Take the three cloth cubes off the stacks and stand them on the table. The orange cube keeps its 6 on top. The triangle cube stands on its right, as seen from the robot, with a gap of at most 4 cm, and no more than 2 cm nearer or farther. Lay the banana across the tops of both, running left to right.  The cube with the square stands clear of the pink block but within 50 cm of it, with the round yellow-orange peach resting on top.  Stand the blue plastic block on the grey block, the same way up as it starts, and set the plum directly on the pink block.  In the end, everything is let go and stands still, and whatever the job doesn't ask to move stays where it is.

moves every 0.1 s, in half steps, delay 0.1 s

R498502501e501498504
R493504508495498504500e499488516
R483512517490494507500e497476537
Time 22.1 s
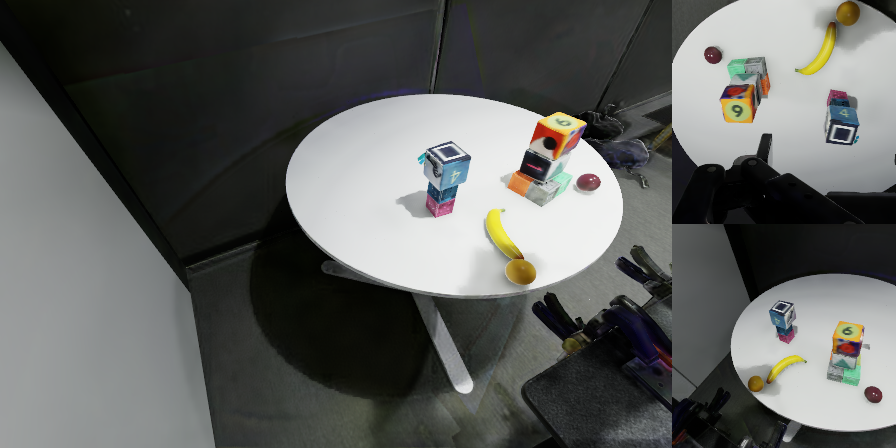C546 R608527365496595530410509458088e657467234

R474518532484492512500e496462562
R461524548480488517500e490448592
R454532569477486522500e482438620
R451542586472486523500e471432646
R454558603471488524500e459432670
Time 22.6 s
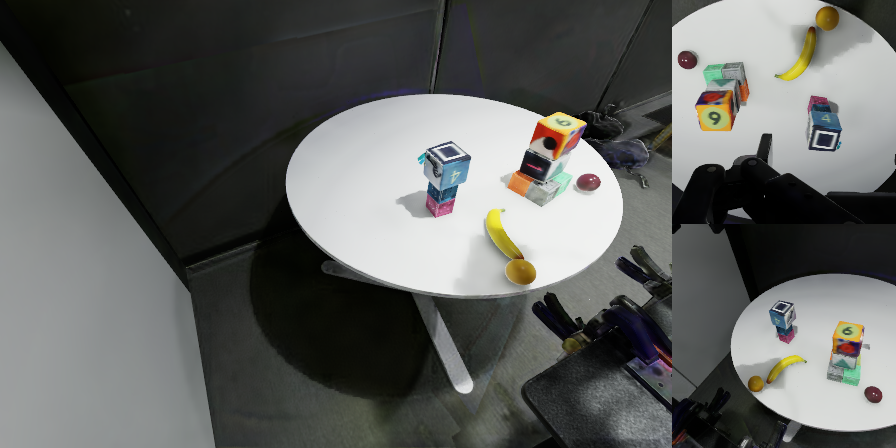C546 R604532369487597520412498453088e656461244

R459574620471490521500e447440688
R466592632471494519500e433452703
R477610641473496515500e421468713
R490626649477498509500e406488716
R507640654482500503500e393508713
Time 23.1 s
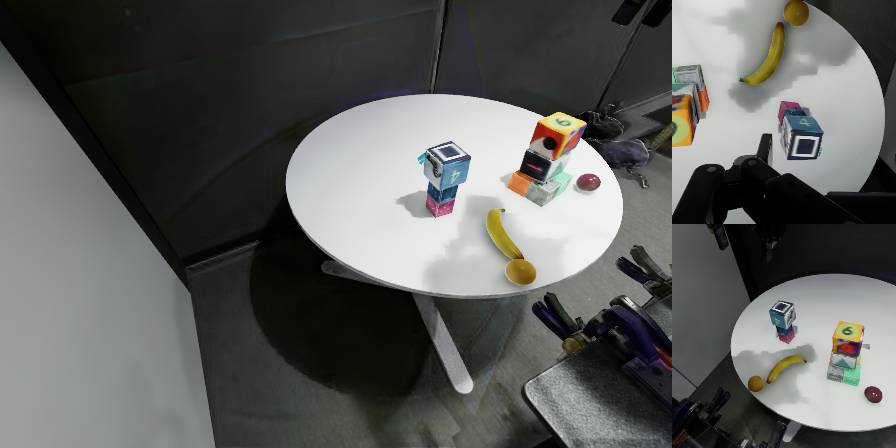C546 R600548386474596501415477453088e648453273

R522650655488500497500e386530706
R538658653492500493500e382550697
R554660647496500488500e379568683
R567654642501498482500e376584666
R572642635505496476500e378596645
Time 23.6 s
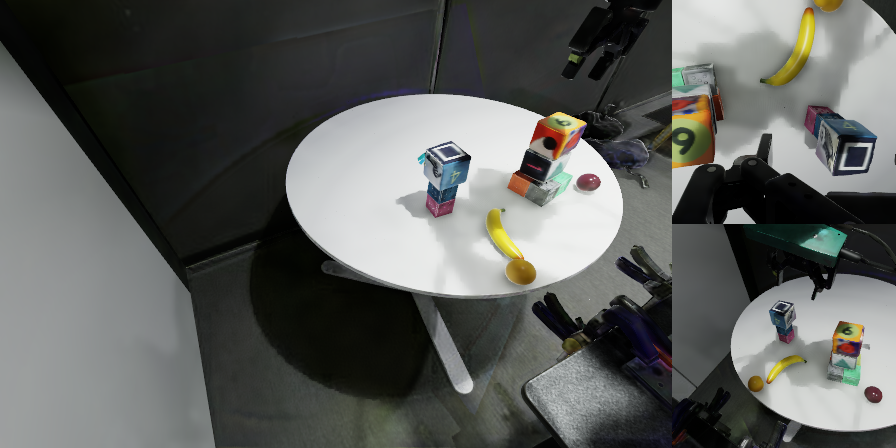C546 R607577408475597493414474456088e631458306

R574628627508492474500e384602625
R572612618510490473500e392606607
R569596608513488473500e402604590
R561578597514486475500e415598570
R552560584512486476500e429586555
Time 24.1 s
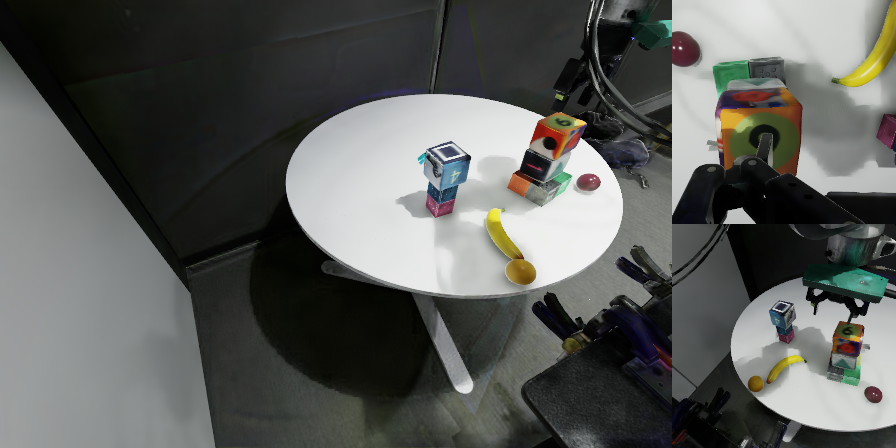C546 R620599425490599494412488453088e613473326

R539542570510488480500e445572540
R526524555508490487500e461552528
R514510542507494492500e477534517
R507502530506496498500
R502496523506496501500
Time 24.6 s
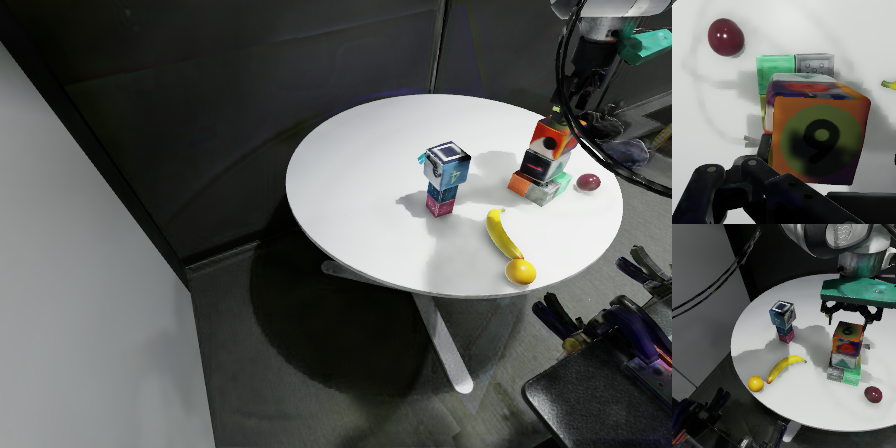C546 R627607433500600497414499449088e605483332

R501494519506498501500
R500494517
R499494516
R499496513
R500500510
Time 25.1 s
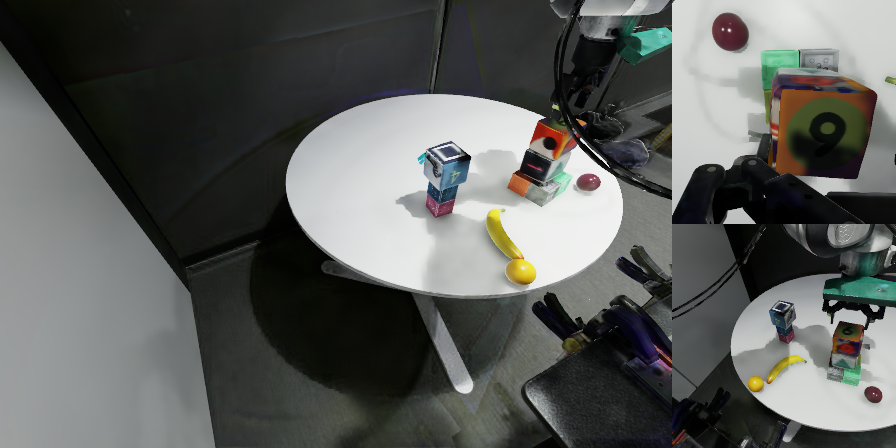C546 R627606434500600498415499448088e604484333

R501502504
hold
hold
hold
hold
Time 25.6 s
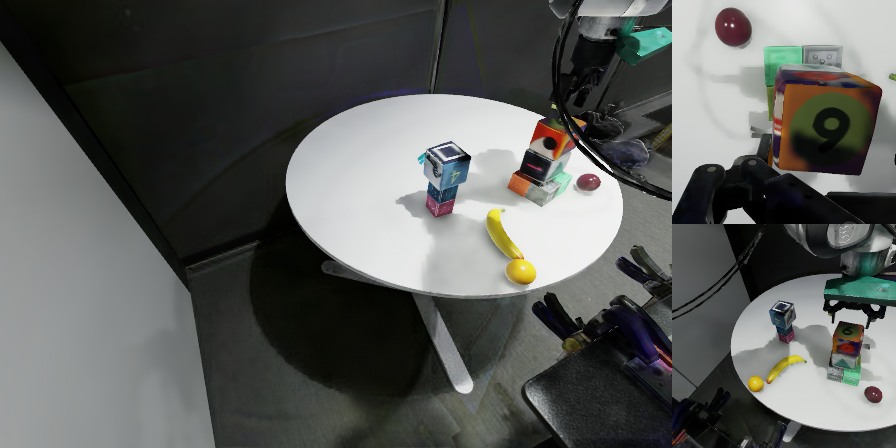C546 R627607435500600500415500448088e604484333

hold
R500506503500504500500
R501514504500506500500
R502526506500508500500
R502538506500508500500
R502546503500508500500
R500552503500506500500
R498548501
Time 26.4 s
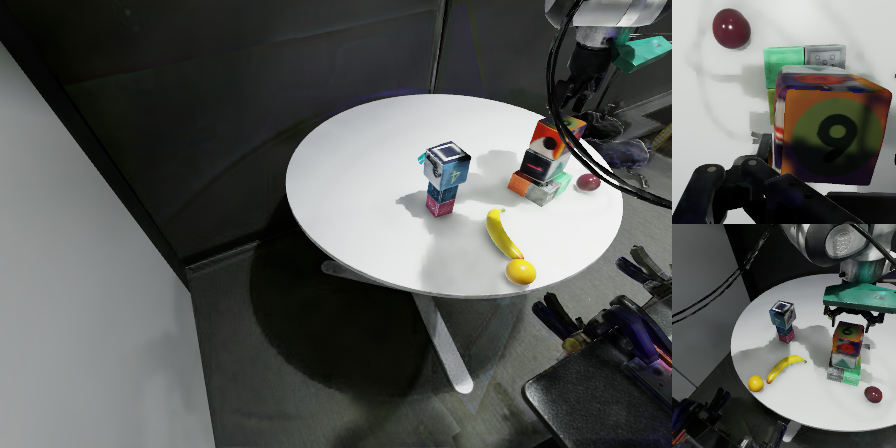C546 R627611435501600500413501450088e603487334

R498544501
R500532503
R500522503
R498514504
R496508505
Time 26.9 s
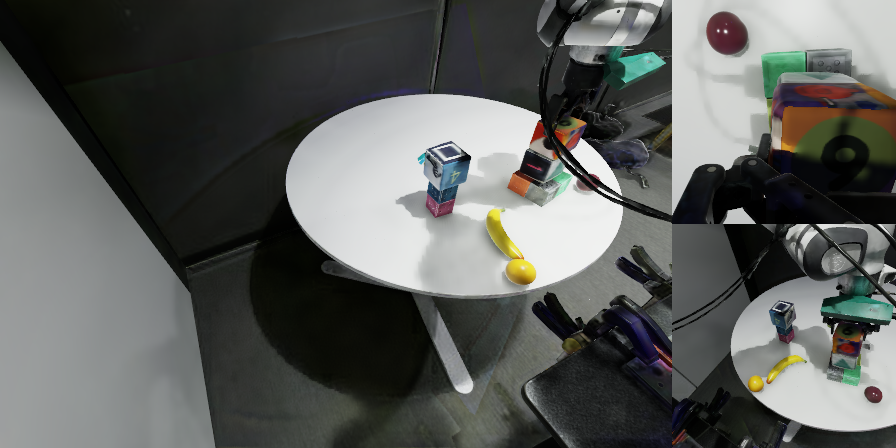C546 R628618435502600500413502451088e601490336

R496504505
R496504505
R495504504
R495504504
R497504502498500504460
R498500501500500503460
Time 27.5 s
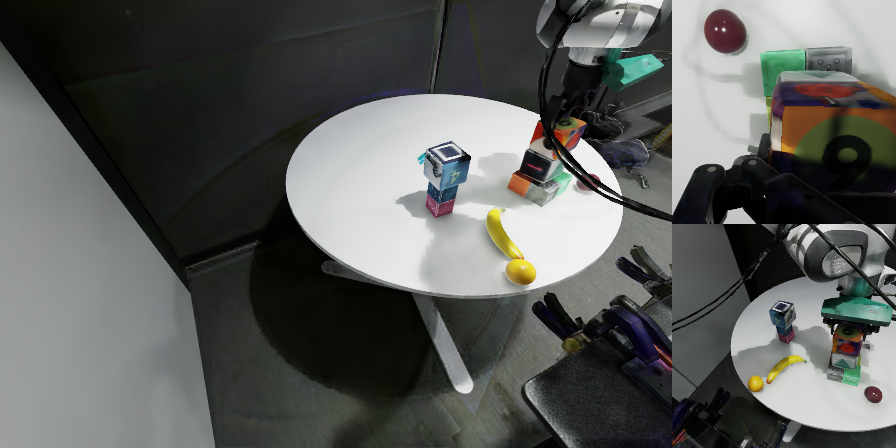C546 R627619435501600500413501451086e602491337

R500498500500500503460
R499498498498500501460
R496498495498500501460
R496498495498500501460
R498498494498500501460
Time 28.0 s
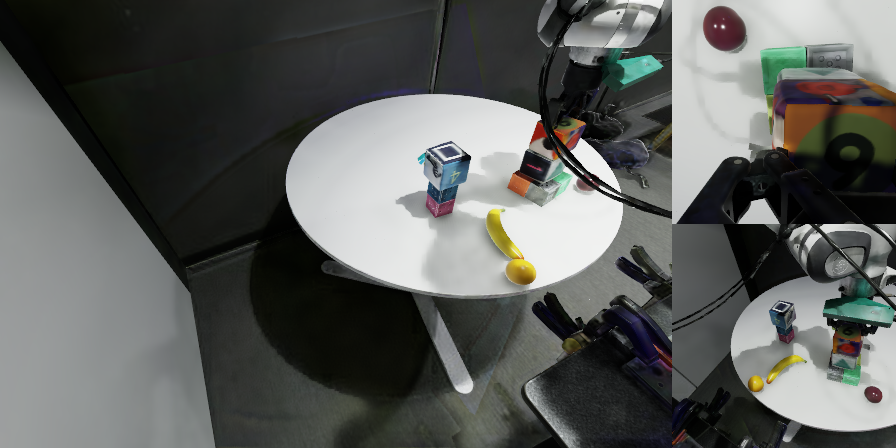C546 R628619436500600500412500452067e603491338

R498498494
R498498494
R498498494
R498498494
R499498496
R499498496
R501498494
R501498494
R502498496
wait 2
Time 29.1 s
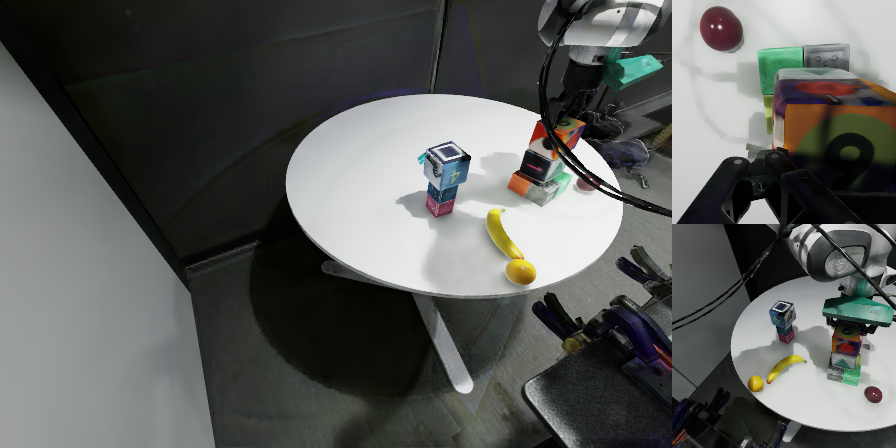C546 R627619436499600499412499452067e603490337

hold
R501478494
R501458492
R484440512
R465426531
R418446551499504496490
R377470566501506494490
R346510571501508492490
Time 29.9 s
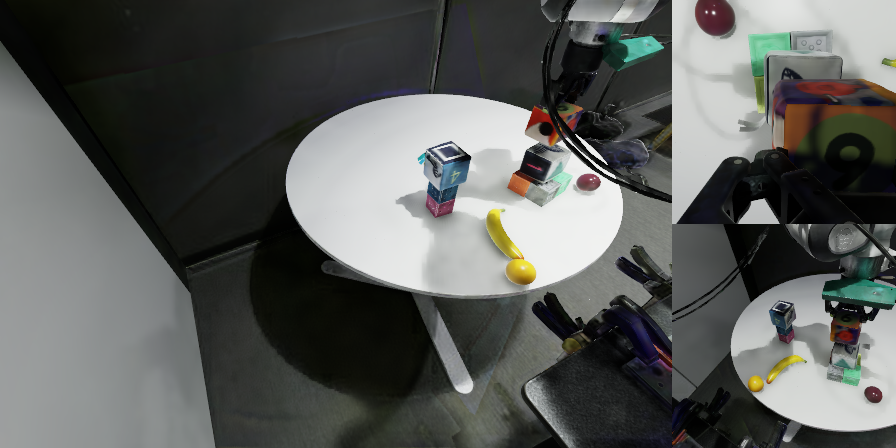C546 R620609439496600499413496451067e604488336

R333544573500510490490
R347580566499510486490
R366604561499510486490
R395622553501510487490
R416632547500508490490
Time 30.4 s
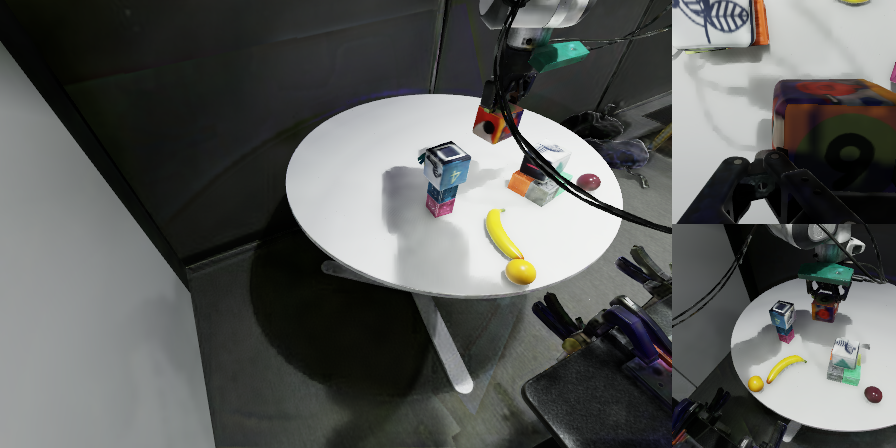C546 R591613447496600499411496455067e597498338

R437638539501508492490
R448640538501508494490
R464642529502508496490
R472642523503508498490
R480626517504506499490
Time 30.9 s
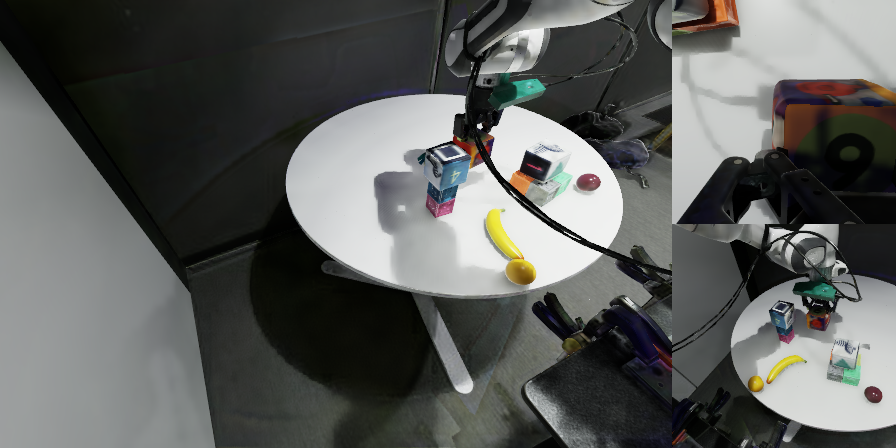C546 R582634449500600497409499458067e594516343

R483608515507504500490
R485582513507504500490
R485562513506504501490
R483542515506504501490
R483532515506504501490
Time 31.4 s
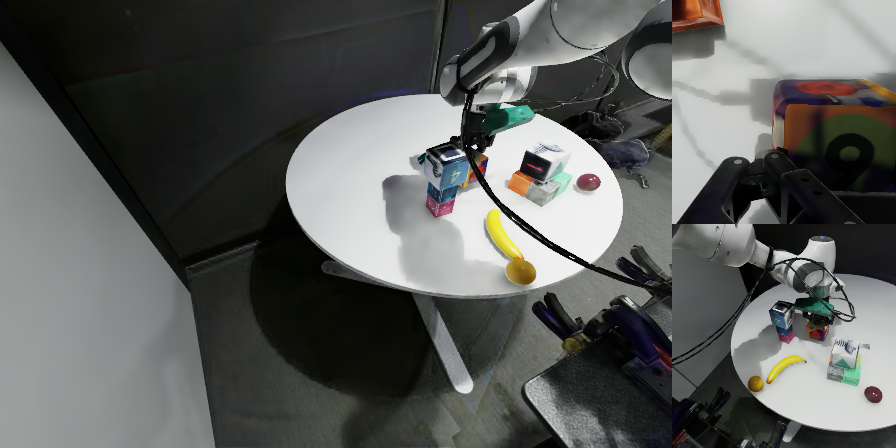C546 R582648448500600497409499458067e594525345

R485528513506504501490
R485528513506504501490
R487528512506504501490
R487528512506504501490
R490526510
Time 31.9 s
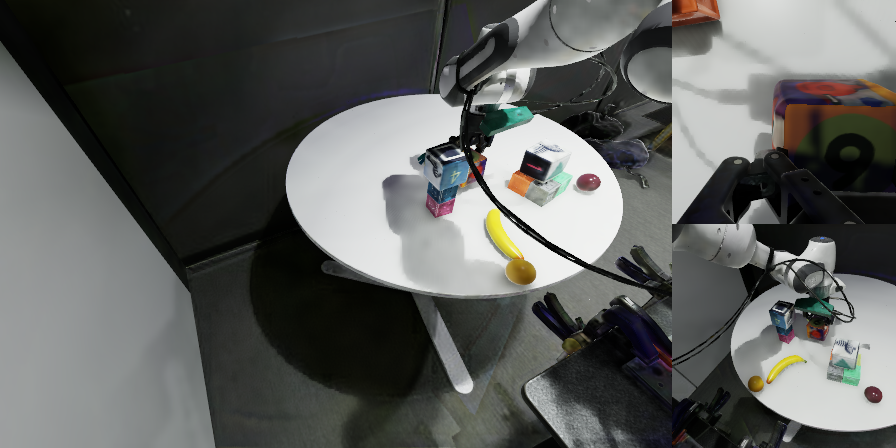C546 R581649449500600498409499459067e594527346

R493520508
R496512505
R498502504
R501496502
R503496500
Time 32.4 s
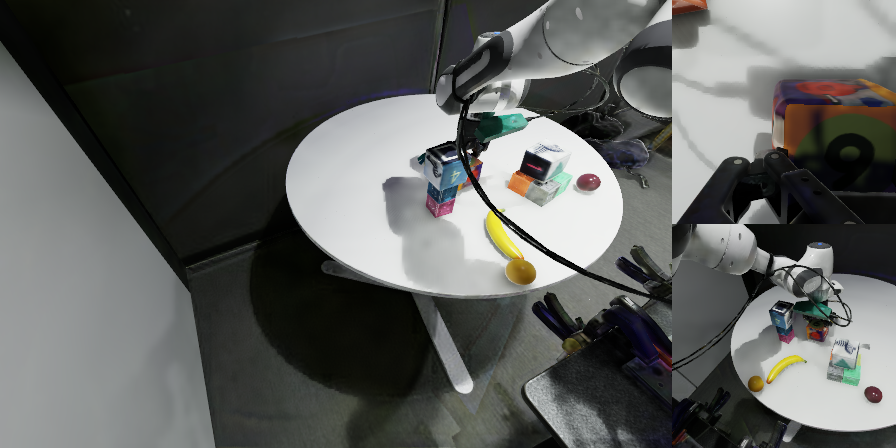C546 R580652450499600500408499460067e594530346

R504496499
R504496499
R503498498
R502498496
R502498496
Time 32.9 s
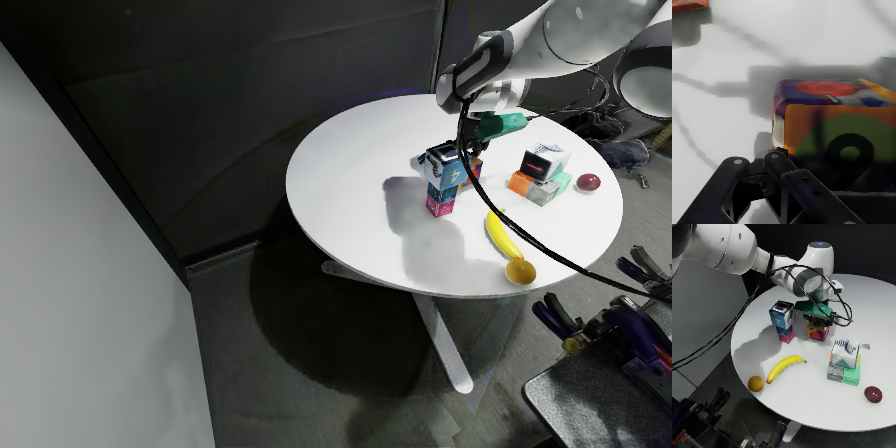C546 R580652451499600500408499460067e594530346

R502498496
R502498496
R501498494499498498522
R501498494499498498522
R503496490499498498522
R504494485499498498514
R506472481499498498505
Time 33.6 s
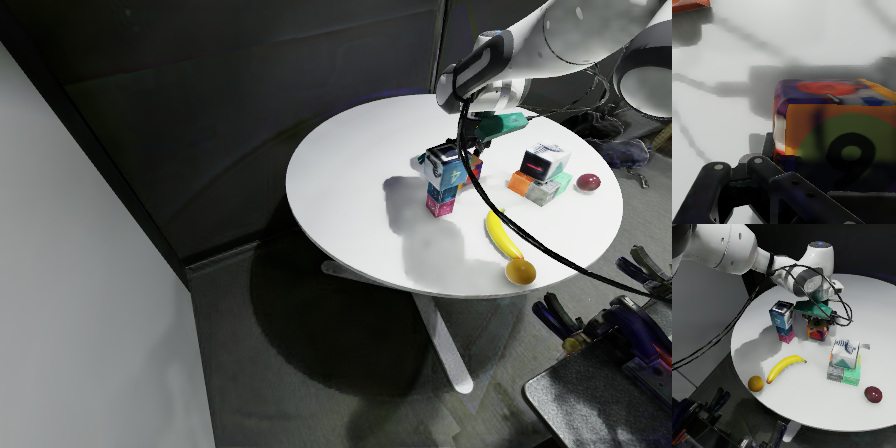C546 R580652451500600500408500460086e594529346

R507452475
R510416470
R514386465
R544378452497496502500
R574384438495494504500
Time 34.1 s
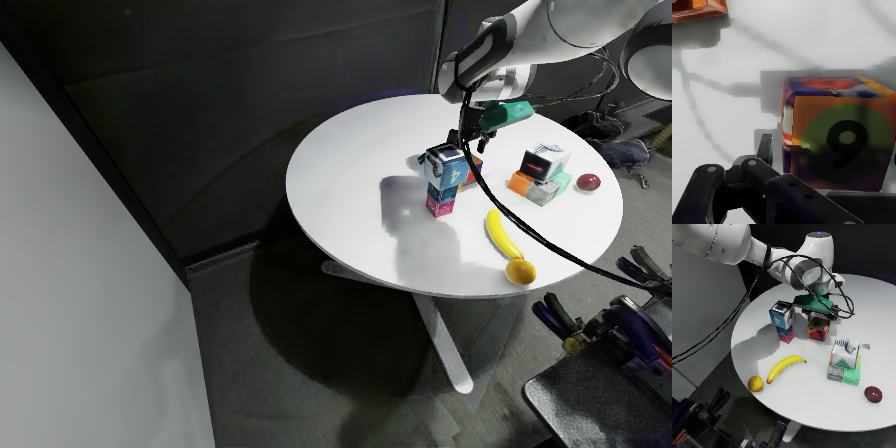C546 R582643451501600502408502460088e592522344

R617410423494490502500
R647434416494488502500
R663458417495488504500
R663474422498488504500
R641484436499488506500
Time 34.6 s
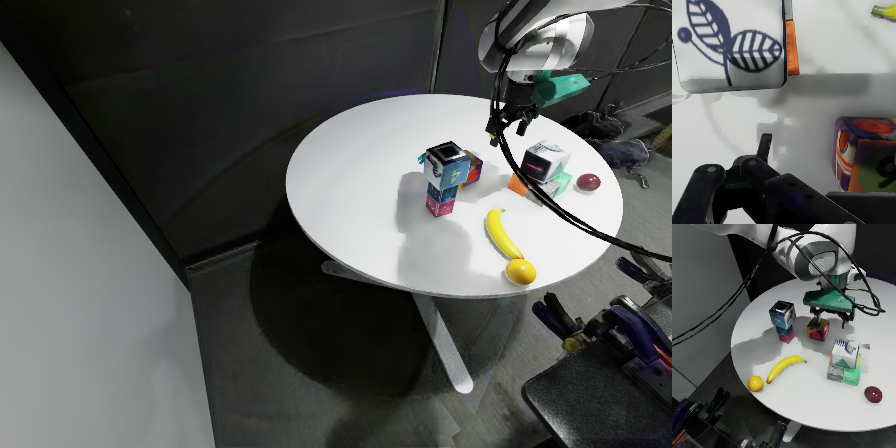C546 R606629443502600500410502456088e595505340

R618488448499490506500
R580488463501492504500
R551488475502494506500
R520488483504494505500
R502490489504496505500
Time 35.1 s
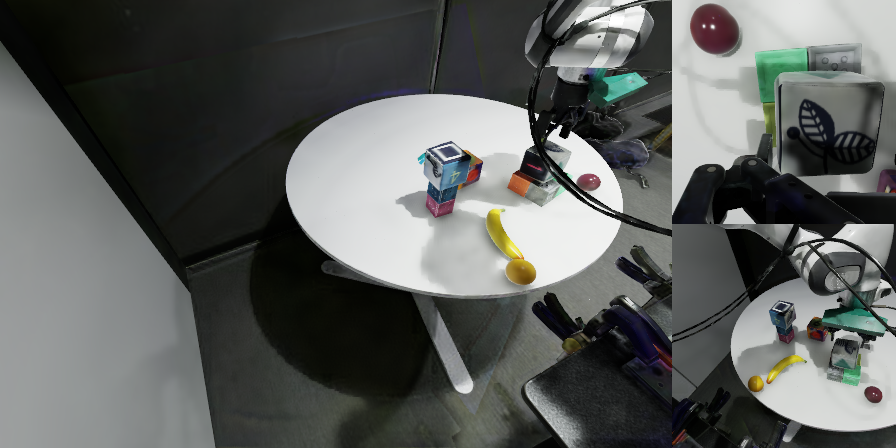C546 R628628436502600498412501453088e601498341

R494490492504496505500
R491490494504496505500
R491492494502496503500
R491492494
R492492493
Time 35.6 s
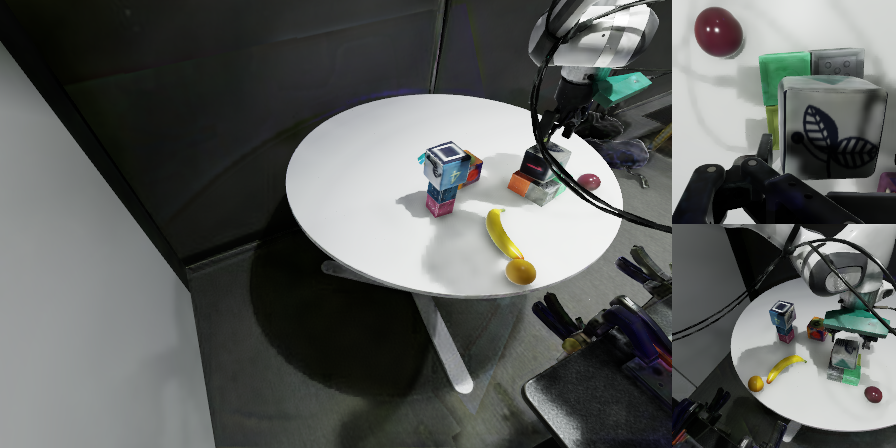C546 R628628436501600498412500452088e602497341

R494494495
R498496497
hold
hold
R503502500
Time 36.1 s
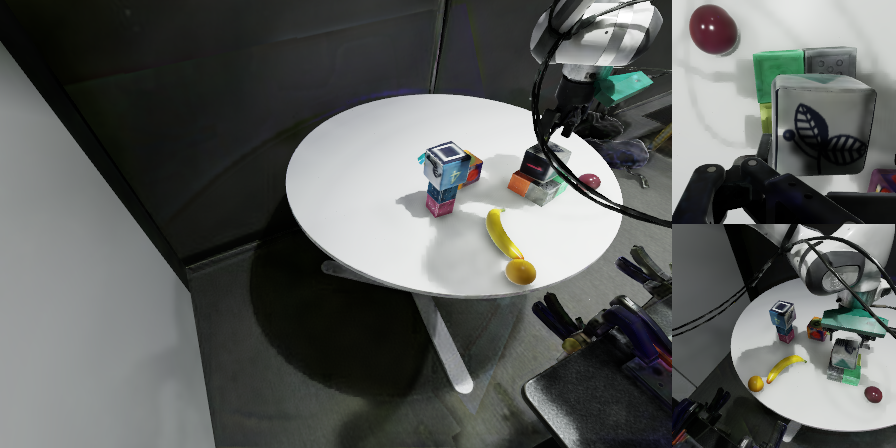C546 R627627435500600499413499451088e602495340

R502504503
R502502503
R502502503
R502502503
R502502503
R502502503
hold
R502504509
R502508513502498499500
R503512518
R504518519500496500500
R503528518
R505540516
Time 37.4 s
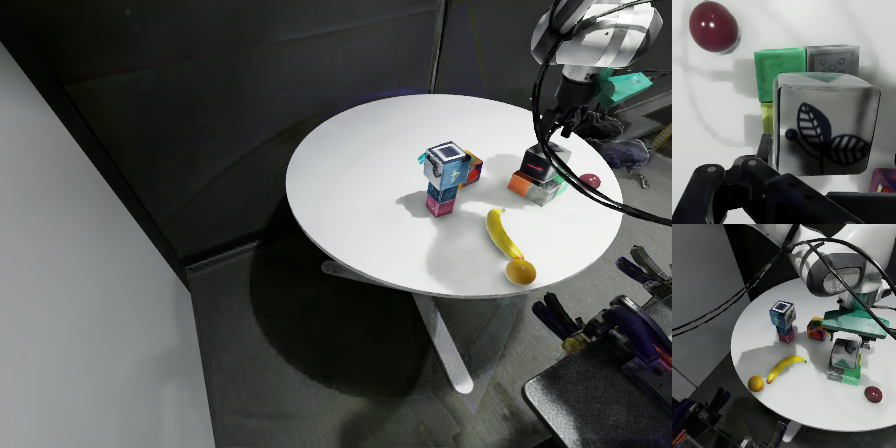C546 R627628436499600500413499451088e603496341

R504548512
R503554510
R502552509
R499548508
R500536510
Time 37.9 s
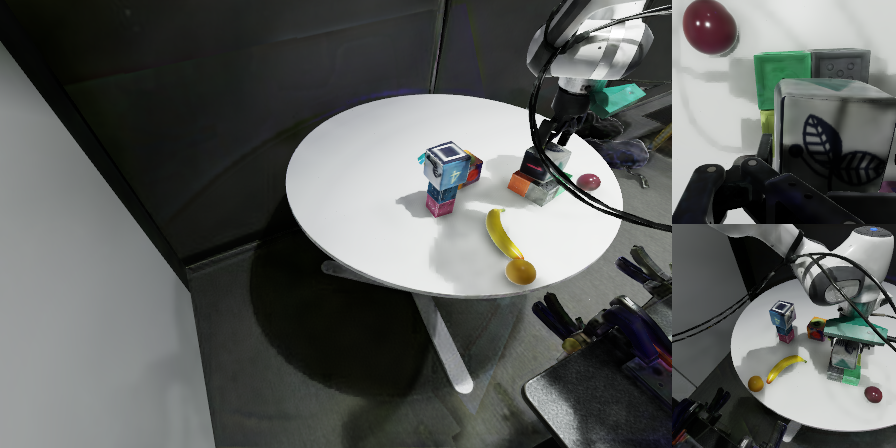C546 R628634436500600498414499450088e604499343

R500528510
R498518511
R498514511
R498510511
R498510511
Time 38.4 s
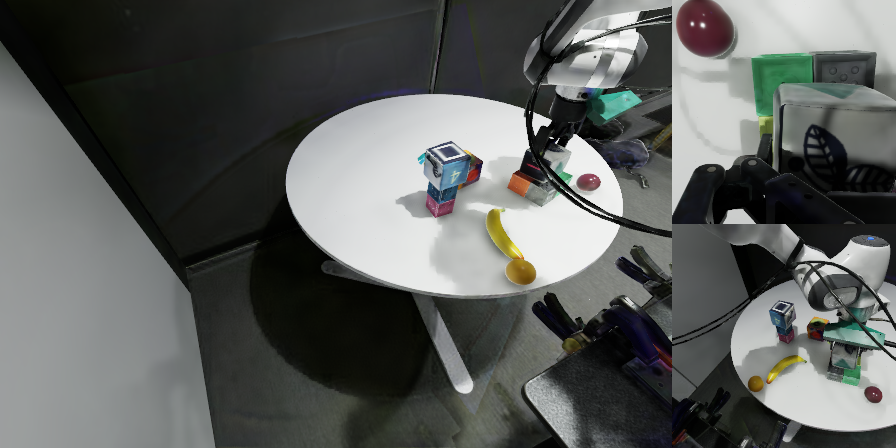C546 R628637435500600498414499450088e604502344

R498510511
R502510509
R502508506502500499460
R502506503502500499460
R501502502502500499460
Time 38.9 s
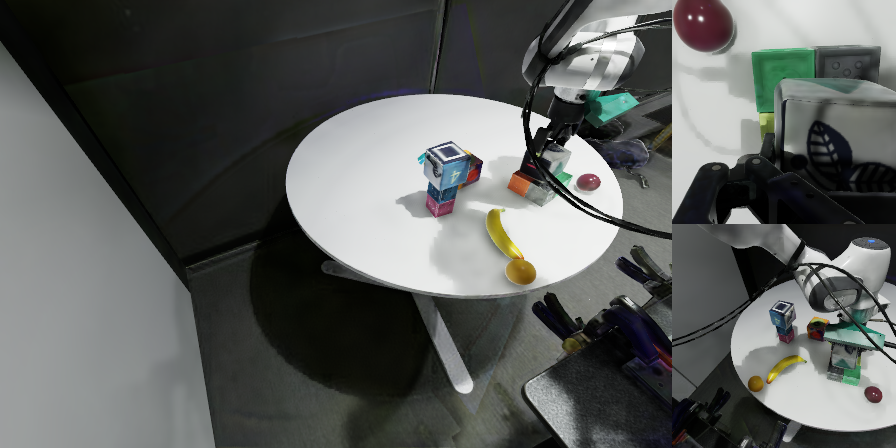C546 R628639437499600499413499450080e603503345

R500498500499500498460
R502498499499500498460
R502498499499500498460
R500498497499500498460
hold
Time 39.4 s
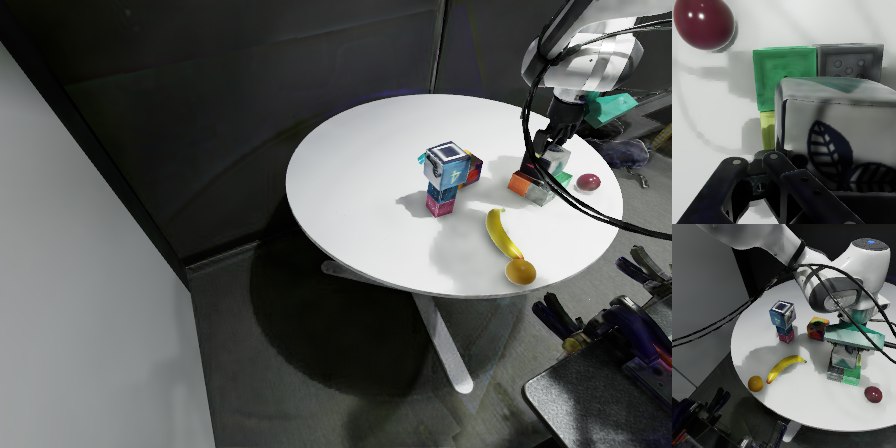C546 R628639437500600500414500450068e603503345

hold
hold
hold
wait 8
R499480496
R499462496
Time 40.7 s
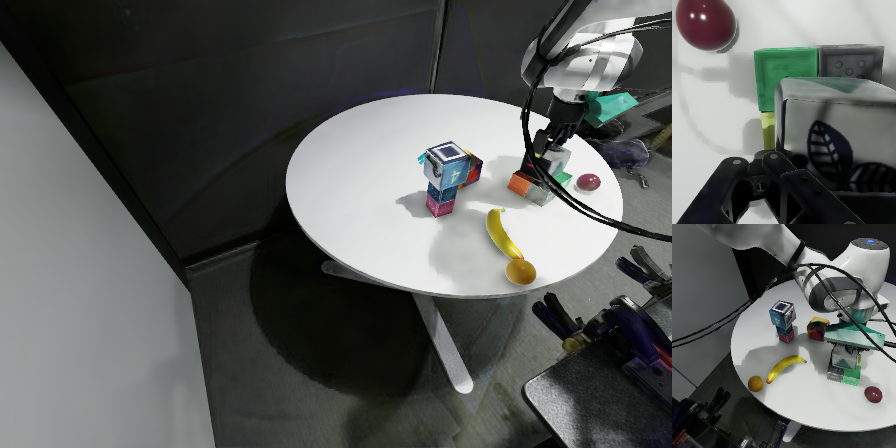C546 R628639437500600499414500450068e603504345

R488450524
R474442549
R441452581501506502490
R416466602501508502490
R407494603501510502490
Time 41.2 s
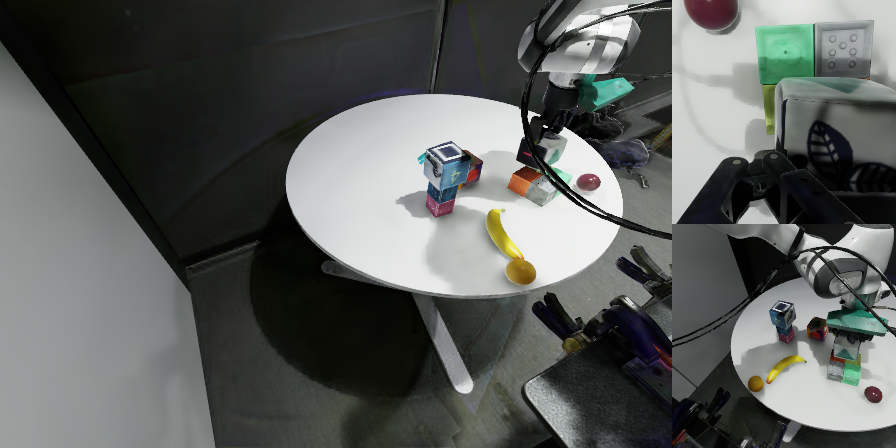C546 R623631443500600499413499451068e602504345

R411522598502510499490
R434546583500510497490
R451560571500508497490
R467568559500506500490
R475570553500506500490
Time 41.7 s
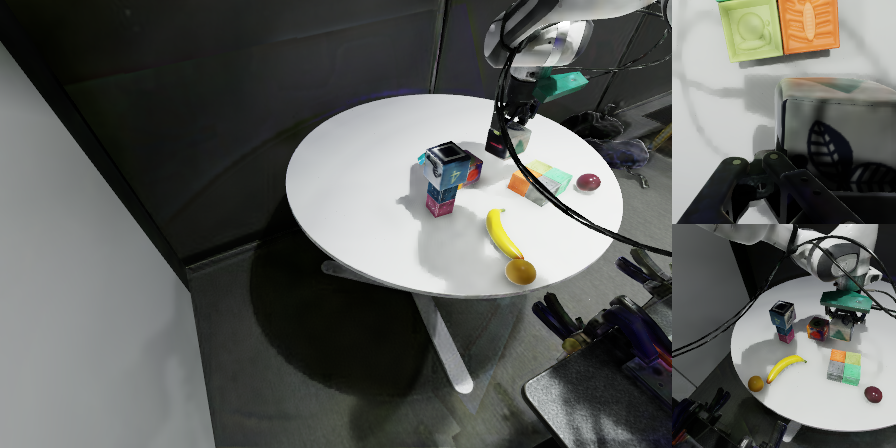C546 R607634456501600499410500457068e601516348

R482574540
R488578531501504502490
R493572520
R495564516
R495546516
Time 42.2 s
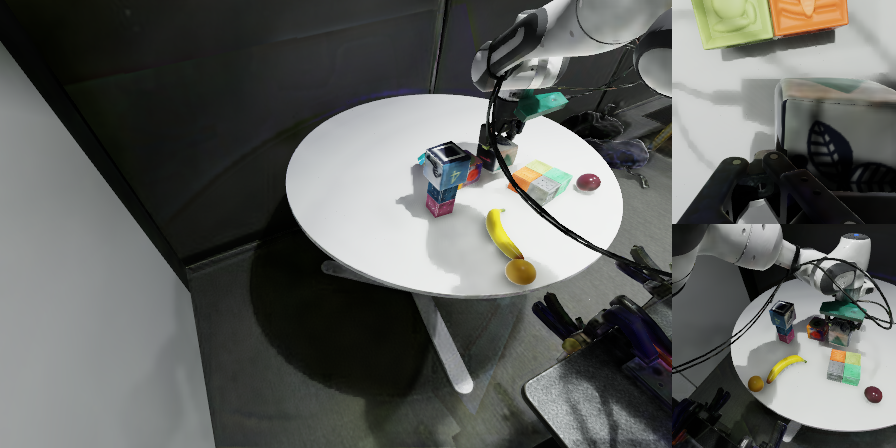C546 R605647458502600498409501459068e604529351

R496532518505502506490
R495516521506502505490
R495506524506502505490
R495502524506502505490
R494502522506502505490
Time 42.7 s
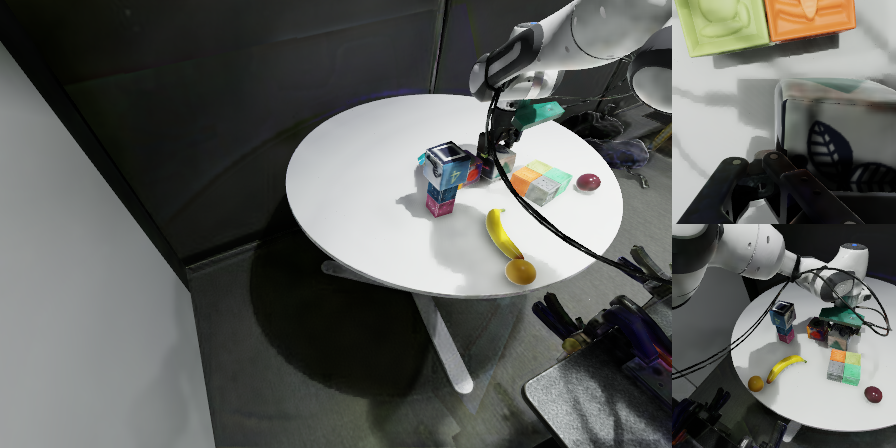C546 R605652457503600497409501459068e605533352

R495504521506500505490
R496504518506500505490
R497504517506500505490
R498504511
R498502507
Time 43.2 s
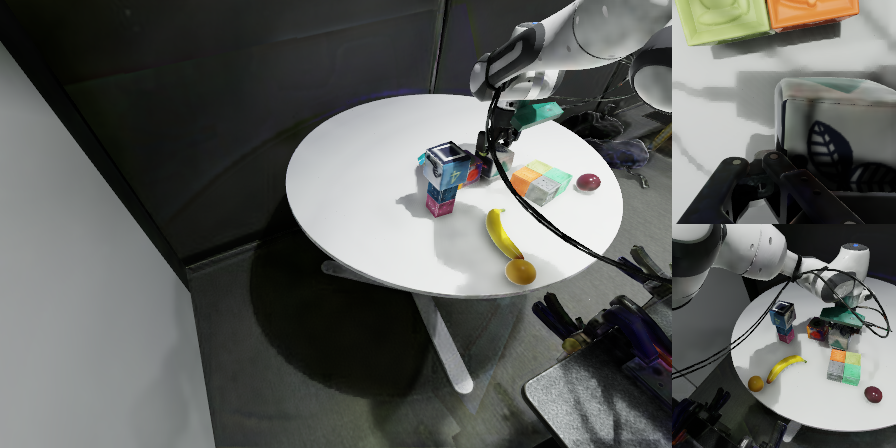C546 R605652459501600499408500460068e606533352

hold
hold
hold
hold
hold
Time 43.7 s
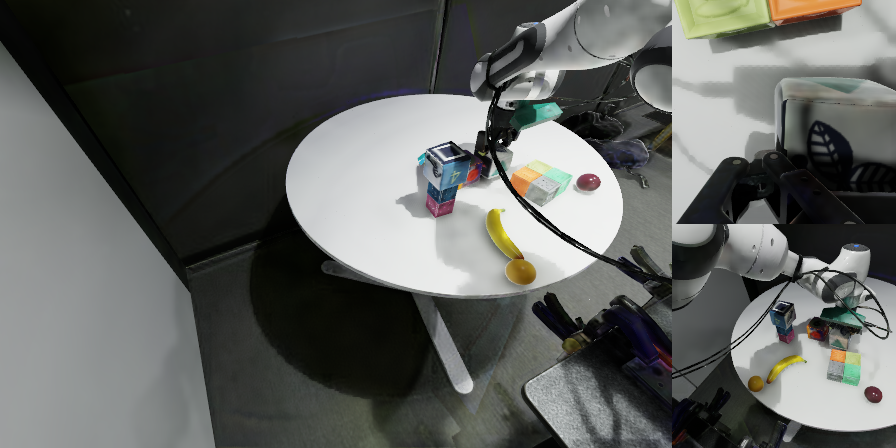C546 R604652460500600500408500460068e606534353

hold
R502500499499500498521
R502500499499500498521
R502496493499500498521
R503494490499500498514
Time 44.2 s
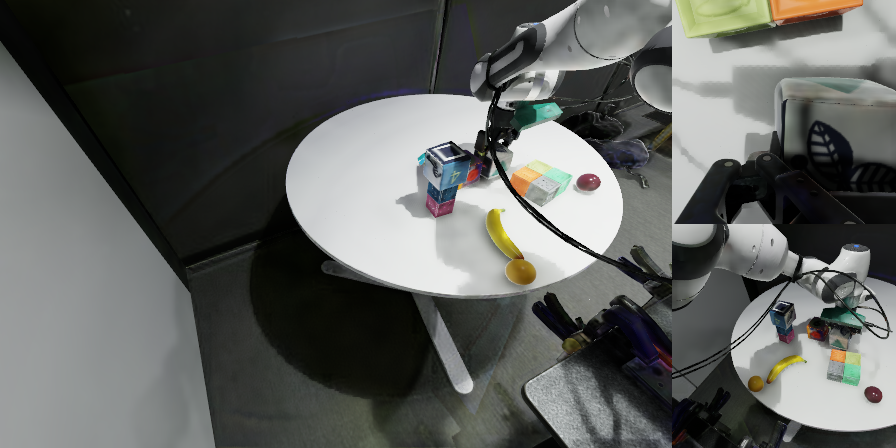C546 R604652460500600500408500460079e606534353

R505474484
R506454478
R505416474
R502382469
R491356457498504501500
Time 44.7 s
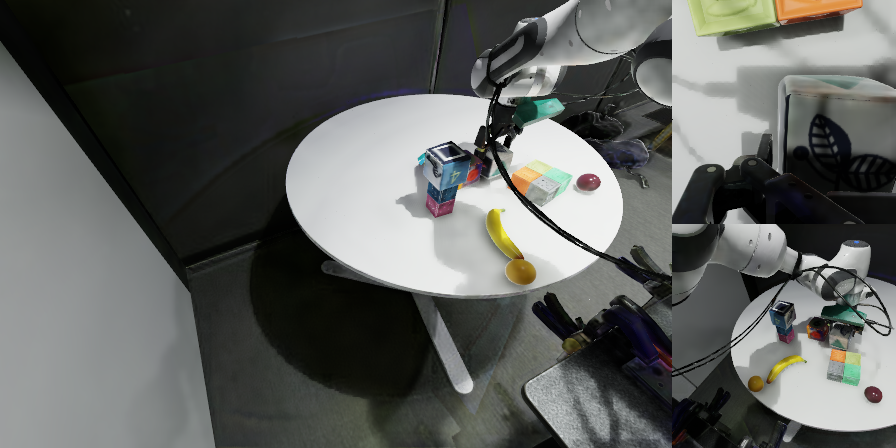C546 R605648461501600501409501459088e605530352

R480346443494504502500
R461356417491506502500
R446368396491506502500
R421390377490508500500
R404408360490510500500
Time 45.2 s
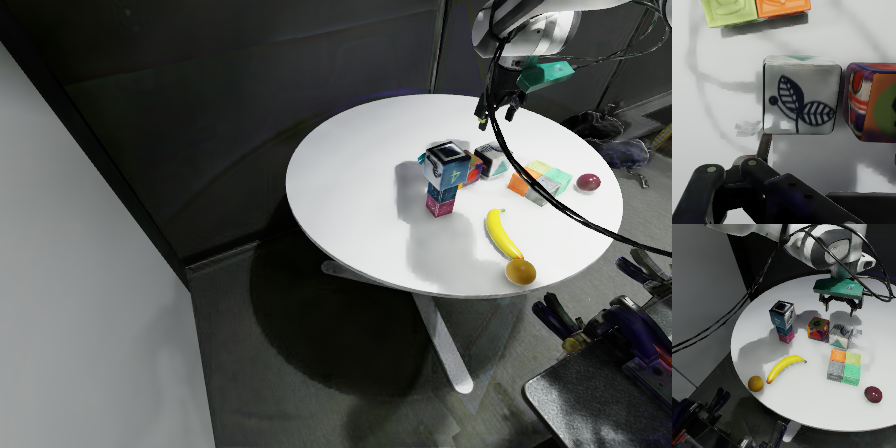C546 R597624458499600504409501459088e598512345

R387430350489510498500
R382446346492512499500
R384460352493512498500
R388470361495512496500
R406480383496512498500
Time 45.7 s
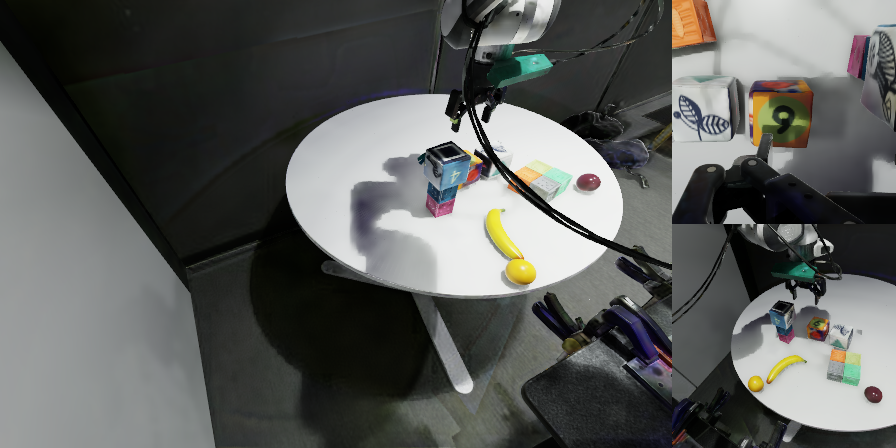C546 R571614437499600501408499461088e587498329

R422488401498512497500
R457496425499510498500
R481502444499510498500
R504500462499508498500
R515494474497508500500
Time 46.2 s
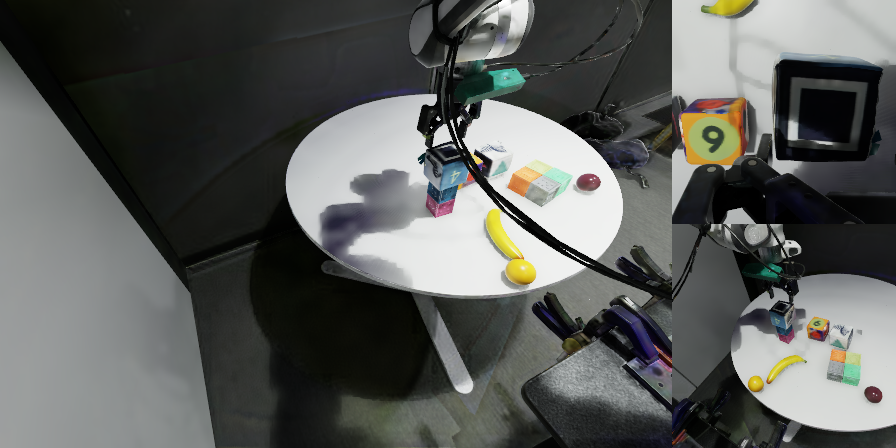C546 R555614424500600500407500462088e581495320

R516490478497508500500
R514488482497508500500
R513488481498508501500
R511488482498508501500
R510488483498506501500
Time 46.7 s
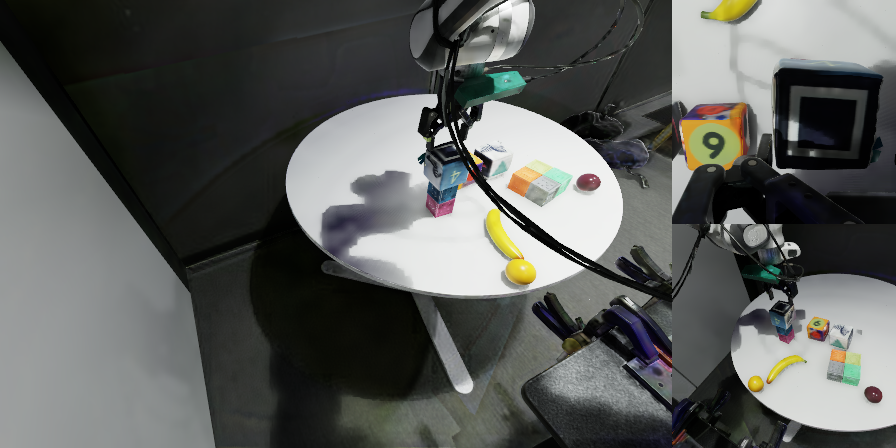C546 R556615423500600500407500464088e581494319

R507490485
R502494489
R498498494
R498502497
R498504501
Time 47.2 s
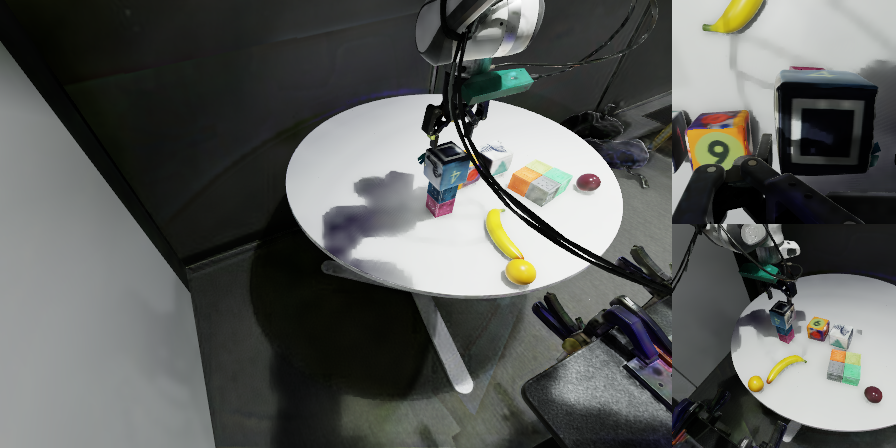C546 R557613421499600499406499466088e582491318

R500504503
R501502504
R502502506
R502502506
R501502504
R501502504
R501502504
R500510507
R500518510
R501530512
R499540513
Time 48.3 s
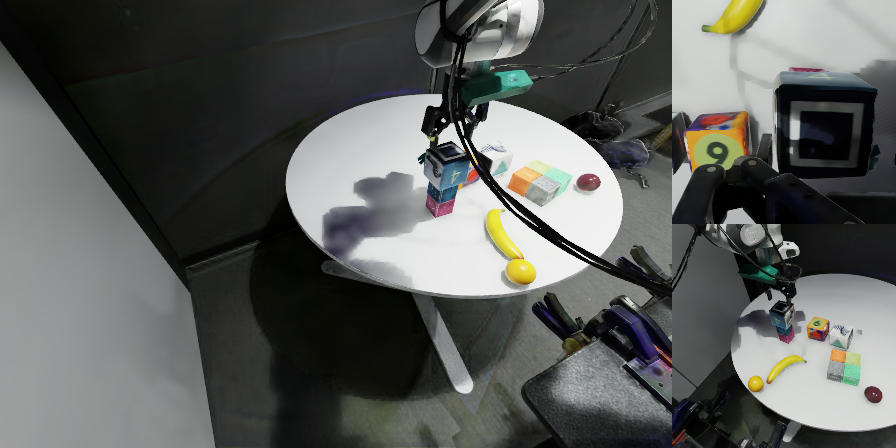C546 R557614420500600499406500466088e582492318

R498548511
R494552509
R492548509
R490544510
R487534509
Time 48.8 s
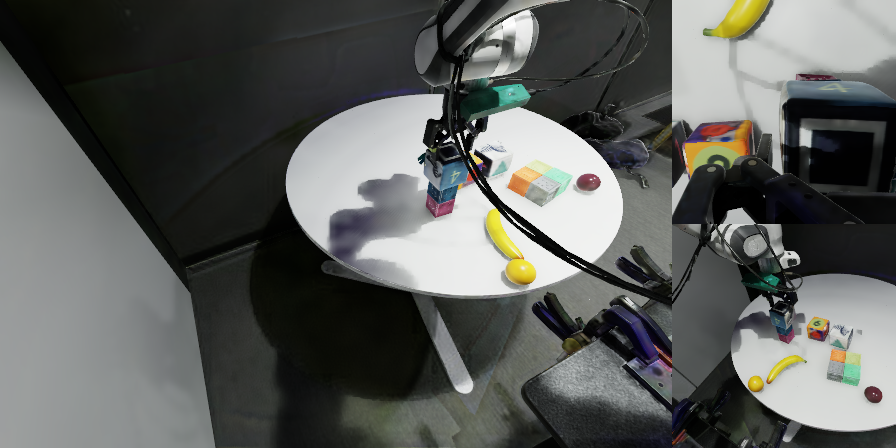C546 R559621420502600499406502466088e581495319

R487528509
R486518511
R486512511
R485510513499500506500
R485508513499500506500
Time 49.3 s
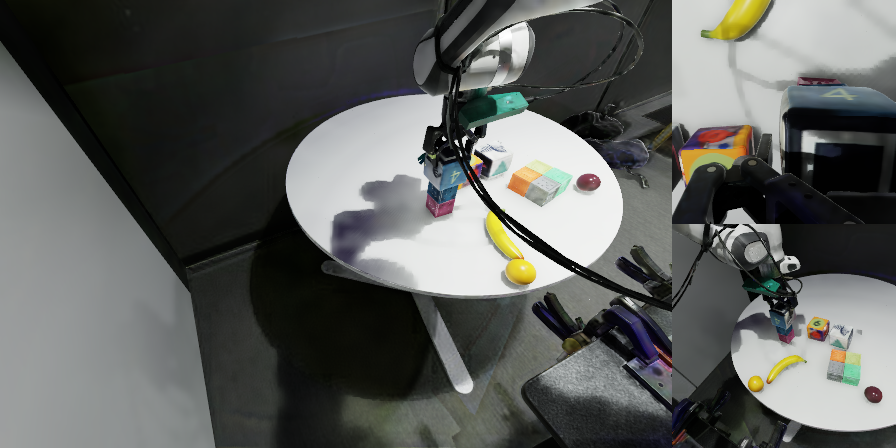C546 R559624419503600500406502466088e580497320

R486508511499500506500
R487510509
R489510508499500506460
R494508505498498504460
R497504502498498501460
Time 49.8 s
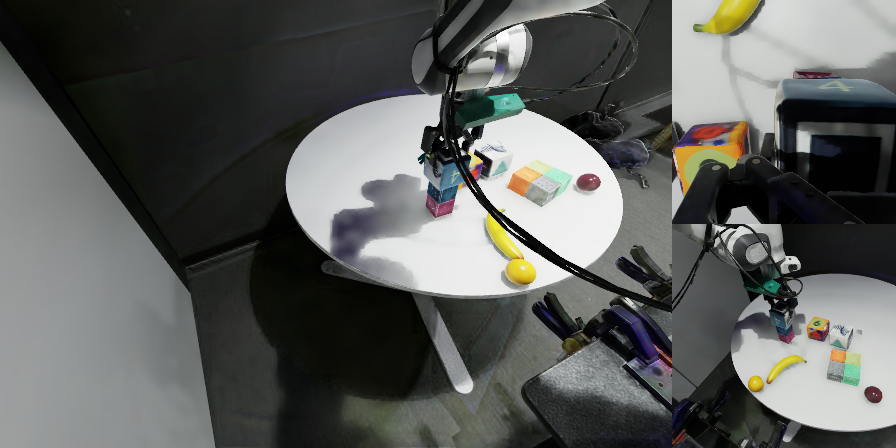C546 R558625421501600500406501467080e580498321

R499500498498498501460
R499500496498498501460
R501500494497500500460
R501500494497500500460
R499498496
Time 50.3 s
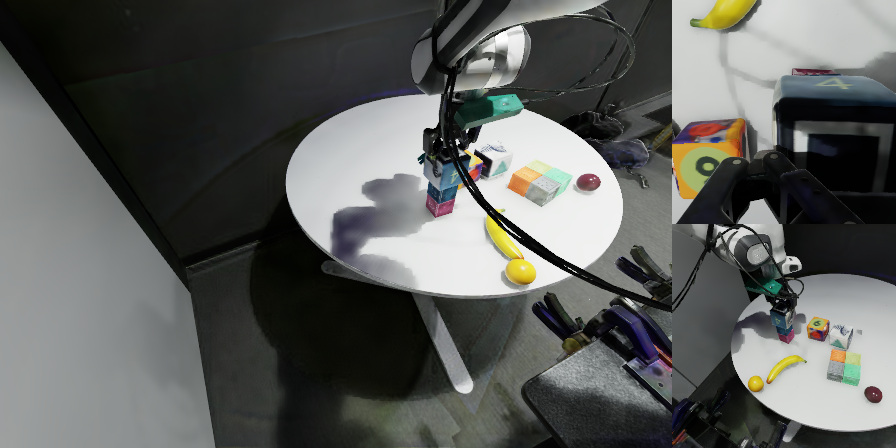C546 R557625421500600500406500466068e580498321

hold
hold
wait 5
R507476490
R513454481
R516430458
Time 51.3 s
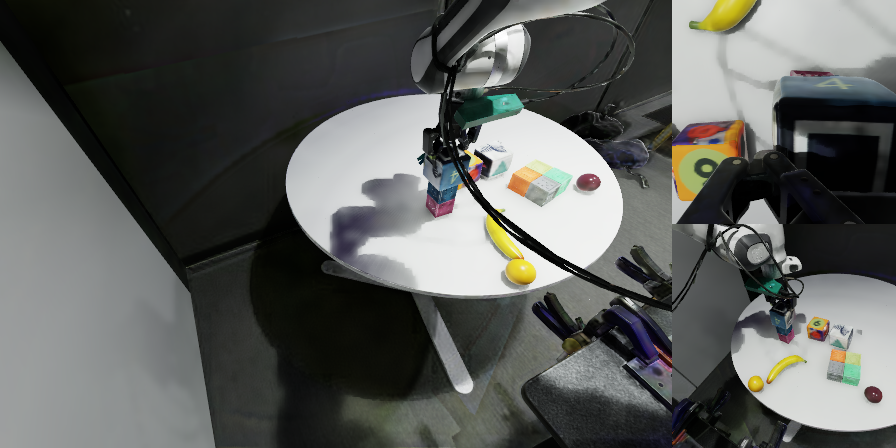C546 R557625421500600499406499466068e580498321

R520410436
R515426392
R512448357
R506490336
R502520334
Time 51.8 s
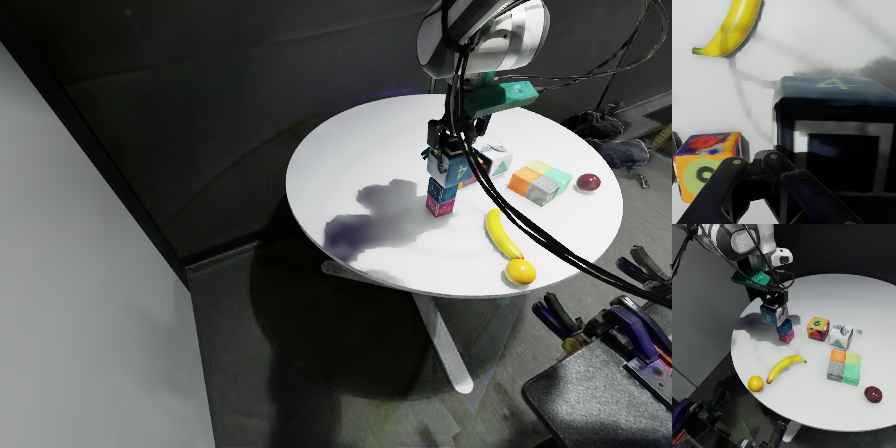C546 R557616410499600497406498465068e580489312

R505548355506502498490
R503564376507504500490
R503574406507504502490
R505576432507506502490
R506582458508504501490
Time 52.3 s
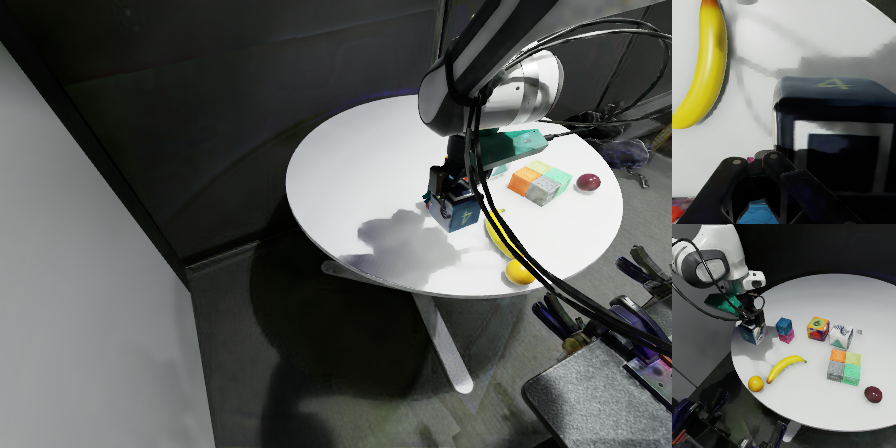C546 R554627385500600496407499464068e579485302

R507590475507502500490
R513596488507502500490
R518598497507500500490
R515582507508500501490
R512564513508500501490
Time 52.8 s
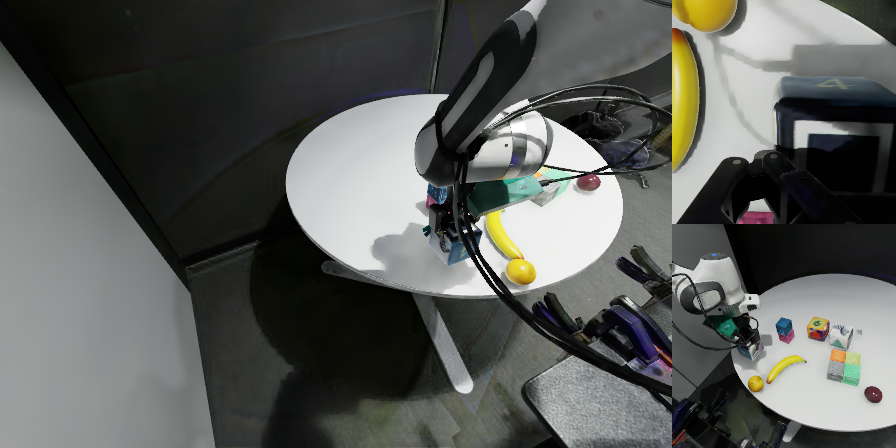C546 R555644376501600496406499466068e574491304

R507542517508500501490
R505526516508500501490
R503512518508500501490
R501504519510500503490
R503500518508500501490
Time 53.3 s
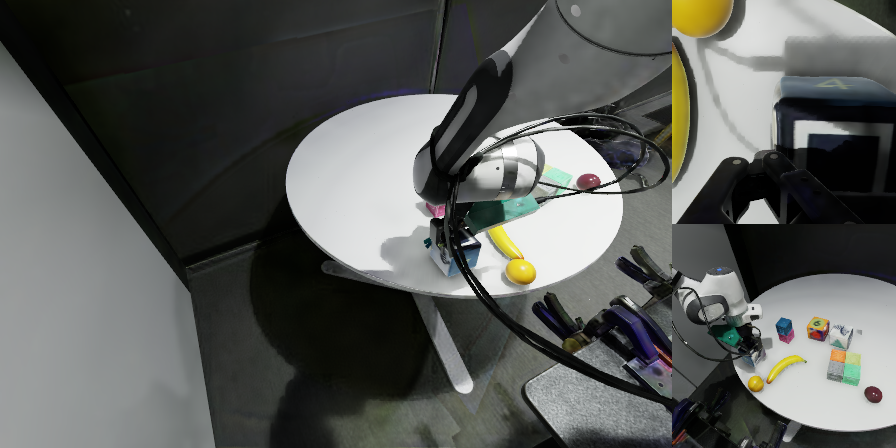C546 R556652376501600496406500466068e572497307

R503500518508500501490
R505500516508500501490
R505500516508500501490
R507500512506498501490
R505500506
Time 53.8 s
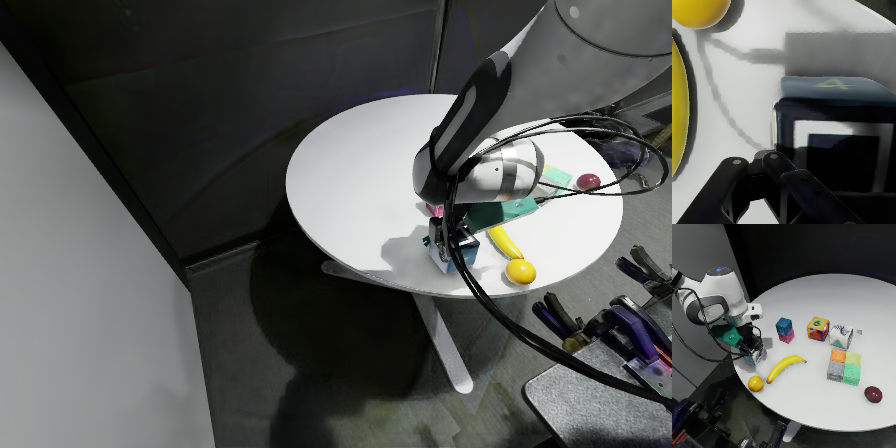C546 R556652377500600498406500466068e572497307

R504500502
hold
hold
hold
hold
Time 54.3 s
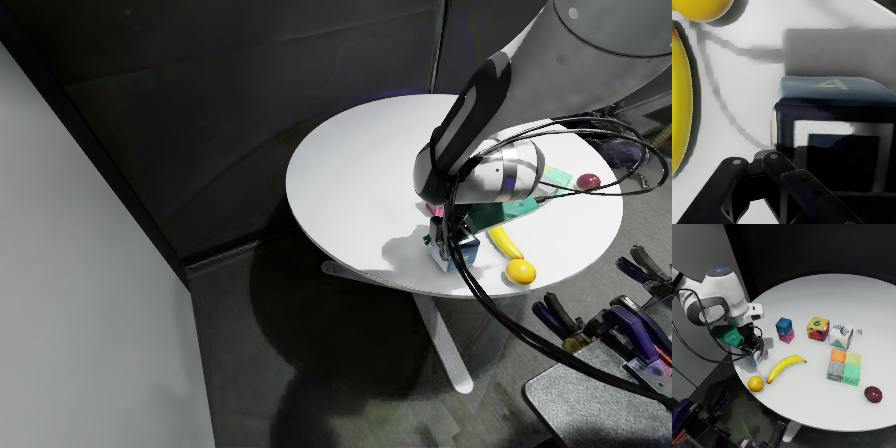C546 R556652378500600500406500465068e572498307

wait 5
R502498499500500500521
R502498499500500500521
R505494494500500500521
R507488490500500500514
R509466488
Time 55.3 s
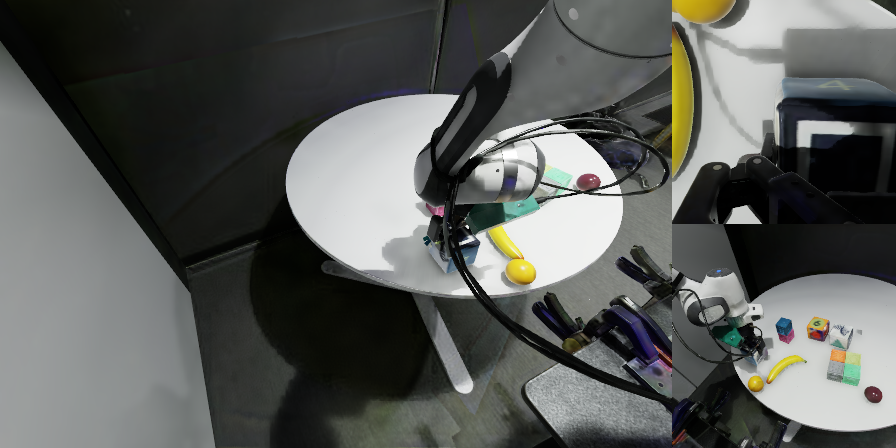C546 R557652378500600499406500465086e572497307

R506446488
R511418482
R519400476500502500500
R556410454498506501500
R587428433497510500500
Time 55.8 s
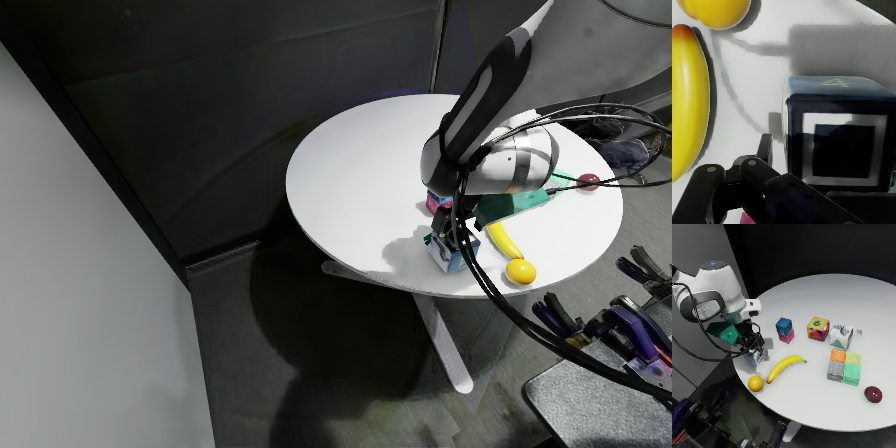C546 R559644377500600501406500466088e575491305

R623466421494516499500
R642494420497520500500
R632518430498518501500
R614534443498516501500
R576532464500510503500
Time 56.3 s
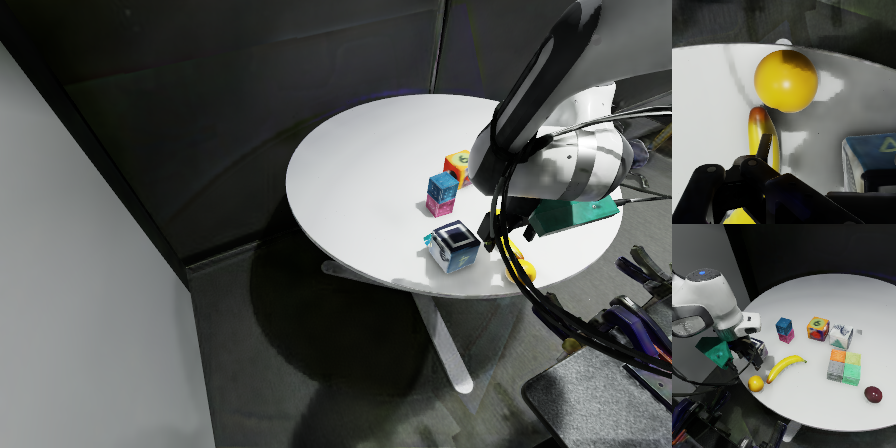C546 R581642365501600500403501476088e581482304

R545528480500506503500
R516516495
R502510503
R498504507
R494502509
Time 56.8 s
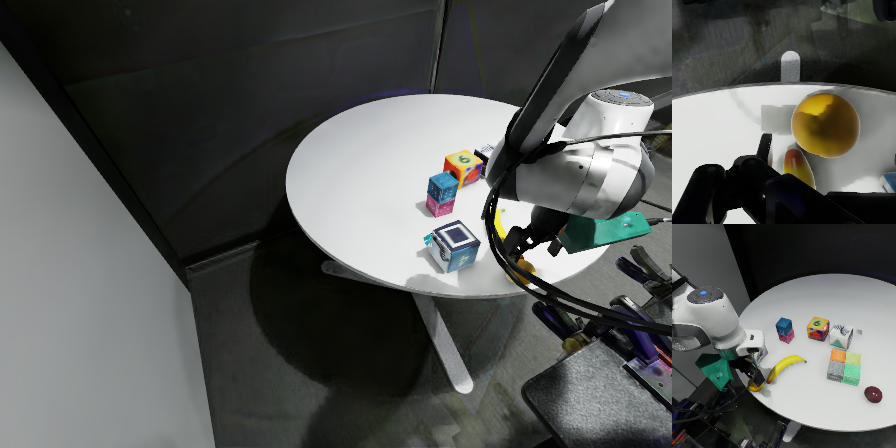C546 R590647360501600499402500479088e583483309

R494502509
R496502511
R496502511
R494502509
R496502508
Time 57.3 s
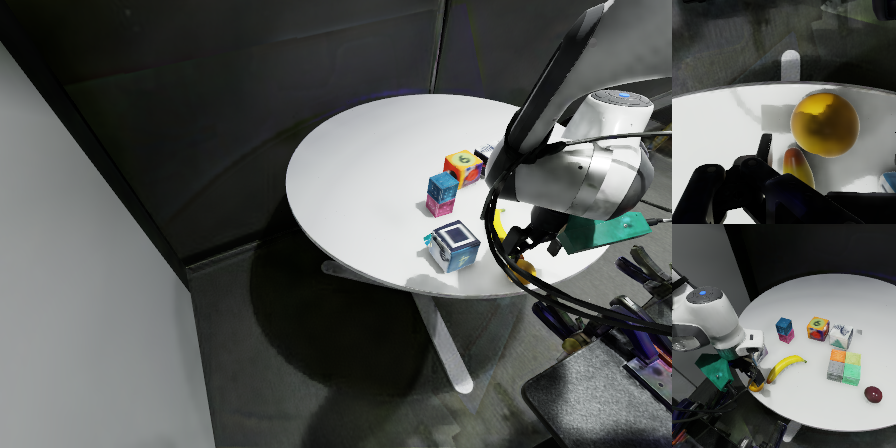C546 R590647360501600499402501479088e583483309

R496502505
R500502503
hold
hold
hold
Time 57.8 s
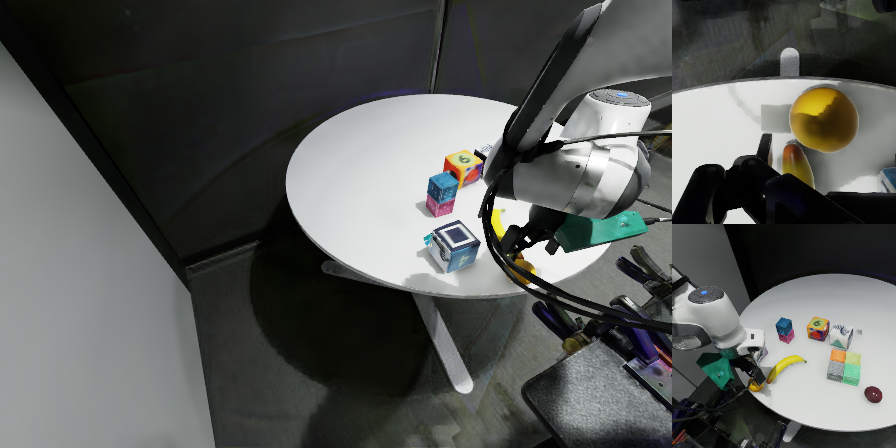C546 R589647361500600500402500480088e583484310

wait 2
R496518505
R493536508
R495554506500500500494
R501566504500500500494
R507564502
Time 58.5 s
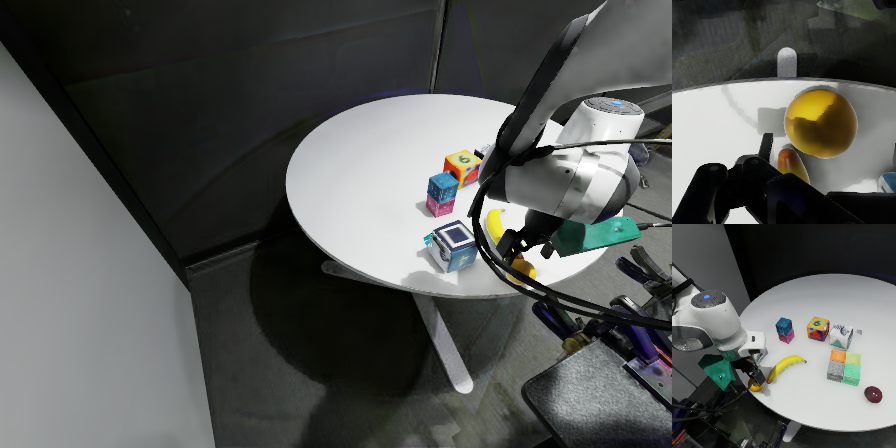C546 R588651361499600500402499480084e582487312

R508558501
R507542502
R502526503
R500514503
R498504504
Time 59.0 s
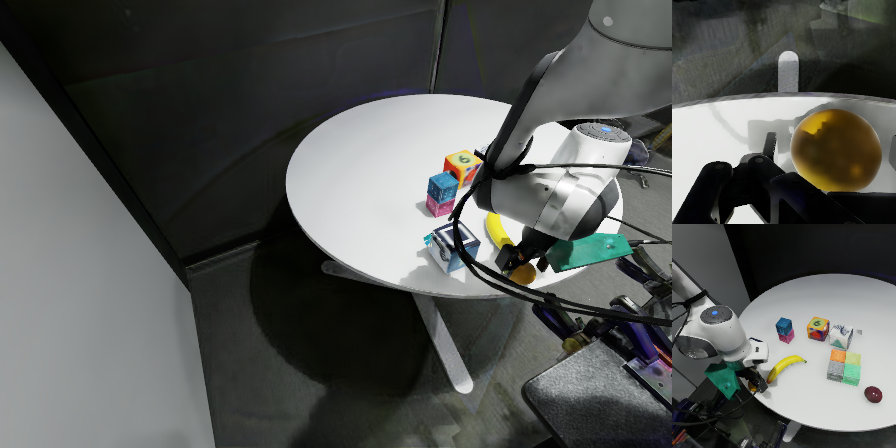C546 R590660360500600499402499480082e578495316

R498500504
R499498506
R499498506502500499460
R501498504502500499460
R500498503500500500460
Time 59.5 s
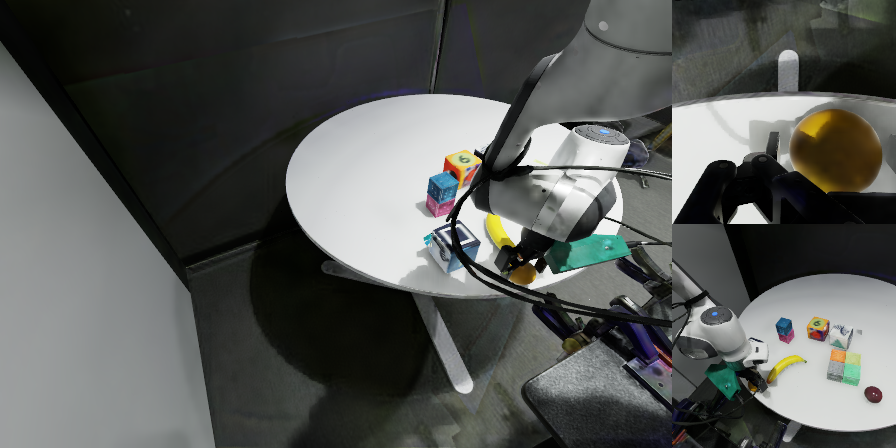C546 R589660360500600499402500480074e578495316

R501500502500500500460
R500500500500500500460
R500500500500500500460
R500500500500500500460
R507468490500500500460
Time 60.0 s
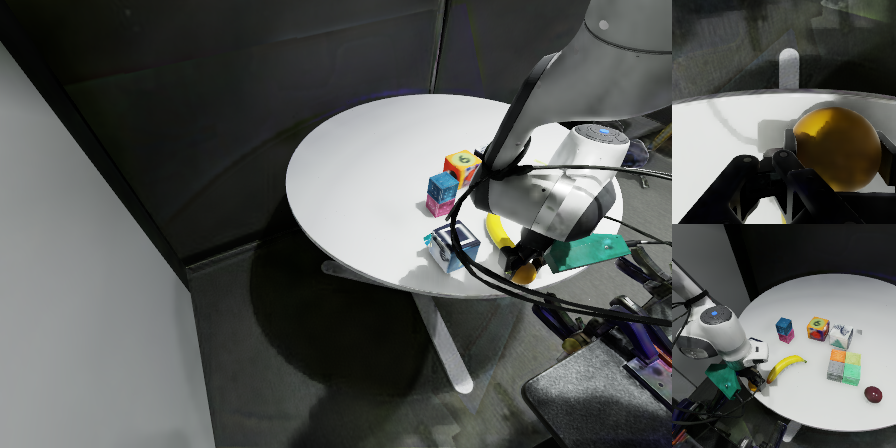C546 R589660360500600500402500480058e578495316

R512436479
R505400484
R494368492
R464356509
R439358518
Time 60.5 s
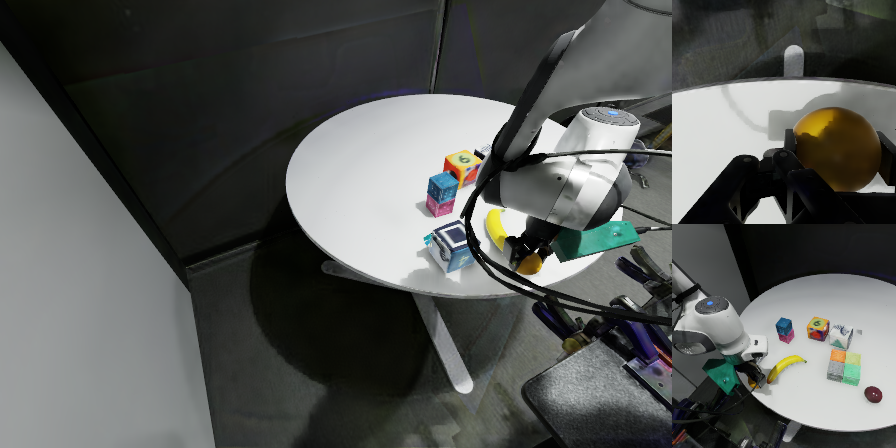C546 R590651363502600502402502478058e581488313

R411382521494504505490
R396408524491504502490
R392436525490504500490
R387454531493504498490
R404474528493504498490
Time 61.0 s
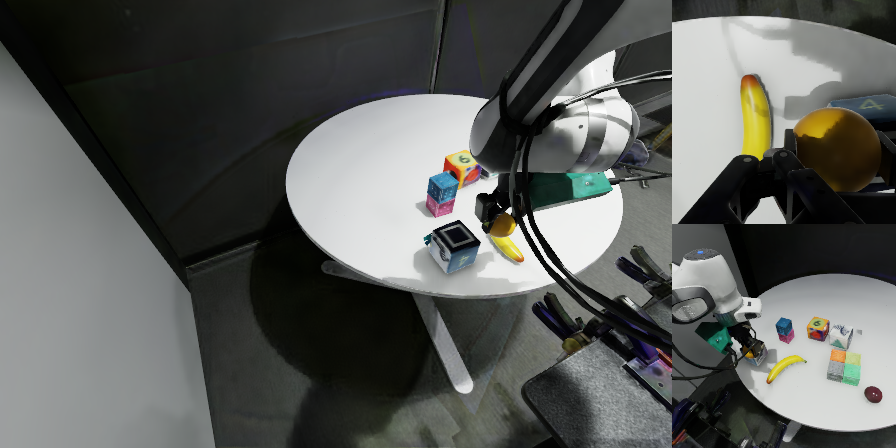C546 R572632373498600502402499478058e585477302

R422490525494504495490
R447508519494504492490
R462520516496504491490
R476532508496502491490
R482540503496502491490
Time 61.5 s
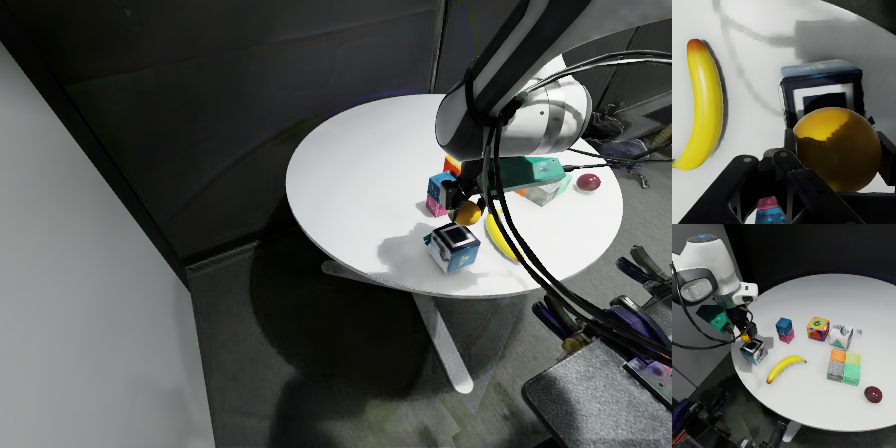C546 R557630379497600502402497479058e582480301

R490546493494502492490
R496552488494504495490
R499544486493504498490
R502534489494504499490
R500520493
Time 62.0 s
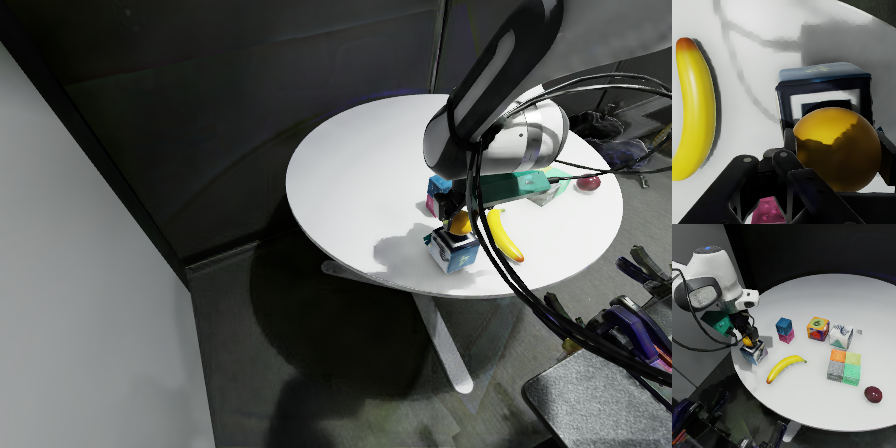C546 R557637378500600501402500478058e577486302

R496508495
R494502495
R495500494
R495500494
R498500494
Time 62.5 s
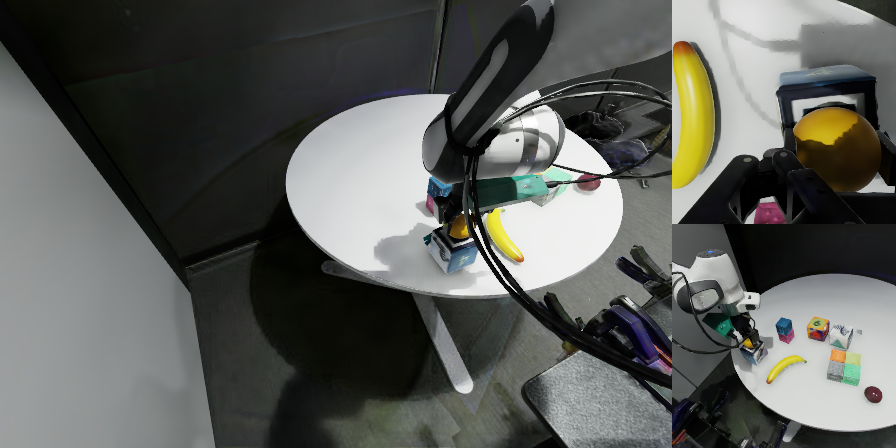C546 R557639378500600500402500479058e577488303

R498500494
R499500496
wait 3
R500498497500500500524
R500498497500500500524
R500498497500500500524
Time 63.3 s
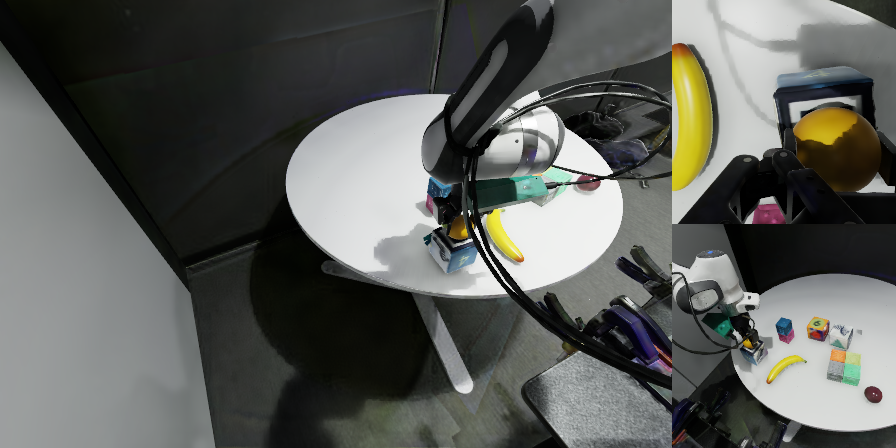C546 R556639378500600500402500480061e577488303

R500498497500500500517
R500498497500500500508
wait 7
R504496495
R508492491
R510474490
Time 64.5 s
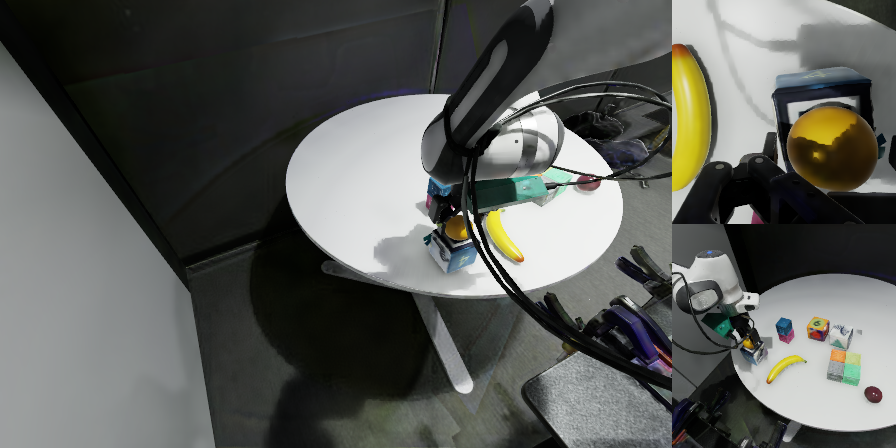C546 R556639378500600500402500479082e577488303

R510456490
R501444504500500500506
R492438513499500498506
R487454547
R488474578498498497500
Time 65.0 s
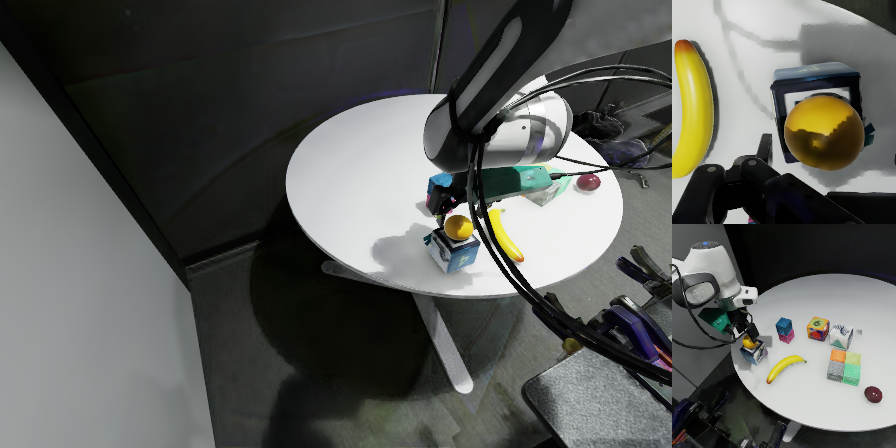C546 R555633378498600500402499479088e578485302

R494496624499494496500
R501516660498488494500
R516530680500484493500
R524540684500480493500
R523540657500482493500
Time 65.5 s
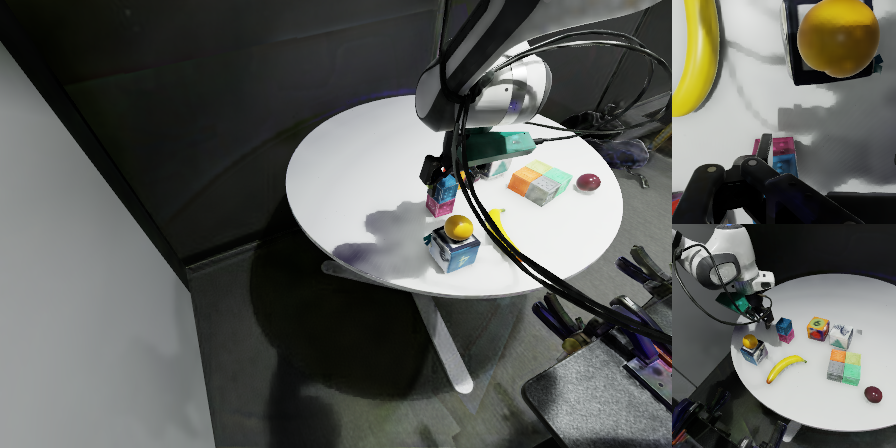C546 R554629399497600500403497474088e579489310

R518538629498484491500
R510532592498486491500
R505526564500490493500
R501522539498492494500
R501518522498494494500
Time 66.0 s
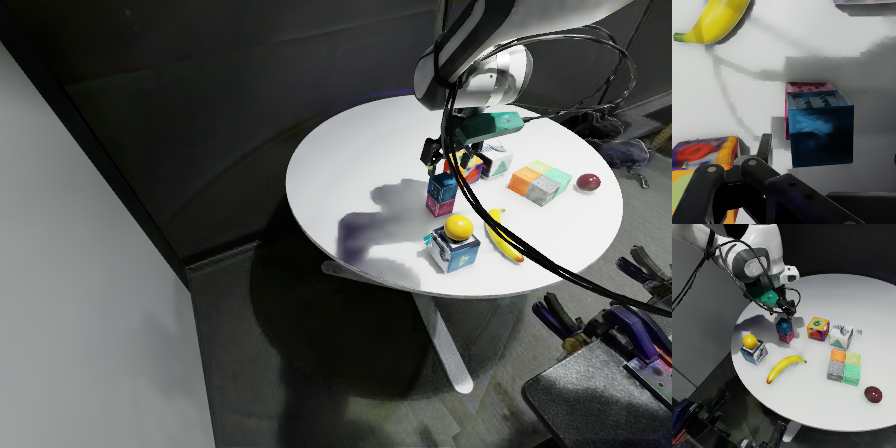C546 R558632418497600500405498468088e580499322

R503516515498496494500
R504514512498496494500
R506514511498496494500
R507514510498496494500
R507514510
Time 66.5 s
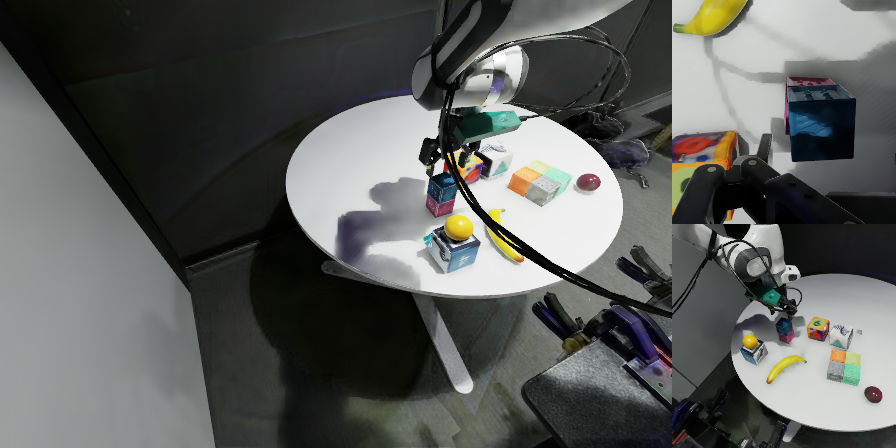C546 R557632419498600500406498466088e580500323

R506512508
R501506504
hold
R496498498
R498496497
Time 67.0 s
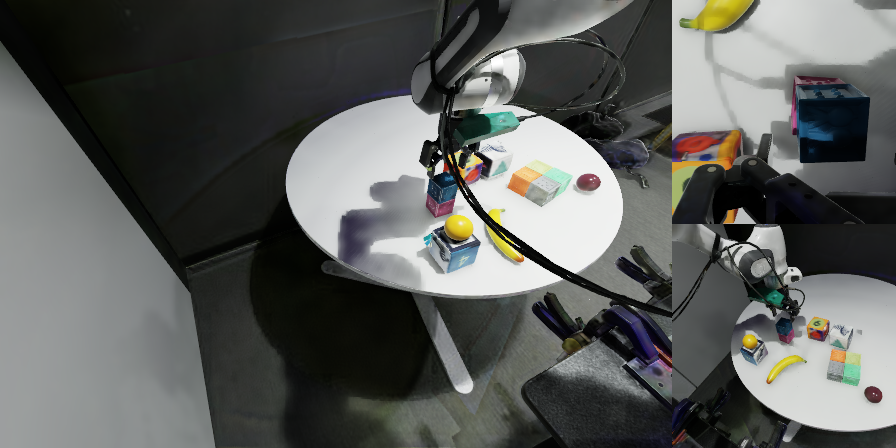C546 R558634421500600499407500464088e580502325

R500496497
R500498497
R500498497
R500498497
R500498497
R500498497
R500498497
R497510500500494500500
R492522503500488500500
R494540502500486500490
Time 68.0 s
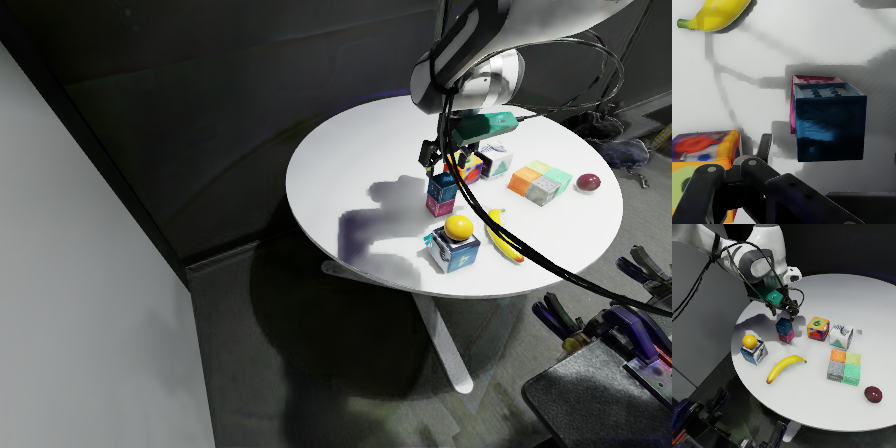C546 R557634421500600499406500465088e580503325

R496554505500486500490
R502558509502488499493
R504556512503490500500
R503544515504492502500
R500532517505494504500
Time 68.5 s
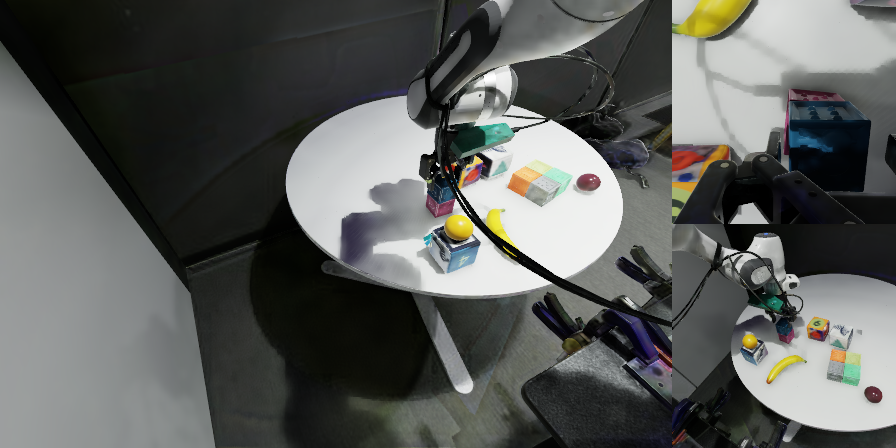C546 R557641418502600497408500461078e579506326

R499520518505496504500
R497512520506496505500
R494510519506496505500
R496510518506496505500
R496510518506496505460
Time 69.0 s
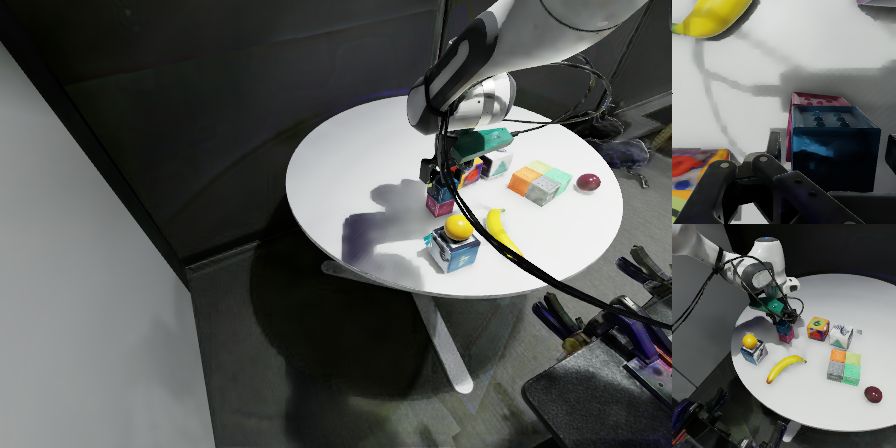C546 R558644418502600498408501460078e579508326

R498510514504496505460
R497508510502498503460
R496506505501500502460
R495502504501500502460
R498502501500500500460
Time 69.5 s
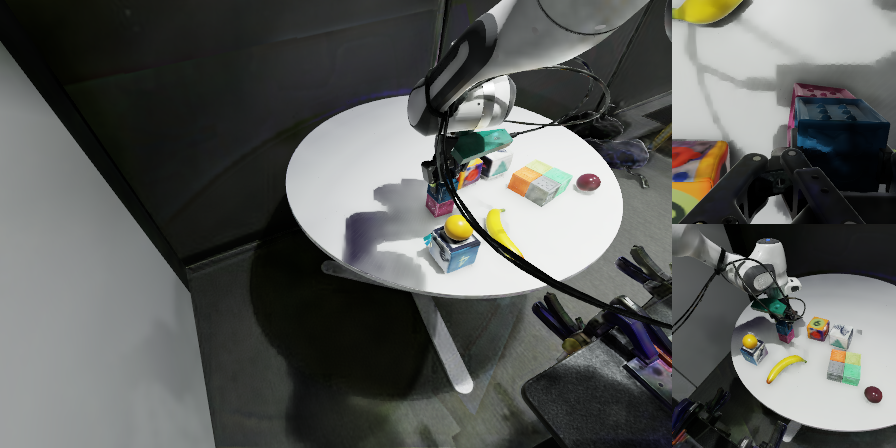C546 R557644420500600499409500459048e579509327

R498502501500500500460
R498502501500500500460
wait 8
R504478489
R510454480
R535434479
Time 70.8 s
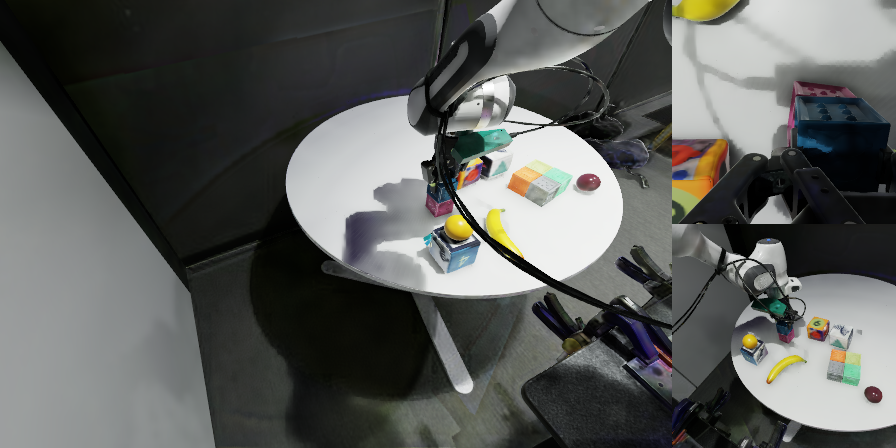C546 R557644421500600500409500459048e579509327

R558414477500498500490
R609414482497496500490
R649420482496494501490
R680438484496490501490
R694452486495490504490
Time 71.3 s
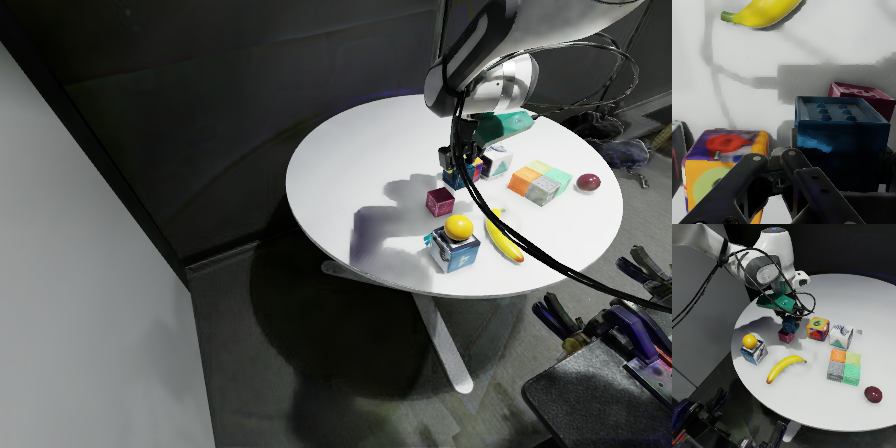C546 R571636424502600501410502456048e582502327

R695466488495488504490
R691474489496488505490
R673482489496488505490
R656486489498488504490
R624492486498490504490
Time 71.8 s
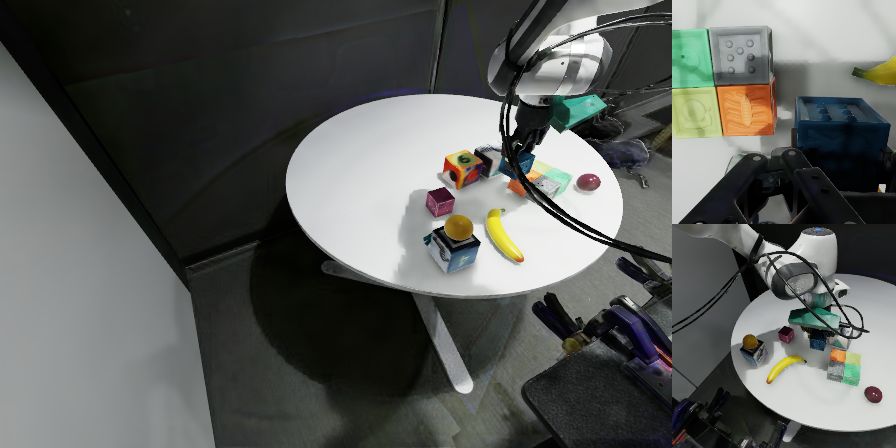C546 R608634428502600500414502449048e594497335

R595494484499494506490
R564500483499496506490
R545504484
R531512485
R525520487500498503490
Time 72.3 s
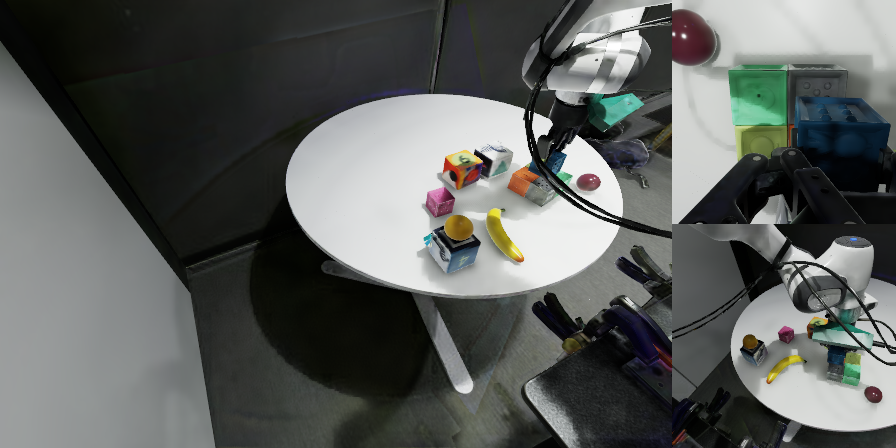C546 R625637429501600499416500446048e601497341

R517530485
R509536486
R505530486
R503522490
R501506494
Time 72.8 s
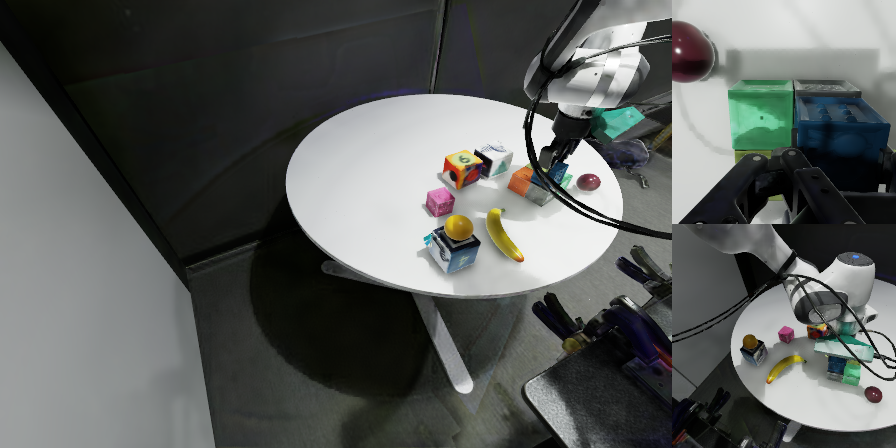C546 R628644427500600499416500445048e603500343

R502496496
R502494496
R502494496
R502494496
R502494496
R502494496
R502492496
R501492494
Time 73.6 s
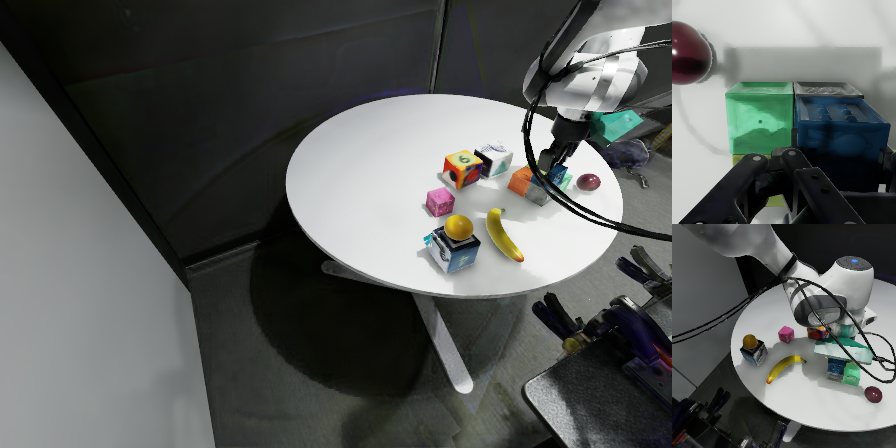C546 R628645427500600499416500445048e603501344

R501492494
R501492494
R500494493
R500494493
R500496493
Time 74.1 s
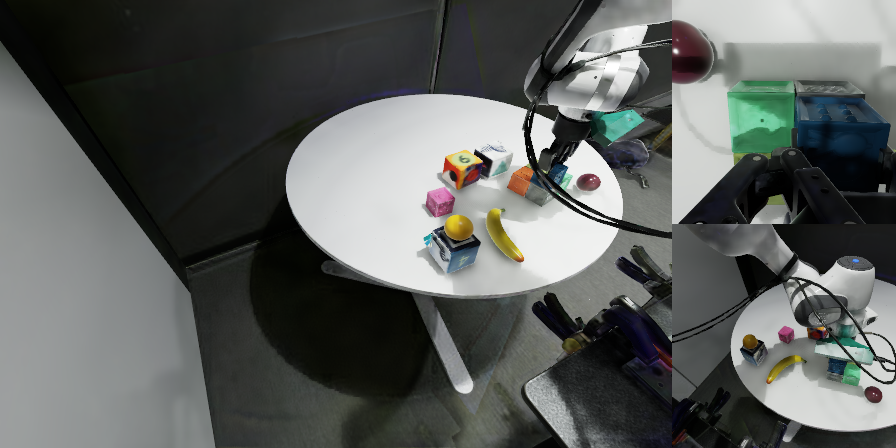C546 R628644427500600500416500446048e604500344

R500496493
R498496494
R499498496
hold
hold
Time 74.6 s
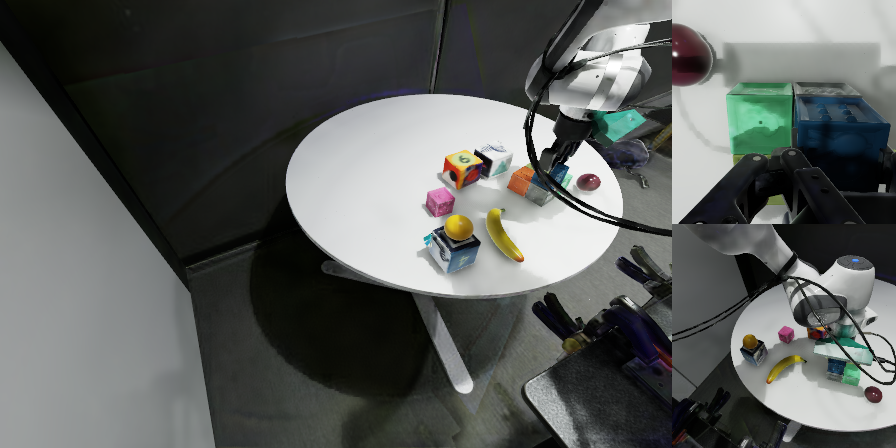C546 R628644426499600500416499446048e604500343

hold
hold
R500500500499498498530
R500500500499498498530
R500500500499500498530
R498500501500500500522
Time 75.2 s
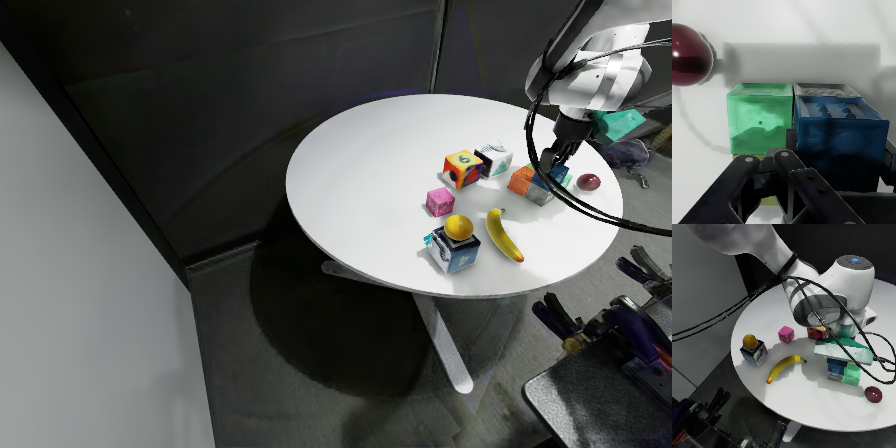C546 R628644426500600499417499445061e604499343

R500500500500500500512
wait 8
R501496494
R500492490
R500474490
R500456493
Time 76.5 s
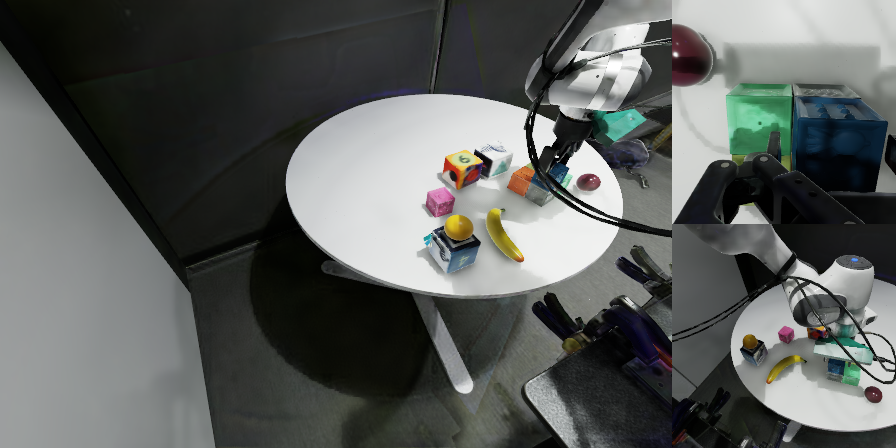C546 R628643426500600499417500445078e604499343

R508446504500500500510
R516442511498498501510
R561462522498490501508
R604482530498484501500
R646514536497474502500
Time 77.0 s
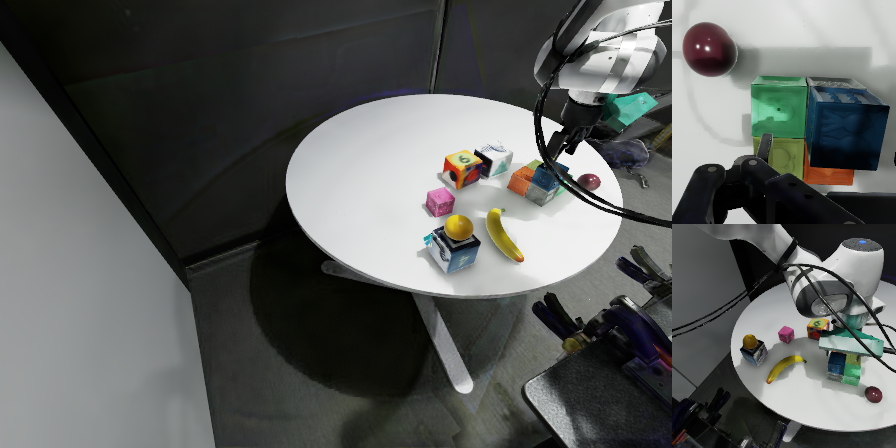C546 R633635428501600501418502443088e606495342

R669536544495468504500
R648560540497468502500
R615582532497470502500
R560586518497478502500
R521580512498484501500
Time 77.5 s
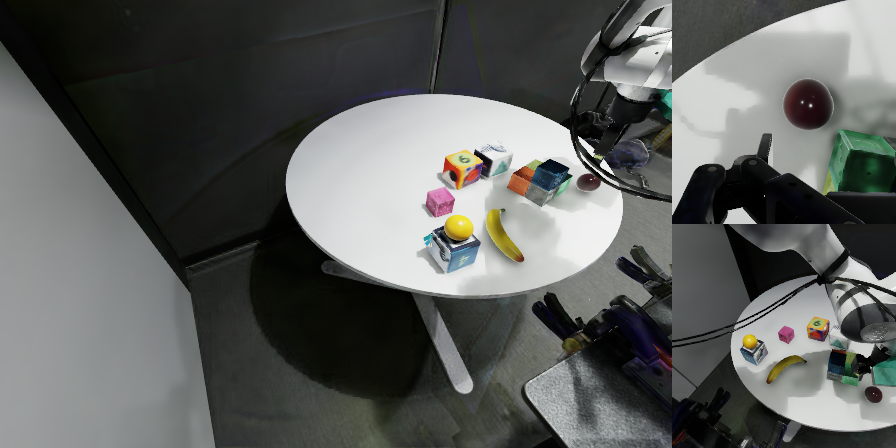C546 R661639431500600500428500430088e619499349

R496558515500490500500
R491538522503494500500
R493524525504496499500
R499516523
R503516520
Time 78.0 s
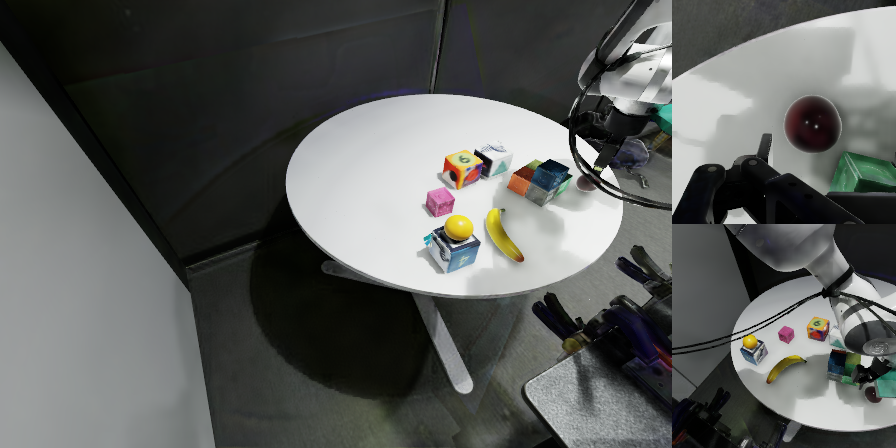C546 R662646430500600498432498427088e621504352

R503516518
R502516516
R501514512
R502510509
R501504504
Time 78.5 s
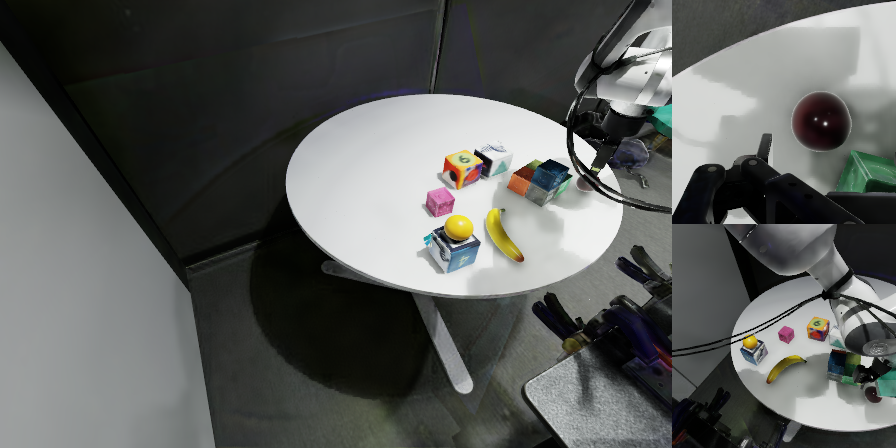C546 R662648432501600499433500426088e621506353

hold
R498496501
R497496500
R496496498
R498496497
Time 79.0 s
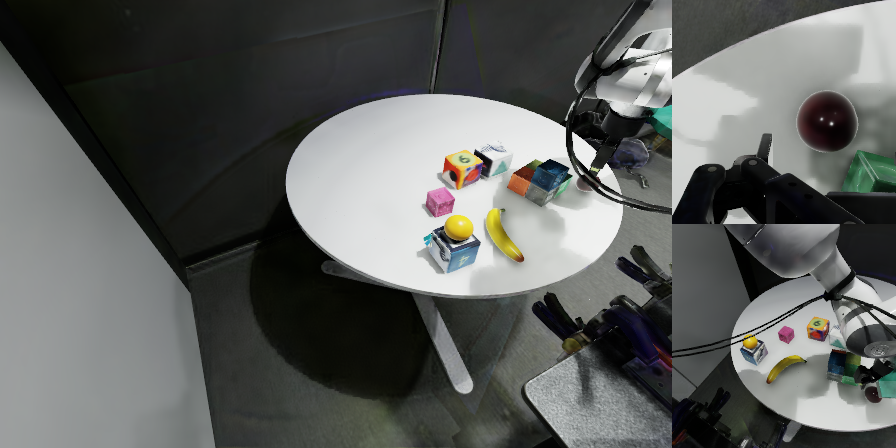C546 R662649433501600500433500426088e622507354

R498496497
R498496497
R498496497
R498496497
R498512501
R502526506
R501544504498500501488
R505560504500500500488
R508566501500500500491
R510564500
R510552503
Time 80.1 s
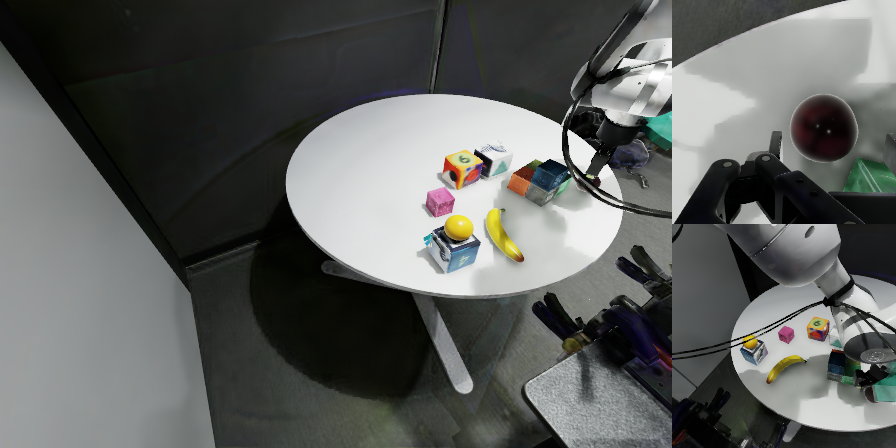C546 R661655432499600499432499426076e623510355

R508538504
R506524508
R506514511
R506510511
R506510508
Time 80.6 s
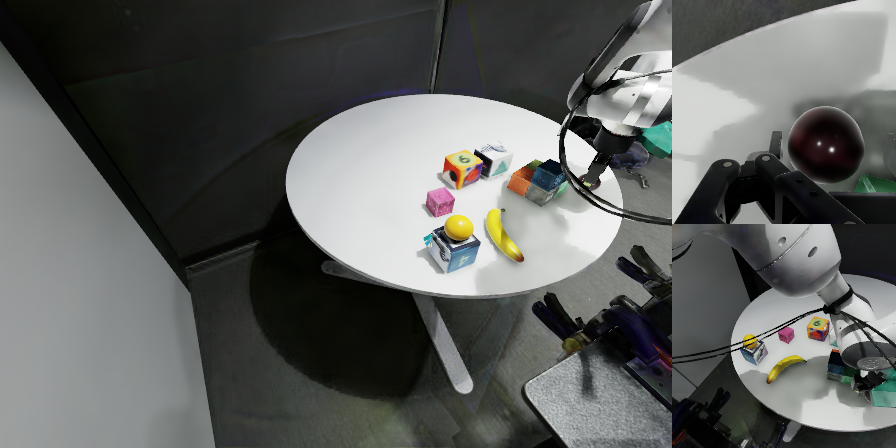C546 R661659432499600499432499426076e623514356

R508512507500500497460
R508512504500500497460
R505510504500500497460
R504506502500500500460
R501502502500500500460
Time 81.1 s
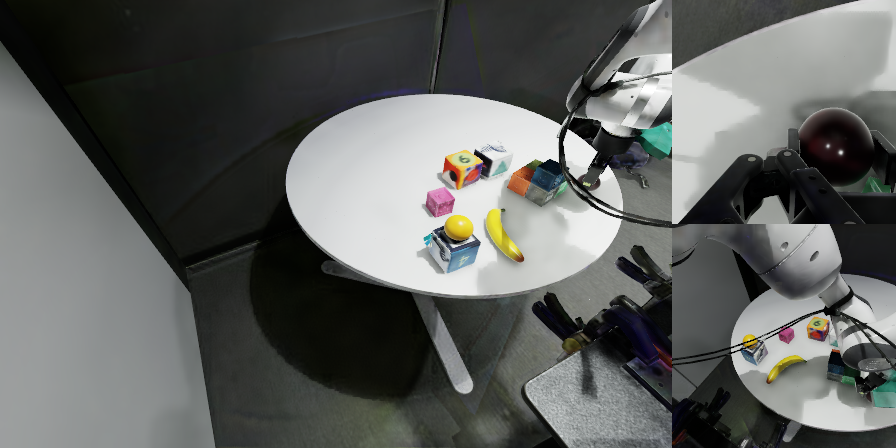C546 R662660432500600499433499426053e623515356

R502502499500500500460
R500502497500500500460
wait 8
R498474484
R496444471
R490402470500504500490
R483360473498506501490
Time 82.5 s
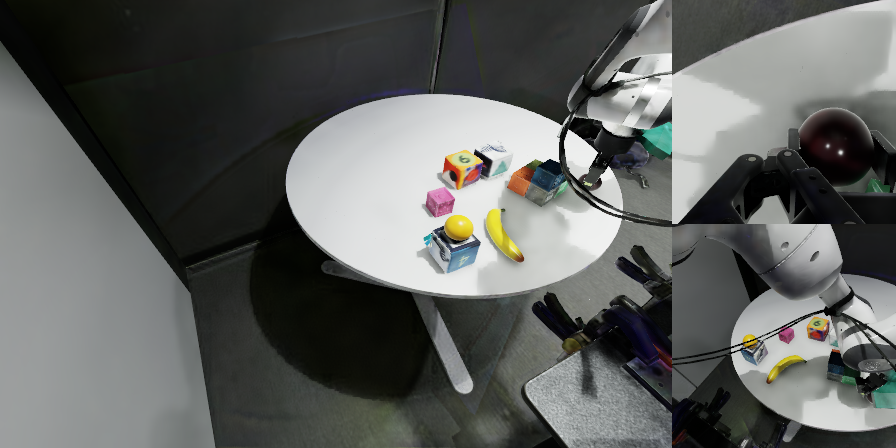C546 R663659432500600500432500426053e623514356

R461332481498510501490
R442324478497514502490
R417340469494516502490
R403362462491518502490
R384394457491520502490
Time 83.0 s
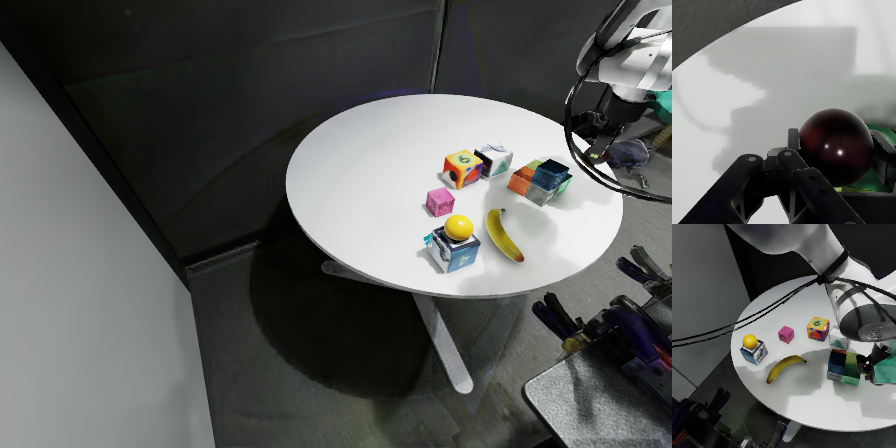C546 R656636435501600503429503430053e617499349

R372416458491522502490
R354442456490526500490
R342460457490528500490
R332478457492530499490
R325490458492532499490
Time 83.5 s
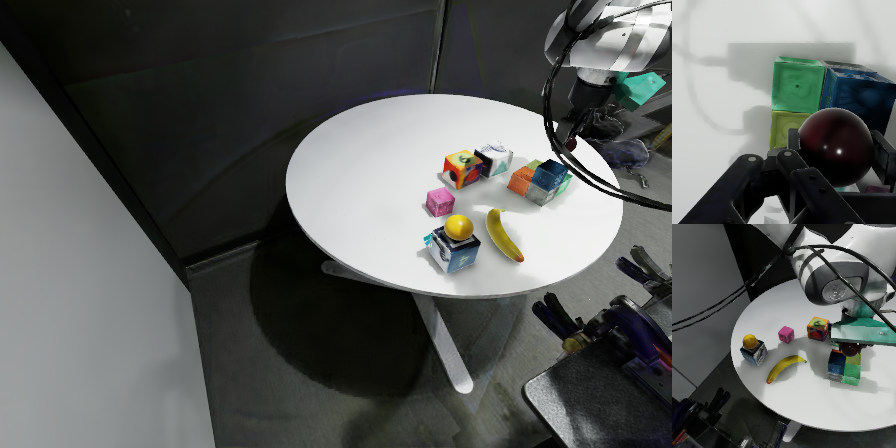C546 R629627433499600503421501439053e606492339

R322498460493532498490
R319506464493534498490
R319514470493534498490
R317520478495532496490
R327522481495530496490
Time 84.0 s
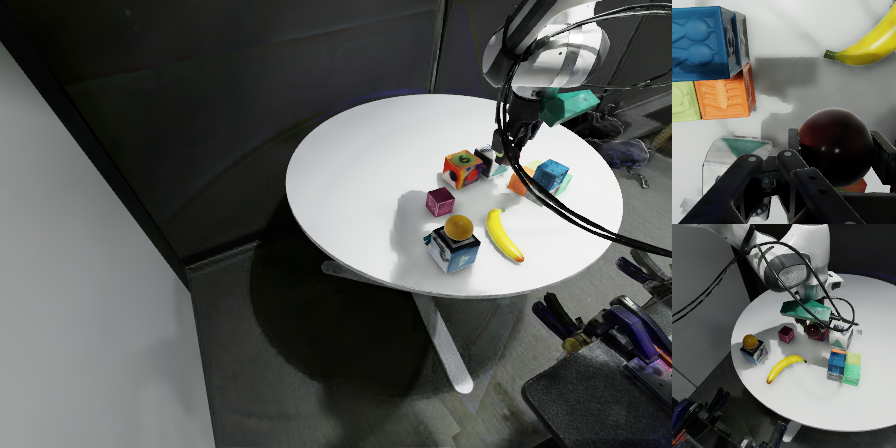C546 R593630427499600502411499454053e592494331

R335524482495526496490
R364522484495522496490
R388520486496518498490
R418518491496516498490
R439516495494514499490
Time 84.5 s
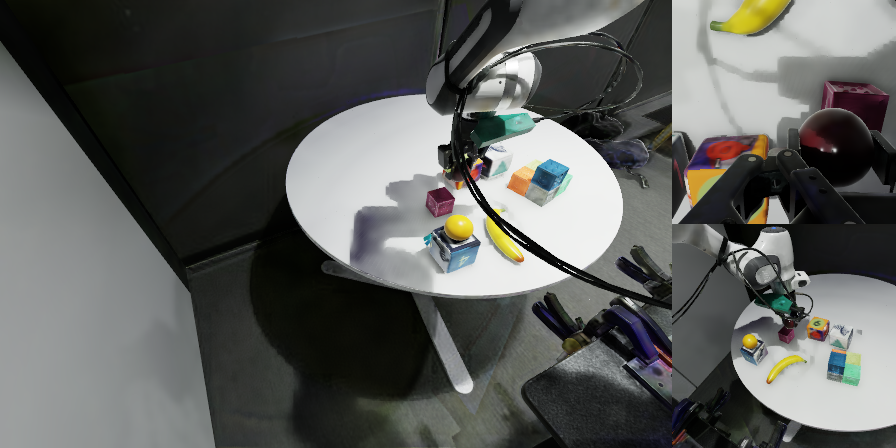C546 R565637422499600502407500464053e582502326

R456516498494512499490
R464518499494510499490
R475524496494508499490
R482530493494506499490
R490526493496506498490
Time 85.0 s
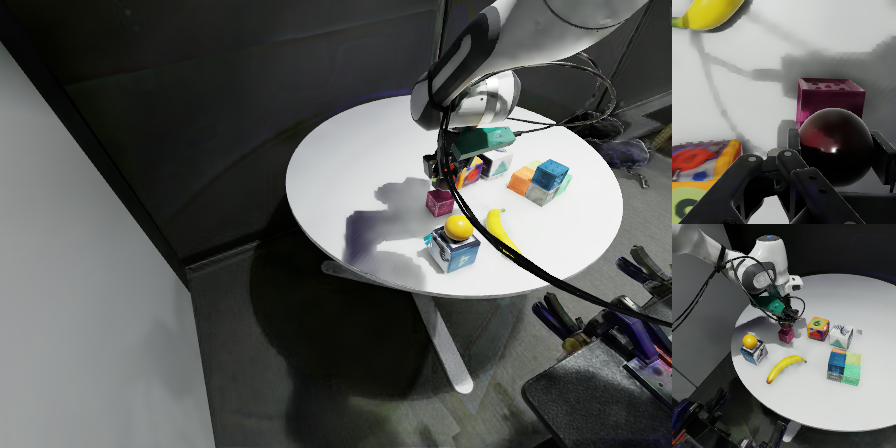C546 R559643421500600501405500467053e579508326

R495518496497506500490
R494504502
R492492506
R492490506
R492490506
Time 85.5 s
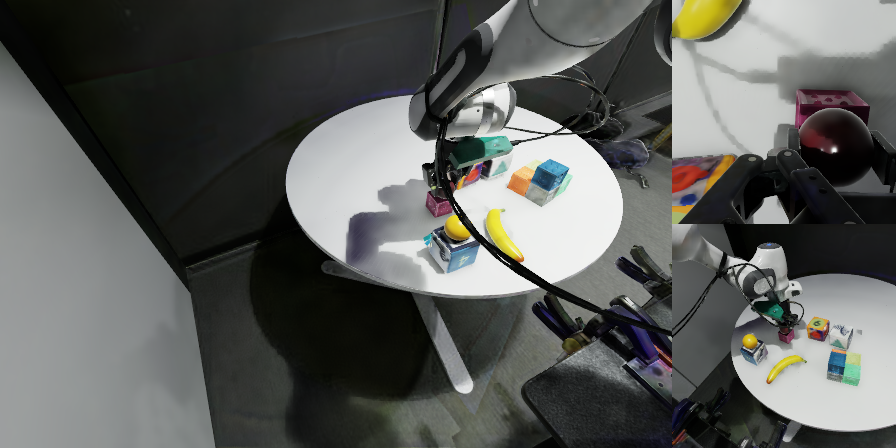C546 R559647420500600500405500468053e578511327

R491492504
R494494502
R496496498
R499496496
R502498496
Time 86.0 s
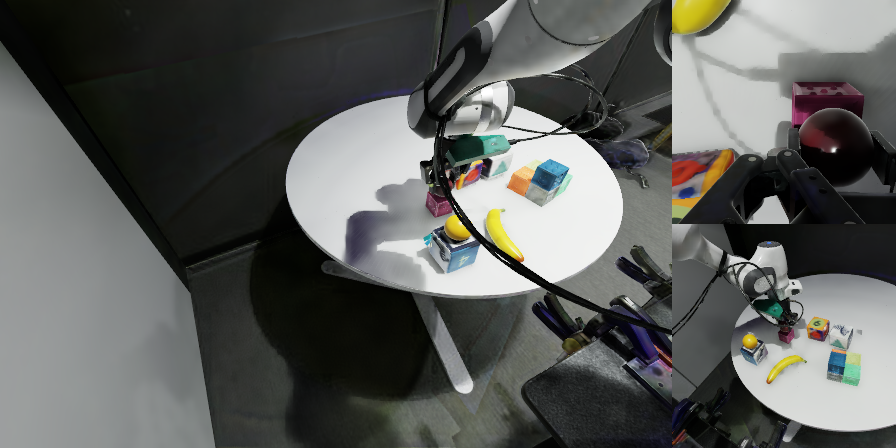C546 R557646421499600501405500470053e578511327

R502498496
R502498496
R503498498
R504498499
R504498499
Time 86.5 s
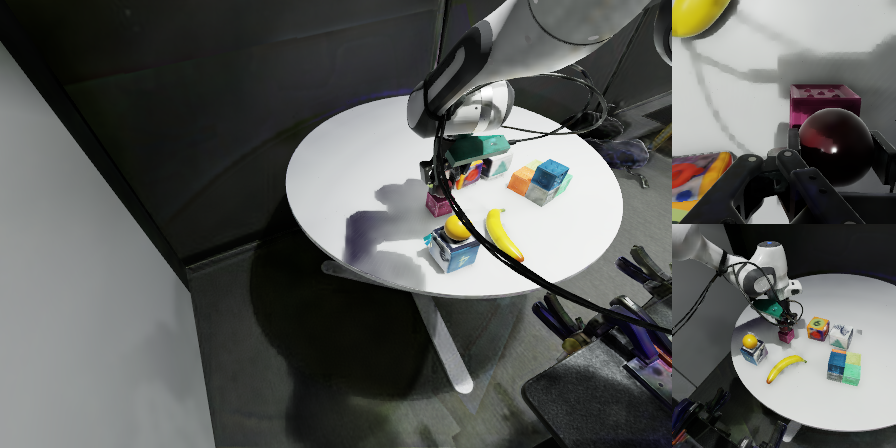C546 R557646421499600500405499470053e578511327

R503498500
R503496500
R503496500499498498523
R503496500499500498523
R503498500499500498523
R500498500500500500516
R500500500500500500506
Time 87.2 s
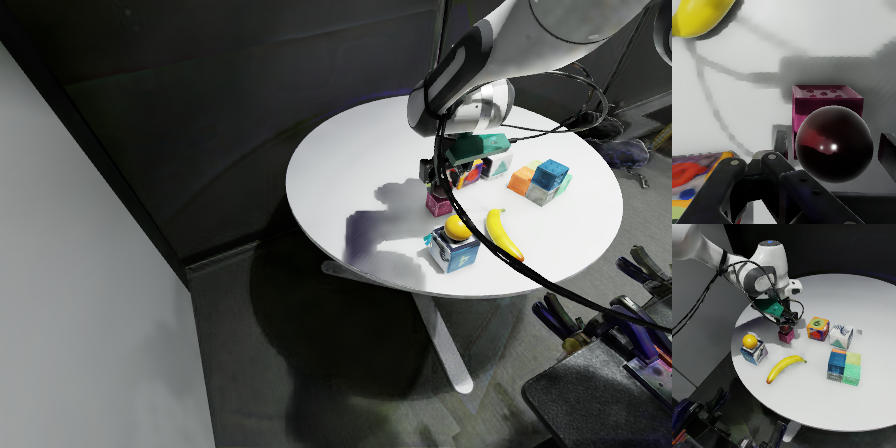C546 R558646421500600499405500470073e578511327

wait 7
R501498494
R503494490
R504478489
R506462488
R508438484500500500512
R511420477500500500512
R530430453500504500509
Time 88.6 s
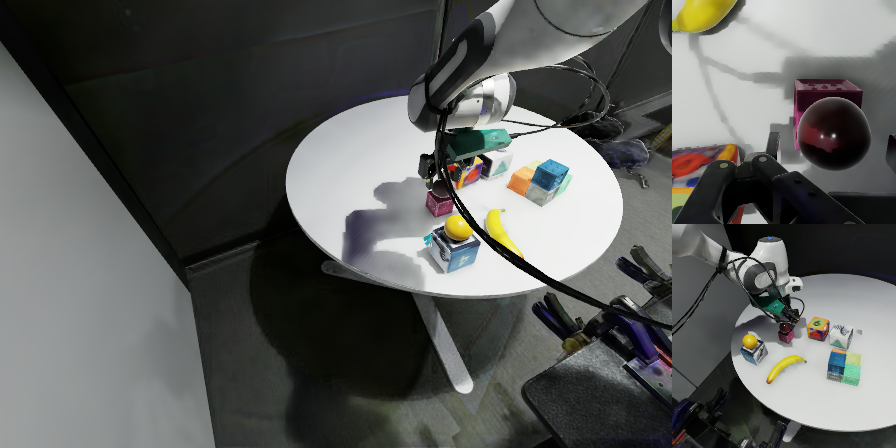C546 R558642422500600500405500470083e579509327

R547450433498508501500
R577490406497518500500
R599522392500528500500
R611548388503536500500
R613564387504542502500
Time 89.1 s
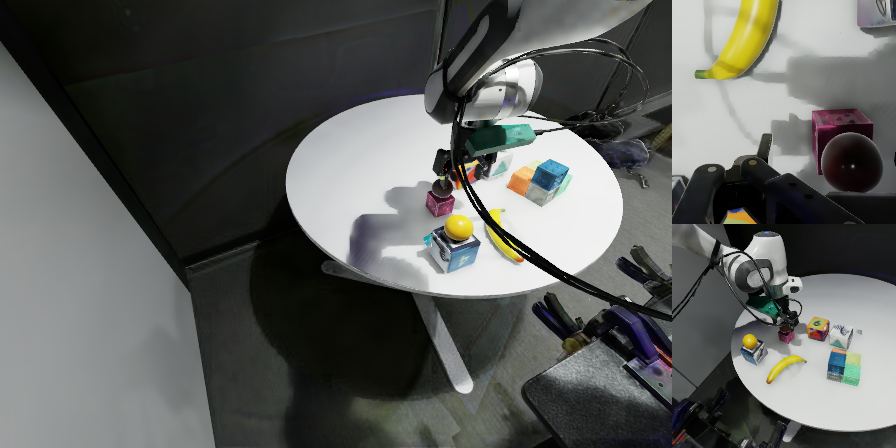C546 R568639412501600498402500478088e580500322

R598560400504536502500
R584550416506528501500
R562532442507518502500
R546518461506512505500
R529504479506506505500
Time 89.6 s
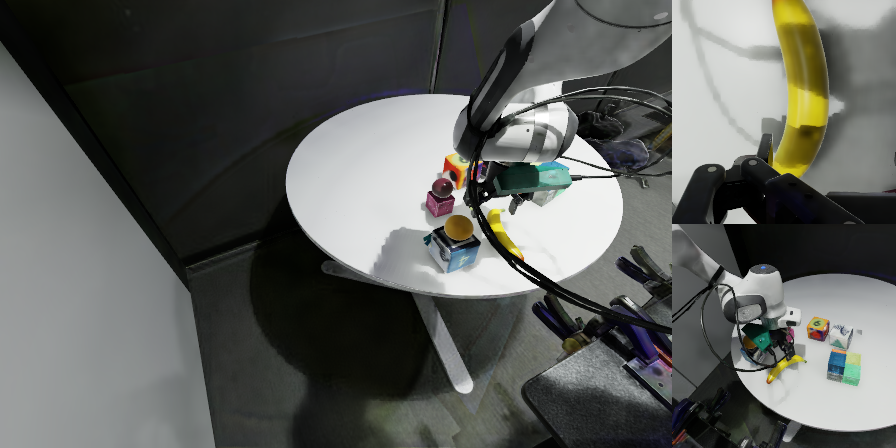C546 R584651397502600497400502498088e579499322

R518496491506502505500
R512490496506500505500
R508488497505500504500
R506488495507500502500
R506488495507500502500
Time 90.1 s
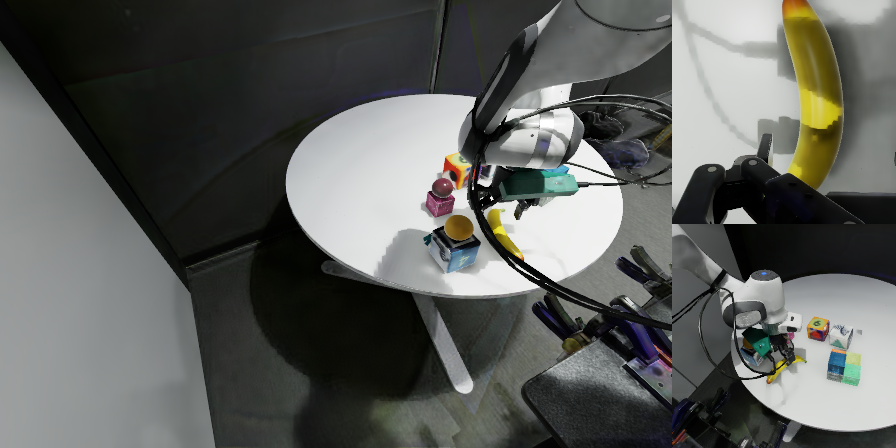C546 R586653395501600497400501500088e580499323

R505488494505498504500
R505490494
R503494498
hold
hold
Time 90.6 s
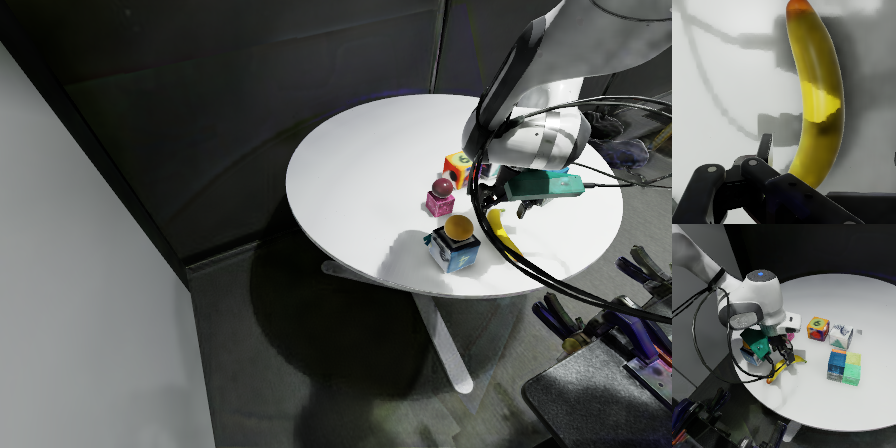C546 R587651395500600499400500500088e581497322

hold
R498504501
R498504501
hold
R500504503
R500502503
R500502503
R500502503
R498516507
R496530511
R497544510502498499474
R500556510500498497474
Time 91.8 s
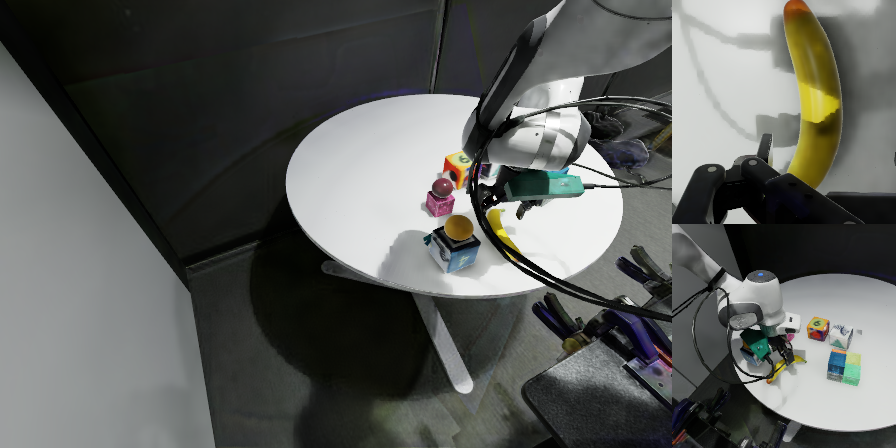C546 R586652394499600499400499500086e581497323

R503558508500498497478
R503554508500498497488
R503542508
R500530507
R499520508
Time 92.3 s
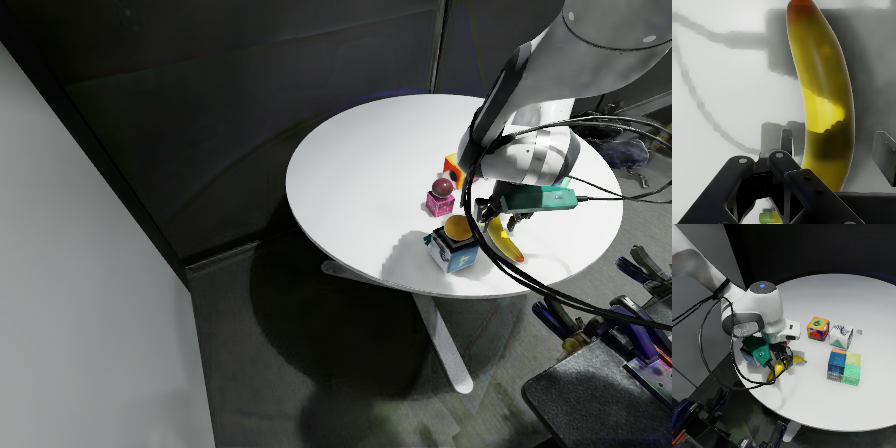C546 R587659394501600499400501499062e580503325

R497512510
R497510510
R497508510
R499508508501498502460
R500508507501498502460
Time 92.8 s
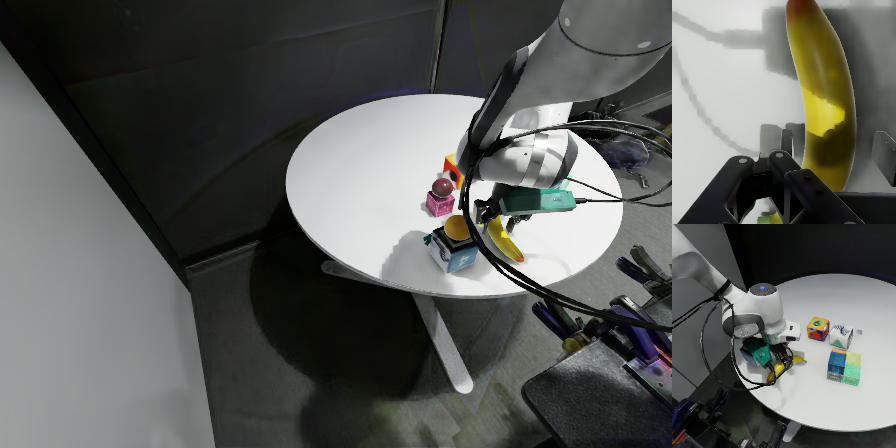C546 R587660394500600499400500499060e580504326

R501508504500500500460
R501506504500500500460
R498502501500500500461
R500502500500500500468
R499502498500500500468
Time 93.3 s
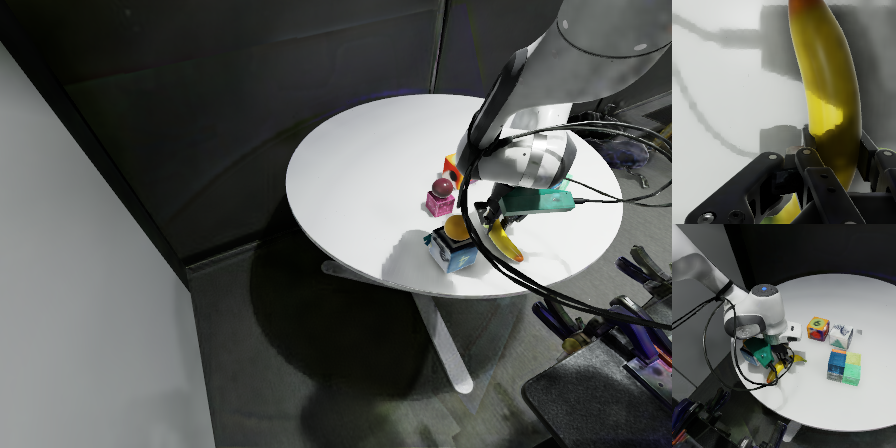C546 R587661395500600500400500498032e580505326

R499502498500500500468
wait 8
R502482496
R502462493
R501442522500510500490
R499422553500520500490
R501404599497544500490
R503394632496562501490
R511396656494580502490
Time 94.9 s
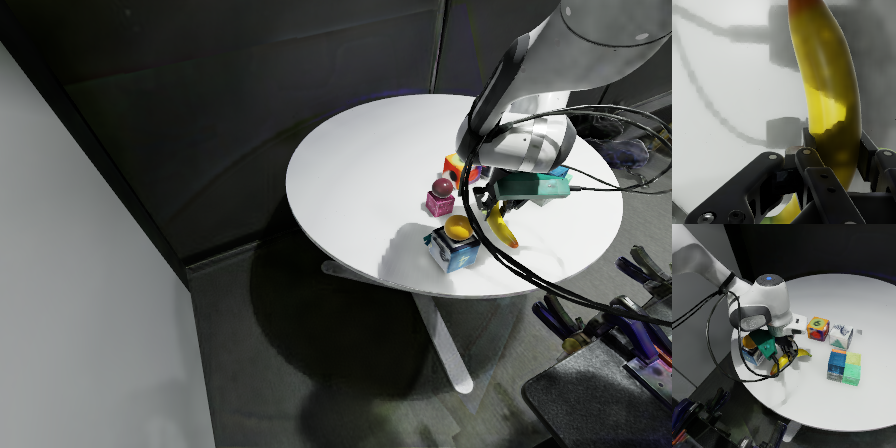C546 R587654405499600502401499510032e580504326

R517404669494592499490
R526420670493598498490
R530432669491602494490
R533444652492590493490
R531452636491578492490
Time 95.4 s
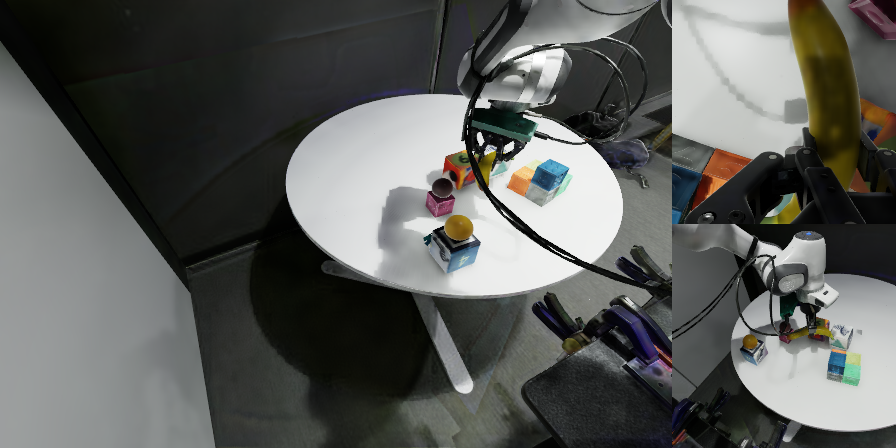C546 R588637436495600503422495563032e585508333

R525464608493560490490
R521472586493546490490
R517482564493532490490
R517488550493524490490
R516496535493518490490
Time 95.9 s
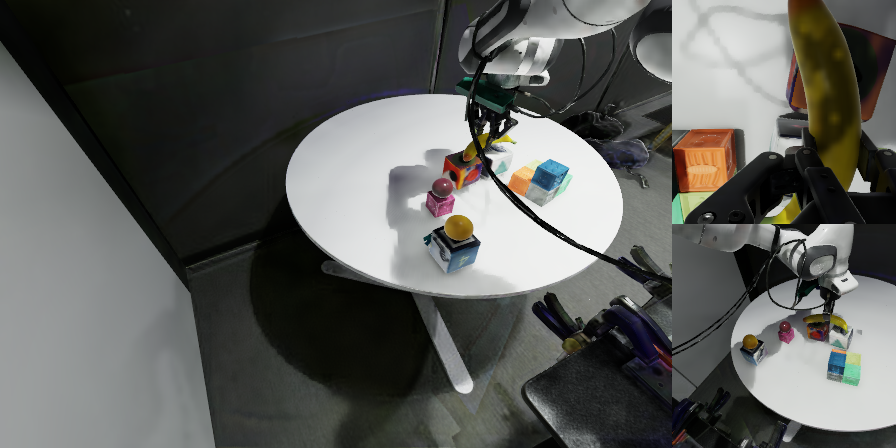C546 R591634454495600503447495584032e592519343

R516502525493516490490
R515512514494512489490
R512518503494510489490
R510514497493506490490
R509508496494506492490
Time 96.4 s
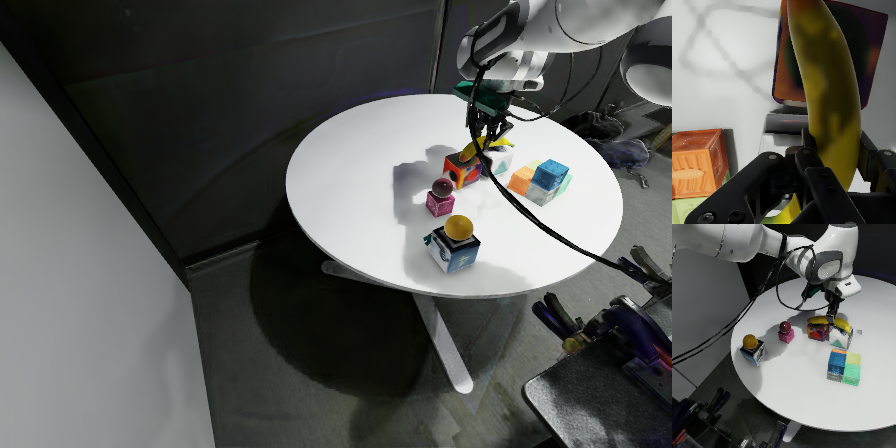C546 R592639458496600502452497587032e595526346

R508494497495506494490
R507484500495506494490
R507480500496506495490
R507480500496506495490
R509480498496506495490
R509480498496506495490
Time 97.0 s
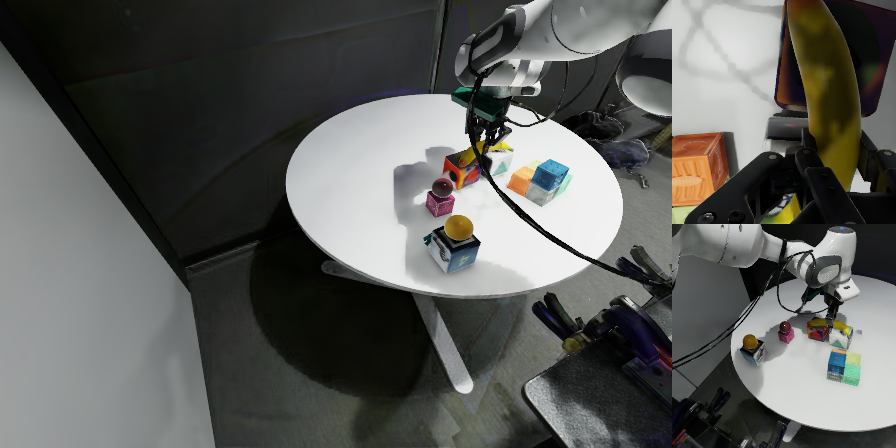C546 R592642458497600501452497588032e595529347

R508480497496504495490
R506482495496502495490
R505484496
R502486496
R500490497
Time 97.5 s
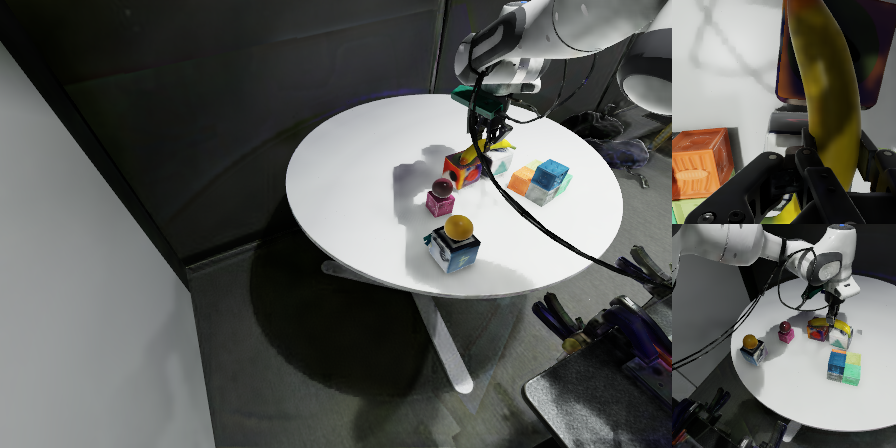C546 R593641458500600500453500589032e596529347

R499494496
R499498496
hold
R502502496
R502502496
R502502496
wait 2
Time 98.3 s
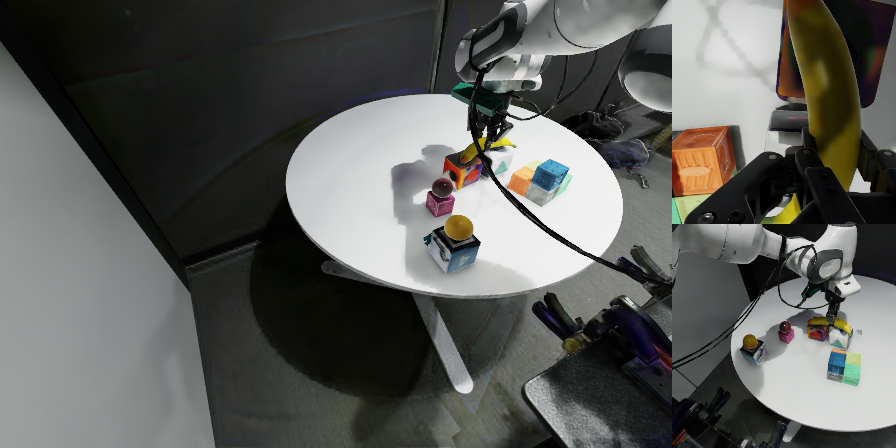C546 R593639458500600500454500589032e596528347

hold
hold
hold
hold
hold
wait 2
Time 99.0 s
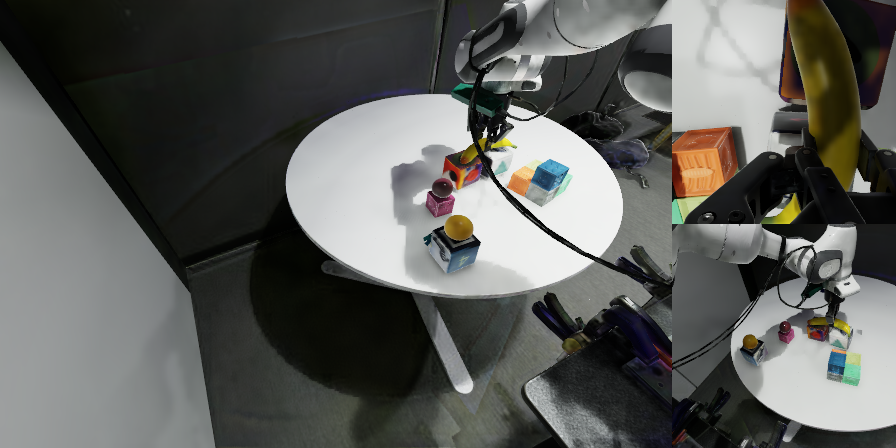C546 R593640457500600499454500589032e595528347

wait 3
R500506503
R500510503
R500510503500500500530
R500510503500500500530
R499506498500500500530
R502504493500500500522
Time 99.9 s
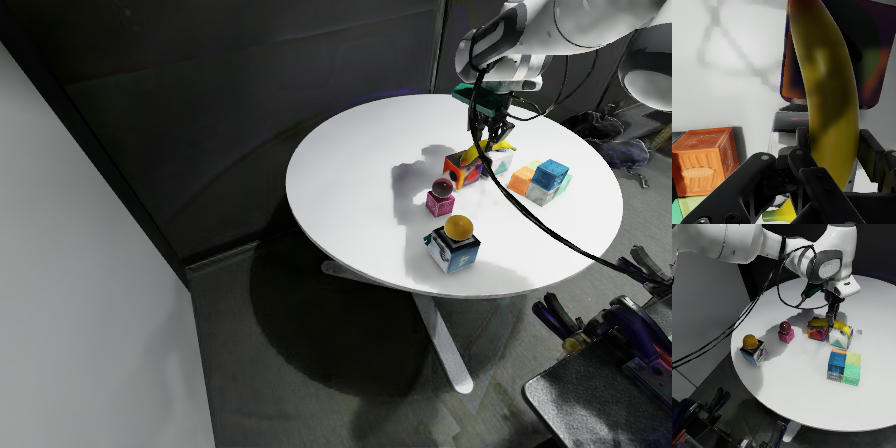C546 R593639457500600499454500589045e595527346

R502480489500500500512
R502456486
R501420492
R500392497
R500384500
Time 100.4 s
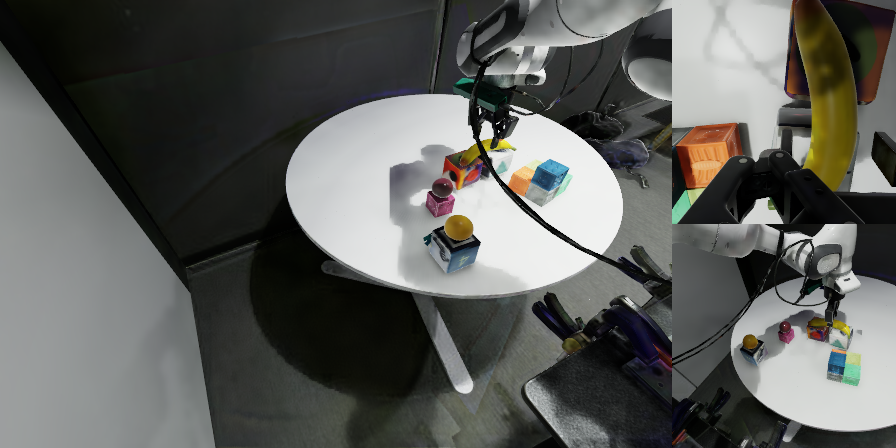C546 R594634457500600500454500589062e594523345

R497384500
R499410498
R502436499
R502468496
R504490495
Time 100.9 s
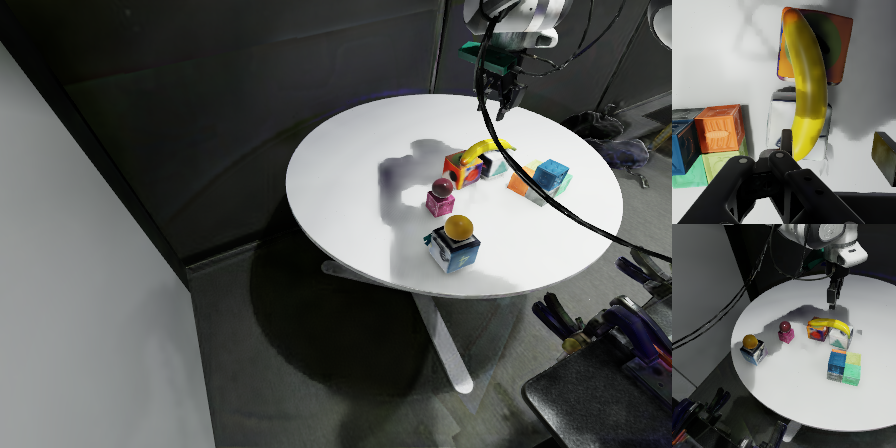C546 R593615458499600501453499588062e594513343

R504500495
R502502496
hold
hold
hold
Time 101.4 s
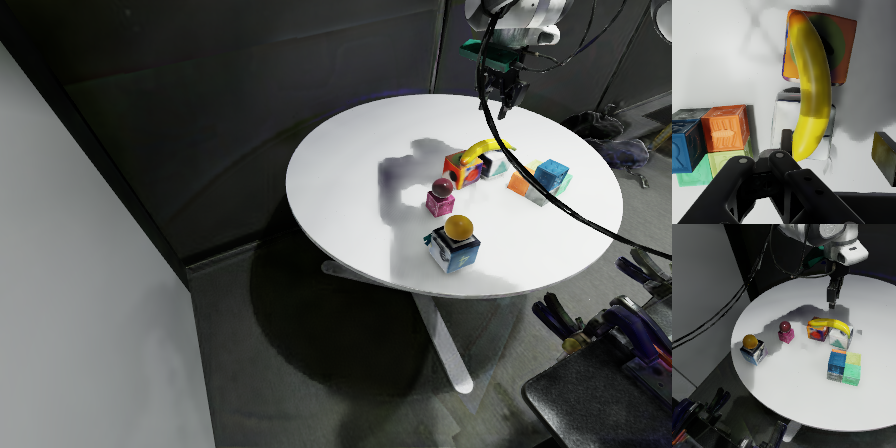C546 R593614457499600499453500588062e594512343

R501500504
R499502506
R499502506
R499504506
R499504506
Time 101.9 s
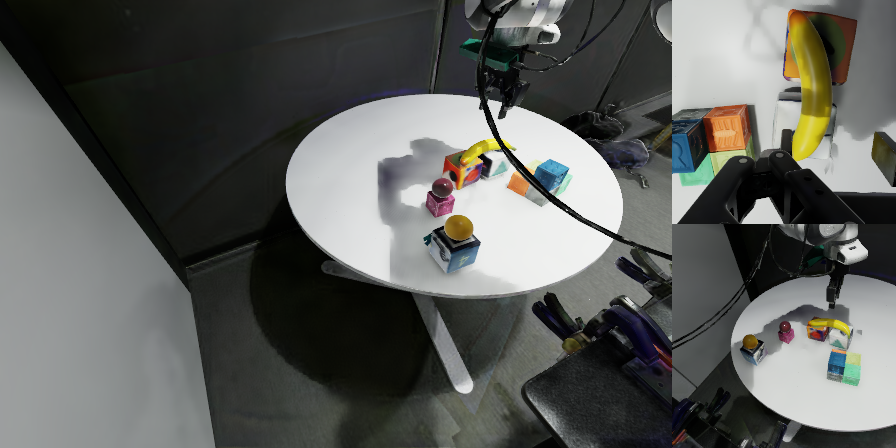C546 R593614457499600499454500589062e594512342

R500502503
R500502503
hold
hold
hold
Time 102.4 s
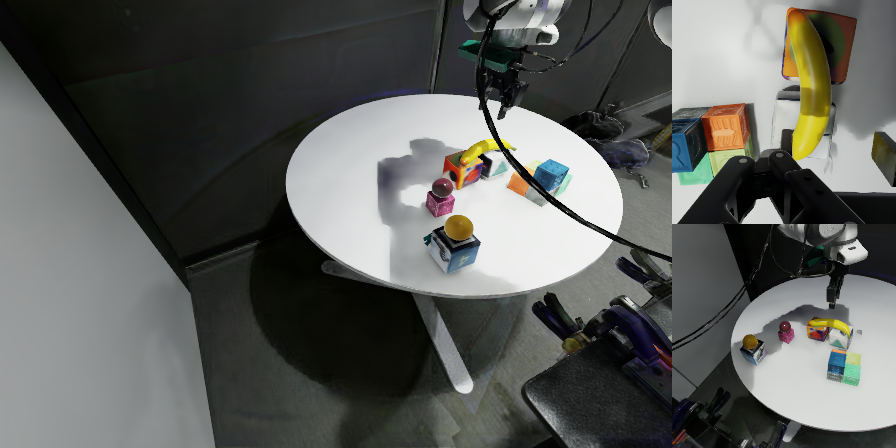C546 R593614458500600499454501589062e594513343

hold
hold
hold
hold
hold
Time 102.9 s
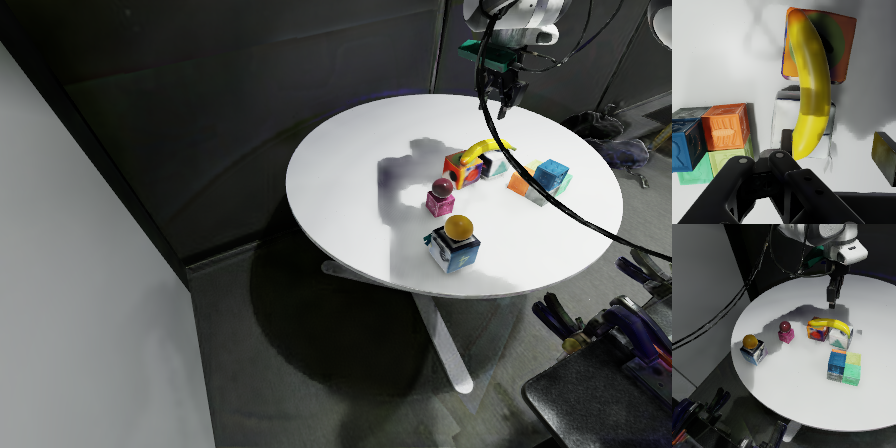C546 R593614458500600499454501589062e594513343

hold
hold
hold
hold
hold
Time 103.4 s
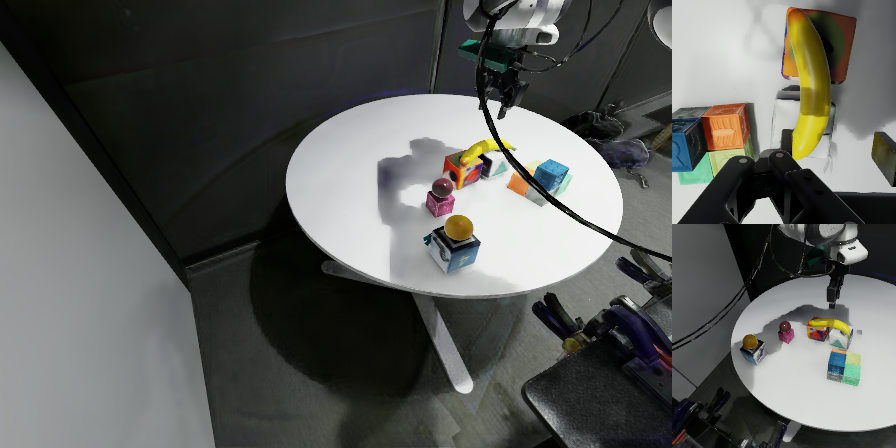C546 R593614458500600499454501589062e594513343

hold
hold
hold
hold
hold
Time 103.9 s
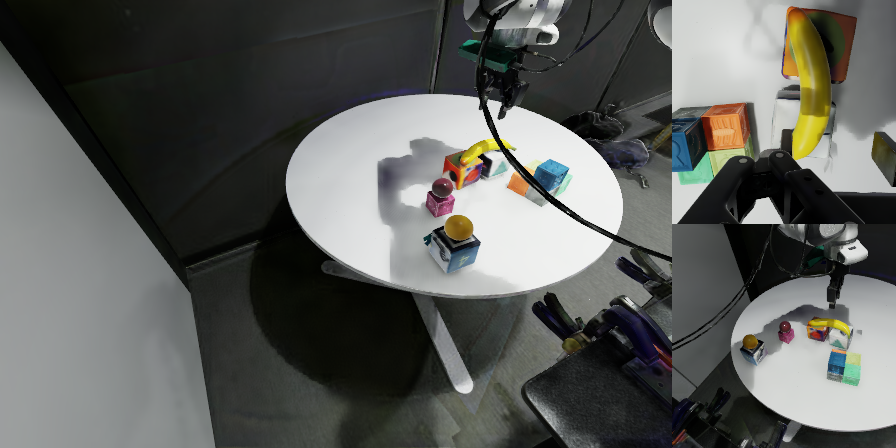C546 R593614458500600499454501589062e594513343

done
